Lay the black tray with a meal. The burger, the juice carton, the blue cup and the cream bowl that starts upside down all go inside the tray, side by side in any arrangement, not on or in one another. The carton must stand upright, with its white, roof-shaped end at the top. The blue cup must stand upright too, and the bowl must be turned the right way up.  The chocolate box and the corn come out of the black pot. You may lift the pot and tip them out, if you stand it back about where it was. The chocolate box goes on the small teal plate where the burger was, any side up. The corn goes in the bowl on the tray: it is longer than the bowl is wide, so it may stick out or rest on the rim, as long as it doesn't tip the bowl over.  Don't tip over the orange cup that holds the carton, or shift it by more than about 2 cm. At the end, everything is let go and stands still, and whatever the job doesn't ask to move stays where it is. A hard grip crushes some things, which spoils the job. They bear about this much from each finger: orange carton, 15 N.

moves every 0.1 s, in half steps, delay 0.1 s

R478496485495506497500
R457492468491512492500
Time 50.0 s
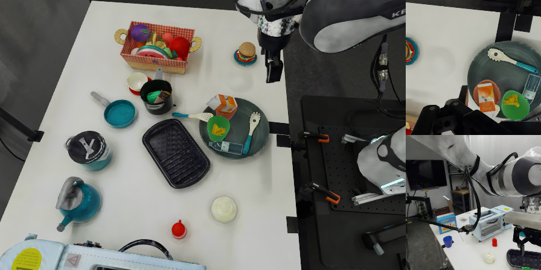C563 R543638371514598512506511401088e639528327

R431494455486518488500
R413498449485522484500
R405502448483524482500
R424506463488520484500
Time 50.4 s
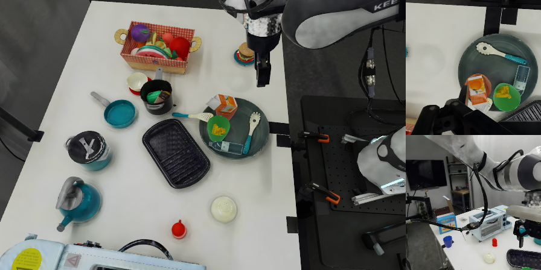C563 R535637365517598505500505400088e632528328

R424510463488520484500
R424512459486522483500
R416512449485524481500
R429510456489520483500
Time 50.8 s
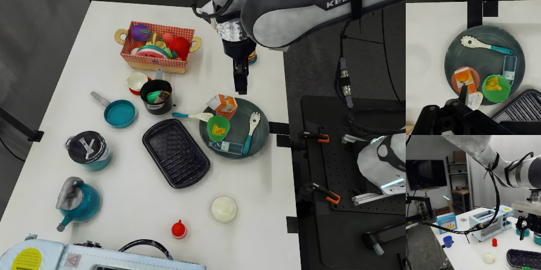C563 R525639359523597497490499400088e618531329

R428518455489520483500
R429524449488520482500
R424526443487524480500
R436522451488520482500
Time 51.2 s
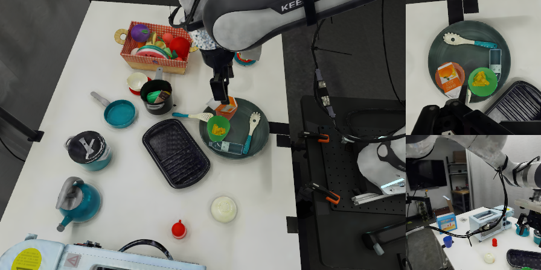C563 R516642353529595489481494402088e606536330

R439528449488520482500
R440534443488520479500
R439540436488522479500
R448532447491518482500
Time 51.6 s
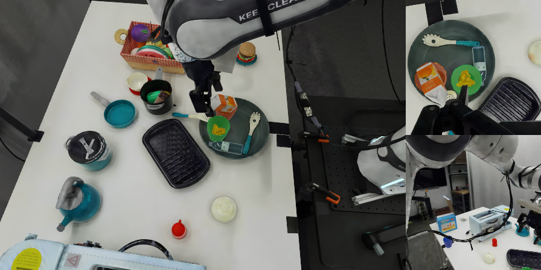C563 R508646345535591480471491405088e594543331

R454540445489518480500
R460544440488520479500
R461550432487522477500
R466542445491518482500
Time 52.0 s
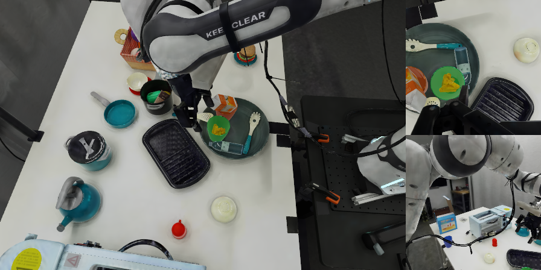C563 R502653337541587473463489408088e585551332

R474548442491518479500
R481550438490518477500
R485556430490520475500
R486546444491516479500
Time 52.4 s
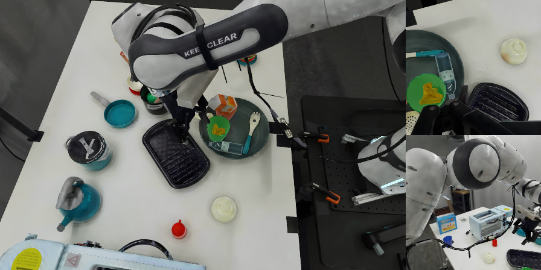C563 R499661328546582465454488412088e577559332

R494550444493516478500
R499552442491518476500
R506558434490520475500
R506546447493516478500
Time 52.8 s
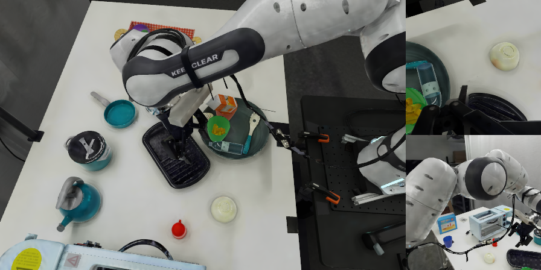C563 R499670320551575458447490416088e572566332

R512550447493516478500
R515552445493516475500
R519554441492516473500
R516546449493514478500
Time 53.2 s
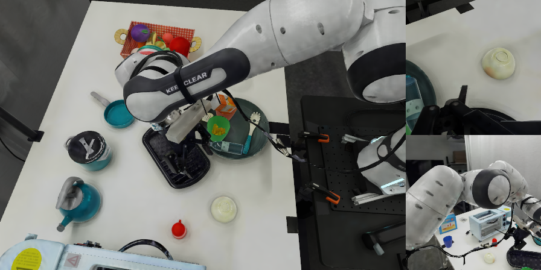C563 R502679313555569452440492420088e568573332

R517542453493512478500
R514532460494512479500
R515524465495512481500
R512520470495510484500
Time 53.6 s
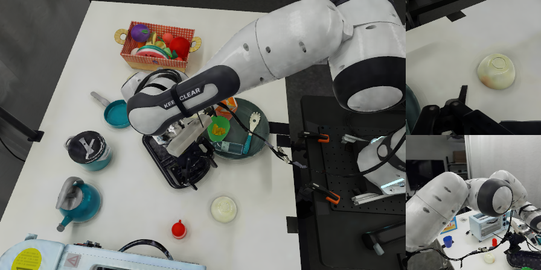C563 R505687307558562447435496424088e565579332

R510514474496508485500
R507510477497508487500
R505506478497508490500
R505504481497506490500
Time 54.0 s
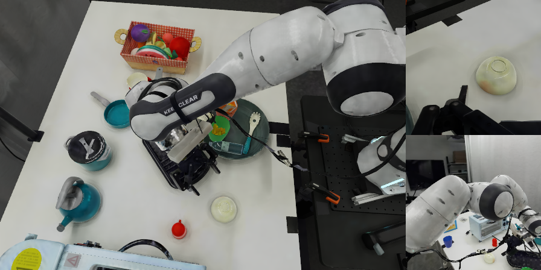C563 R507691304560558445433498426088e564582332

R505504481497506490500
R507506479497506490500
R503502482497506490500
R502498486498504491500
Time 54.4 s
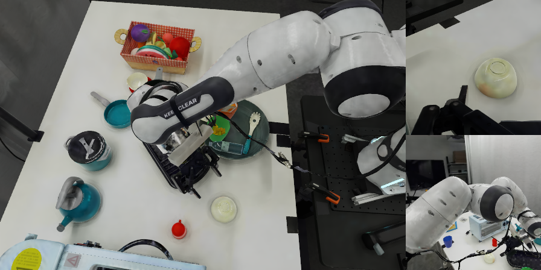C563 R508693302560557444432499427088e564583332

R500494490498504494500
R498492491498504494500
R498490491498504494500
R498490491498504494500
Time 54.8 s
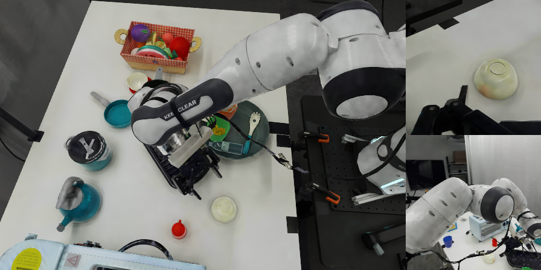C563 R509693301561556443432500427088e563584332

R498494494
R498496497
R499500498
hold
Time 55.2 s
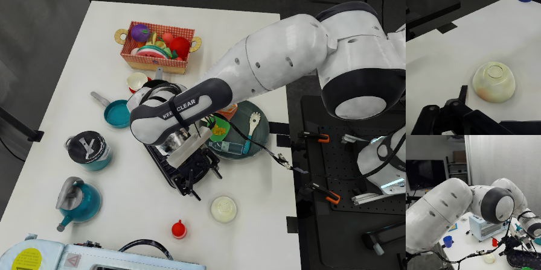C563 R508692300561554442431501428088e563585332

hold
hold
hold
hold
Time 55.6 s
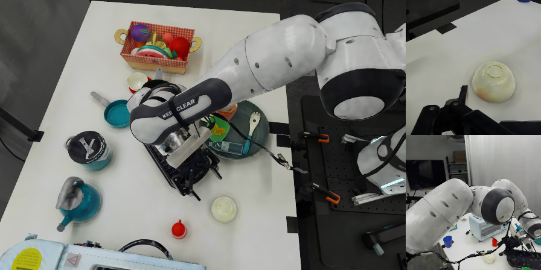C563 R508693300561554442430501428088e563585332

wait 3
R511510491
R520520484
R528530475
R533538471
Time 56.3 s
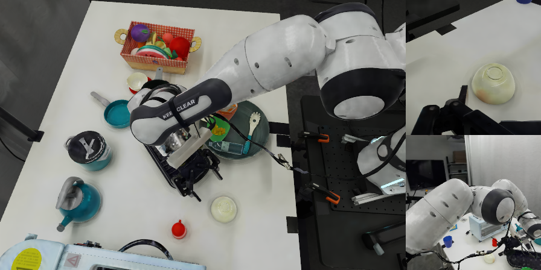C563 R509693299561553441431501428088e563585332

R535544470
R535544470
R533546471502498506500
R533546474502498506500
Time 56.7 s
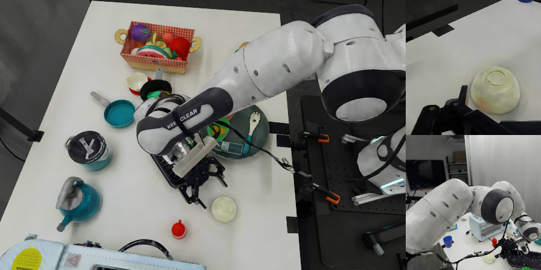C563 R513698295562552441430502429088e563585331

R533544477502498506500
R528540480501498507500
R526536484501498507500
R518528491501498507500
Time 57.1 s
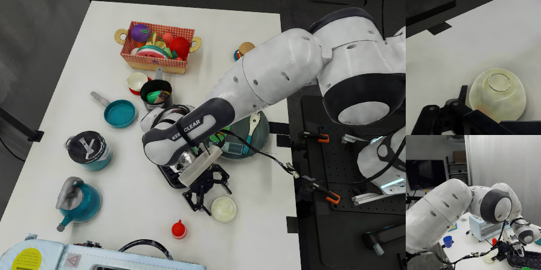C563 R517703291562552441430503429088e563585329

R517524492501498507500
R515522493501498507500
R515524493501498507500
R517524492501498507500
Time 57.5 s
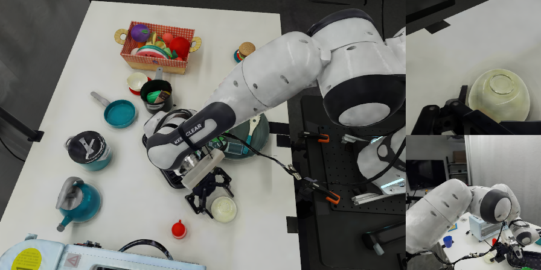C563 R518705290562552441430502429088e563586329

R517526492501498507500
R515524493502496506500
R512518496502496506500
R509514498502496506500
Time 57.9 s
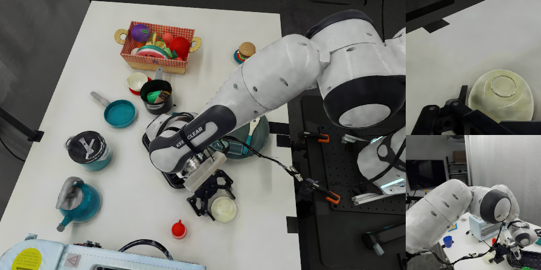C563 R520707289562552441430502429088e563586328

R506512501501498507500
R505512503501498507500
R505512503501498507500
R507510502502498506500
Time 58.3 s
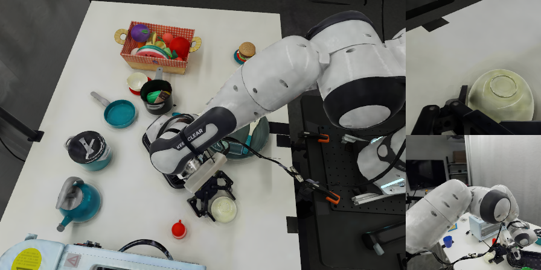C563 R520708288561552441430502429088e563586328

R507504502
R504498502
R502494503
R501492504
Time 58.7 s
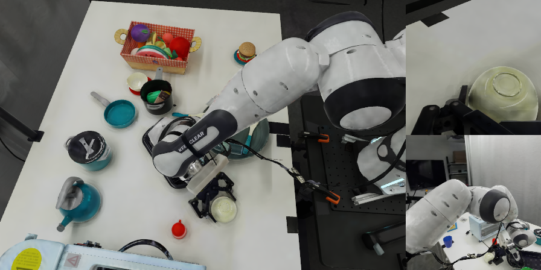C563 R521710288561554442430501428088e563586327

R501492504
R500496503
hold
hold
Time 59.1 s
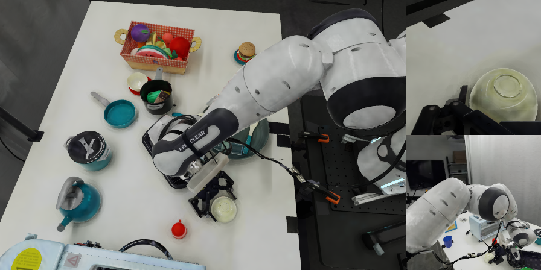C563 R521709289561555442430501428088e563584327

hold
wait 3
R499502498499500498460
R499502498499500498460
R499502498499500498460
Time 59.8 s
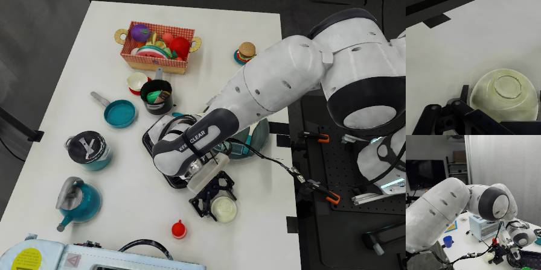C563 R521709288561554442430501428080e563584327

R500502500499500498460
R500502500499500498460
R500502500499500498460
hold
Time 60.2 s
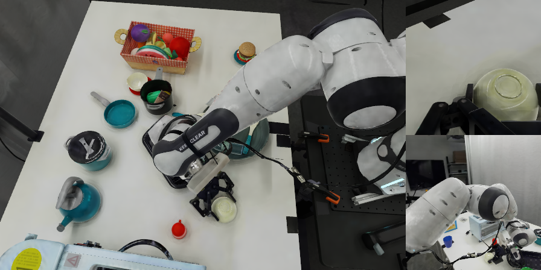C563 R521709288561554442430501428075e563584327

hold
hold
hold
hold
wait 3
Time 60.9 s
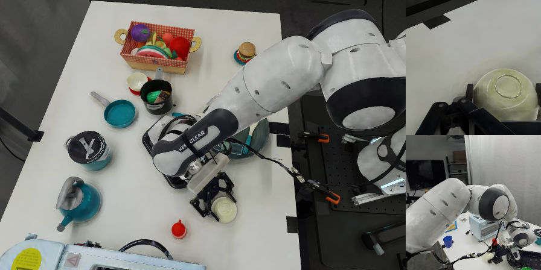C563 R521709288561554442431501428075e563584327

R498476501
R497450502503500500490
R495438509520502499490
R492428516536502497490
R493428526550504496490
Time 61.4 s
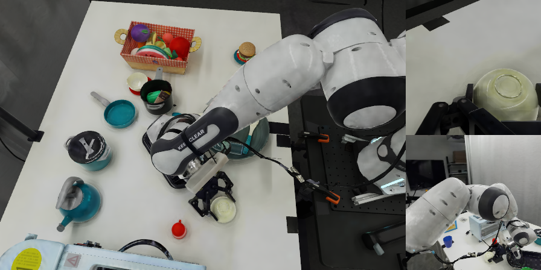C563 R519706289561555442430503429075e563583326

R498432532559502497490
R501442537562502497490
R500450541563504499490
R496460547562506501490
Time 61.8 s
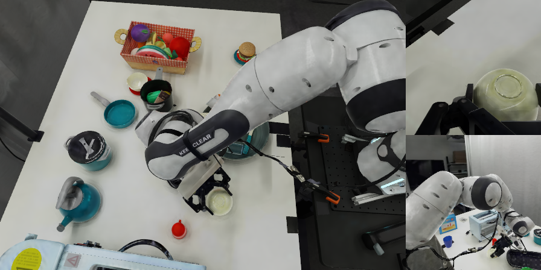C563 R516699293562565456429522433075e566576321

R493464549564508503490
R491468550562510504490
R491468550562510507490
R489470550560510508490
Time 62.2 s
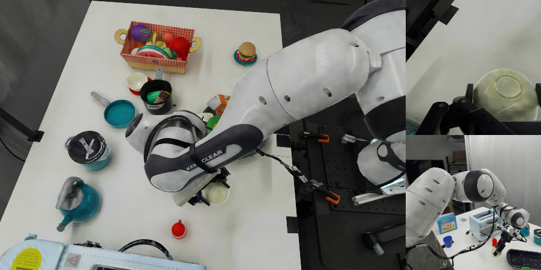C563 R514696299561575475427541445075e568572315

R487470548560510508490
R487472548559510509490
R485472548560510511490
R480472549558510512490
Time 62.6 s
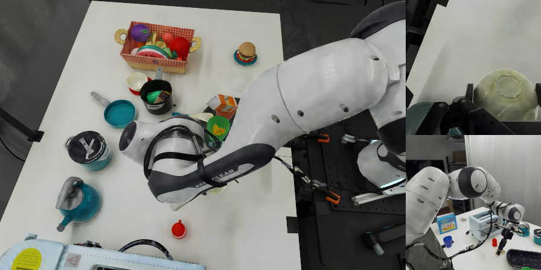C563 R511695307559580495424553462075e570570309

R477472549558510512490
R475474548558508515490
R472478548557508516490
R471484546558508518490
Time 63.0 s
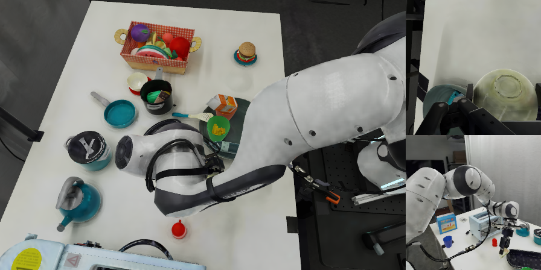C563 R509692314556581515421558481075e572570304

R469488548558508518490
R466492547556508519490
R466492547556508519490
R465492549556506522490
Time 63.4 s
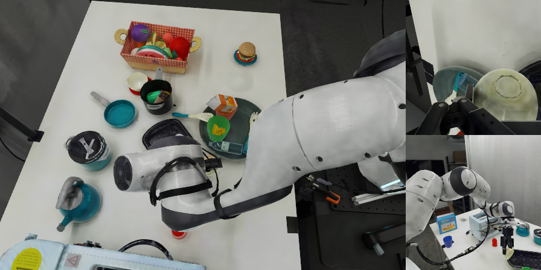C563 R506691321552578534416555501075e572572298

R465492549556506522490
R463492547556504522490
R462492546554504523490
R462492546556504525490
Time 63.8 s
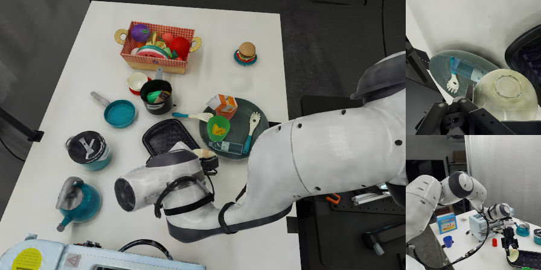C563 R503691328547571552412545518075e572578292

R463492547556504525490
R465496546553502524490
R467500542553502524490
R474516528539500517490
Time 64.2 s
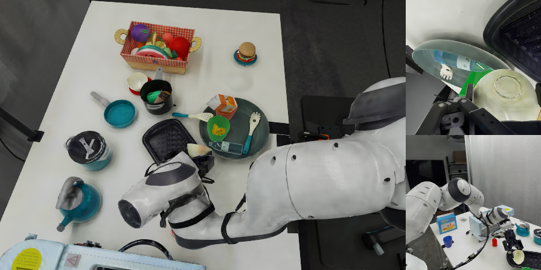C563 R499692335541560568409528531075e572585287

R481526515524498511490
R487526506512498506490
R487520503508498504490
R486514501
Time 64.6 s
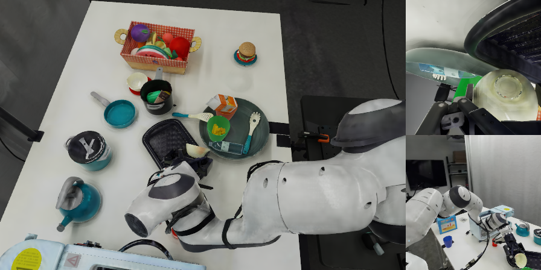C563 R498697338539553575408520534075e571593284

R486516498
R489518499
R490524500
R490530500
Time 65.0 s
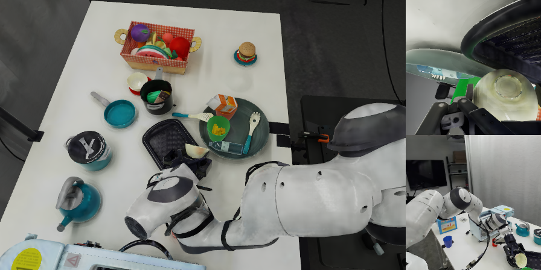C563 R497698338539552576408519534075e570595284

R492534499
R492540499
R492542499495498504490
R492542499495498504490
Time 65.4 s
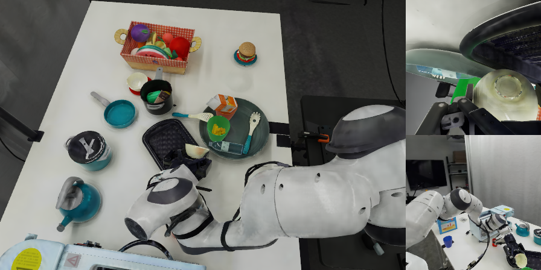C563 R497698338539551577408519535075e570596284

R492542499494498505490
R492542499494498505490
R492542499494498505490
R492542499494498505490
R492542499494498505490
R492542499494498505490
R492542499494498505490
R492520499494498505490
R492496499494498505490
R492460499494498505490
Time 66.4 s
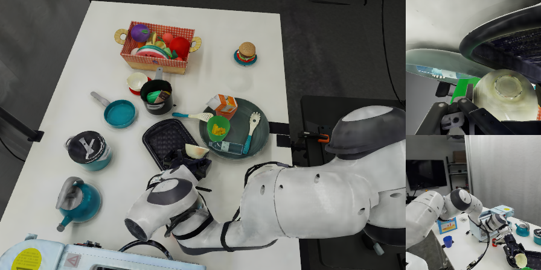C563 R497698338539550577408519535075e570597284

R492422499494498505490
R496426498492498503490
R502438496494498502490
R511458494494498499490
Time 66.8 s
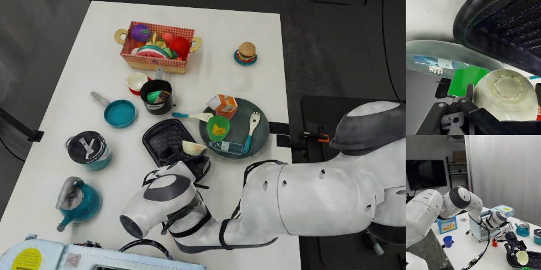C563 R495693338538552577408516535075e571594284

R515472496
R515480496498496497490
R513480497498496497490
R510482497
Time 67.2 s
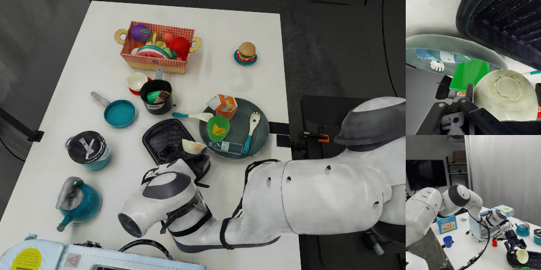C563 R495690338538552576408517535075e571591284

R508488497
R504494499
hold
R500506500
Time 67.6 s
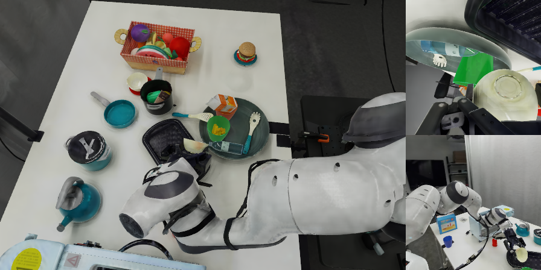C563 R496687338538553576407518534075e572588284

R497508500
R497508500
R496506501
R494504502
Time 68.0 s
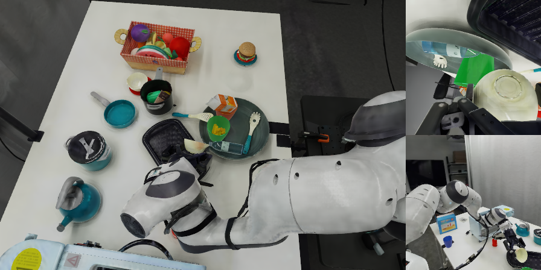C563 R497688337538553576407518533075e573587284

R495502504
R495502504
R494500505501498502490e497504502
R488494514504494502490e500496503
R481484528508486504490e502482506
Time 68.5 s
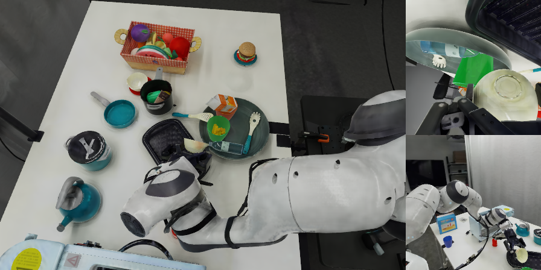C563 R496688338537553576407518532075e572587284

R477474541512478506490e507466509
R475466548513468507490e514446512
R476460547512462506490e521426514
R479460537509454505490e529412518
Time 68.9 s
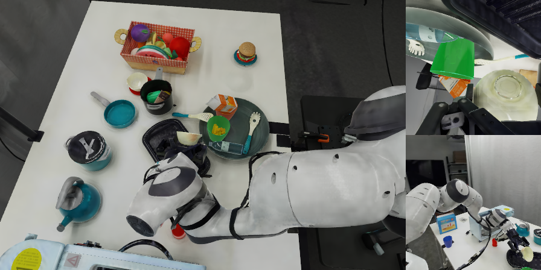C563 R490685345525547585403514520075e573585285

R483466521504448502490e535402521
R491478502500442500490e540398524
R503490482495440497490e545396528
R517500463489440493490e546398529
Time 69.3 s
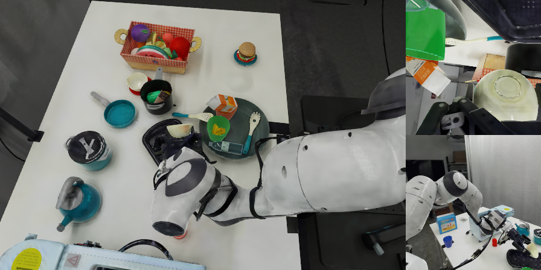C563 R482681348498542591401513491075e576575287

R531508452486442488490e548404531
R540512448484446487490e546412532
R548514451484454487490e542424530
R550512460486466488490e537438527
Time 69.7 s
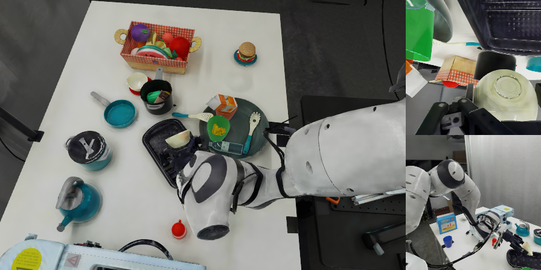C563 R482683340471547583410516460075e581565290

R543506476490478490490e527454522
R532498492493490495490e518468516
R522494505
R516494513
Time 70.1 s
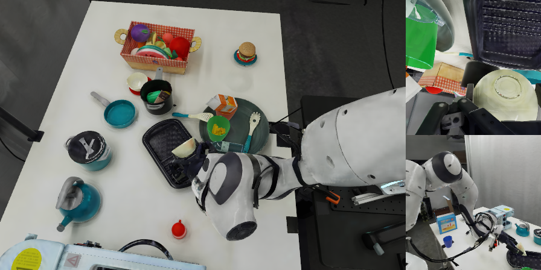C563 R486685334463553576417518447075e584559293

R512494516
R510496515
R508496514
R505496509
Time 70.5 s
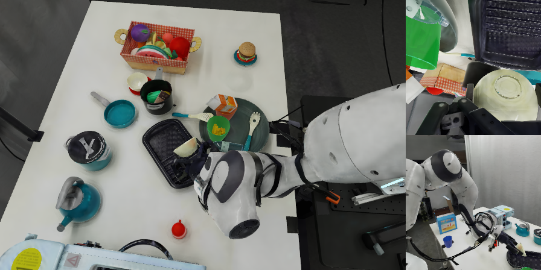C563 R487685335463553576417518447075e585558293

R502496506
R500496503
hold
hold
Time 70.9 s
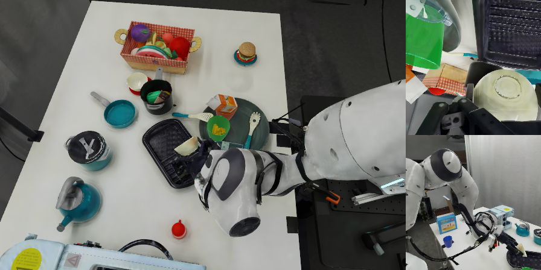C563 R488685336463554576417518447075e585557294

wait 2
R498512501
R497524500
R497538500
R496548498
R493556498
R489560496
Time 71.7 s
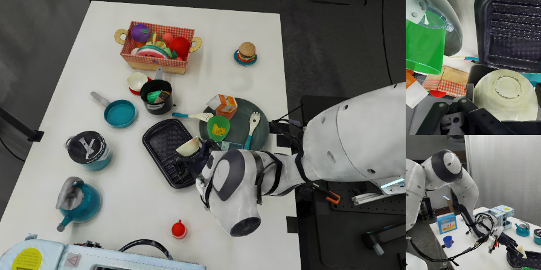C563 R489687336464554576417518448075e584558293

R483560495
R482560494
R481558492
R482552494
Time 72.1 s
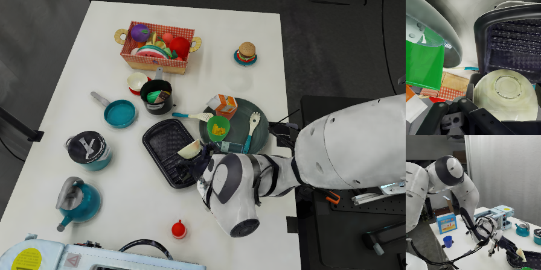C563 R490693336464554576417518448075e582562291

R481548495
R481538495
R481534495
R483534495
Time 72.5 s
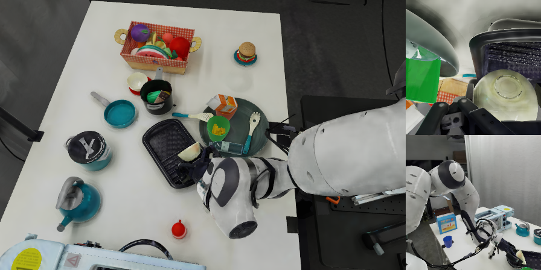C563 R490698336464553576417518448075e580566290

R483536495
R486538496
R485536494
R485530494
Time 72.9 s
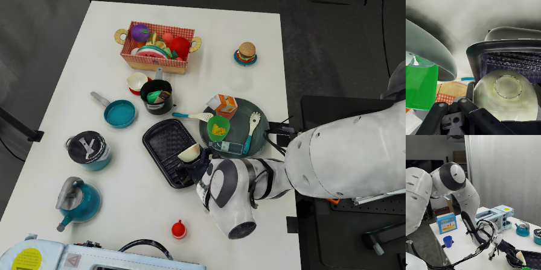C563 R489700336464553576417518448075e579568289

R485524494
R486522496
R486520496
R488518497
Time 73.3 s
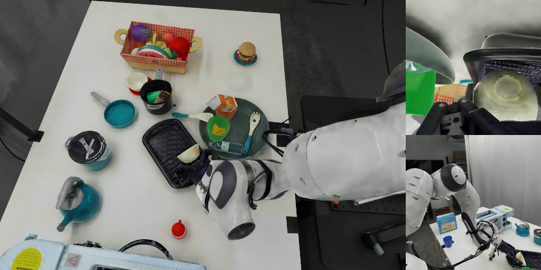C563 R489701336464553576417518448075e578569289

R492514499
R494508499
hold
hold
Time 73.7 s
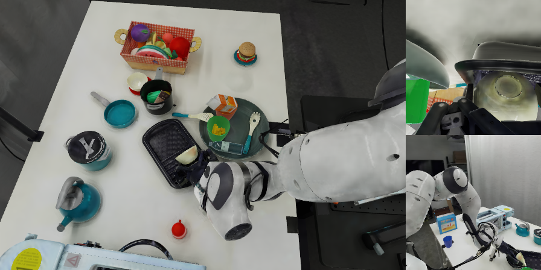C563 R487704336463553576417518447075e577571289

R502496499
R503496500
R504496499
R504496499500500500514
R504496499500500500513
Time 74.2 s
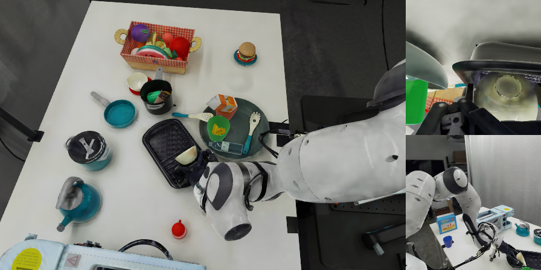C563 R487704336463553576417518447075e577572289

R504496499500500500513
R504496499500500500507
R504496499
R504496499
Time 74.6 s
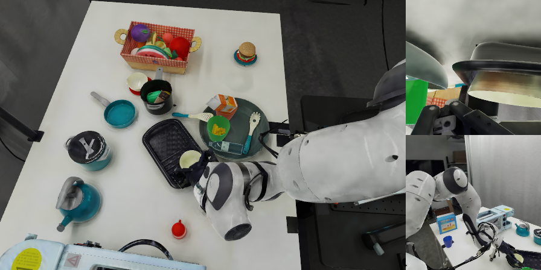C563 R487704336463553576417518447088e577571289

R504496499
R504496499
R504496499
R503496500
R503496500
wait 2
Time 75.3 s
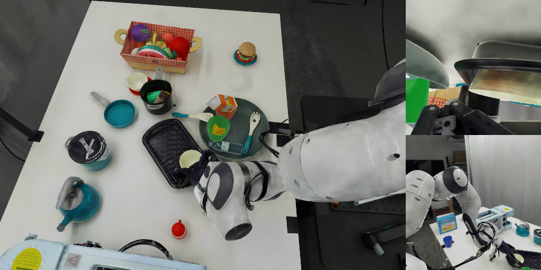C563 R488703336463553576417518447088e577571289

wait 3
R498474501
R498446501
R503404508500498490500
R509370518498494478500
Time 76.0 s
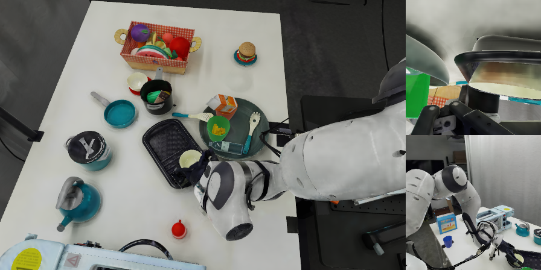C563 R487701335463554576417517447088e579568290

R523364535494490464500
R536370548491490453500
R545396556486490447500
R548418557484488444500
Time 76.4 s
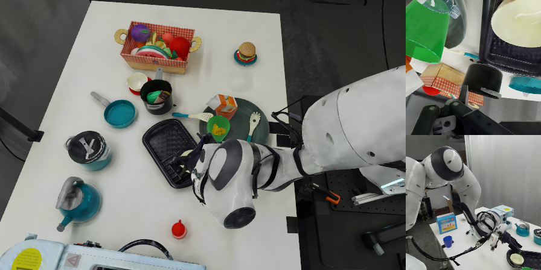C563 R488682339467559574423528443088e586555298

R547442552481484444500
R543456548479482445500
R539468543478480446500
R536472543476480447500
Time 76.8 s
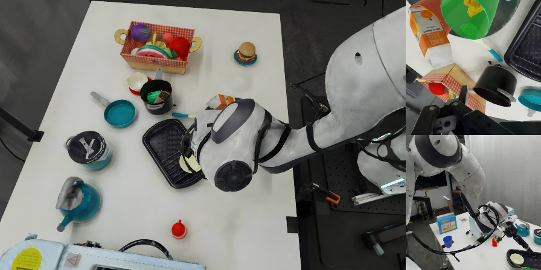C563 R494672348480571567436543436088e593545309

R532478541476478450500
R530480540476478450500
R528484542476478450500
R528486542476478450500
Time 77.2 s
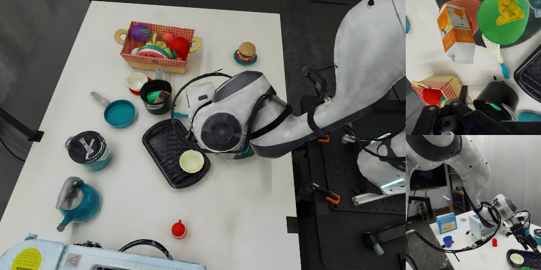C563 R499669354493582557455548425088e596541317

R524488540475476453500
R518488539474476454500
R517490538472476456500
R514492537472476456500
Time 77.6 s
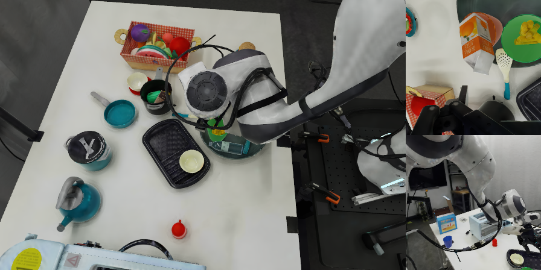C563 R504667361506588547475547415088e598540321

R510494535469476455500
R509500534468476457500
R505506532466476458500
R501512533466476461500
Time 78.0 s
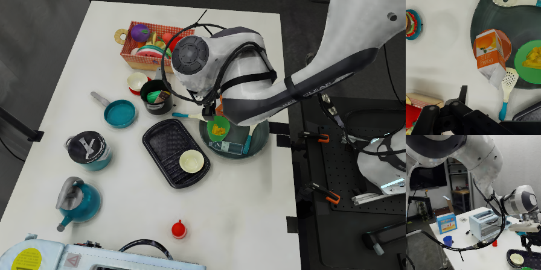C563 R509664366520591537495539408088e597541325

R492516522474484470500
R489518519474486474500
R490520516474486474500
R491518515474486474500
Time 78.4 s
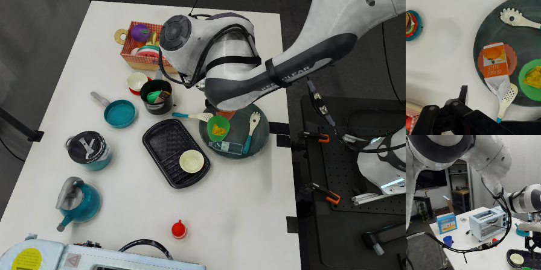C563 R512664370531591529509527404088e593543328

R486516511479490481500
R486518511479492483500
R486518508479490483500
R490520510475490482500
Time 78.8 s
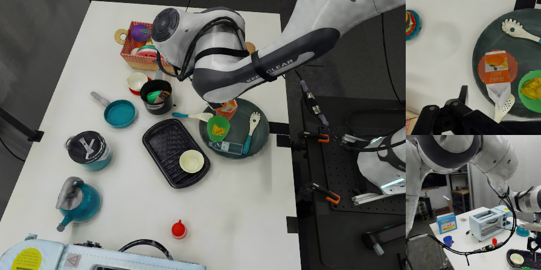C563 R513665372538589524517518403088e590546330

R489520512476490483500
R486518508480494488500
R483518504487498493500
R480516498489500496500
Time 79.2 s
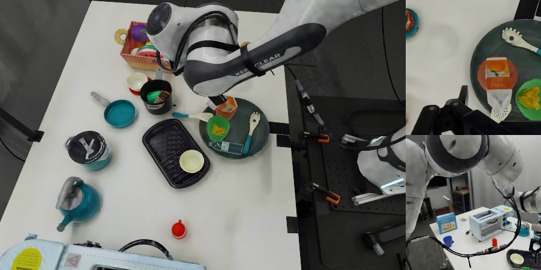C563 R514666374543588520523510403088e587548332

R481514495490500497500
R482512494490502497500
R483512495492502496500
R484512500493502498500
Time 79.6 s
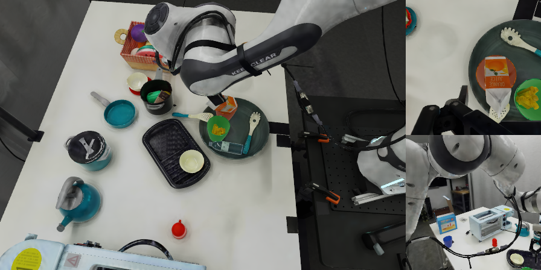C563 R514666374544588518524508403088e586549332

R487510503
R491506502
hold
R500496497
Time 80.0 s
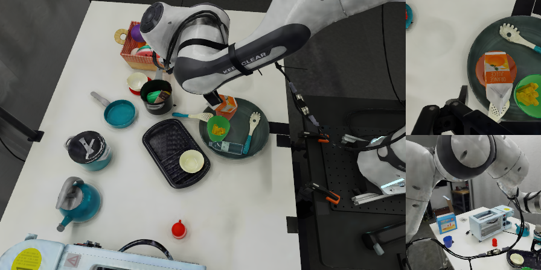C563 R512668374545588515523505403088e584552333

R503494498
R503496498
R504496499
R504496499
R504496499
R504496499
R504496499
R504496499
R506498498
R506498498
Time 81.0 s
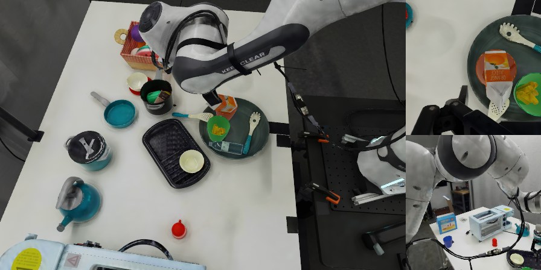C563 R511668374545588515523505403088e583552333

R506500498
R504500499
hold
hold
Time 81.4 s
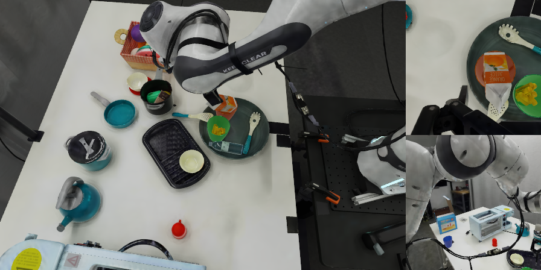C563 R512667374545588515523505403088e584551333

hold
hold
hold
R501516502501498502474
R504532502501498502474
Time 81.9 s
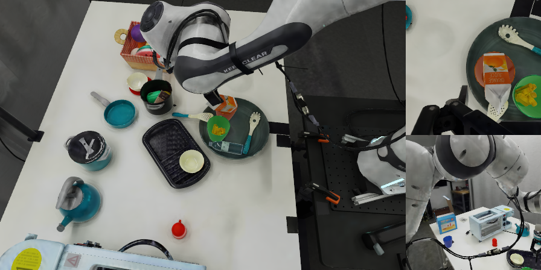C563 R513667374545588515523505403086e584551333

R507546502501498502477
R508554504503498500488
R508558507
R505560509
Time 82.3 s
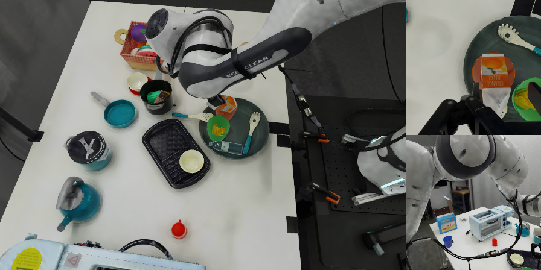C563 R515672373545588515524504403061e584552333

R502558512
R501554514
R500548516
R497534515
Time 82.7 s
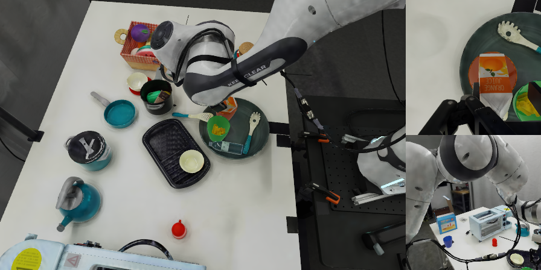C563 R516679373545588515524504403061e582553333

R495530517
R494528518
R495530519
R497532518
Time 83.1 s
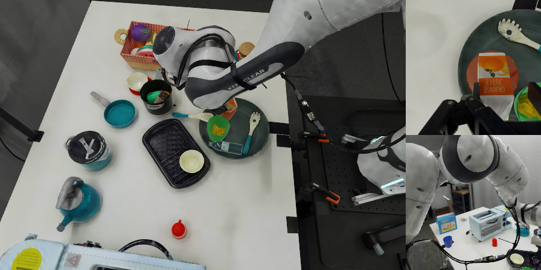C563 R517682373545588515524504403061e582554334

R498534520
R497528518
R495522519
R492516519
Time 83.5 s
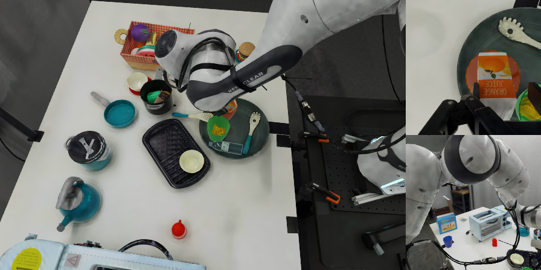C563 R518684373545588515524504403061e581555334

R492514519
R491512515
R493510511
R492504506
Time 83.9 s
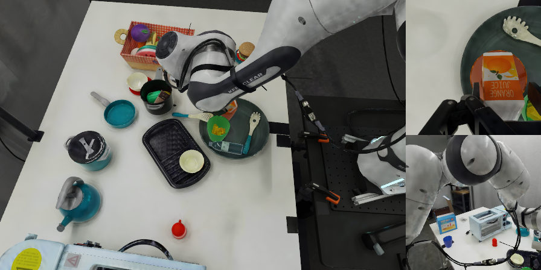C563 R518686375545588516524505403061e580555334

R493500501
R494498499
R496498498
hold
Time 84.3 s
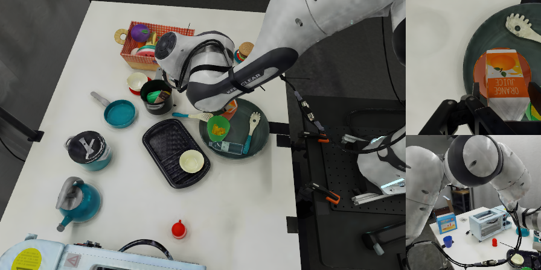C563 R516686375544588516524506403061e580556334

hold
R503498498
R505498496
R505498496
R505498496
R503498498
R503498498
hold
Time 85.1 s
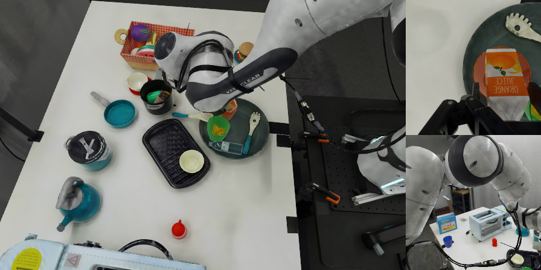C563 R516686375545588516524506403061e579556334

hold
hold
R500498500498500501478
R500498500498500501477
R500498500498500501480
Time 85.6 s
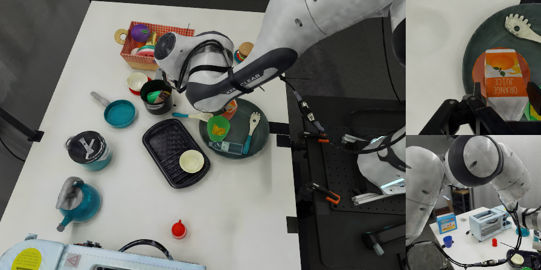C563 R517686375545588516524506403053e579556334

R500498500498500501491
hold
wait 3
R500472497
R500444497
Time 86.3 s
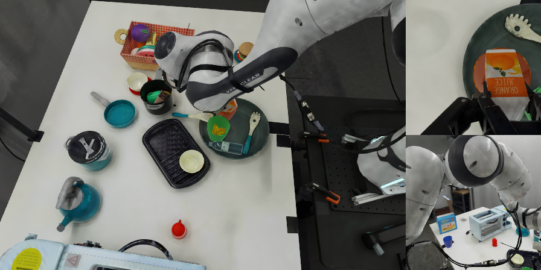C563 R517686375545588516524506403039e580556335

R497420492493496511500
R493404488487492518500
R487406474477488529500
R484414464472484535500
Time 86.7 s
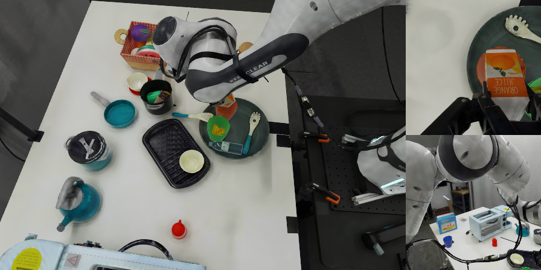C563 R514676375540591515525505403039e585551335

R474430452470482542500
R467442442471482544500
R459456433472482545500
R453466428475482546500
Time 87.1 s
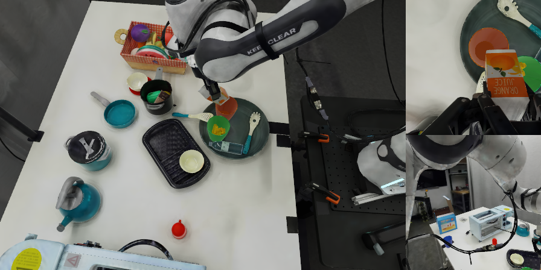C563 R507664369520598504532497405039e595543335

R466482445481486533500
R465490446482486532500
R455494444483486534500
R457498450487488531500
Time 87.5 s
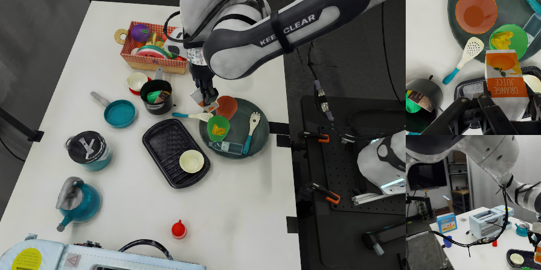C563 R500660360502600494539494408039e600539334

R452504446487488531500
R448508441487488531500
R445512441488488533500
R443522441489488532500
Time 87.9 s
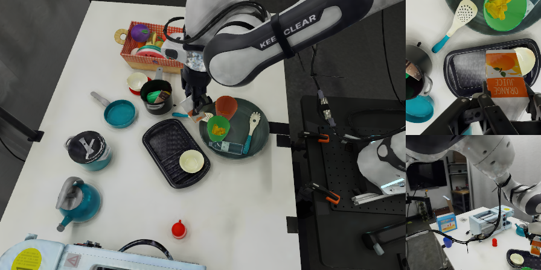C563 R491659351487598486546493411039e601539333

R441534442489488532500
R437546443490490529500
R452544462493492521500
R454556468495494519500
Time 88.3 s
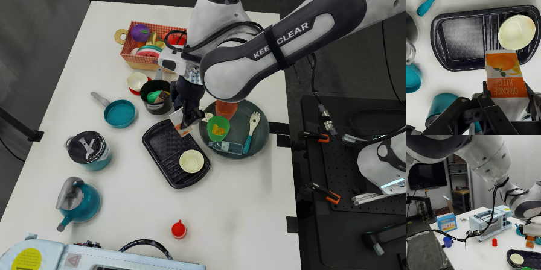C563 R483661340473594479551495414039e599540333

R449564469495494519500
R445570467495494519500
R453564473497494515500
R458564482497496512500
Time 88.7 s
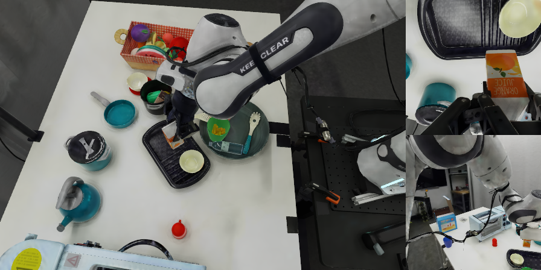C563 R477668334466591475554497416039e594543334

R464560490499498511500
R469558497497498510500
R473554498499498508500
R477548500498498507500
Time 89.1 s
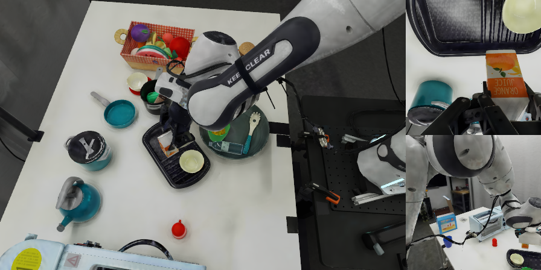C563 R474675331462589474555499417039e589548336

R478542502499498506500
R481538502499500506500
R483536504499500506500
R484536502499500506500
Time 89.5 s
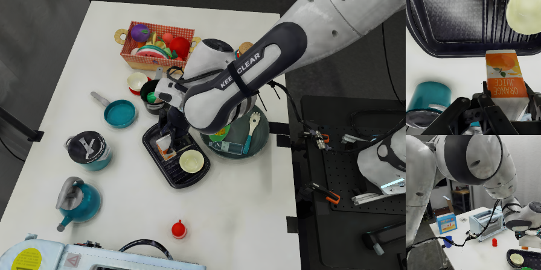C563 R472678330461588472556499417039e586551339

R486536501
R487532503
R488526504
R489522506
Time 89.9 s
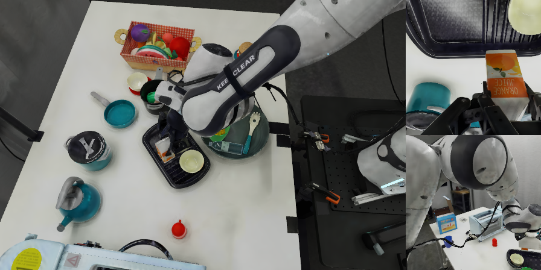C563 R471681329460587472556499417039e584552340

R492518506
R493518508
R493518508
R495518507
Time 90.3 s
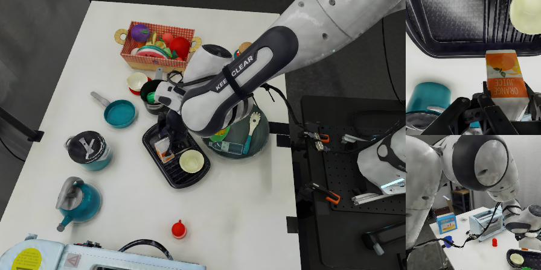C563 R471681329460587472556499417039e584553340

R495514504
R497508502
hold
hold
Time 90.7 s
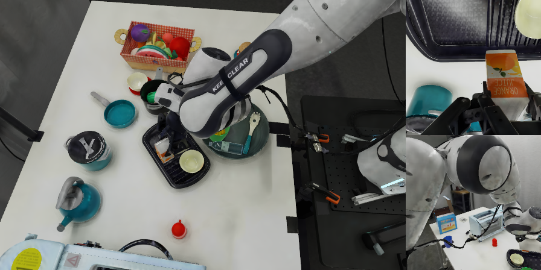C563 R470684330459587472556500417039e582555341

R502496499
R502496499
R503496498
R503496498
R503498498
R504498499
R504498499
R504498499
R503498500
R503498500
R503498500
R503498500
R503498500
R504498499
R504498499
R504500499
R504500499
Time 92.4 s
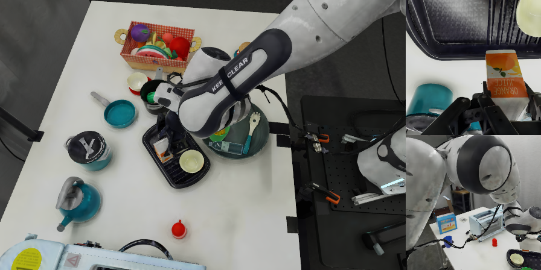C563 R470683330459587472556500417039e582555341

hold
hold
hold
hold
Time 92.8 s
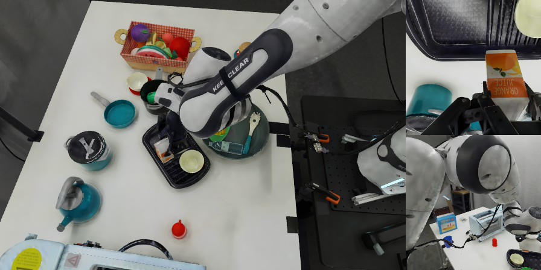C563 R470683330459587472556500417039e583555341

hold
R498512504
R497524510
R497536510501500502500
R495546509
R495554507
R497556500
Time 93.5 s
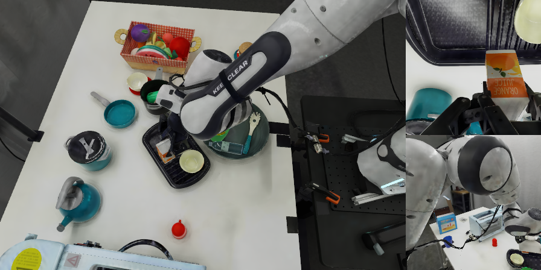C563 R471686330459587473556500417039e582556341

R498552497
R496546495
R495538497
R493528501
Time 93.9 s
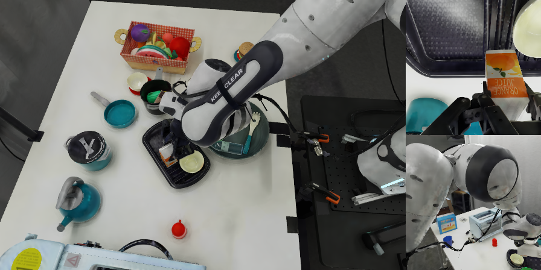C563 R473692329460588473556500417039e580559343

R493524501
R493524501
R494526499
R496528498
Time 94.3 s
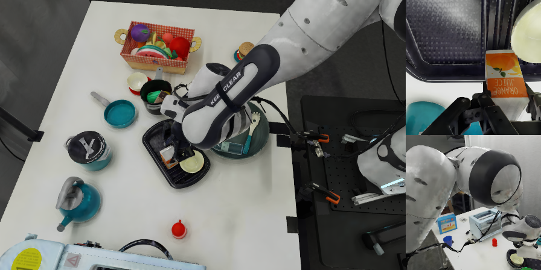C563 R473694328460588473556500417039e579560344

R494526499
R494520502
R492516503
R491512505
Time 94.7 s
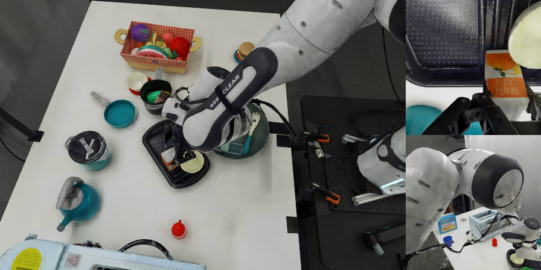C563 R474697328460588473556500417039e578561344

R491510505
R490510503
R491510505
R490508503
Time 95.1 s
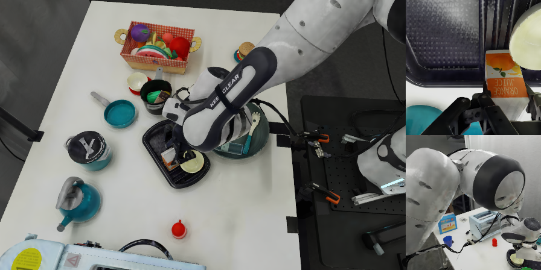C563 R474697328459587473556501417039e578562345

R490506500
R490502500
R494502499
R497502500
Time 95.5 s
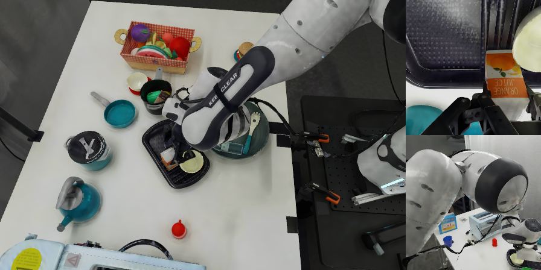C563 R473698328458587473556501417039e577563346

hold
hold
hold
R500502500500500500540
R500502500500500500540
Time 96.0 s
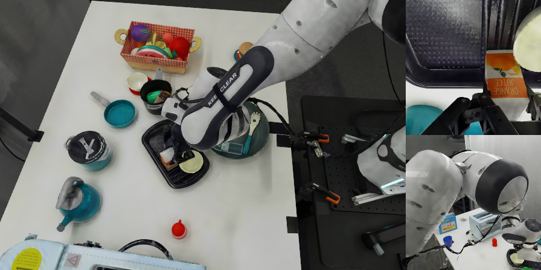C563 R473698328458587473556501417040e577563347

R500502500500500500540
R500498500500498500536
R500494500500498500526
R500492500500500500517
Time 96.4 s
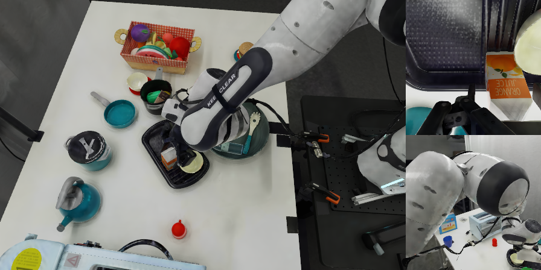C563 R472699328458587473556501417076e577564347

R507466502500500500507
R512438506
R520394509
R534358511
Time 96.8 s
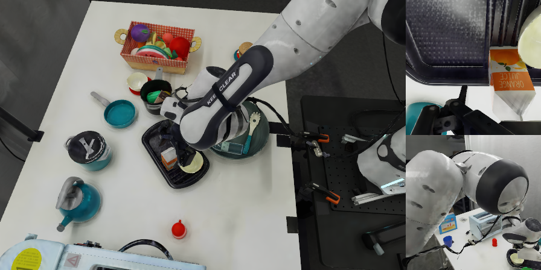C563 R471696329457586473556502417088e578562346

R536376520493514488500
R537408527488526479500
R533448535486538473500
R525476541485544471500
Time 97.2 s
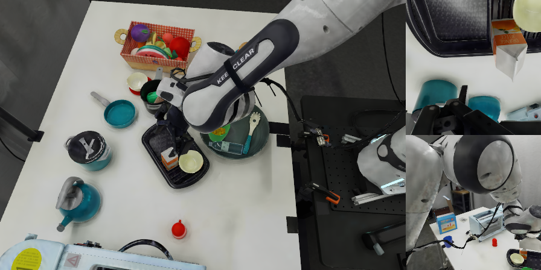C563 R470679332456586472550497413088e585553343

R520488541485548471500
R513488538483550472500
R510486541483550472500
R508482542483552472500
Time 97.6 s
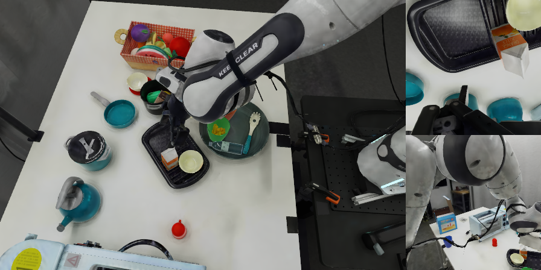C563 R471677338460588475528485405088e586551340

R511480545484552474500
R512480547484552474500
R515482544484552474500
R516482546484552474500
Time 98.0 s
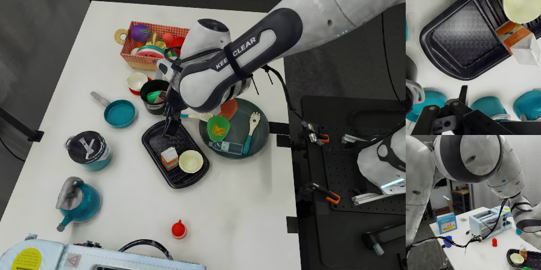C563 R471676345463590477501475403088e586551339

R519484546484554474500
R522484547486554476500
R523486548486554476500
R525486547486554476500
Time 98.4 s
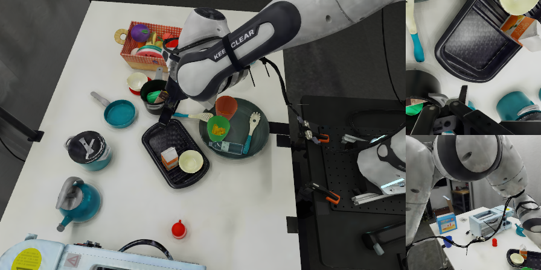C563 R472675353466592478473469409088e586550338

R526486548487554474500
R527484547487554474500
R529486549488554476500
R529486549488554476500
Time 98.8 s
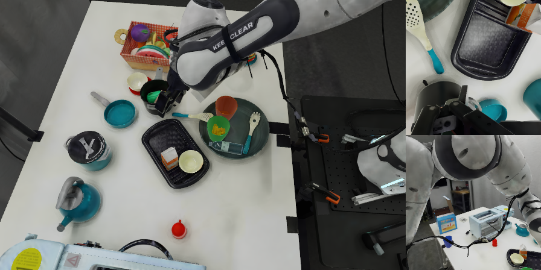C563 R473674360470593480448466422088e586550338

R531488549488556476500
R531488549488556476500
R533488551490556477500
R534490552490556477500
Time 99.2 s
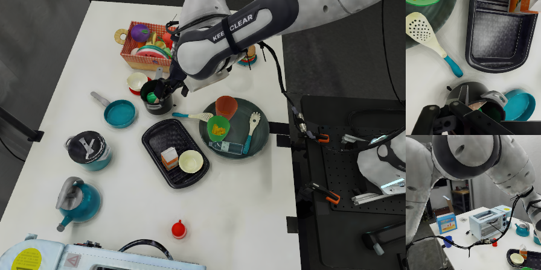C563 R476673368473594482427467441088e586550338

R536490551490556477500
R537492553490556477500
R537492553491558476500
R538494554491558476500
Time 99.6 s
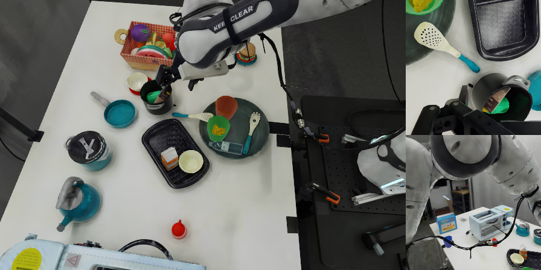C563 R479672376475596484411471464088e586550339

R536494555493558478500
R536496555493558478500
R539500558493558478500
R539502558494558479500
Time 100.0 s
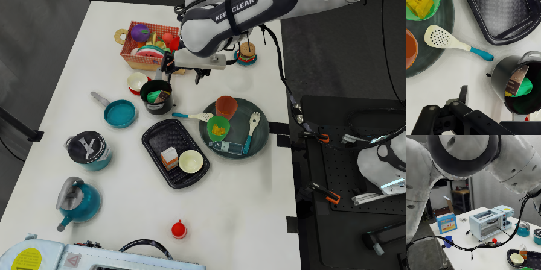C563 R484671385478597486403477492088e586550339

R540502560494558479500
R541504562495558478500
R543502563495558478500
R544502565495560478500
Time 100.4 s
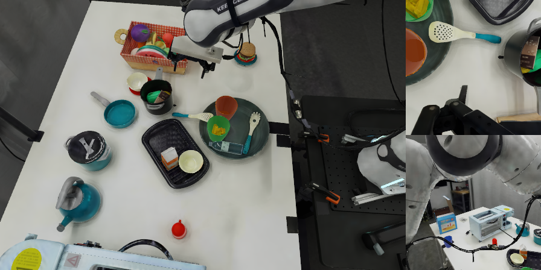C563 R488671394481597488403484519088e586551340

R545502566497560480500
R548504567497560480500
R551504567497560480500
R551504567497560480500
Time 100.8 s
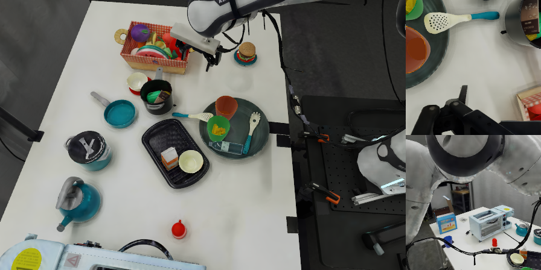C563 R494672404484598490412490546088e586552342

R553504570498560481500
R555504572498560481500
R560506575498560481500
R563506575498560481500
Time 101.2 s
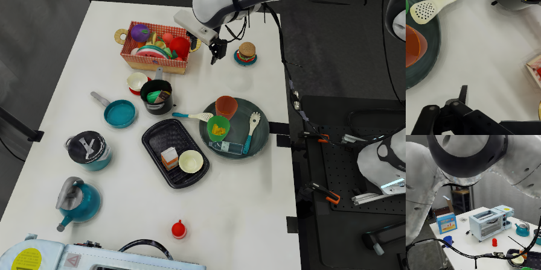C563 R501672414487599493428496569088e585553343

R567508577498560484500
R568510579498560484500
R555506559497546487500
R553508557498544488500
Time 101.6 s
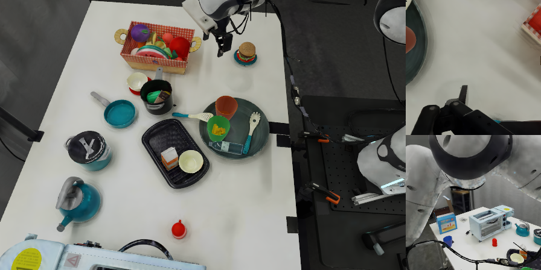C563 R509674425491600496449499586088e584555345

R554508554497542490500
R552508553497540490500
R551508549498536491500
R545506541497532492500
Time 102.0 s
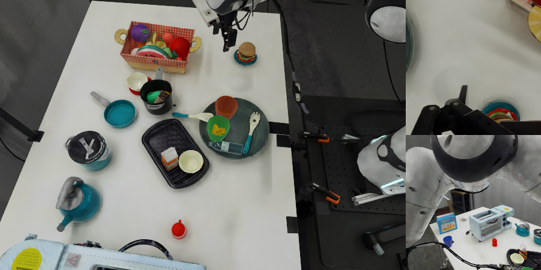C563 R517676433494600497464500593088e583556348

R538504531498528494500
R530504525496524495500
R526502520496522495500
R524500517496518495500
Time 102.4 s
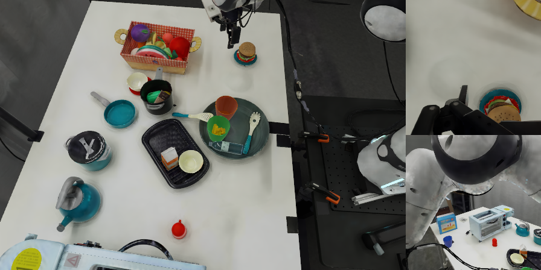C563 R522677438495600498474500597088e583558350

R522500515496518495500
R521500514496516495500
R521500514496516495500
R520498512498514497500
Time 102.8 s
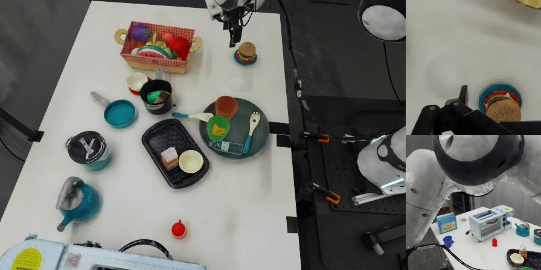C563 R524678441496600499479500598088e583558350

R515498509498512497500
R511496504498510497500
R508496504496510498500
R507496502496510498500
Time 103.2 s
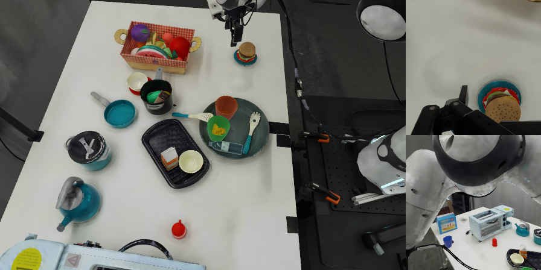C563 R525678442496600499481500598088e583558351

R507496502496508498500
R507496502498506497500
R504498502
R503498500
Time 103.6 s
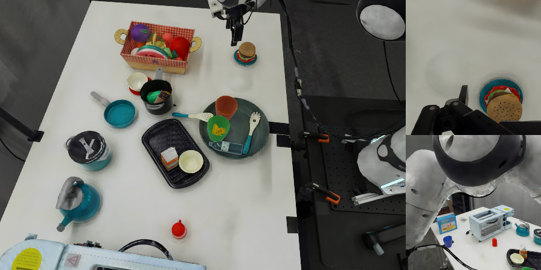C563 R526677442497600498484502599088e583558351

hold
hold
hold
R525508516502510499500
R549516533500518497500
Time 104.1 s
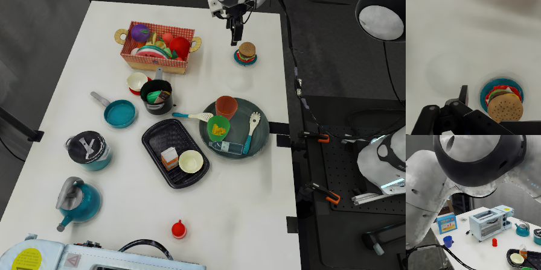C563 R526677442497600497486502599088e583559351

R568524543502524496500
R563524537500522497500
R558526525502518499500
R547524511501516502500
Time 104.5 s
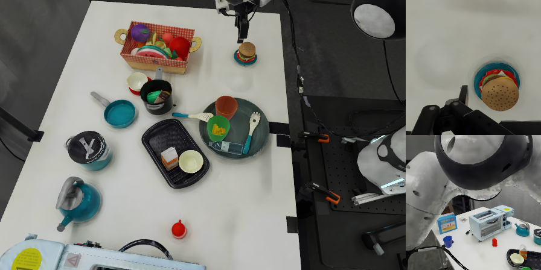C563 R535680448500600498496502600088e583560354

R539522504501514502500
R535520503502512503500
R531516503504510502500
R525514503505508503500
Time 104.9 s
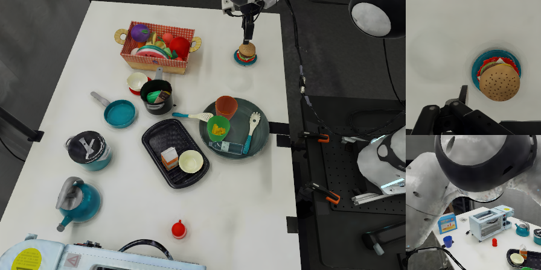C563 R541683450501600497503503600088e583561355

R522512503505506503500
R518512501504506505500
R518510501504506505500
R520510502502506503500
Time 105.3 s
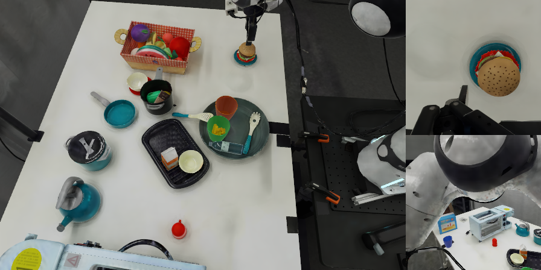C563 R544685451501600498506502600088e583561355

R517508502502504503500
R511506501
R506504501
hold
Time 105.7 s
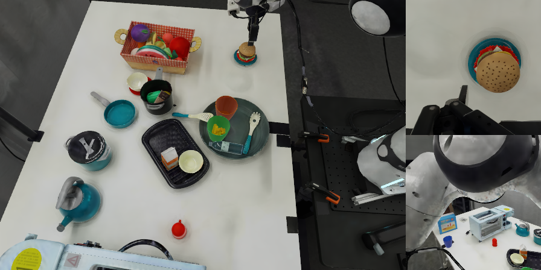C563 R546686451501600497507503600088e584561356

hold
R500502497
R501500494
R497498492
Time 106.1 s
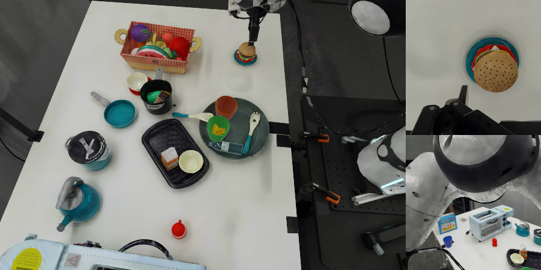C563 R547686452501600499509501600088e584561356

R495496491
R495494491
R497494492
R499494496
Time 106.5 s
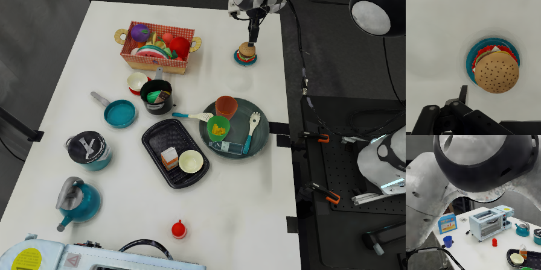C563 R547687451500600499508501600088e584561356

R500496497
hold
hold
hold
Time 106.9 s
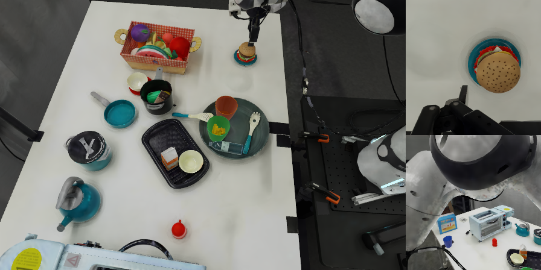C563 R547686451500600499508501600088e584560355

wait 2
R498516504
R498530504
R498544507
R499554511
R501560514
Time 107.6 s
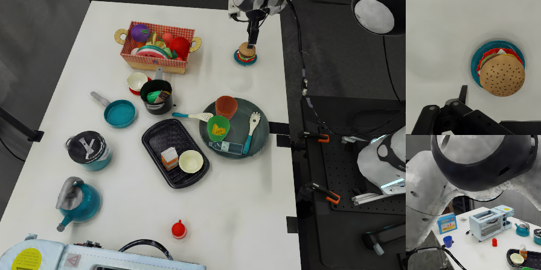C563 R546688449499600498508502600088e584560356

R501562514
R500560516
R498554517
R497546518
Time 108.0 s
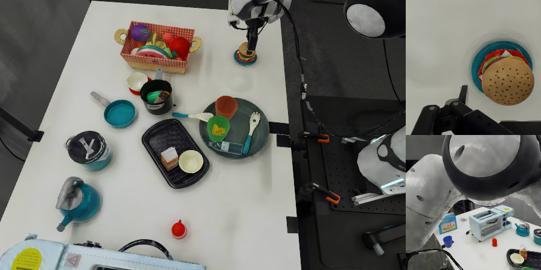C563 R546695449499600498508502600088e582563358

R496534521
R496530521
R495528519
R495530519
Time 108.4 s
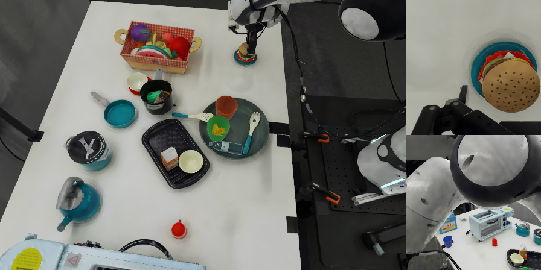C563 R547699449499600498508502600088e581566359

R495532519
R495534519
R495530519
R497524518
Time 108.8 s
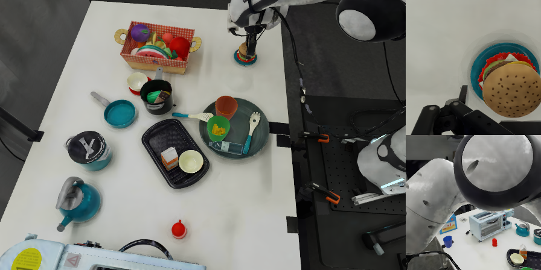C563 R546701449499600498508502600088e581567359

R497518518
R497514518
R497514518
R497514518
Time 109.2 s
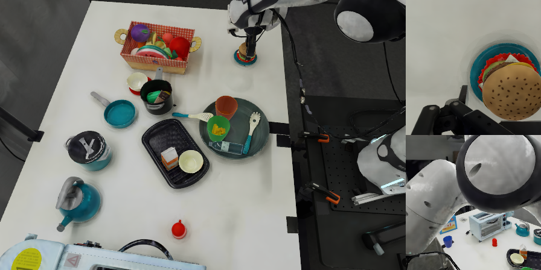C563 R546702449499600499508502600088e581568360

R497514515
R499512511
R498508504
hold
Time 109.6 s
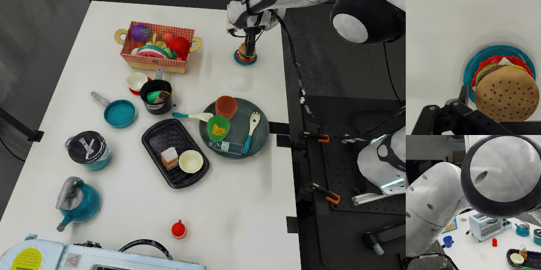C563 R546704451500600499508501600088e580570361

R498498497
R499494496
R502494496
R502496496
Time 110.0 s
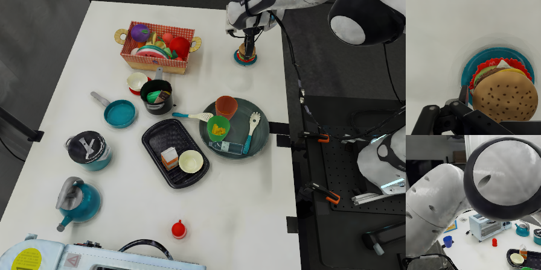C563 R546705452500600499507501600088e579571361

R503496495
R502496496
R502494496
R500494497
R502494499
R502494499
R502496499
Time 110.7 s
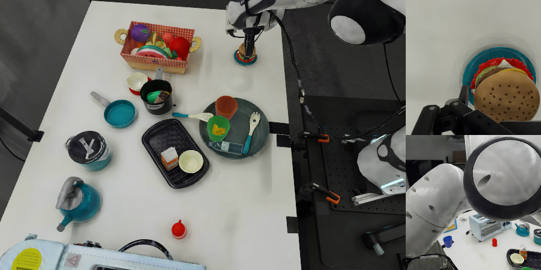C563 R546705451500600499507501600088e580571361

R503496498
hold
R503500498
R503500498
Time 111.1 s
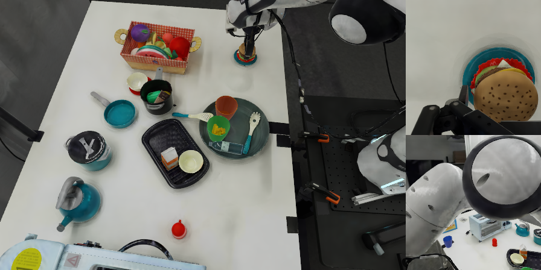C563 R546704451499600499508501600088e580570361

R503502498
R503500498502500499460
R503500498502500499460
R502500499502500499460
R500500500502500499460
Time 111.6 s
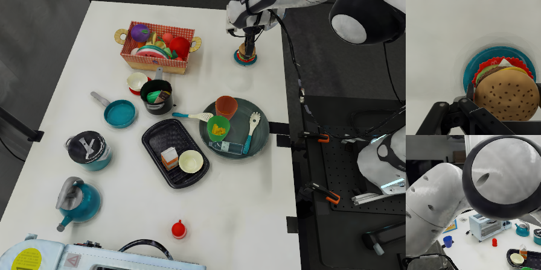C563 R546704451499600498508502600070e580570361

R500500500502500499460
R500502500502500499460
R500502500502500499460
hold
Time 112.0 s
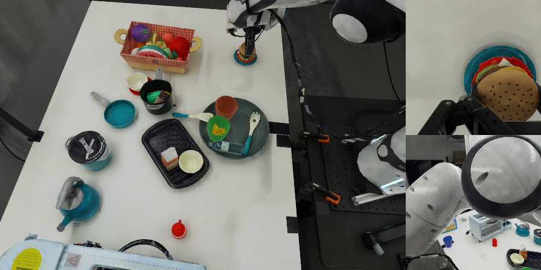C563 R546704451499600499508502600065e580570361

hold
hold
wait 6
R501500502
R499476498500498500490
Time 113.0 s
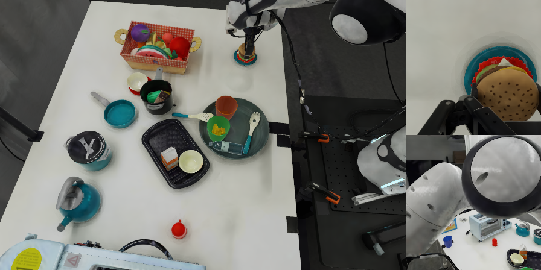C563 R546704451500600499508501600065e580570361

R498452497500494500490
R475426469500480500490
R453404441498468501490
R438410416497462502490
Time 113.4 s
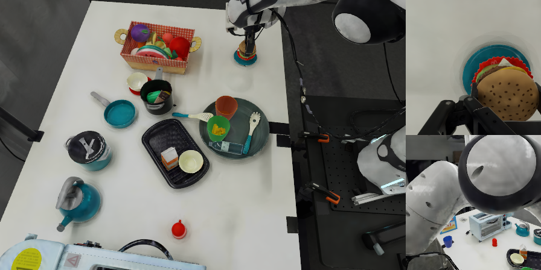C563 R545700451501600501503499600065e580567359

R436422407495462504490
R444436407494462502490
R469458435494472502490
R470466440494472502490
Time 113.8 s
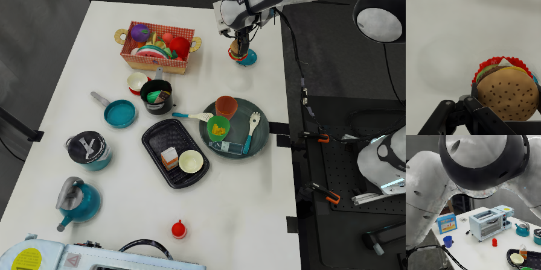C563 R534690439501600502486498599065e582559351

R467468439494470502490
R455466431494466502490
R461470442494472502490
R455472437494470502490
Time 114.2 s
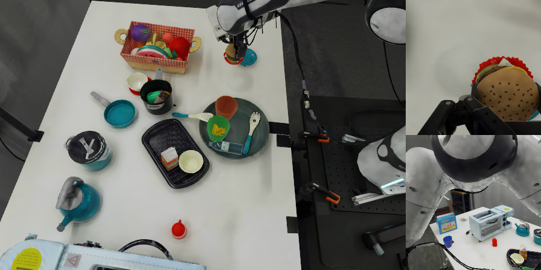C563 R529687431501600502474499597065e583556347

R454472432494468502490
R447472424494466502490
R458476441494474502490
R456476438494472502490
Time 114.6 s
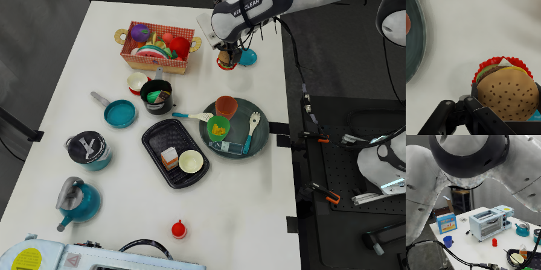C563 R522684422501600502462499592065e584554343

R455476437494470502490
R448476429496466501490
R459478443496472501490
R457480440494472499490
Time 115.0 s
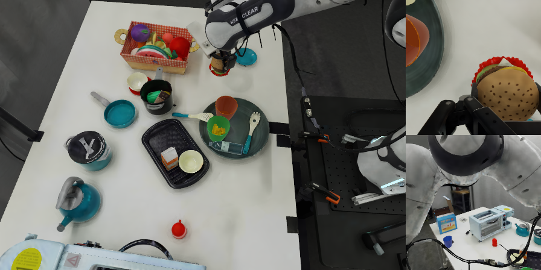C563 R515683413501600502450499587065e584553340

R455480437493468501490
R447480427493466501490
R456480445493472501490
R452480443496472501490
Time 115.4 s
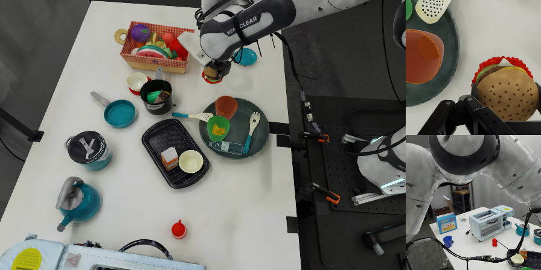C563 R509682404500600501439499579065e584552337

R448482441494470499490
R439482433494466499490
R452484449494472499490
R449486446496472498490
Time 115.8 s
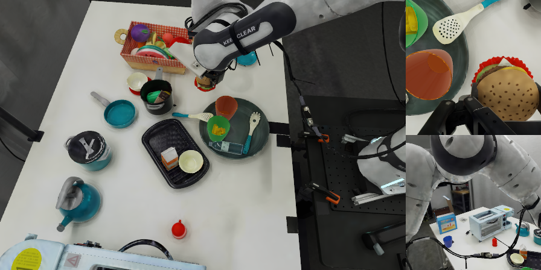C563 R502681394500600501429499571065e584552335

R448488444496470498490
R439490436496466498490
R449492451496472498490
R447496450496472498490
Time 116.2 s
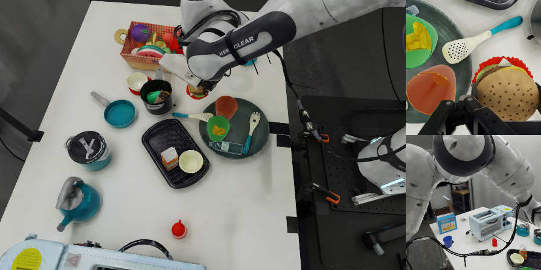C563 R495680385500600501421499561065e583552332

R443500448498470497490
R435504441498466497490
R447504456498472497490
R444508452498472497490
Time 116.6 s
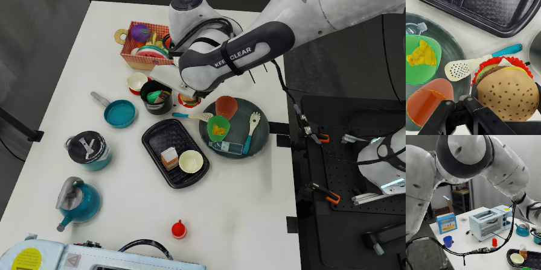C563 R488679376499600501414499550065e582553330

R440510451498470497490
R433510441498466497490
R444508455498474497490
R441512452498472497490
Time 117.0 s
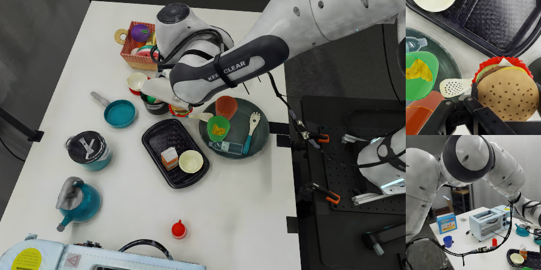C563 R481680367499600501408499539065e579556329

R439516449498470497490
R438516445498466497490
R447516456498472497490
R452518462498476497490
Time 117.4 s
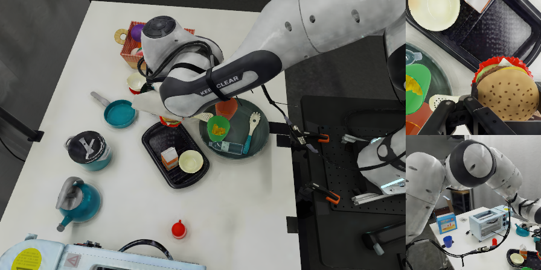C563 R475681359499600501404499527065e576559327

R456520471496478495490
R460520473496480495490
R463520476498482497490
R467518481498484497490
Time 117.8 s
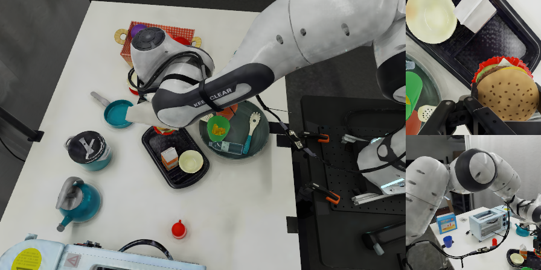C563 R470683353499600500402499518065e574563326

R472516484498486497490
R474512487498486497490
R477512487498486497490
R477510487496488495490
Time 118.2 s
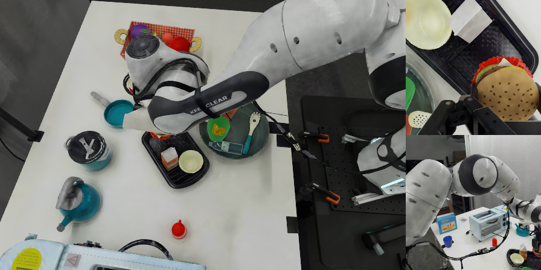C563 R467685351499600501401499513065e572565325

R479512486496488495490
R481510492496490495490
R485508497498492497490
R489506499498494497490
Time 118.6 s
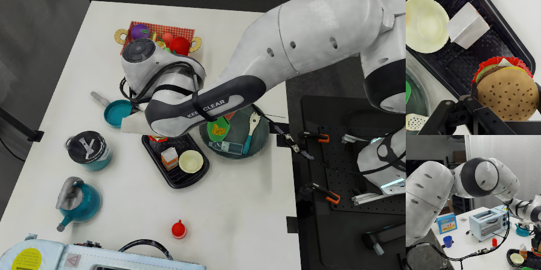C563 R465686349499600501401499510065e571567325

R490504500498494497490
R490504500498494497490
R490504500498494497490
R493504501
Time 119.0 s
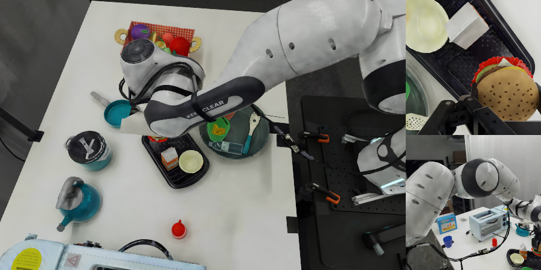C563 R465686349500600501400500509065e571567325

R494504502
R497502502
hold
hold
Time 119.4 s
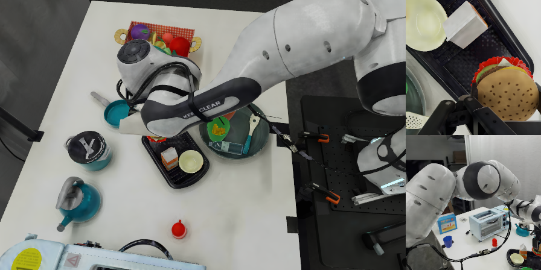C563 R464687349501600500400501507065e570569325

hold
R502498496
R502498496
hold
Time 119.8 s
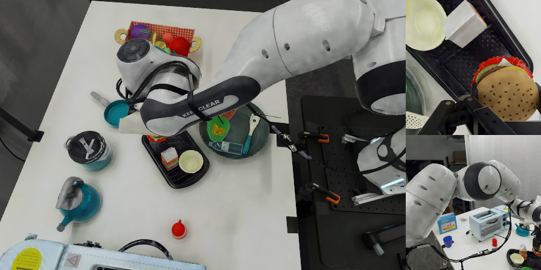C563 R464687349501600500400501507065e569569326

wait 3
R502510499
R499522498
R499534498
R499544498
R496548501
R491548502
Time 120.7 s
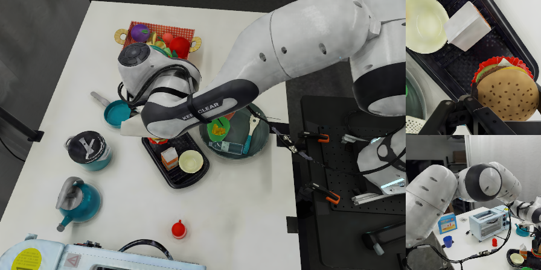C563 R465690348502600499400502507065e569570326

R487548503
R485548504
R484536502
R484532502
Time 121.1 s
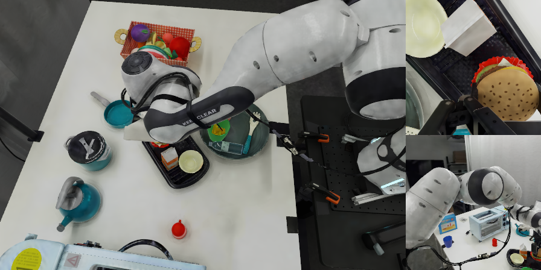C563 R466696348503600499400503507065e567573326

R484530502
R484528502
R485524504
R483522504
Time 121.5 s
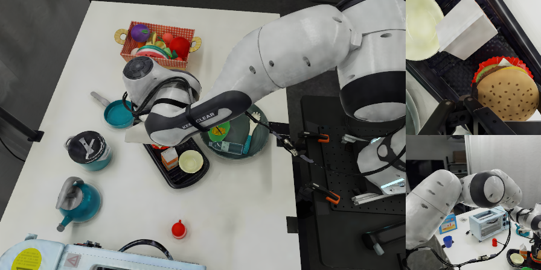C563 R466700348503600499400503507065e566575326

R481522505
R478524505
R478526505
R480522503
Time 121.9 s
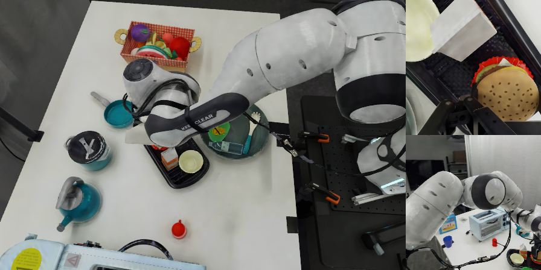C563 R465702348503600499400503507065e566577326

R483518504
R484512502
R484510502
R486508501
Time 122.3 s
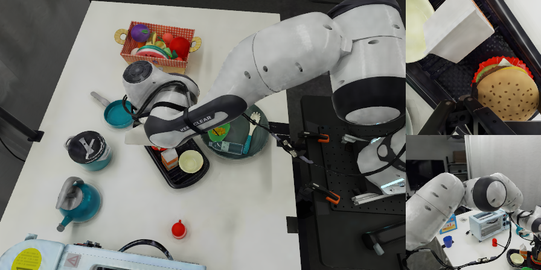C563 R464703349503600499400503507065e565579327

R487508503
R490508503
R491508505
R495506504
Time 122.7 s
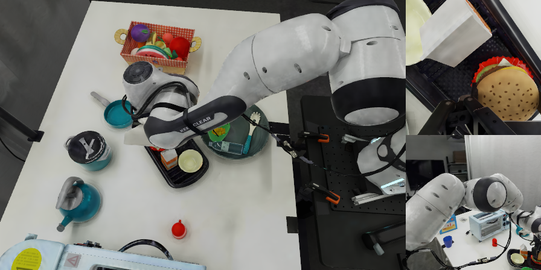C563 R463704348501600499400501507065e565579327

R497504502
hold
hold
hold
R500504500500500500515
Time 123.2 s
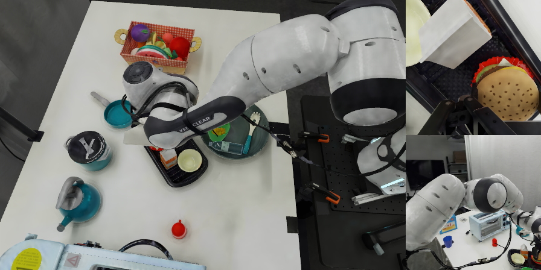C563 R463704349501600500400501507065e565580327

R500504500500500500515
R500502500500500500515
R500502500500500500509
R502496499
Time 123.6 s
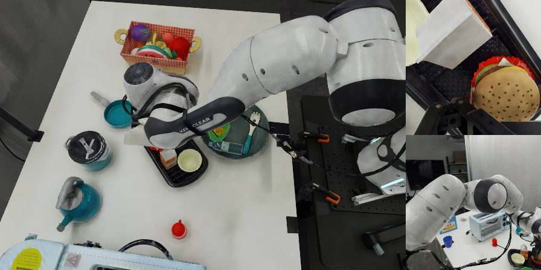C563 R463705349500600500400500507080e564580327

R500492497
R502490496
R503492498
R506494498
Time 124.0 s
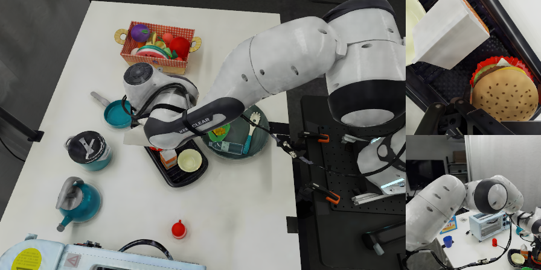C563 R462705349500600500400500507080e564581327

R506494498
R506494498
R506494498
R506494498
R507496499
R509498498
R509472498
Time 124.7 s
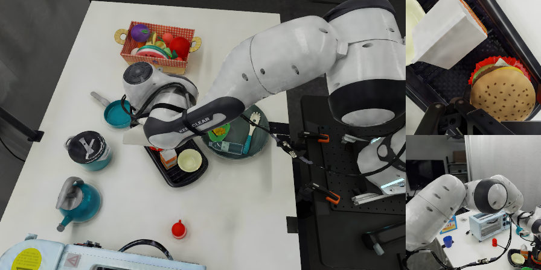C563 R462704349500600500400500507080e565580327

R509448498
R503408508503496500500
R501378517507492502500
R497376541516480508500
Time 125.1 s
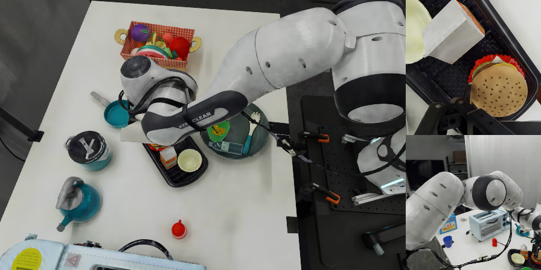C563 R461697349499600499400499507080e566576327

R493388565526470513500
R491420576531464513500
R487448580535460515500
R481472576537458517500
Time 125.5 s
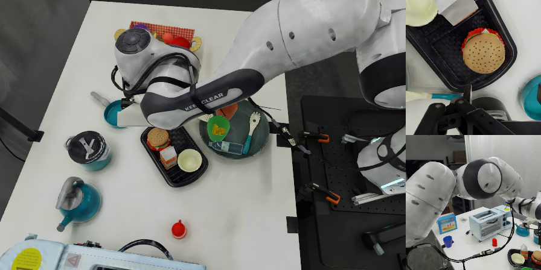C563 R458680356493599508400493494080e571567327

R481484572538458516500
R478490566540458514500
R479490563541458513500
R478492556543460512500
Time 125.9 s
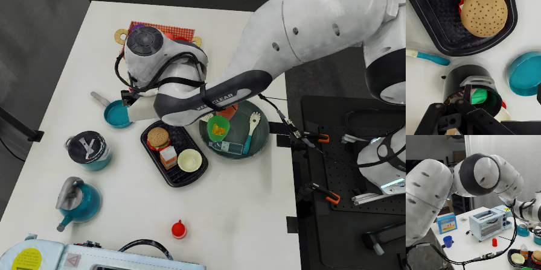C563 R455677367482596521404489473080e572565327

R478492553542460510500
R483494537532470508500
R481498531531472506500
R480500529531474506500
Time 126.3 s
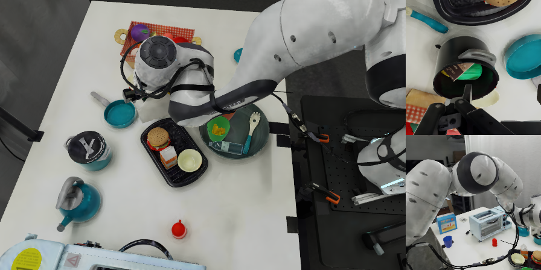C563 R454676374474591533411490456080e572565326

R477502529531474506500
R478506520525478506500
R478508517524480504500
R477506516524480504500
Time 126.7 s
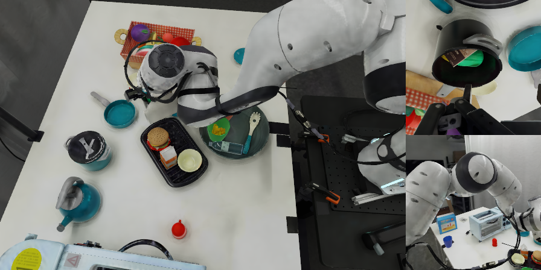C563 R453676378469586540415494447080e572565324

R475506517524480504500
R475506517525480506500
R476506514522482505500
R478506507518486503500
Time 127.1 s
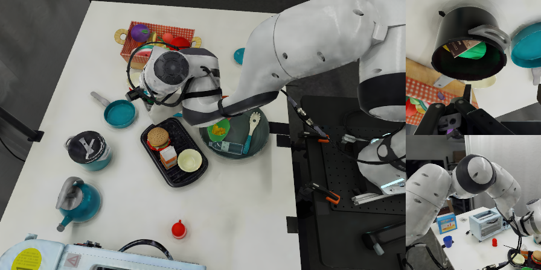C563 R452676381465583545419498441080e571567322

R479504499512492503500
R479500496509494505500
R479496496508494504500
R478496497507494505500
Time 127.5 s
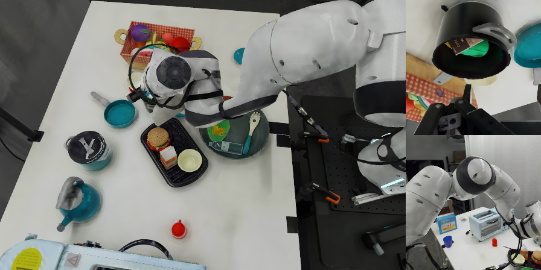C563 R452677381464581546421500439080e570568321

R482500497505496503500
R484502500
R488502502
R491500502
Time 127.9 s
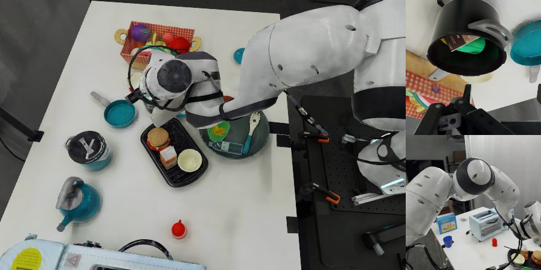C563 R450677381462579548422501437080e569569320

R494498502
hold
hold
hold
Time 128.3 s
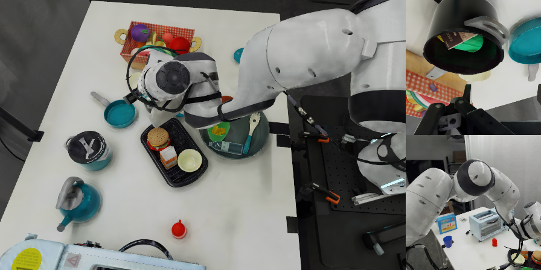C563 R449677381461579548423501437080e569570319

hold
R504500502
R504500502
R504500502
R503500500
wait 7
R502516496500500500460
R499532493500498500460
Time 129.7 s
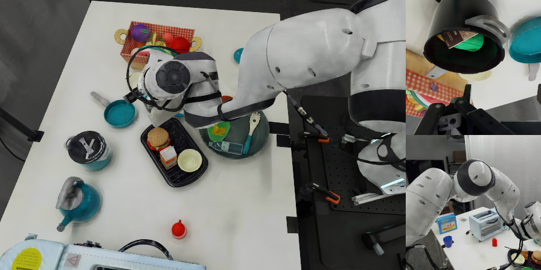C563 R449677381462579548422501437078e569571320

R497546492500498500461
R493556495500496500472
R487556500500496503482
R481548505501496504493
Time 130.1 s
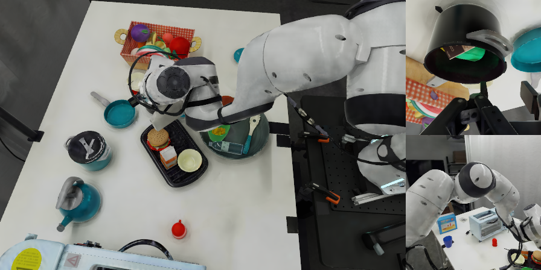C563 R450682380463580548422502437041e568573319

R478540507
R478528507
R478522505
R478520505
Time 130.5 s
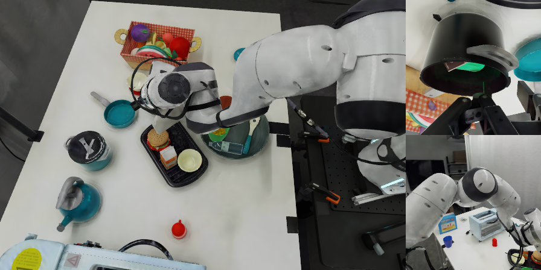C563 R450687381463580548423502437038e566576320

R478520502
R480524503
R480526503
R480522503
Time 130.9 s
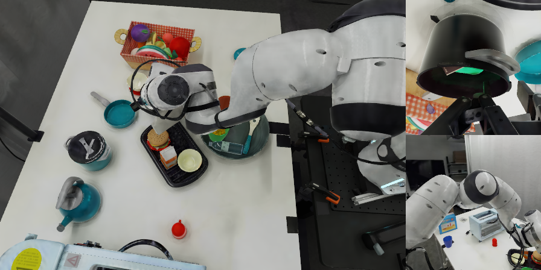C563 R449690382463579548423502437038e565578320

R481516502
R482510499
R483506498
R483504498
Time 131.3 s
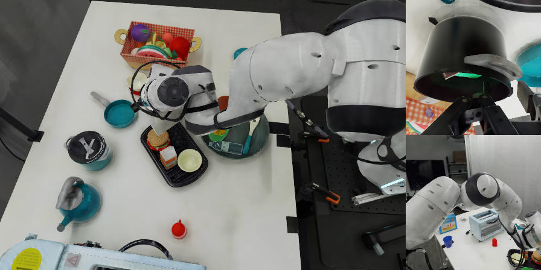C563 R449691382463579548423502437038e564580321

R486504498
R489506499
R493506501
R496504501
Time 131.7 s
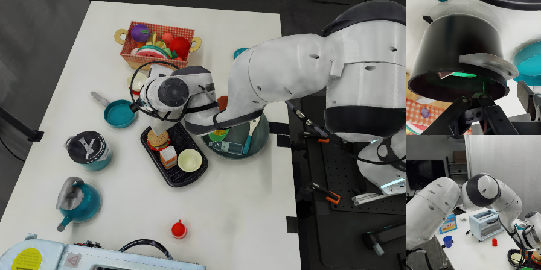C563 R447692382461579548423501436038e564581321

hold
hold
hold
hold
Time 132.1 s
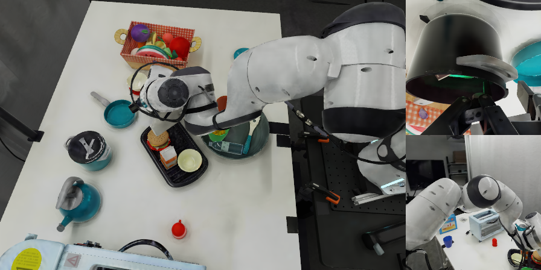C563 R447692382460579547424500436038e564582321

hold
R503498500499500498462
R503498500499500498462
R503498500499500498465
R502498499499500498475
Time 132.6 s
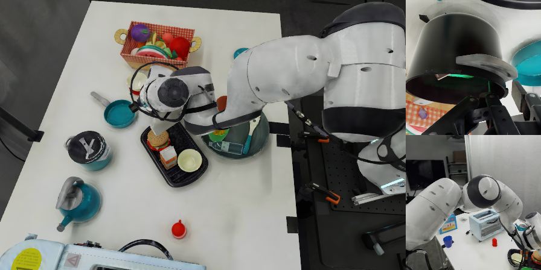C563 R447692382460579547423500436019e564582321

R503498498500500497486
R503498498500500497493
R503498498500500497493
R503498498500500497493
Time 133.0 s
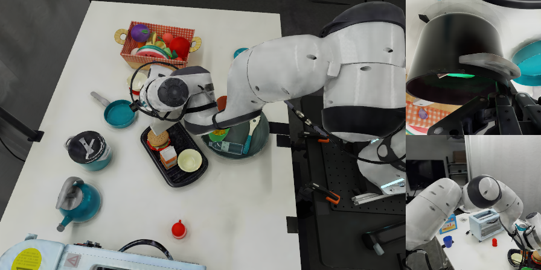C563 R447692382460579547423500436007e564582322

R504498499
R504498499
R503498500
R503498500
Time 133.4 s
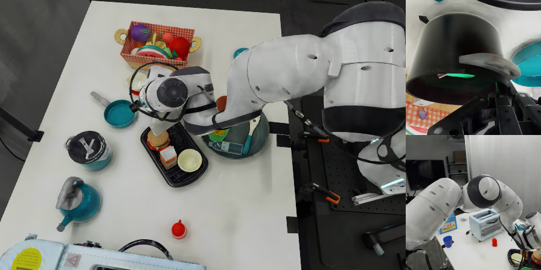C563 R447692382461579547423501436007e564582322

R501498502
R501498502
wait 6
R504472499
R506442498
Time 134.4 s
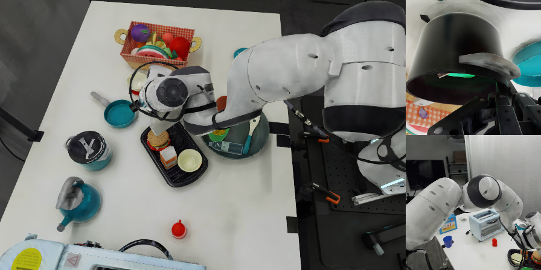C563 R447692382461579547424501436007e564581322

R525406480498498488493
R547380463495498478493
R574376436493496472493
R596380418492496471493
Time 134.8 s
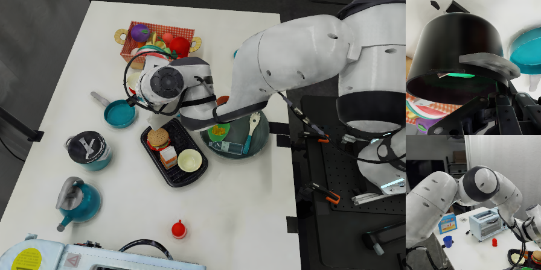C563 R448680380465581547424505435007e568573322

R605410416492496473493
R606438421491496476493
R601460427494496479493
R578478450496498485493
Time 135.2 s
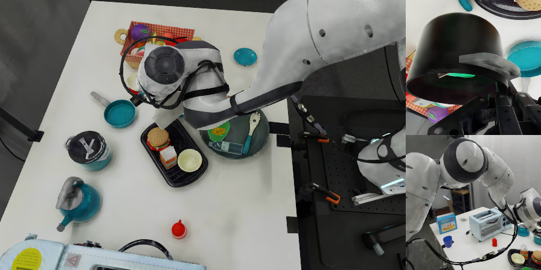C563 R459665369475587543427512433007e579556321

R575484453497498487493
R575484453497500487493
R580480446497500487493
R565482456497500490493
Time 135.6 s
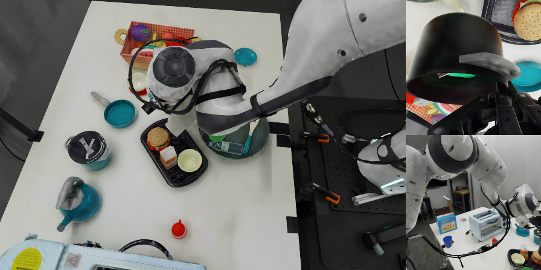C563 R470662360481589541429517431007e586549319

R567480452497500490493
R571484451497500490493
R577486446497500487493
R563488457498502491493
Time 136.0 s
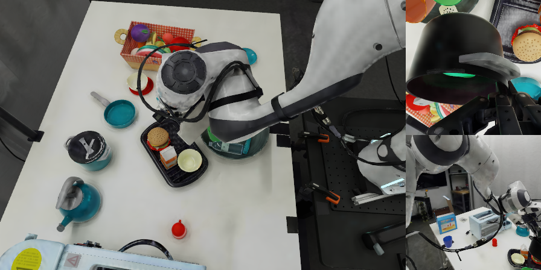C563 R479659352486591539432520430007e593544319

R565490456498502491493
R568492454498502491493
R574494449498502491493
R560494457498504494493
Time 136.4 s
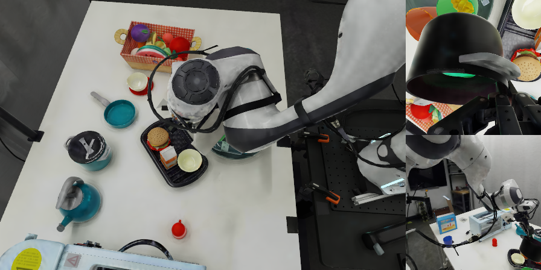C563 R488658344491592538435523428007e599539318

R562496456498504494493
R565498453498506494493
R572502445498506494493
R559502455498508497493
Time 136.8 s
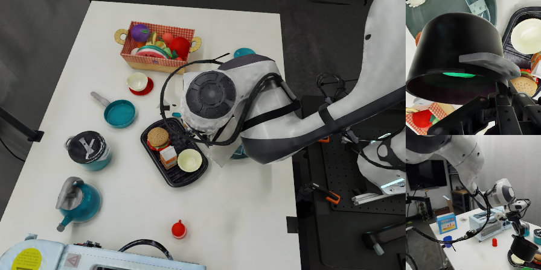C563 R497657336495593537438526426007e604536318

R561504454498508497493
R562508453498508497493
R570510447498508494493
R556510455498510497493
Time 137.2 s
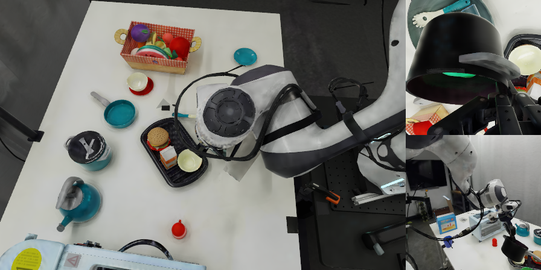C563 R507658328499593536440528425007e609534318

R558512451498510497493
R560516450496510498493
R568520444496510495493
R555516454496510498493
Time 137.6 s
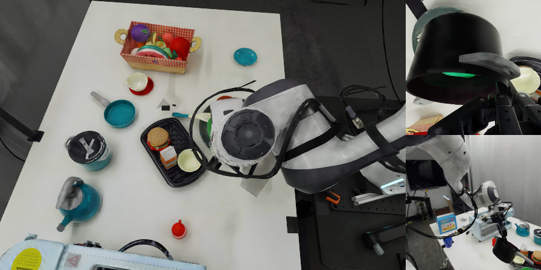C563 R515660321502593536442530424007e613533317

R557520450495512497493
R559524448495512497493
R566530442495512497493
R554524452496512498493
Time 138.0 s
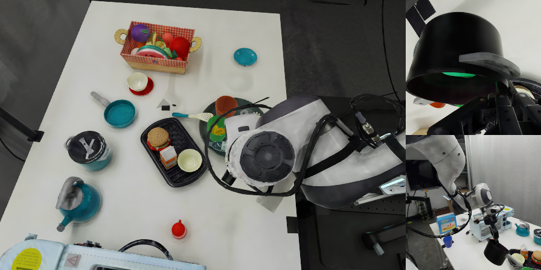C563 R524663313505594535444531423007e616532317

R553530450496512498493
R553536450496512498493
R558544444496512498493
R545538454494512499493
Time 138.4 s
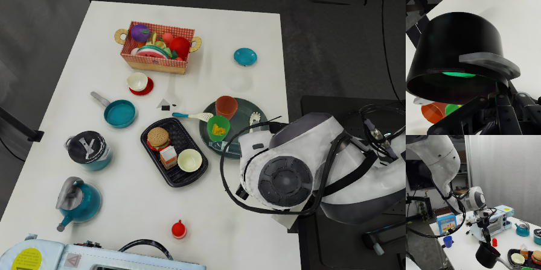C563 R533667306508593535446533423007e617531316

R541546452493512501493
R538556452494512502493
R541568449494512502493
R531562455496512501493
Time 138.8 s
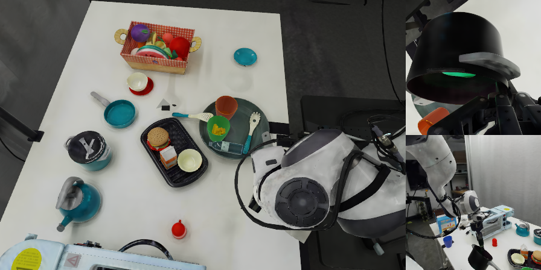C563 R541672300510594534447534422007e617532314

R526574459496512501493
R518584462496512501493
R518598462496514501493
R513584469496514501493
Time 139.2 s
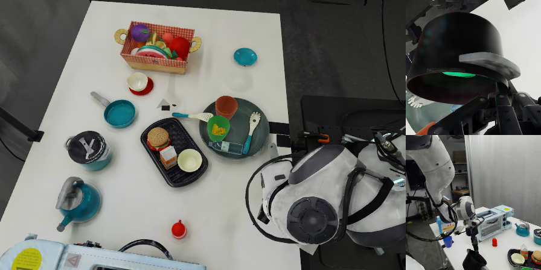C563 R547681295510594533448534421007e614533311

R503570478492514486493
R492556486488514472493
R477546490483512460493
R468542498483510452493
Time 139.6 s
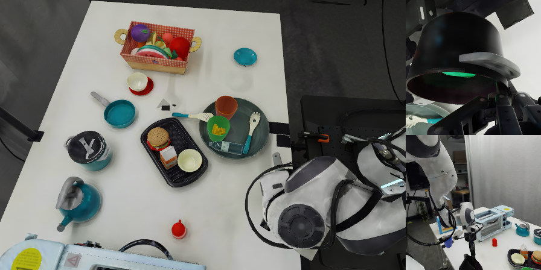C563 R552689292519594529450535421006e608536307

R464546500483510450493
R465550497484510448493
R466554496483510447493
R467556493483508447493
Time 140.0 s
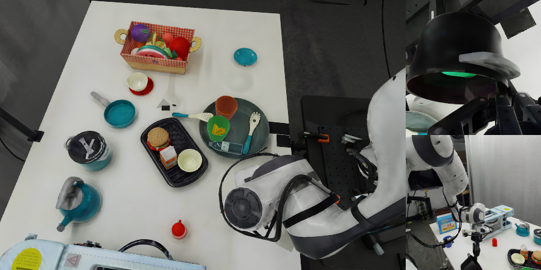C563 R550692293543588521459540418006e597543306

R465554495483508447493
R465550495485510446493
R462546494485510446493
R462544494485510446493
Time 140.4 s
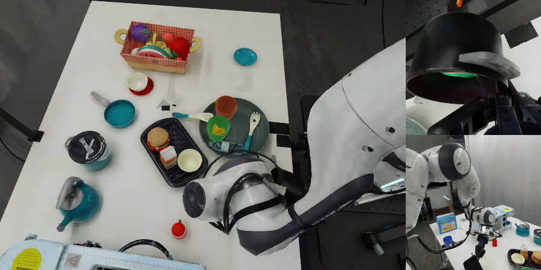C563 R549695293565575515471542414006e583554306

R462542494485510446493
R463542496485510446493
R474542493486510447493
R483544491487508452493
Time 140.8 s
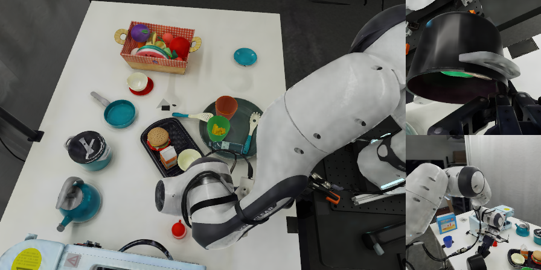C563 R547695294583555509482541410006e571569308

R490544490492508461493
R496542488494508464493
R500538487494508464493
R503534488495508465493
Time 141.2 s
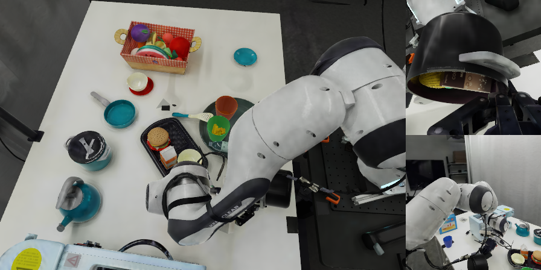C563 R548696293593537505490537408006e564585310

R498536491498508476493
R493538495502508486493
R492536496505508493493
R492530496506506498493
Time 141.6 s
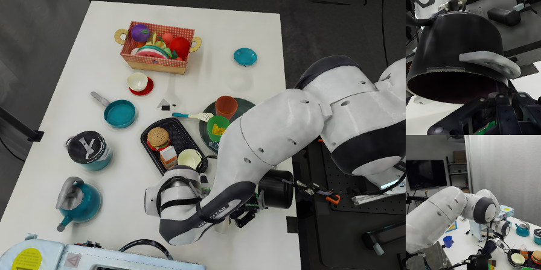C563 R549697292597526503494534406006e561595311

R495528497506506498493
R498528497509506498493
R499526498509506498493
R500522500509506498493
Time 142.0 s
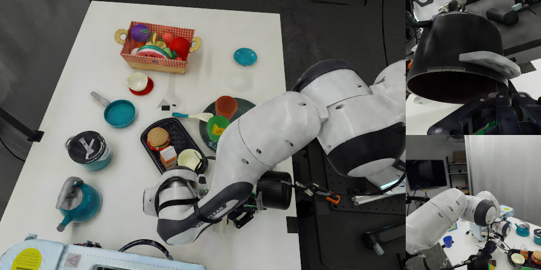C563 R548698291597525502494533406006e561597311

R500514503506504498493
R498504504
R497496502
R497494500
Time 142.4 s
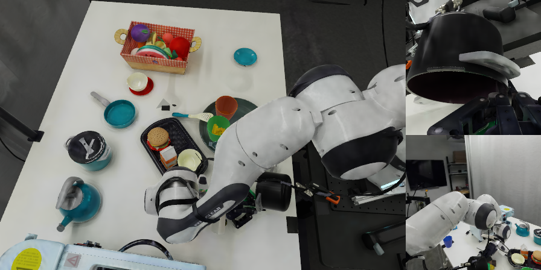C563 R548701292597524501492536407006e560601311

R499494498
R502496499
R504496499
R504496499
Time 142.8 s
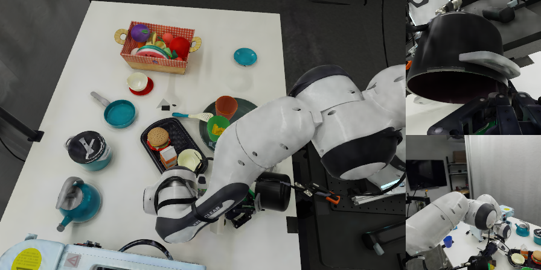C563 R548701291597524501492536407006e560601311

R504496499
R504496499
R504496499
R504496502
R504496502
R502496503
R502498503
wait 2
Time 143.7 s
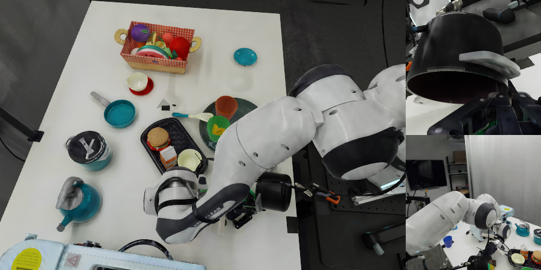C563 R548700291597524501492536407006e560600311

hold
R498504501
R498504501
R497504500
R497504500
R522496493
R548486483
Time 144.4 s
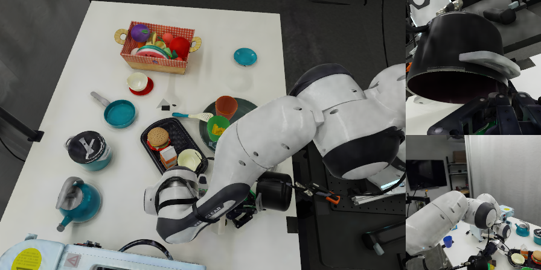C563 R549700291597524501492537407006e561599311

R571454474
R586420467
R556388486506498513493
R522368511512498528493
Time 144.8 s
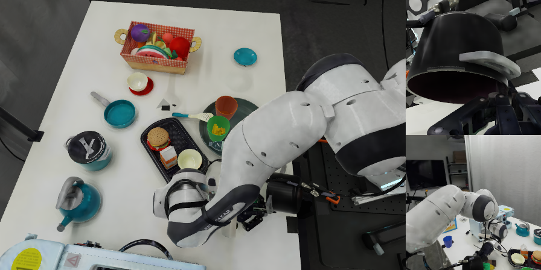C563 R556696289597524502493536407006e563590310

R475370543518498542493
R445380569523498548493
R436410580522498547493
R436438577521498542493
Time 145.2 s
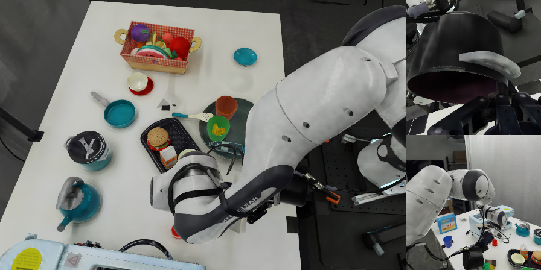C563 R552678294591541505486541410006e571569311

R438462570519498536493
R458484546516498523493
R452490546515500522493
R445492549516500526493
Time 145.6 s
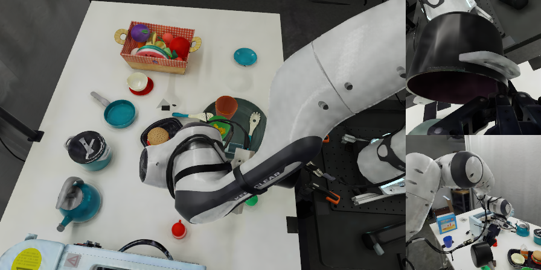C563 R543671303583556508479544413006e578558313

R431488560516500530493
R423480567518500532493
R420476566519500533493
R418478568517500535493
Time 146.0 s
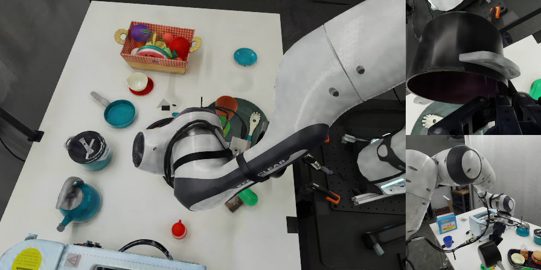C563 R534670311574566512472547416006e580555314

R439486546514500524493
R439488546513500526493
R435492550514500527493
R425494560516500530493
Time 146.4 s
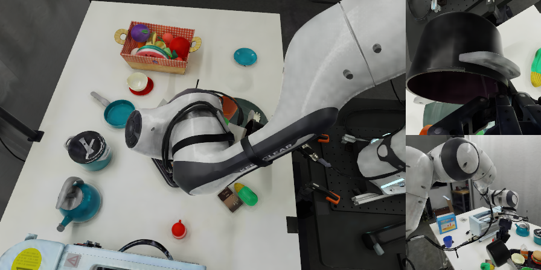C563 R525667319564575516465547419006e583552316

R420492566516500533493
R418492568516502533493
R418492568516502533493
R418494568516502533493
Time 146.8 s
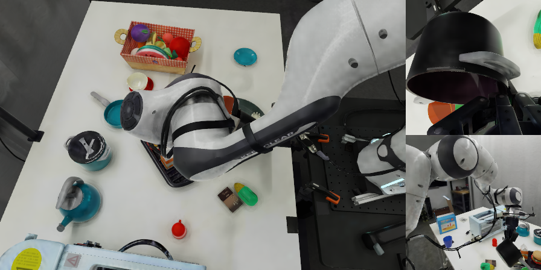C563 R513667328551583521457546422006e584551317

R417496566516502533493
R419496565515502534493
R417498563515502534493
R419500565515502534493
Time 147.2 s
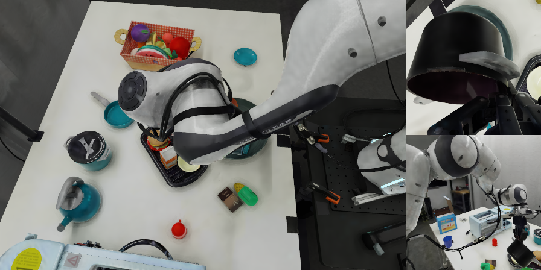C563 R501666338537589526448543426006e584550319

R419500565515502534493
R417504563515500534493
R417506563515500534493
R416508562513502533493
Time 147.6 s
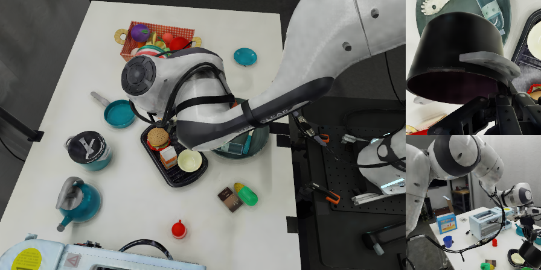C563 R490666348520593531440537429006e584550320

R415512563513502533493
R410518564513502533493
R409524565513502533493
R407530564513502533493
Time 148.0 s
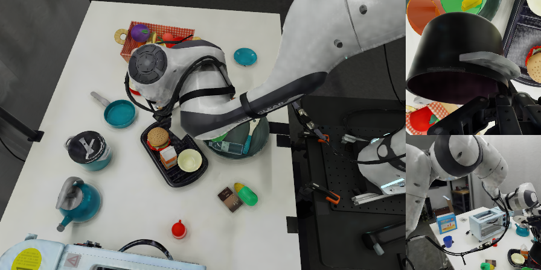C563 R479666358504593535433529432006e583551322

R407532564512500534493
R405534563512500534493
R405536563512500534493
R403540562512500534493
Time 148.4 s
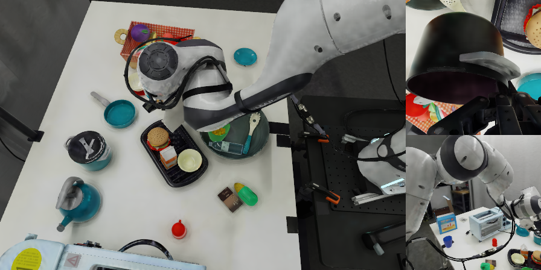C563 R468669367488591539427519434006e580555324

R399544560512500534493
R400554557512500534493
R403562554512500534493
R409564547512500531493
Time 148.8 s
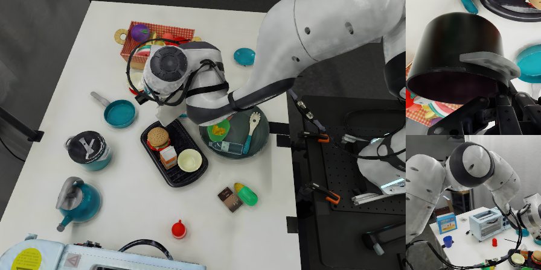C563 R458673376473586543424508436006e575561325

R425568534512498524493
R438566519511498517493
R450554504509496511493
R458546495508496507493
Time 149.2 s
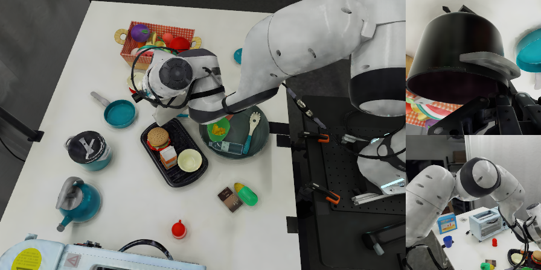C563 R452681383463581546422500437006e569570325

R465540492505496503493
R469538494506496501493
R472532494506496501493
R475532494506496501493
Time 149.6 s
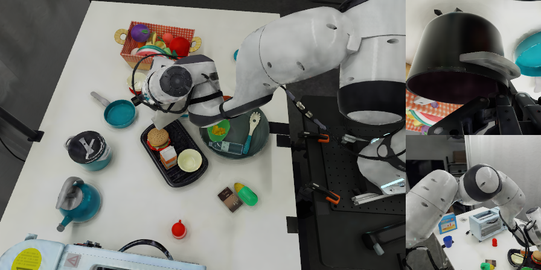C563 R450685383462580546422499437006e567574325

R475532494506496501493
R477534493506496501493
R477536493506496501493
R477534493506494501493
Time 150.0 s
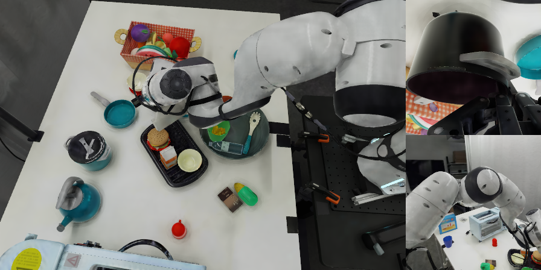C563 R450687383462580547422499437006e566575324

R477530493506494501493
R477524493504494499493
R477520493504496499493
R478516492504496499493
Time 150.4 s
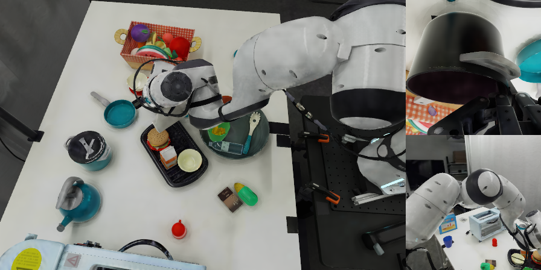C563 R450689383462580547422499437006e566577324

R478518492
R481518492
R486514496
R492508496
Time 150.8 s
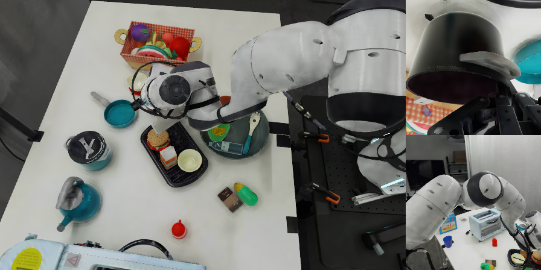C563 R448691382461579547423500436006e565579324

hold
hold
R503498500
R506498501
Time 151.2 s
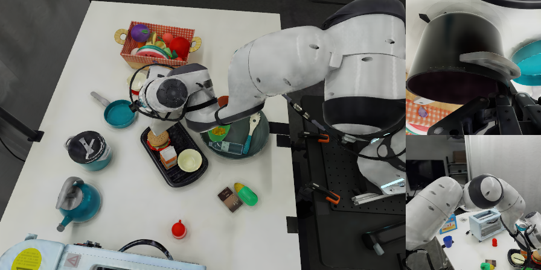C563 R446692382461579548424501436006e564581324

R504498502
R504498502
R504498499
R504498499
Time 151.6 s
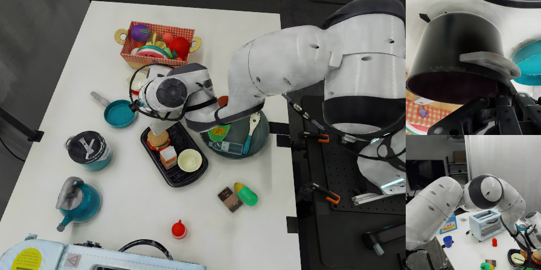C563 R446692382461579548423501436006e564581324

R505498496
R505498496
R505498496500500500540
R503498498500500500540
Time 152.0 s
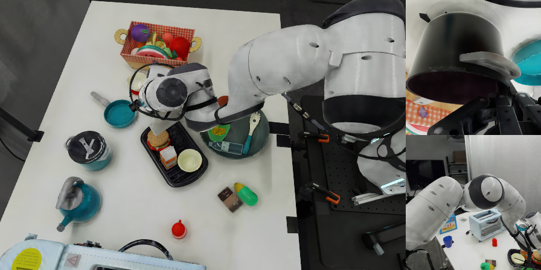C563 R446692382461579548423501436007e564581325

R504498499500500500540
R504498499500500500540
R506500498500500500536
R506500498500500500526
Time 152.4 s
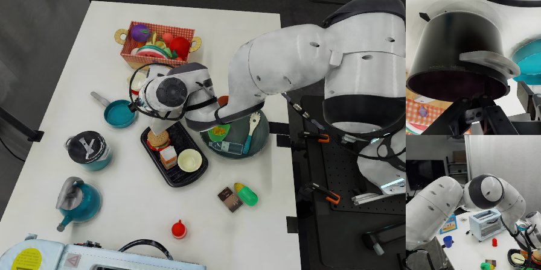C563 R446691382461579548423501436042e564580325

R509474493500500500516
R510446487500500500507
R532422467491498495500
R557406450483496488500
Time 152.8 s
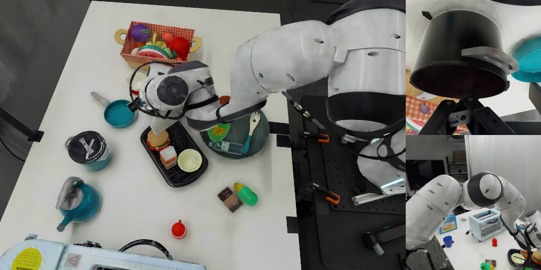C563 R447688382461579547423500436064e566577325

R578422438476494483500
R591440435472492481500
R598460437471492480500
R579482458476494483500
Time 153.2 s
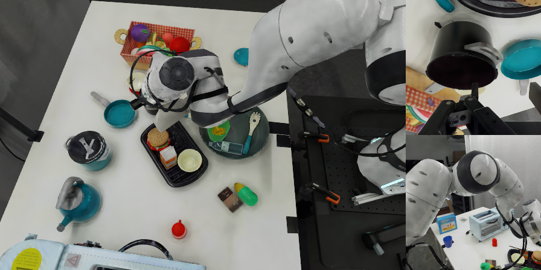C563 R455677372464585538425498434064e574563327

R577492459476496483500
R579496458475496484500
R584498451472494481500
R568496466479496486500
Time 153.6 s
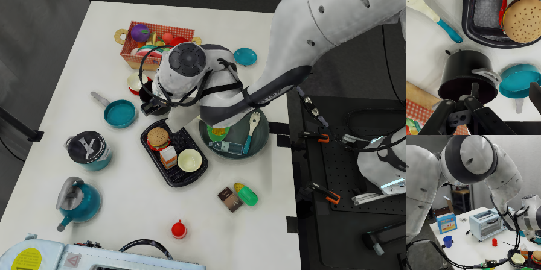C563 R465675364471592527426496432064e581554331

R568494466479496486500
R571496464476496486500
R579500455472496484500
R563498470477498487500
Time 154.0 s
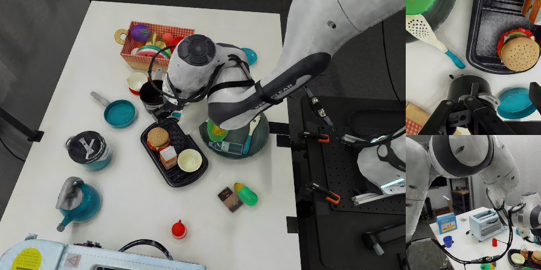C563 R475675356477596516428494430064e587548334

R564498472477498487500
R568500466474498487500
R576502457470498485500
R559502471476498489500
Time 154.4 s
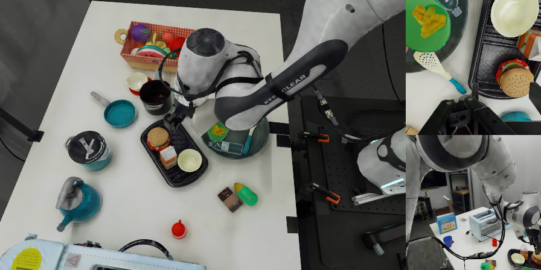C563 R485675348484599504430491429064e592545335

R559502471476498489500
R561502467474498490500
R568504456470498488500
R550502470475500492500
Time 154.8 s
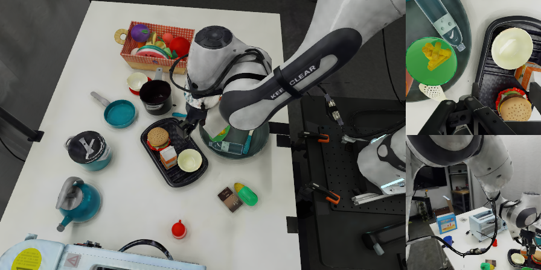C563 R495676341491599492431488428064e597542336

R552502469475500492500
R554504465474500490500
R563508457470500488500
R545504469477502493500
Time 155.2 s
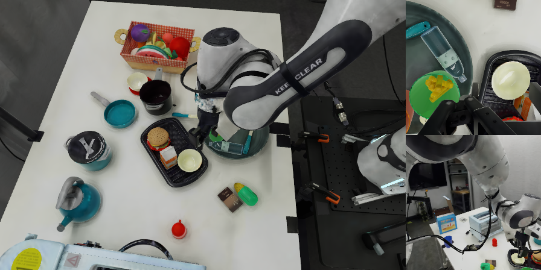C563 R505677333498598481432484428064e600540336

R545506469475502494500
R548508464474502493500
R556512455468500489500
R539508469474502493500
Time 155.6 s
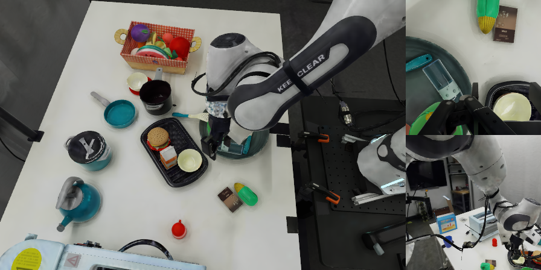C563 R515679325504595470433481429064e601539336

R535512467474502493500
R537518463472502494500
R539522456469502494500
R527520466473504496500
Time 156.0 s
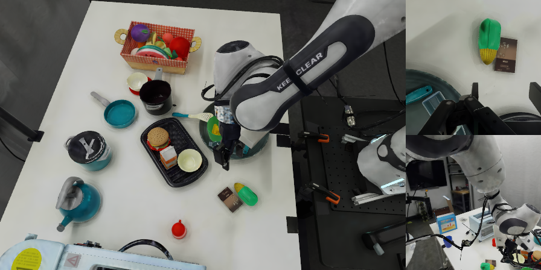C563 R524682318511591460433477429064e602539337

R516526472476504496500
R504528476476506496500
R498530478478506497500
R493528482480506498500
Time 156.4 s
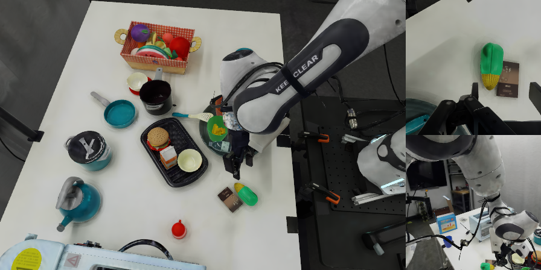C563 R531685312516586452434473430064e601540338

R489526486482506499500
R484520490484508500500
R481518492484508500500
R481516495484508500500
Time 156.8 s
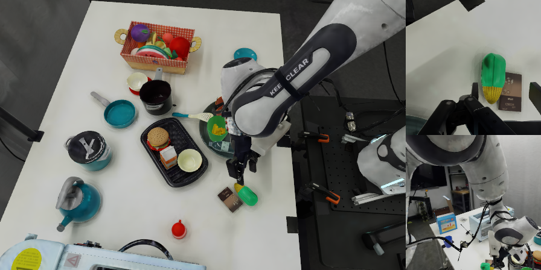C563 R534688309519583448434471431064e598542340

R481514495486508501500
R478514495486508501500
R475512497488508502500
R473508501488510502500
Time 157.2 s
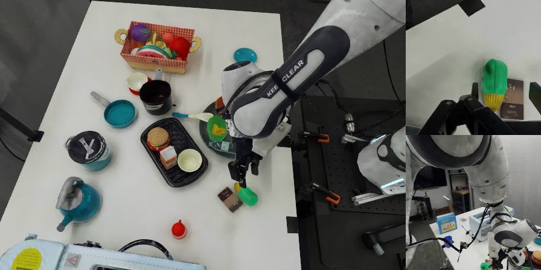C563 R536690308520581445434470431064e597543342

R470506504490510503500
R468504505491510502500
R467502506492510503500
R467502506492510503500
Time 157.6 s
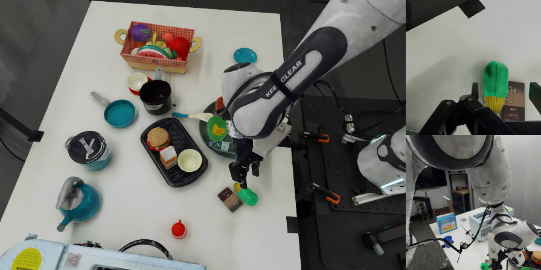C563 R537691307520580444434470432064e596543342

R469504507492508503500
R477504506494506502500
R487504503
R494502499
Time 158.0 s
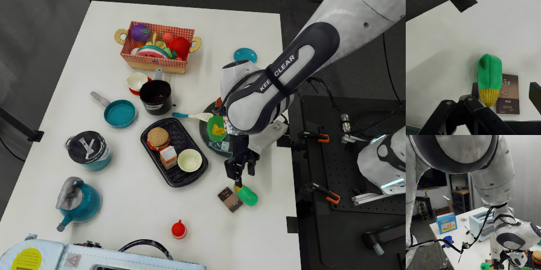C563 R533691308517579441432466435064e595544344

hold
hold
R504498499
R504498499
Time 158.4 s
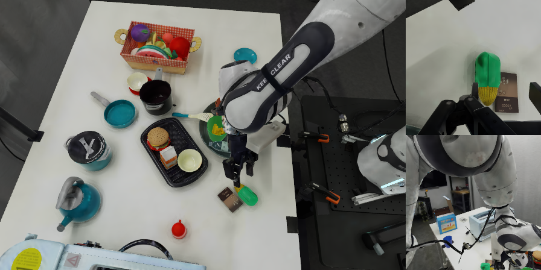C563 R532691308517578440431466436064e595545345

R504498499
R504498499
R504498499
R504498499
R503498500
R503498500
R504498502
R502498503
R502498503
R502498503
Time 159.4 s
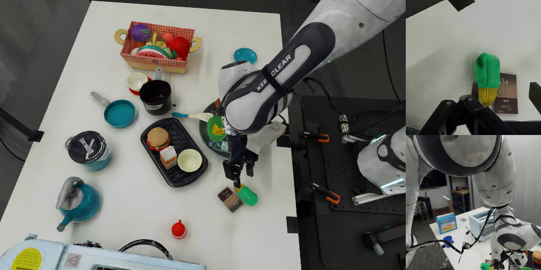C563 R532691308517578440432466436064e595545345

hold
hold
hold
hold
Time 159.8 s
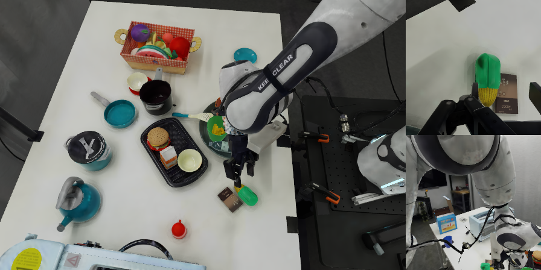C563 R533691308517579441432466435064e595545344

hold
R502514496
R507526489
R508536484
R507546479500502500500
R502554480
R499558480
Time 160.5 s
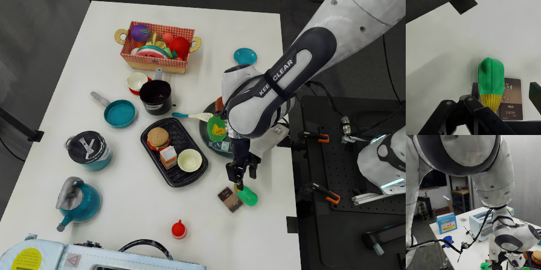C563 R535693306517579441431467436064e594546344

R496558483
R494554487
R493548488
R488536492
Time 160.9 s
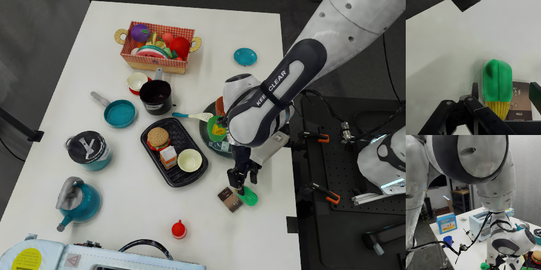C563 R536699304518579441430468436064e591549345

R487532493
R485532491
R484532490
R484534490
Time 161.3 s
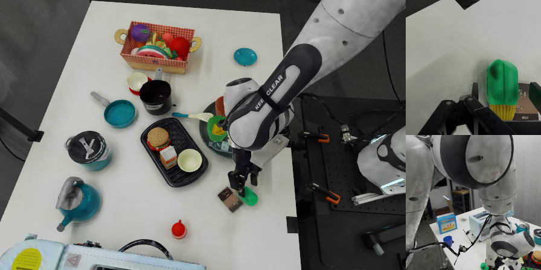C563 R537702303518579441430468436064e589550346

R484534490
R484528492
R482524494
R481520495
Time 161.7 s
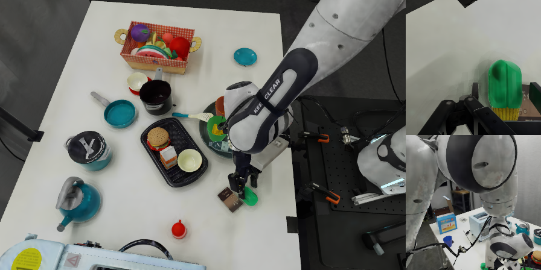C563 R537704302518579441430468436064e588552347

R482518497
R482516497
R483516495
R486516496
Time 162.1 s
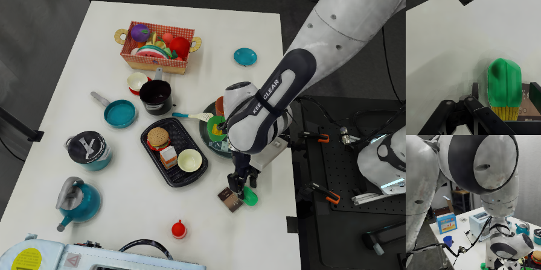C563 R536705302517579441431467436064e587552347

R490512497
R494508499
hold
hold
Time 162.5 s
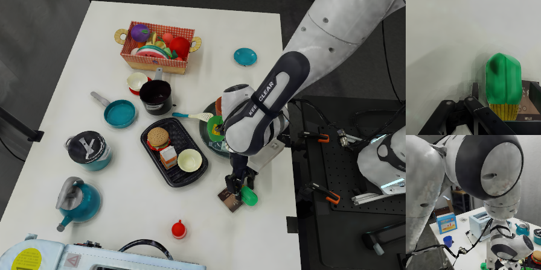C563 R535707302517578440431466436064e585554348

R501496502
R503494500
R503494500
R503494500
R503494500
R503494500
R503494500
R503494500
R503496500
R504496499
R506498498
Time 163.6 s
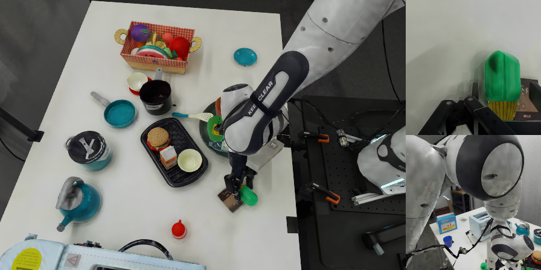C563 R534707302516579440431466436064e585555348

R506498498
R504498499
hold
hold
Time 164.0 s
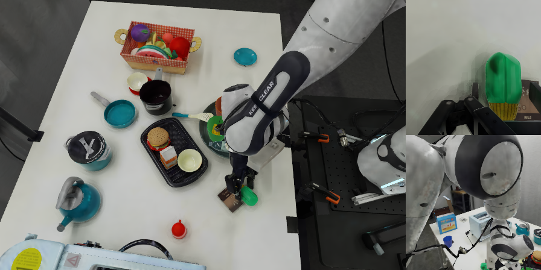C563 R535707302517579441431466436064e586554348

hold
hold
R499500498500502500460
R499500498500502500460
R499500498500502500460
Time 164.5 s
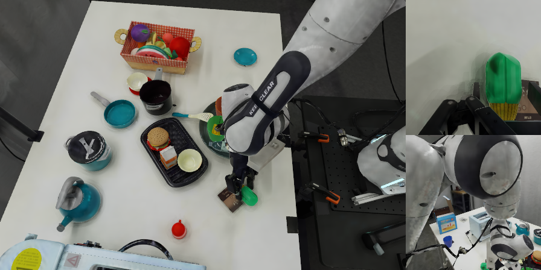C563 R535706302517579441431466436056e586554348

R500500500500500500460
R500500500500500500460
R500500500500500500460
R500500500500500500460
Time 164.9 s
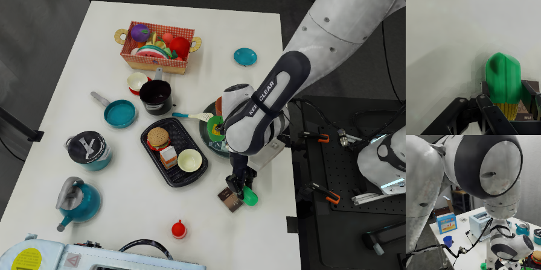C563 R535706302517579440431466436042e586554348

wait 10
R497474502503504498490
R494446505505506496490
R474414518511516491490
R460388530519524485490
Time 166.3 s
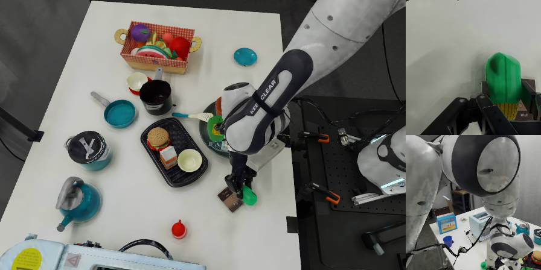C563 R534704302516579441429468438042e587552346

R447392542525532483490
R441406547529534479490
R438430547529538479490
R437450545529538479490
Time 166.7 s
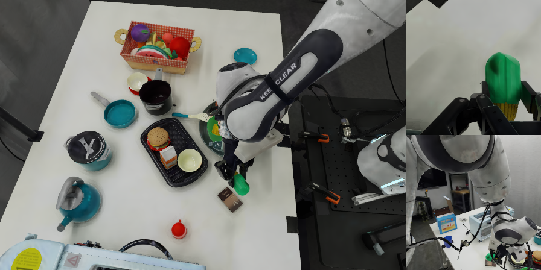C563 R526689308512585448417480448042e595544340

R438468541528540480490
R440478540527542479490
R442486539526542482490
R442488539526544482490
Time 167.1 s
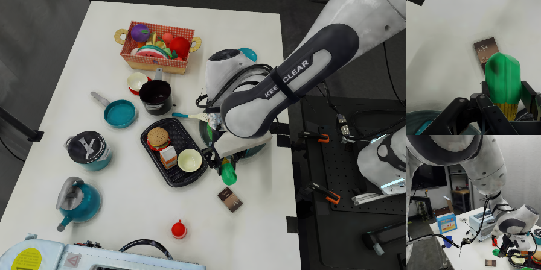C563 R517683314510590458406494466042e597541336

R443492538526544484490
R442494536527544486490
R443498535526546487490
R443502535527546489490
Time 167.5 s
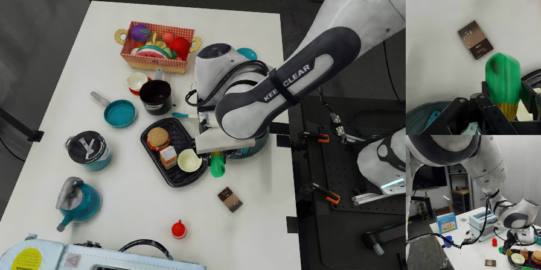C563 R510680320508595468401505489042e596542334

R445508534527546492490
R442512533528546493490
R444518532526546494490
R442520531525546496490
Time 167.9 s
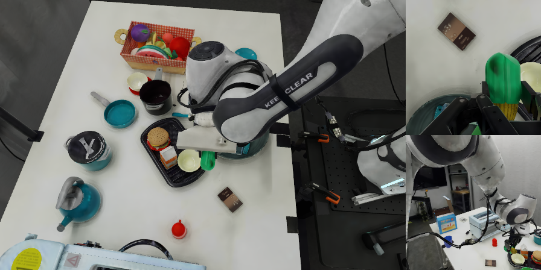C563 R504678324505598479402508515042e595542331

R455522523519532498490
R456524522517530499490
R461524521517528499490
R462524523517528499490
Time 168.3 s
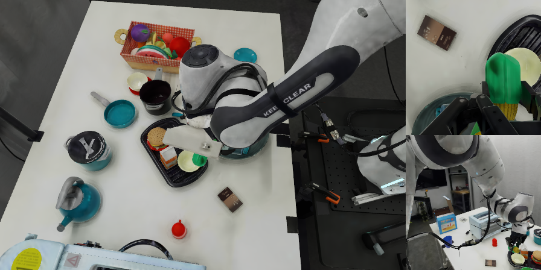C563 R500679327503599487407507535042e593543329

R467522516514518499490
R467524516513516500490
R467524516513518500490
R465526517513520500490
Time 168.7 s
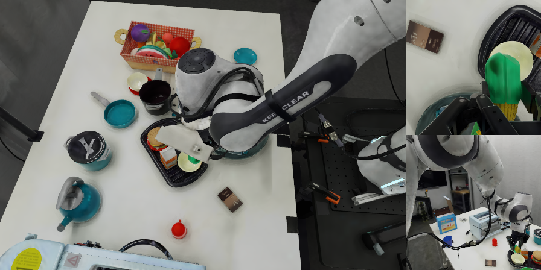C563 R497679329501600492412505547042e592544328

R465526517514520502490
R470524514513514500490
R475524510510508500490
R479522509507502499490
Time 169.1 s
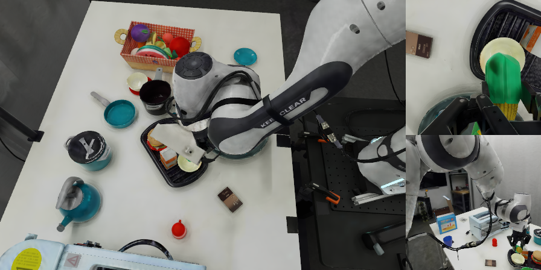C563 R495680330500600497417502556042e591545326

R481520508
R482518509
R483518508
R485518504
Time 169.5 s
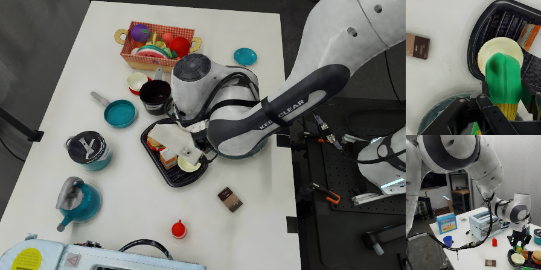C563 R494680331500600498418502557042e590545326

R488514502
R493508501
hold
R501496502
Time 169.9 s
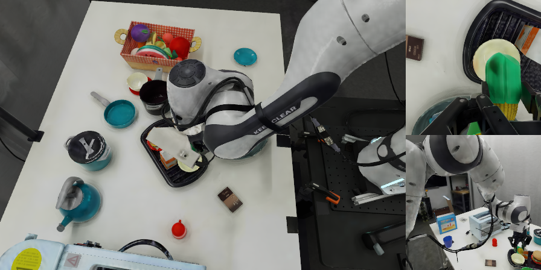C563 R492683331501600499417501556042e587547325

R503494500
R504494499
R504496499
R504496499
R504496499
R504496499
R504496499
R506496501
R506496501
R506496501
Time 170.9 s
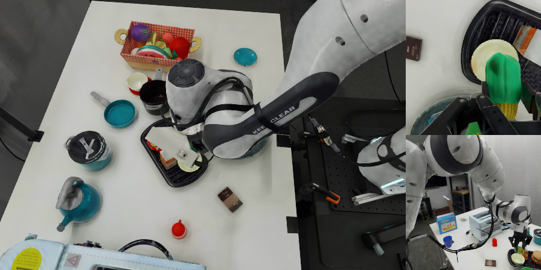C563 R492683332500600500417501556042e587548325

R507498499
R507500499
R507500499
R504500499
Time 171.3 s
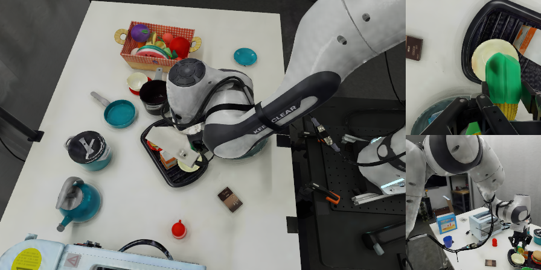C563 R492682332500600500417501556042e588547325

hold
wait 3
R497514500
R497528500
R497542500
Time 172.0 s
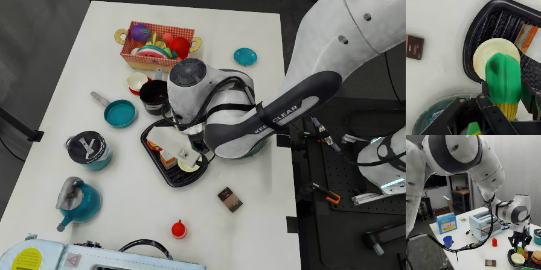C563 R493683332501600500417501556042e588547325

R493554501
R488562502
R486566501
R484562500
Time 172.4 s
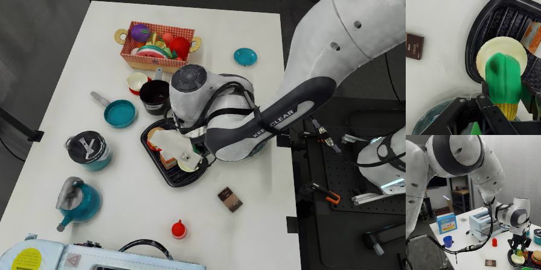C563 R494687332502600500417502556042e586549325

R483556501
R482548499
R480536501
R479532499
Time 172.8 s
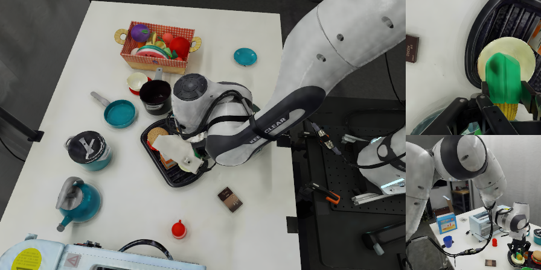C563 R495694332502600500417502556042e583551325

R479530499
R477532500
R477534500
R477534500
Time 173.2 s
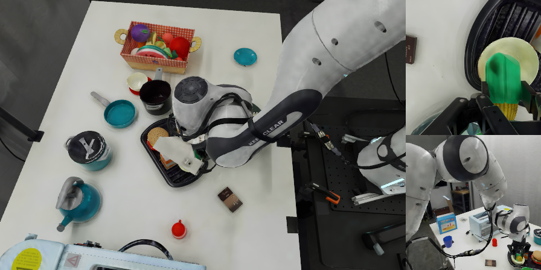C563 R495696332502600500417502556042e582553325

R476530499
R476524499
R476520499
R476518499
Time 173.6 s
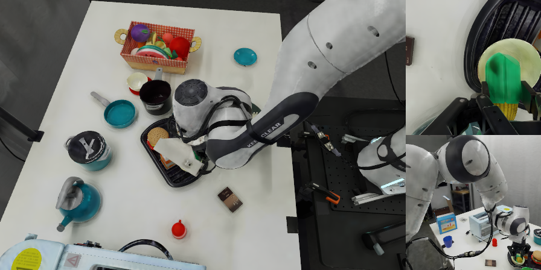C563 R495698332502600500417502556042e581554325

R479516499
R482516499
R486514498
R492508499
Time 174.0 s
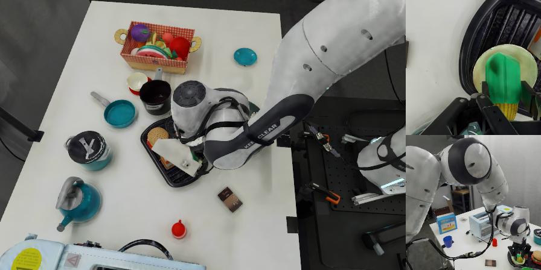C563 R493699332501600500417501556042e580555325

R496502498
hold
R503502498
R503502498
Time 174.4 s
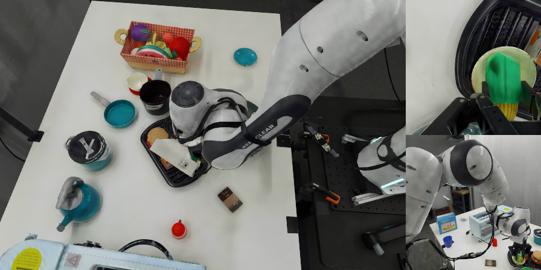C563 R492700332500600500417500556042e579556326

R503502498
R503502498500500500514
R503502498500500500511
R503502498500500500511
R502500499500500500505
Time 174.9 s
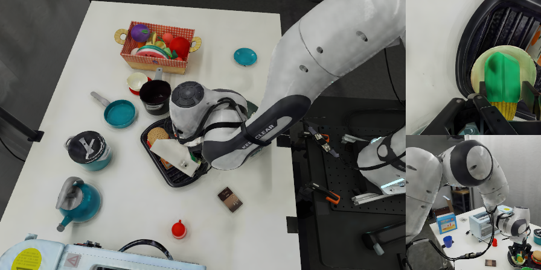C563 R492700332501600500417501556051e579556326

R500496503
R500492503
R500464503
R500440503
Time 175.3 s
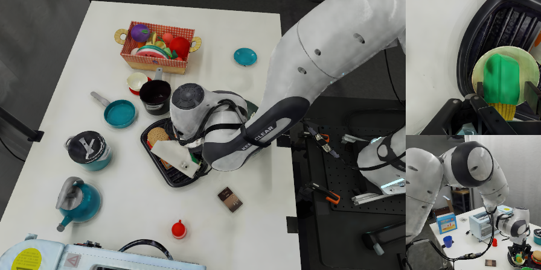C563 R492701331501600499417501556053e579556326

R502398503
R507364502
R514340502
R520330502
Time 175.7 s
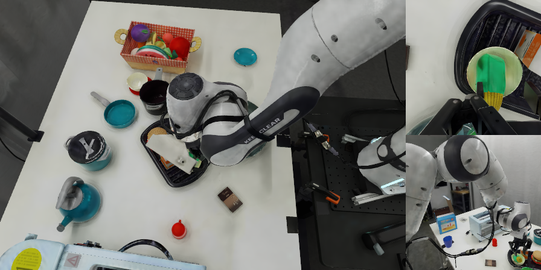C563 R489690331499600499417499556053e583552325

R524330504
R527334504
R527382504
R522430505
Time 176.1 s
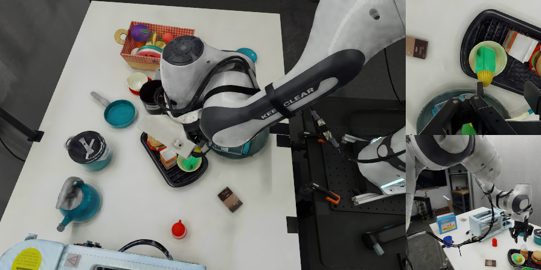C563 R489666331498600499417499556053e594542325

R521472507
R518498506
R518504506
R517502505
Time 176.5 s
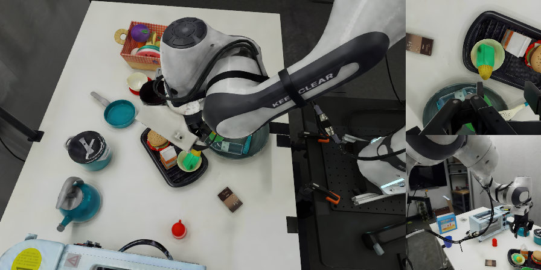C563 R490660331499600499417500556053e598540325

R512500506
R509498505
R505498503
R504496502
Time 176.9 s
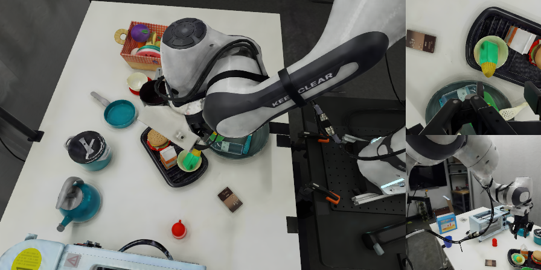C563 R492660331500600499418501557053e598540325

R503496500
R502496499
R502496499
R502496499
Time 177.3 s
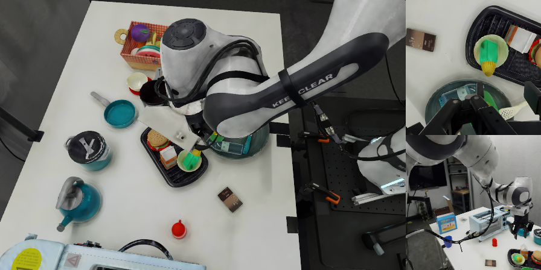C563 R492660332501600499417501556053e598540325

hold
hold
hold
hold
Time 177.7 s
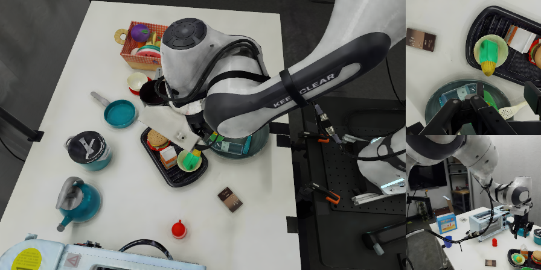C563 R492660331500600500417501556053e598540325

R500504497500498500500e498500501
R500512487502488499500e494502499
R500524472504472499500e490506497
R501538450504452499500e485510494
R500554426506432501500e478514492
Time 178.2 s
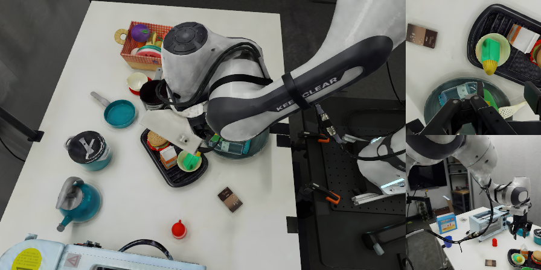C563 R493661330502600502414501551053e598540324

R498568407506414501500e471518492
R498580389506398501500e464524493
R502588371506384501500e458528492
R507590354503374500500e455530495
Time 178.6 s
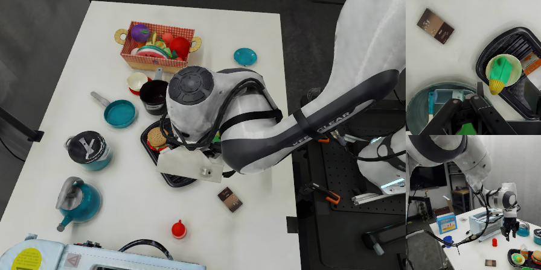C563 R496668316501600508401500511053e596541322

R517588338498364501500e455532498
R527584322496356501500e456534499
R539576308491350502500e457534501
R552564295488348504500e458534502
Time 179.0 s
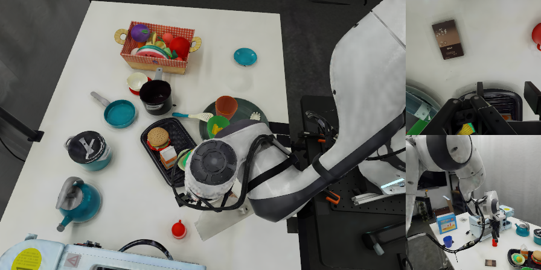C563 R501680292496599510416502445053e592544320

R565552287485348507500e460532504
R578538284482348509500e462532507
R590522285479352512500e463532509
R599506291476358514500e466530512
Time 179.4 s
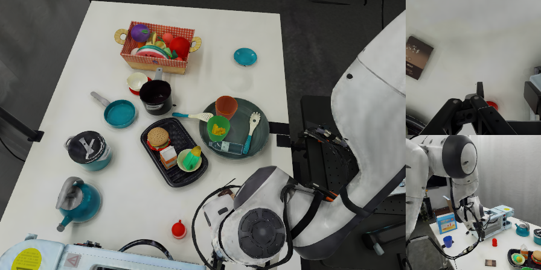C563 R513687260489599501479499402053e588547318

R603492302474366516500e467530513
R603478318472376517500e468528515
R600470336471390515500e471526518
R589462358471404515500e474524518
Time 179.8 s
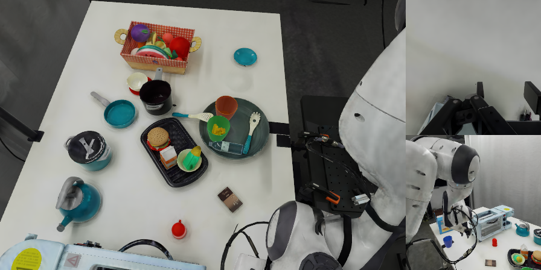C563 R531687232487598485545492411053e585550317

R575460382473420514500e477522519
R555462405476438512500e478520520
R532468434479458509500e479518519
R509476457483476504500e482516519
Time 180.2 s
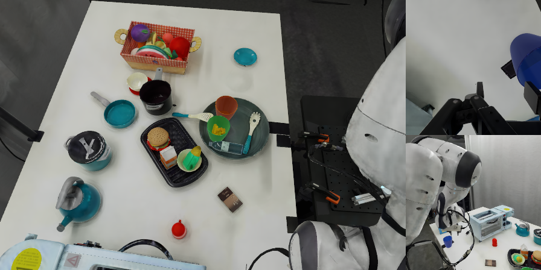C563 R544684216490596473577490437053e584551317

R495480471486488501500
R488482479487494500500
R487482480487496500500
R487482480487496500500
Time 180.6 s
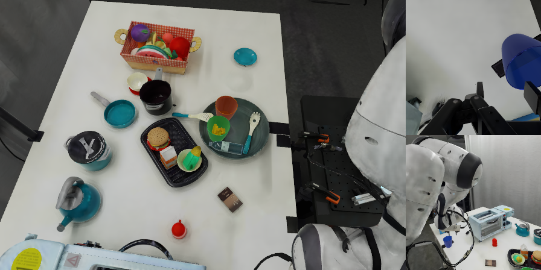C563 R546683214490595471581491442053e583552317

R487482480487496500500
R488486484489498499500
R490490487493500498500
R494494489
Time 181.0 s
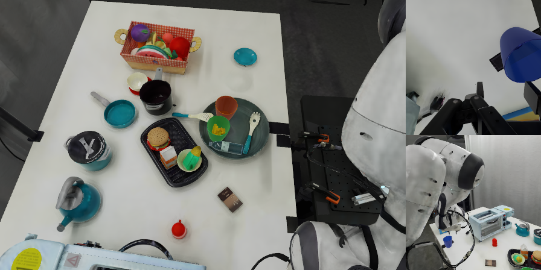C563 R545681213491594466582488444053e582552319

R497498492
R498500494
hold
hold
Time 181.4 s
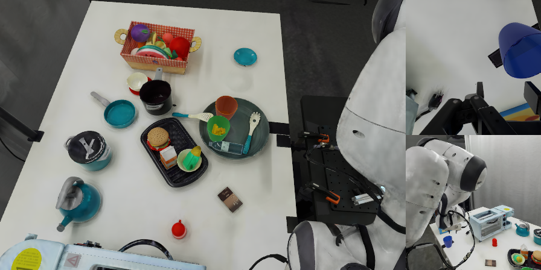C563 R545681211491593465582486444053e581553320

hold
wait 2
R508512501503500500484
R514524502501500502484
R520534502501500502488
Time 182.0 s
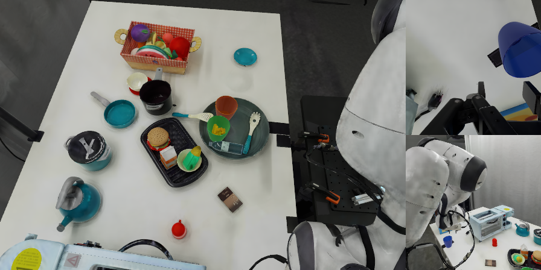C563 R545681211491593465582486444045e581554319

R520540502
R517542502
R513544500
R509542498
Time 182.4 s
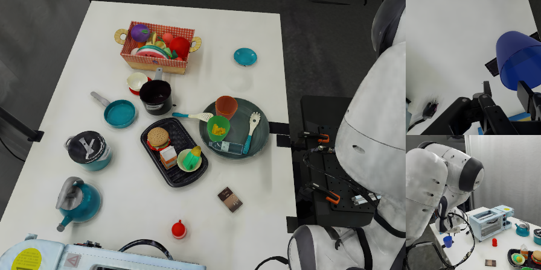C563 R548687211492594466582487445038e580555316

R505538496
R501532494
R499522496
R499520496
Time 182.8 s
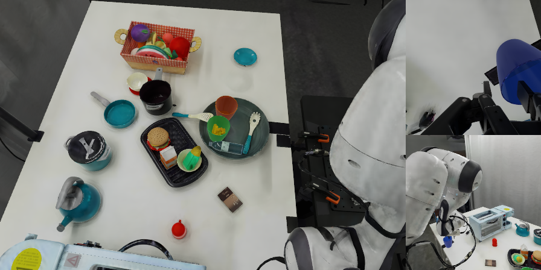C563 R549692211492594466582487445038e579557312

R499520496
R500522497
R500524497
R500520497
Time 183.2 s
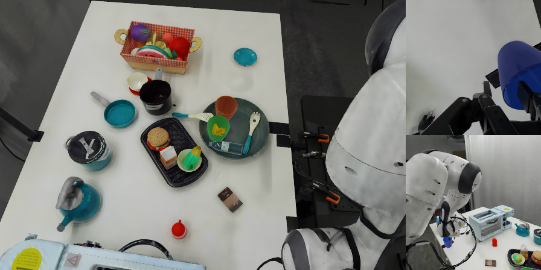C563 R549694211491594466582488445038e578558310

R500514497
R500508497
R502506499
R502504499
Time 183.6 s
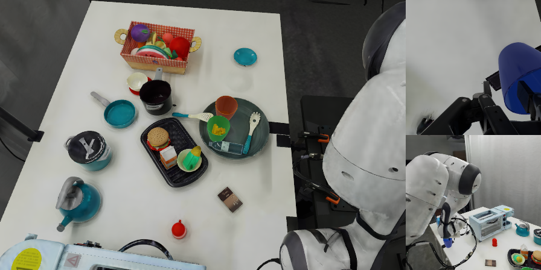C563 R549696211491594466582487444038e578559309

R501504502
hold
hold
hold
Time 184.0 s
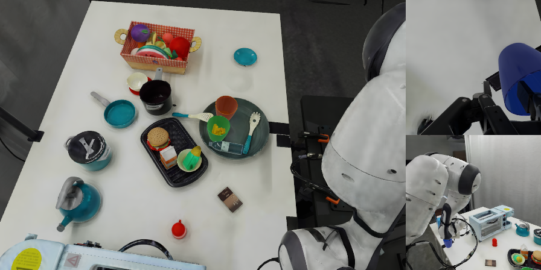C563 R549696211491593465582487444038e578559309

hold
hold
R500500500500500500462
R500500500500500500462
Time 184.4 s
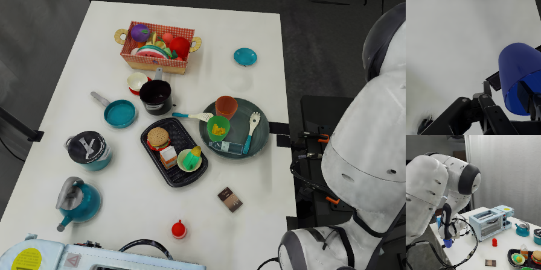C563 R549696211491593465582487444037e578559309

R500500500500500500465
R500500500500500500476
R500500500500500500486
R500500500502500499495
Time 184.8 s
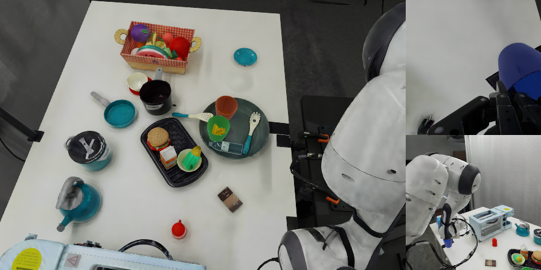C563 R549696211491593465582487444005e578559309

R500500500502500499495
R500500500502500499495
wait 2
R501480502
R501460502
R502428503
R503402510
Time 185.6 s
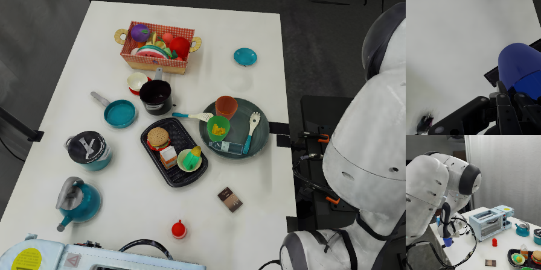C563 R549694209491593464581486443005e578559310

R503420520
R505448529505498503495
R508478532507498505495
R511492527505498503495
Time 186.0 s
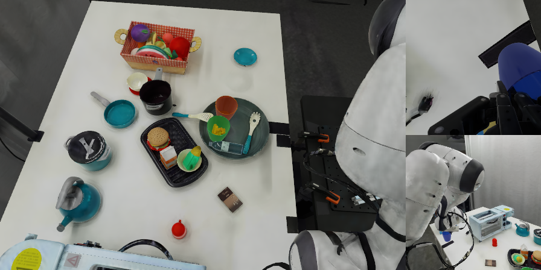C563 R548683207492593463581485443005e580555316

R509496524505498503495
R505494522
R502492519
R498492514
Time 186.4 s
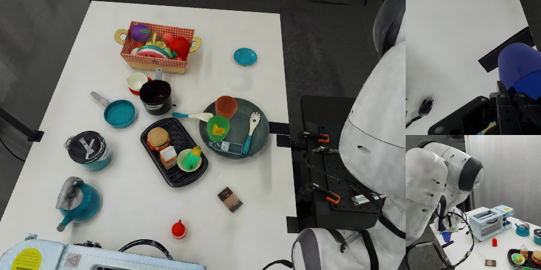C563 R549684209492593465581486444005e581554316

R499494508
R500496503
hold
hold
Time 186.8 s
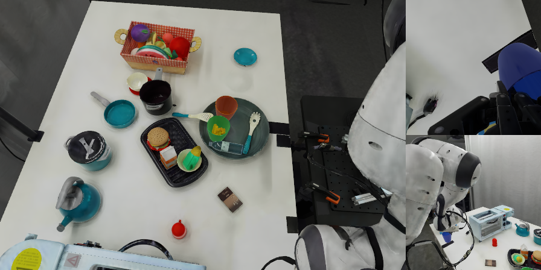C563 R549682211490594466582488443005e583552316

R501502494
R501502494
R501502494
R501502494
R501502494
R501502494
R501502494
R501502494
R501502494
R499502496
R499500496
R496498495
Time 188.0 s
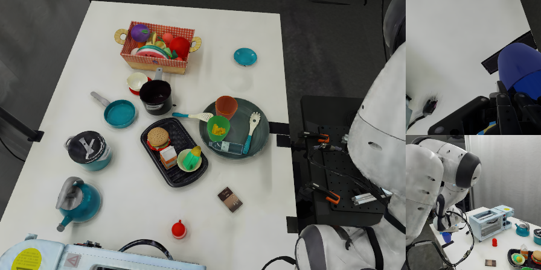C563 R550683211491594466582488443005e583552316

R498498497
hold
hold
R478500517500506500495e501498507
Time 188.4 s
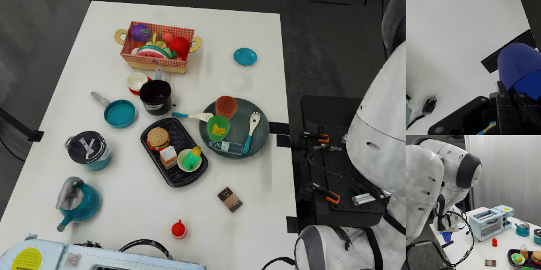C563 R549683211491593466581487443005e583552316

R422498562504526499495e509490521
R344494637509554498495e520478541
R268484736513584500495e536464558
R313484705514568502495e536464545
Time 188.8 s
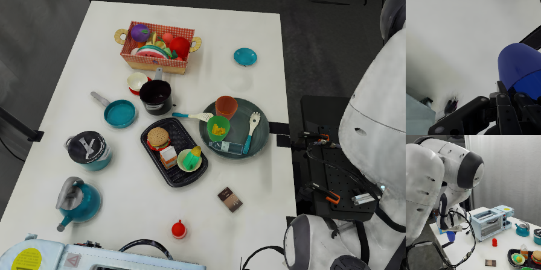C563 R537682219488594467571485431005e583551320

R300464772515584503495e554452549
R380468690514560502495e549460523
R356446771514584502495e565450527
R407454702514562502495e554458513
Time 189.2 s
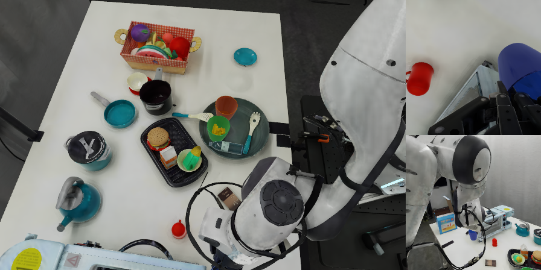C563 R507680254478595477540487409005e587548329

R379428801512590503494e570450524
R380422757512576508494e559458517
R403426693509556511500e549466510
R436422735505568506500e557464511
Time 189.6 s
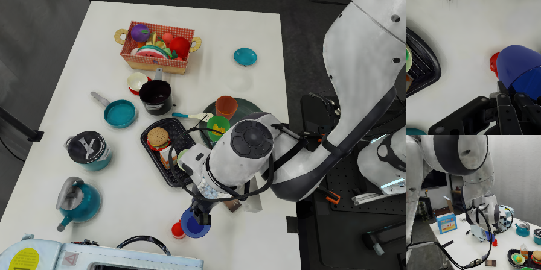C563 R492674289471595489506490401004e593544334

R460412793501590504500e570458511
R474424756502576503496e562464507
R493412780501578504496e567462508
R515418736498572504496e561468500
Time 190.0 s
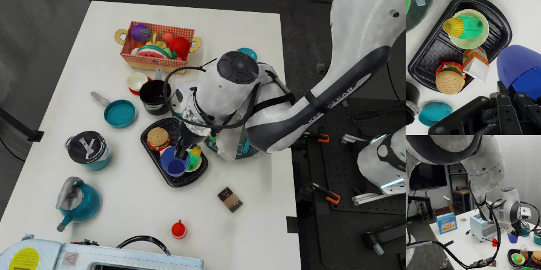C563 R482664327466594500471489405004e600540338

R522430685497560502496e552472494
R523450612500538500496e538478490
R522470547500522497496
R518484506502512496496
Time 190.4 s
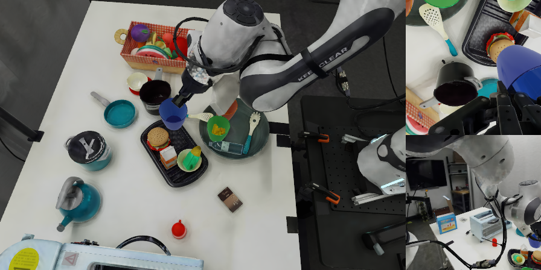C563 R483656355463593507448486416004e605537339

R516490498502508496496
R516492498502506496496
R516492500502506496496
R514492502502506496496
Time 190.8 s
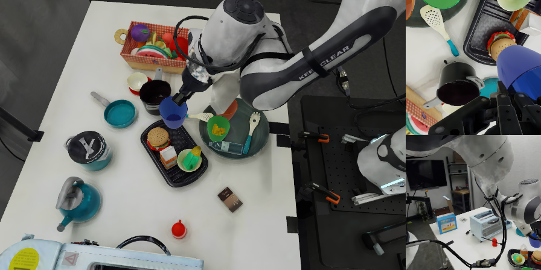C563 R483655355464593508446486417004e606537339

R512494503
R510496503
R507500502
R504502502
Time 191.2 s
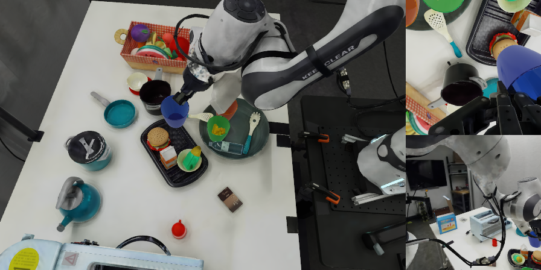C563 R485654355466593509443487419004e607536337

R501504502
hold
hold
R497502500
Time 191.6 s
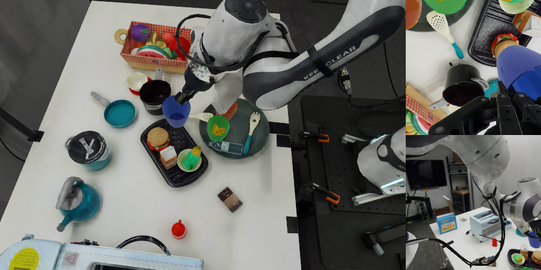C563 R485654355466594509443487419004e607536337

R497502500
R497502500
R497502500
R497502500
R497502500
R497502500
R497502500
R497500500
R497502500
R497502500
R497502500
R496528498497498500496
R496554498495498497496
R497582500493500495496
R494598502492500493496
R491576502493500495496
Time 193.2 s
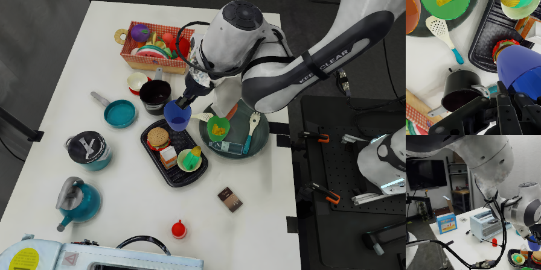C563 R486661355467594508444487418004e604538340

R487560500493500495496
R483546501
R483536501498502497496
R483534501
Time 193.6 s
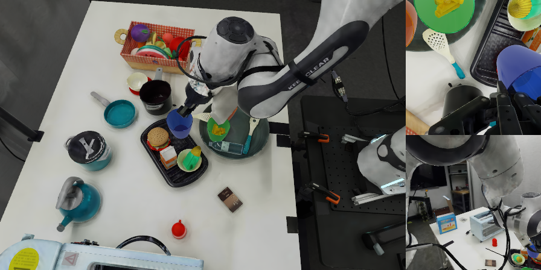C563 R487671355470595505444486419004e599542344

R484532502498502497496
R484530502
R485530504
R485530504
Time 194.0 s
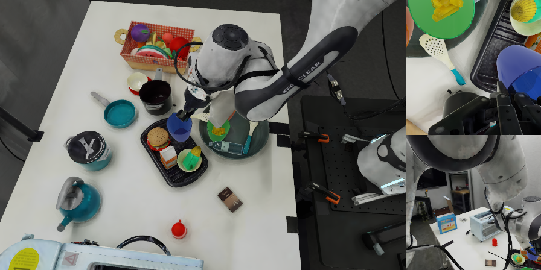C563 R486676354472596504443486419004e596545345

R487530503
R487532503
R487532503
R487532503
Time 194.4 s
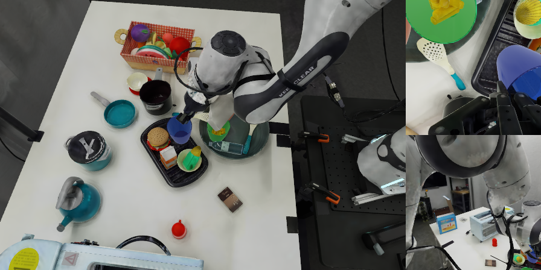C563 R486681355472596504443486419004e593547346

R487530503
R487530503
R487530503
R488532504
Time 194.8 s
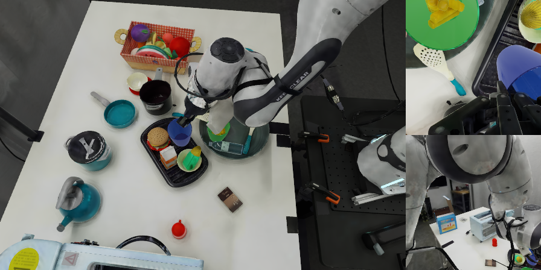C563 R486685354472596503443486419004e591549347

R488532504
R488532504
R487530503
R486528501
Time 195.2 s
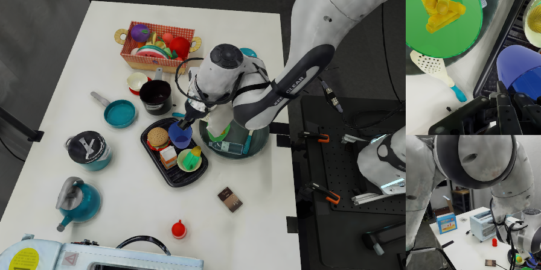C563 R486690354472596503443486419004e588552347

R487526503
R487524503
R488522504
R488522504
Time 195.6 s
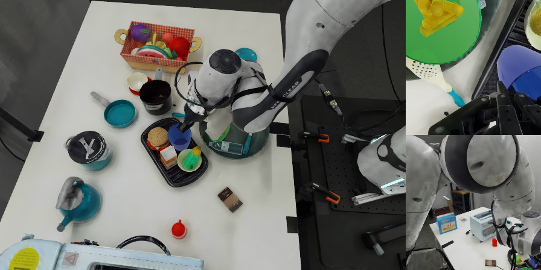C563 R485693354472596503443486419004e586554347

R491518505
R491514505
R492510506
R493506508
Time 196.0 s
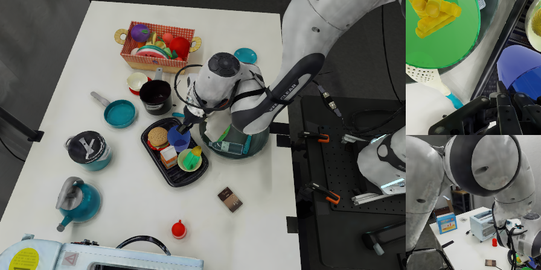C563 R485695354471596503443486419004e585555347

R493504508
R495504507
R494504505
R497504502
R498504501
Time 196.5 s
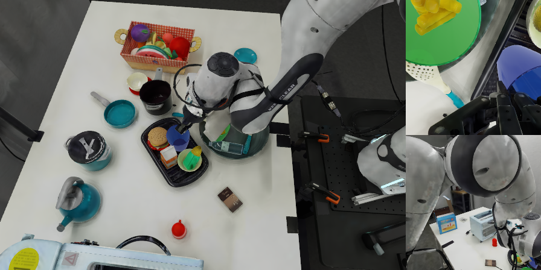C563 R484695354471596504443486419004e584555347

R501504502
R503504500
R503504500
R503504500
R503504500499500498540
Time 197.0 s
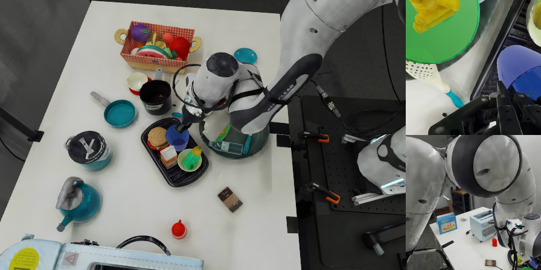C563 R484695354471596504443486419004e584556347

R504504499499500498540
R503504500499500498540
R500496500500500500540
R497490502500500503536
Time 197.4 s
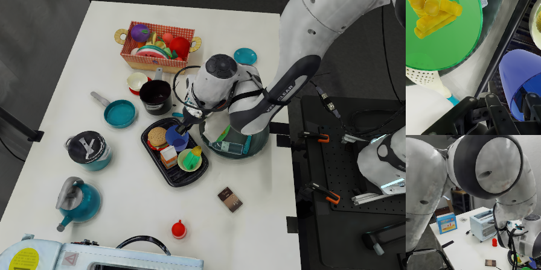C563 R485697354473596503443486419030e583556348

R497488502501500502526
R503466500501500502517
R507442499500500500507
R527420476498502497500
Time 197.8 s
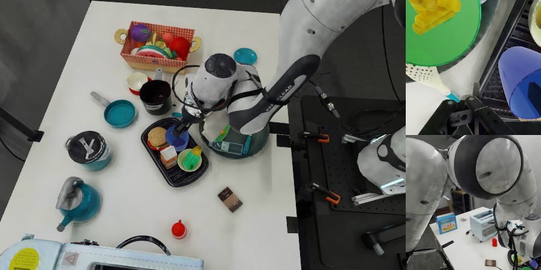C563 R483696355472596504443486419062e584556347

R548404454497504492500
R568416431496506488500
R581434415497508487500
R585454411497510487500
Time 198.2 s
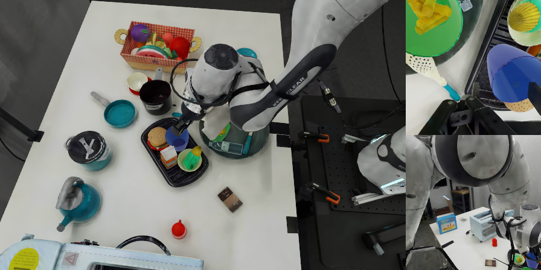C563 R485685350474597503441487421062e590550345

R585470411496510488500
R584480413496510488500
R581482415496512488500
R578486415497512487500
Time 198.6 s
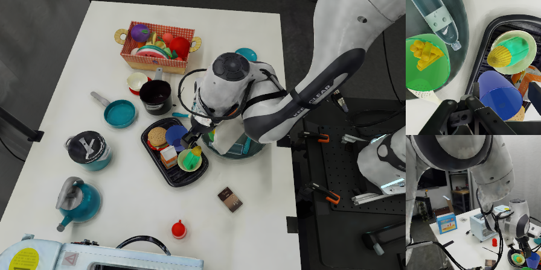C563 R495682337480598502437489423062e595544339

R577488413497512487500
R575490415497512487500
R575496415497512490500
R574500416497512490500
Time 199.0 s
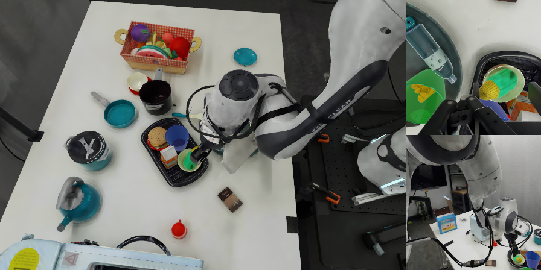C563 R503682325487599502433492426062e598541334

R573504419497512490500
R572512420498512488500
R569518422498512488500
R562520427498510488500
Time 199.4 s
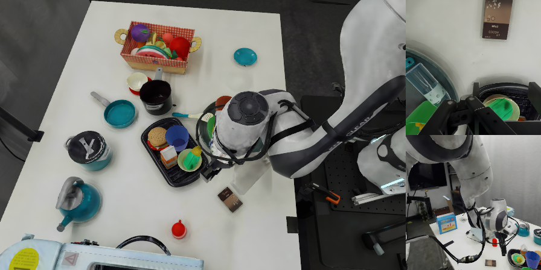C563 R512685313492600501429495430062e599539330

R549514446498508491500
R540520458499508493500
R532524467498508494500
R528530470498506494500
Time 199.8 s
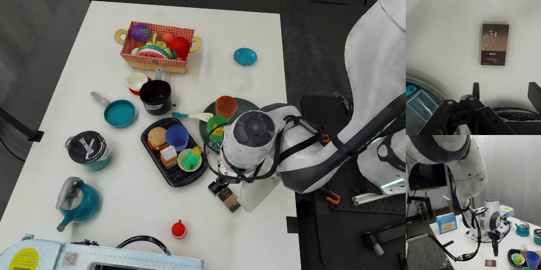C563 R518688305496600501427498432062e598540328

R524530473498506494500
R520528477499504496500
R515524480
R510520484
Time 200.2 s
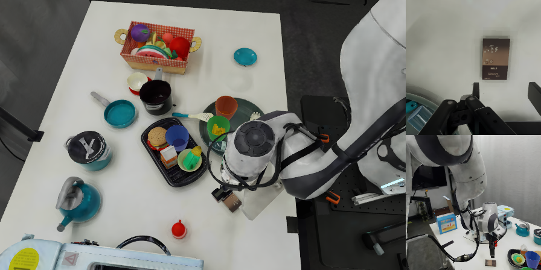C563 R521691302500600501425500434062e596541327

R509520485499502498500
R506518485
R504518486
R500514487
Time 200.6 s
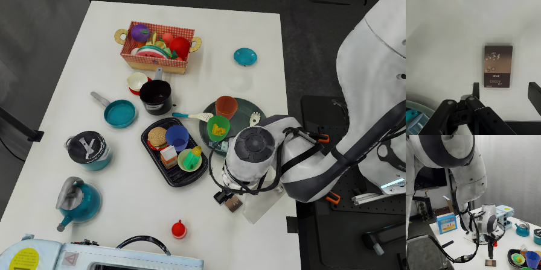C563 R523694300501600501424501434062e595542327

R497510490
R495506491
R494504492
R494504492
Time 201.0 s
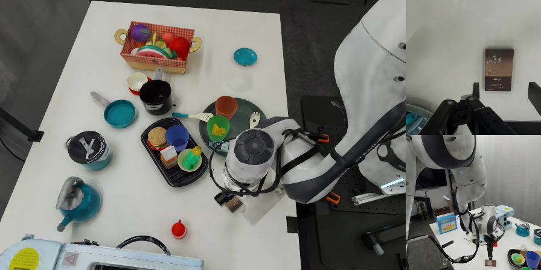C563 R523694300502600501424502435062e594542327

R497504492
R498502494
hold
hold
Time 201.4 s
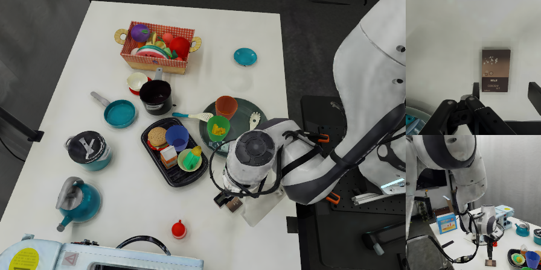C563 R523695299501600500424501435062e594543326

hold
hold
R501516502
R503530500
R503544500
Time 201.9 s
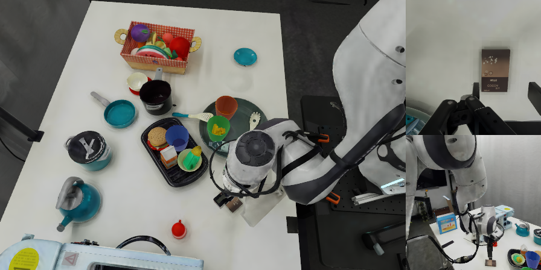C563 R522696299500600500424500435062e593543326

R503554498
R500554497
R498548497
R498540497
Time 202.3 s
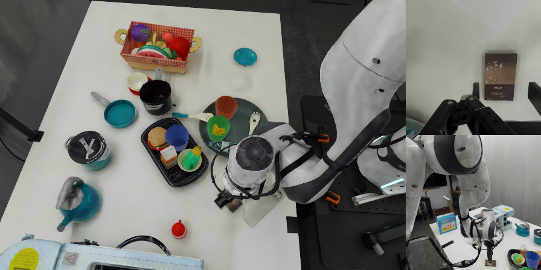C563 R523702299500600500424501435062e589546326

R496526498
R496520498
R496518498
R496518498
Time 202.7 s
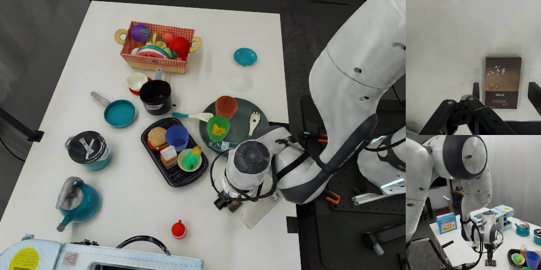C563 R523707299501600500424501435062e585549326

R499520498
R499522498
R499516498
R499510498
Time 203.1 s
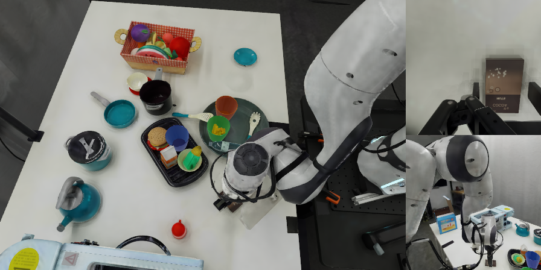C563 R523709299501600500424501435062e584551326

R499504498
R499502498
hold
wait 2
R500500500500500500460
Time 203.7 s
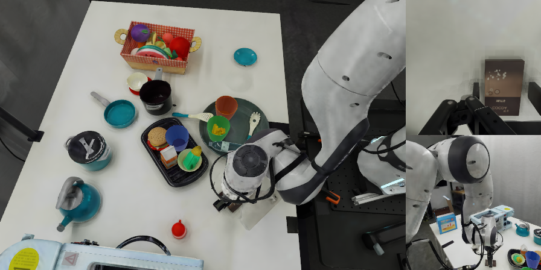C563 R523710299501600500424500435062e583552325

R500500500500500500460
R500500500500500500460
R500500500500500500460
R500500500500500500460
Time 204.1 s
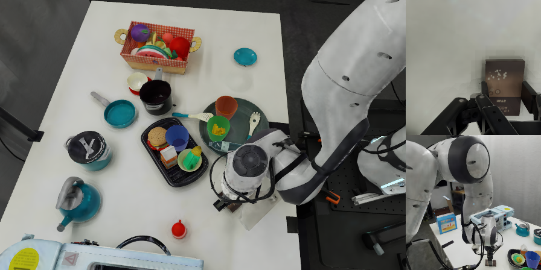C563 R523710299501600500424500435043e583552325

R500500500500500500460
R500500500500500500460
hold
R500474500
R500450500
R500408500
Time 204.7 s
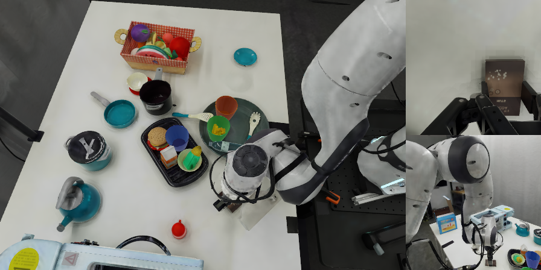C563 R523710299500600500424500435043e583551325

R505370503
R513342507
R524328514502496496490
R532324518503496495490
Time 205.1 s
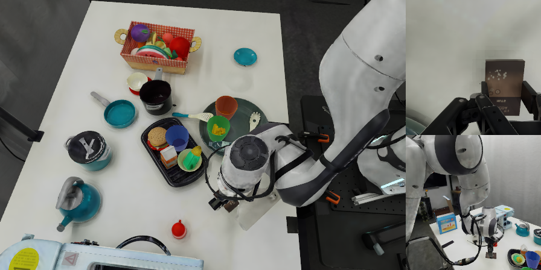C563 R519696297499600498423498436043e592544326

R538328518505496496490
R538332518505496496490
R538336516505496496490
R537382514502494496490
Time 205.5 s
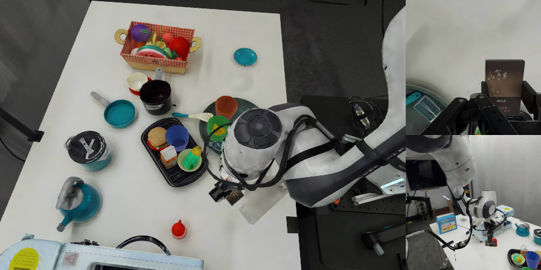C563 R519672297499600499423499436043e609534323

R533428512502494496490
R530470509500496497490
R529494508499496496490
R525502506498496494490
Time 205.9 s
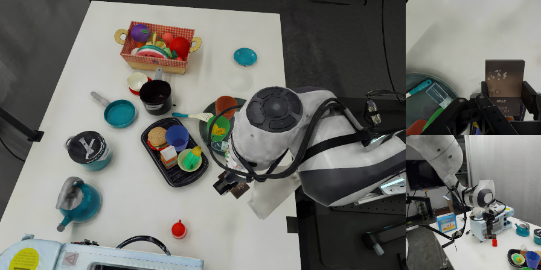C563 R520660298498600501423500436043e620530319

R522500505498496494490
R517496505
R512494503
R508492501
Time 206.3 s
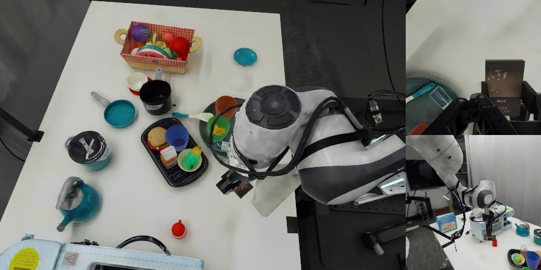C563 R522661299501600500424501435043e620530319

R504494499
R503496500
hold
hold
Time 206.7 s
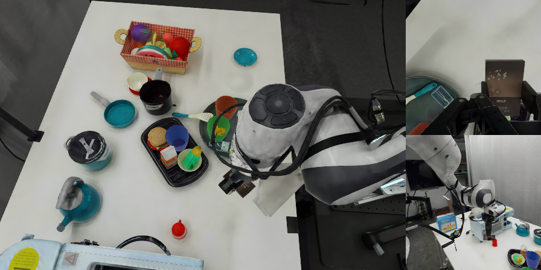C563 R523660299501600500425501434043e622530318

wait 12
R494502505498502501490e495502504
R485504520494506499490e486502511
R474508544490512497490e473506521
R458514572486518496490e457510532
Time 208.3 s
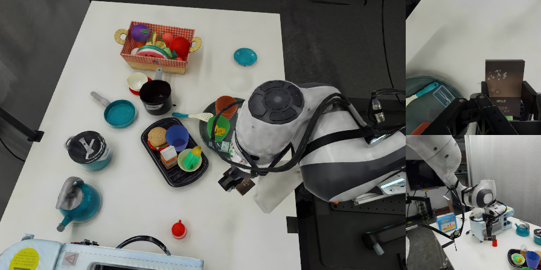C563 R523660301501600500423501436043e621530319

R446522602482524494490e441516545
R438532634478530492490e424524555
R439546671477536490490e413532564
R447558706477540490490e407540569
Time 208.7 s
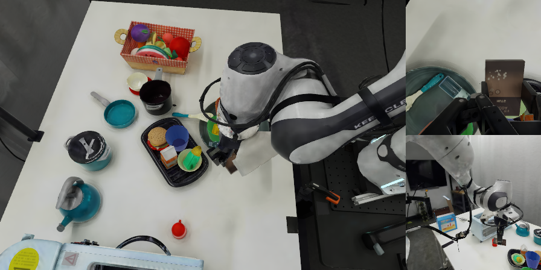C563 R517662318502600491415497447043e616532324

R459568734480542491490e404548572
R478574755485544491490e402554570
R499576772491544492490e404560566
R524572783498542494490e411564561
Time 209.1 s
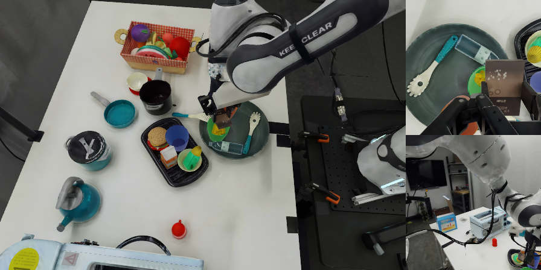C563 R514670356502598480405496470043e605537335

R516552697501528494490e433550541
R533542699506526495490e436552535
R548532707511526494490e441552532
R571520740516528495490e439556533
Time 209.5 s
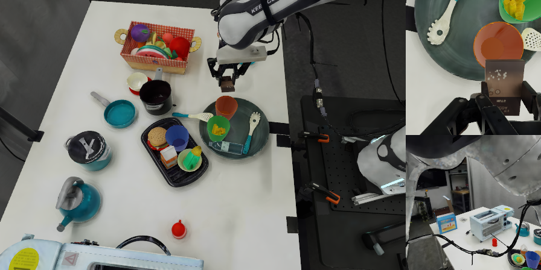C563 R521678393499598480401497488043e596544343

R592506757521526494490e443558535
R596492743523522494490e445558531
R587482709523516494490e450554524
R569476670522510493490e454548516
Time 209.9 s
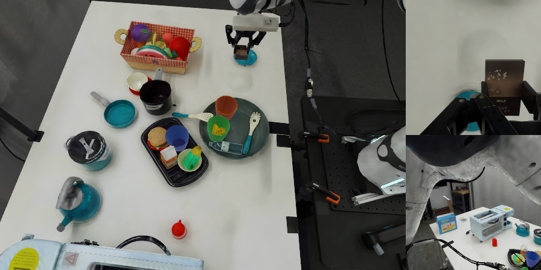C563 R537678430498599490400498504043e591550349

R547476626519506492490e461542508
R525484583514502492490e467534503
R506492543508500494490e473524498
R497500518503498495490
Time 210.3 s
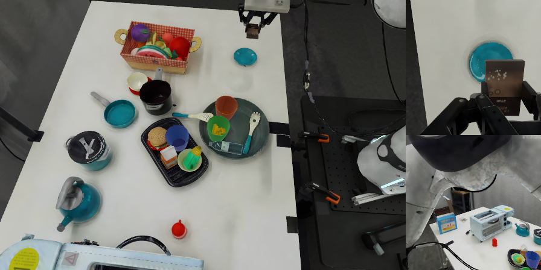C563 R546674450498600498400499509043e588554351

R492502506503498495490
R492502503
R494500502
R495500504
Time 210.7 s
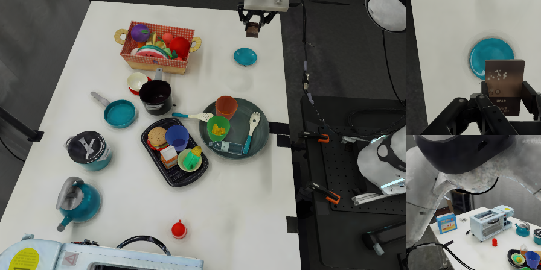C563 R546674451499600499400499508043e586555351

R497500502
hold
hold
hold
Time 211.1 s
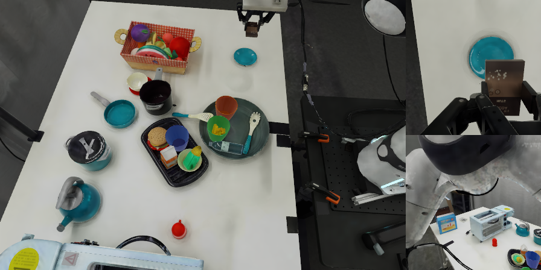C563 R546674451501600500400501507043e585556350

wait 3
R500524500
R499550498
R499566498
R498576501
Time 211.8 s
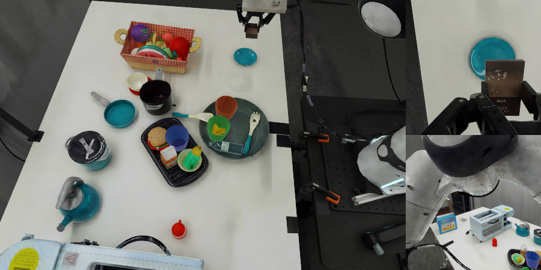C563 R546676451501600499400501508043e584557351

R498572507
R497562510
R494554512501496504490
R493548513502496506490
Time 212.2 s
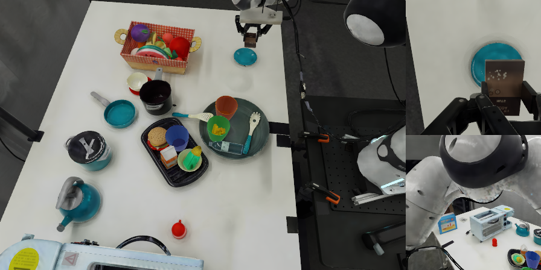C563 R546686449503600499401503510043e581562352

R493546513502494506490
R494548512502494506490
R493548511502496506490
R493550511504496505490
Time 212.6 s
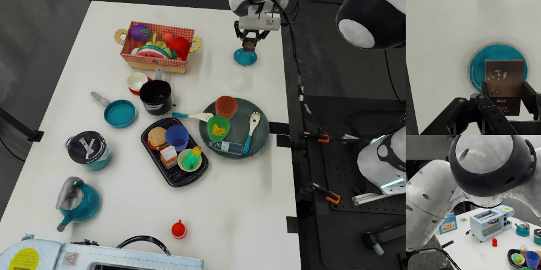C563 R546692450503600498400503509043e579565354

R493550511502496503490
R493550511502496503490
R493548511502496503490
R494544512502496506490
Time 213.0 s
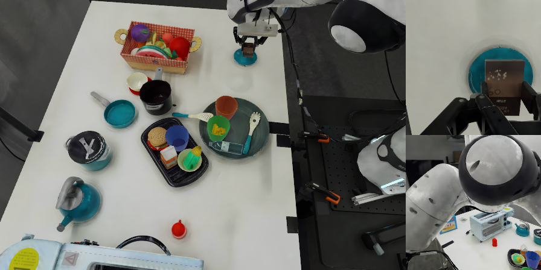C563 R546699450503600498401503510043e577569355

R494536512502496506490
R494526512502496506490
R493522511502496506490
R492520509502496506490
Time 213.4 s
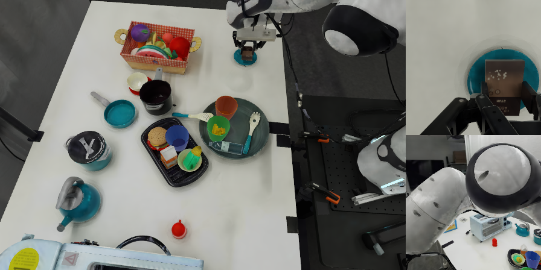C563 R546704450503600498401503510043e576572357

R493522508502496506490
R495524509504496505490
R496522508504496505490
R496518508502494506490
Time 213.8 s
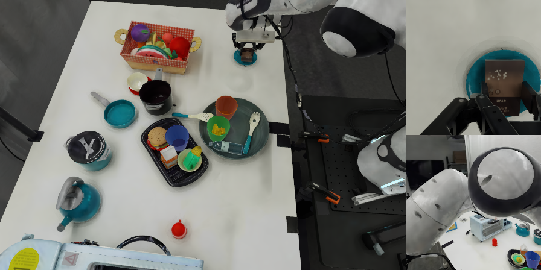C563 R546706450503600498401503510043e576573357

R496512508502494506490
R495508509502496506490
R495506509502496506490
R493506508502496506490
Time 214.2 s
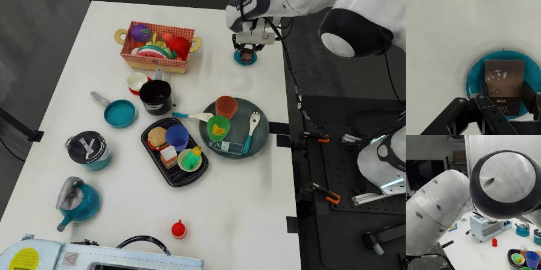C563 R546707450503600499400503509043e576574358

R497504505
hold
hold
R498496497
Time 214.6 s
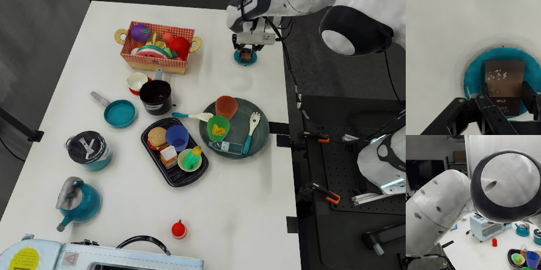C563 R546708451501600500400501507043e576574359

R498496494
R498496494
R499496496
R502496496
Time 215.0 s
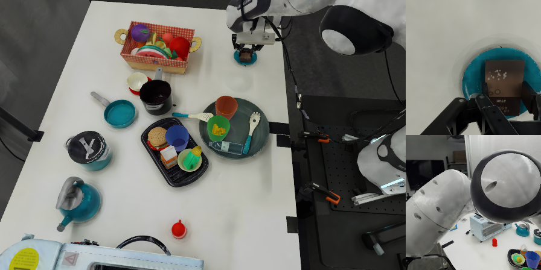C563 R545708451501600500400501507043e576574359

R502496496
R502498496
R502498496
R505500496
R505500496
R505500496
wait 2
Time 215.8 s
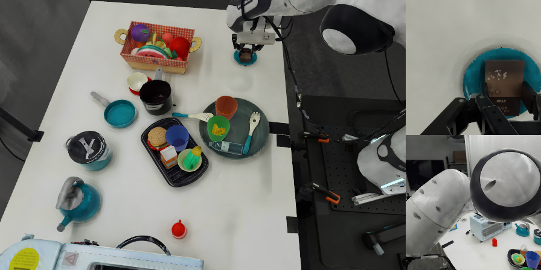C563 R546708451500600500400500507043e576574359

hold
hold
hold
R500500500500500500514
R500500500500500500512
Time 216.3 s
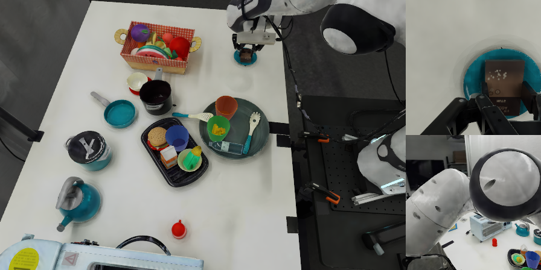C563 R546708451500600500400500508043e577574359

R500500500500500500512
R500500500500500500507
hold
hold
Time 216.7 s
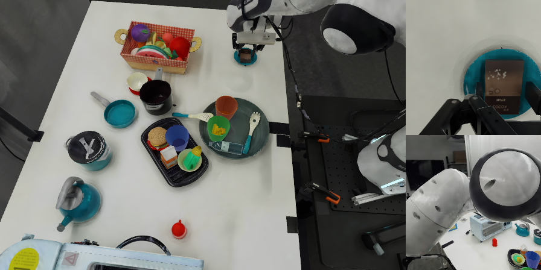C563 R546708451500600500400500508056e577573359

R500474500
R500448500
R500406500
R505374496
R509350493
R510340487498502494500
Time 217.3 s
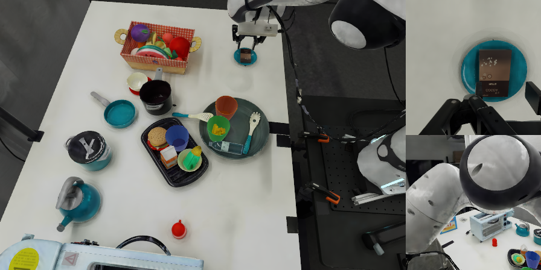C563 R544696453498600501400498506056e579568357

R512384486498504494500
R512432486498504494500
R514476489498504494500
R515500493500504490500
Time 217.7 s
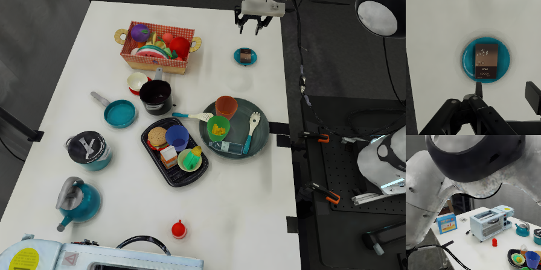C563 R544679452497600500400497506056e584558353

R514506499500504490500
R510502500501504492500
R505500503502504493500
R505500506502502493500
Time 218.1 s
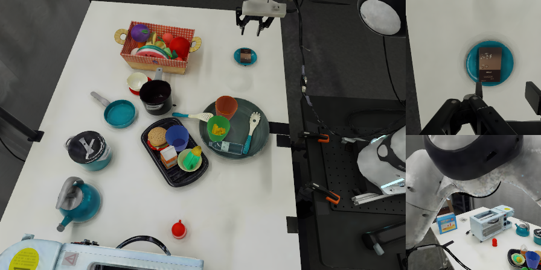C563 R545679450499600499400499507056e585557352

R502502506
R502504506
R498502507
R498500507
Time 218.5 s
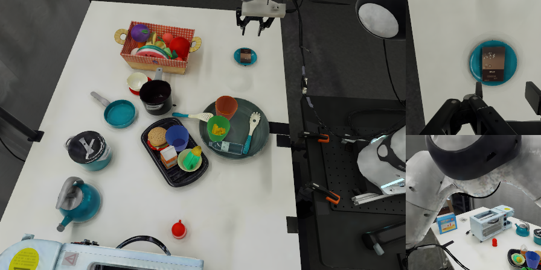C563 R546679450501600499400501508056e584558351

R495498507
R495498504
hold
hold
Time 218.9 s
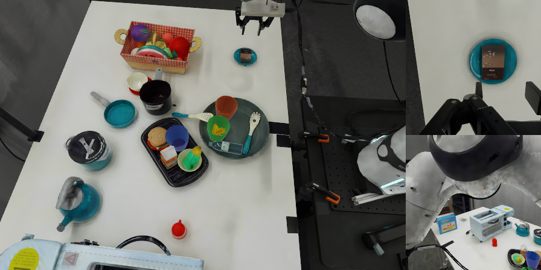C563 R546679451502600500400502507056e583558351

hold
hold
hold
hold
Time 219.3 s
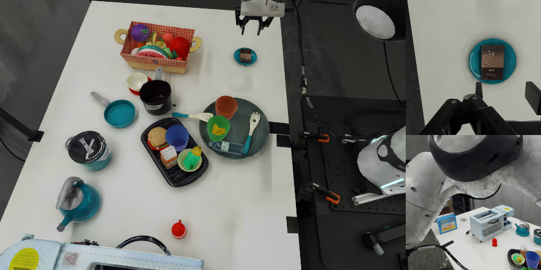C563 R545679451502600500400502507056e583558351

hold
hold
hold
hold
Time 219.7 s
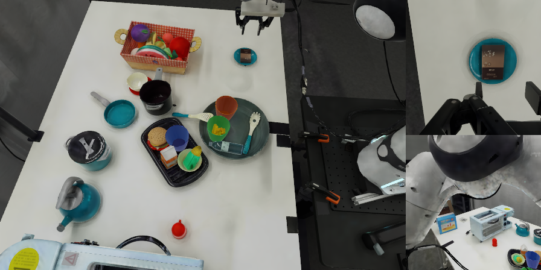C563 R546679451502600500400502507056e583558351

hold
hold
hold
hold
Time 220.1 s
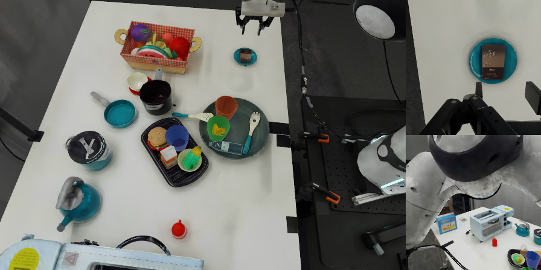C563 R546679451502600500400502508056e583558351

done
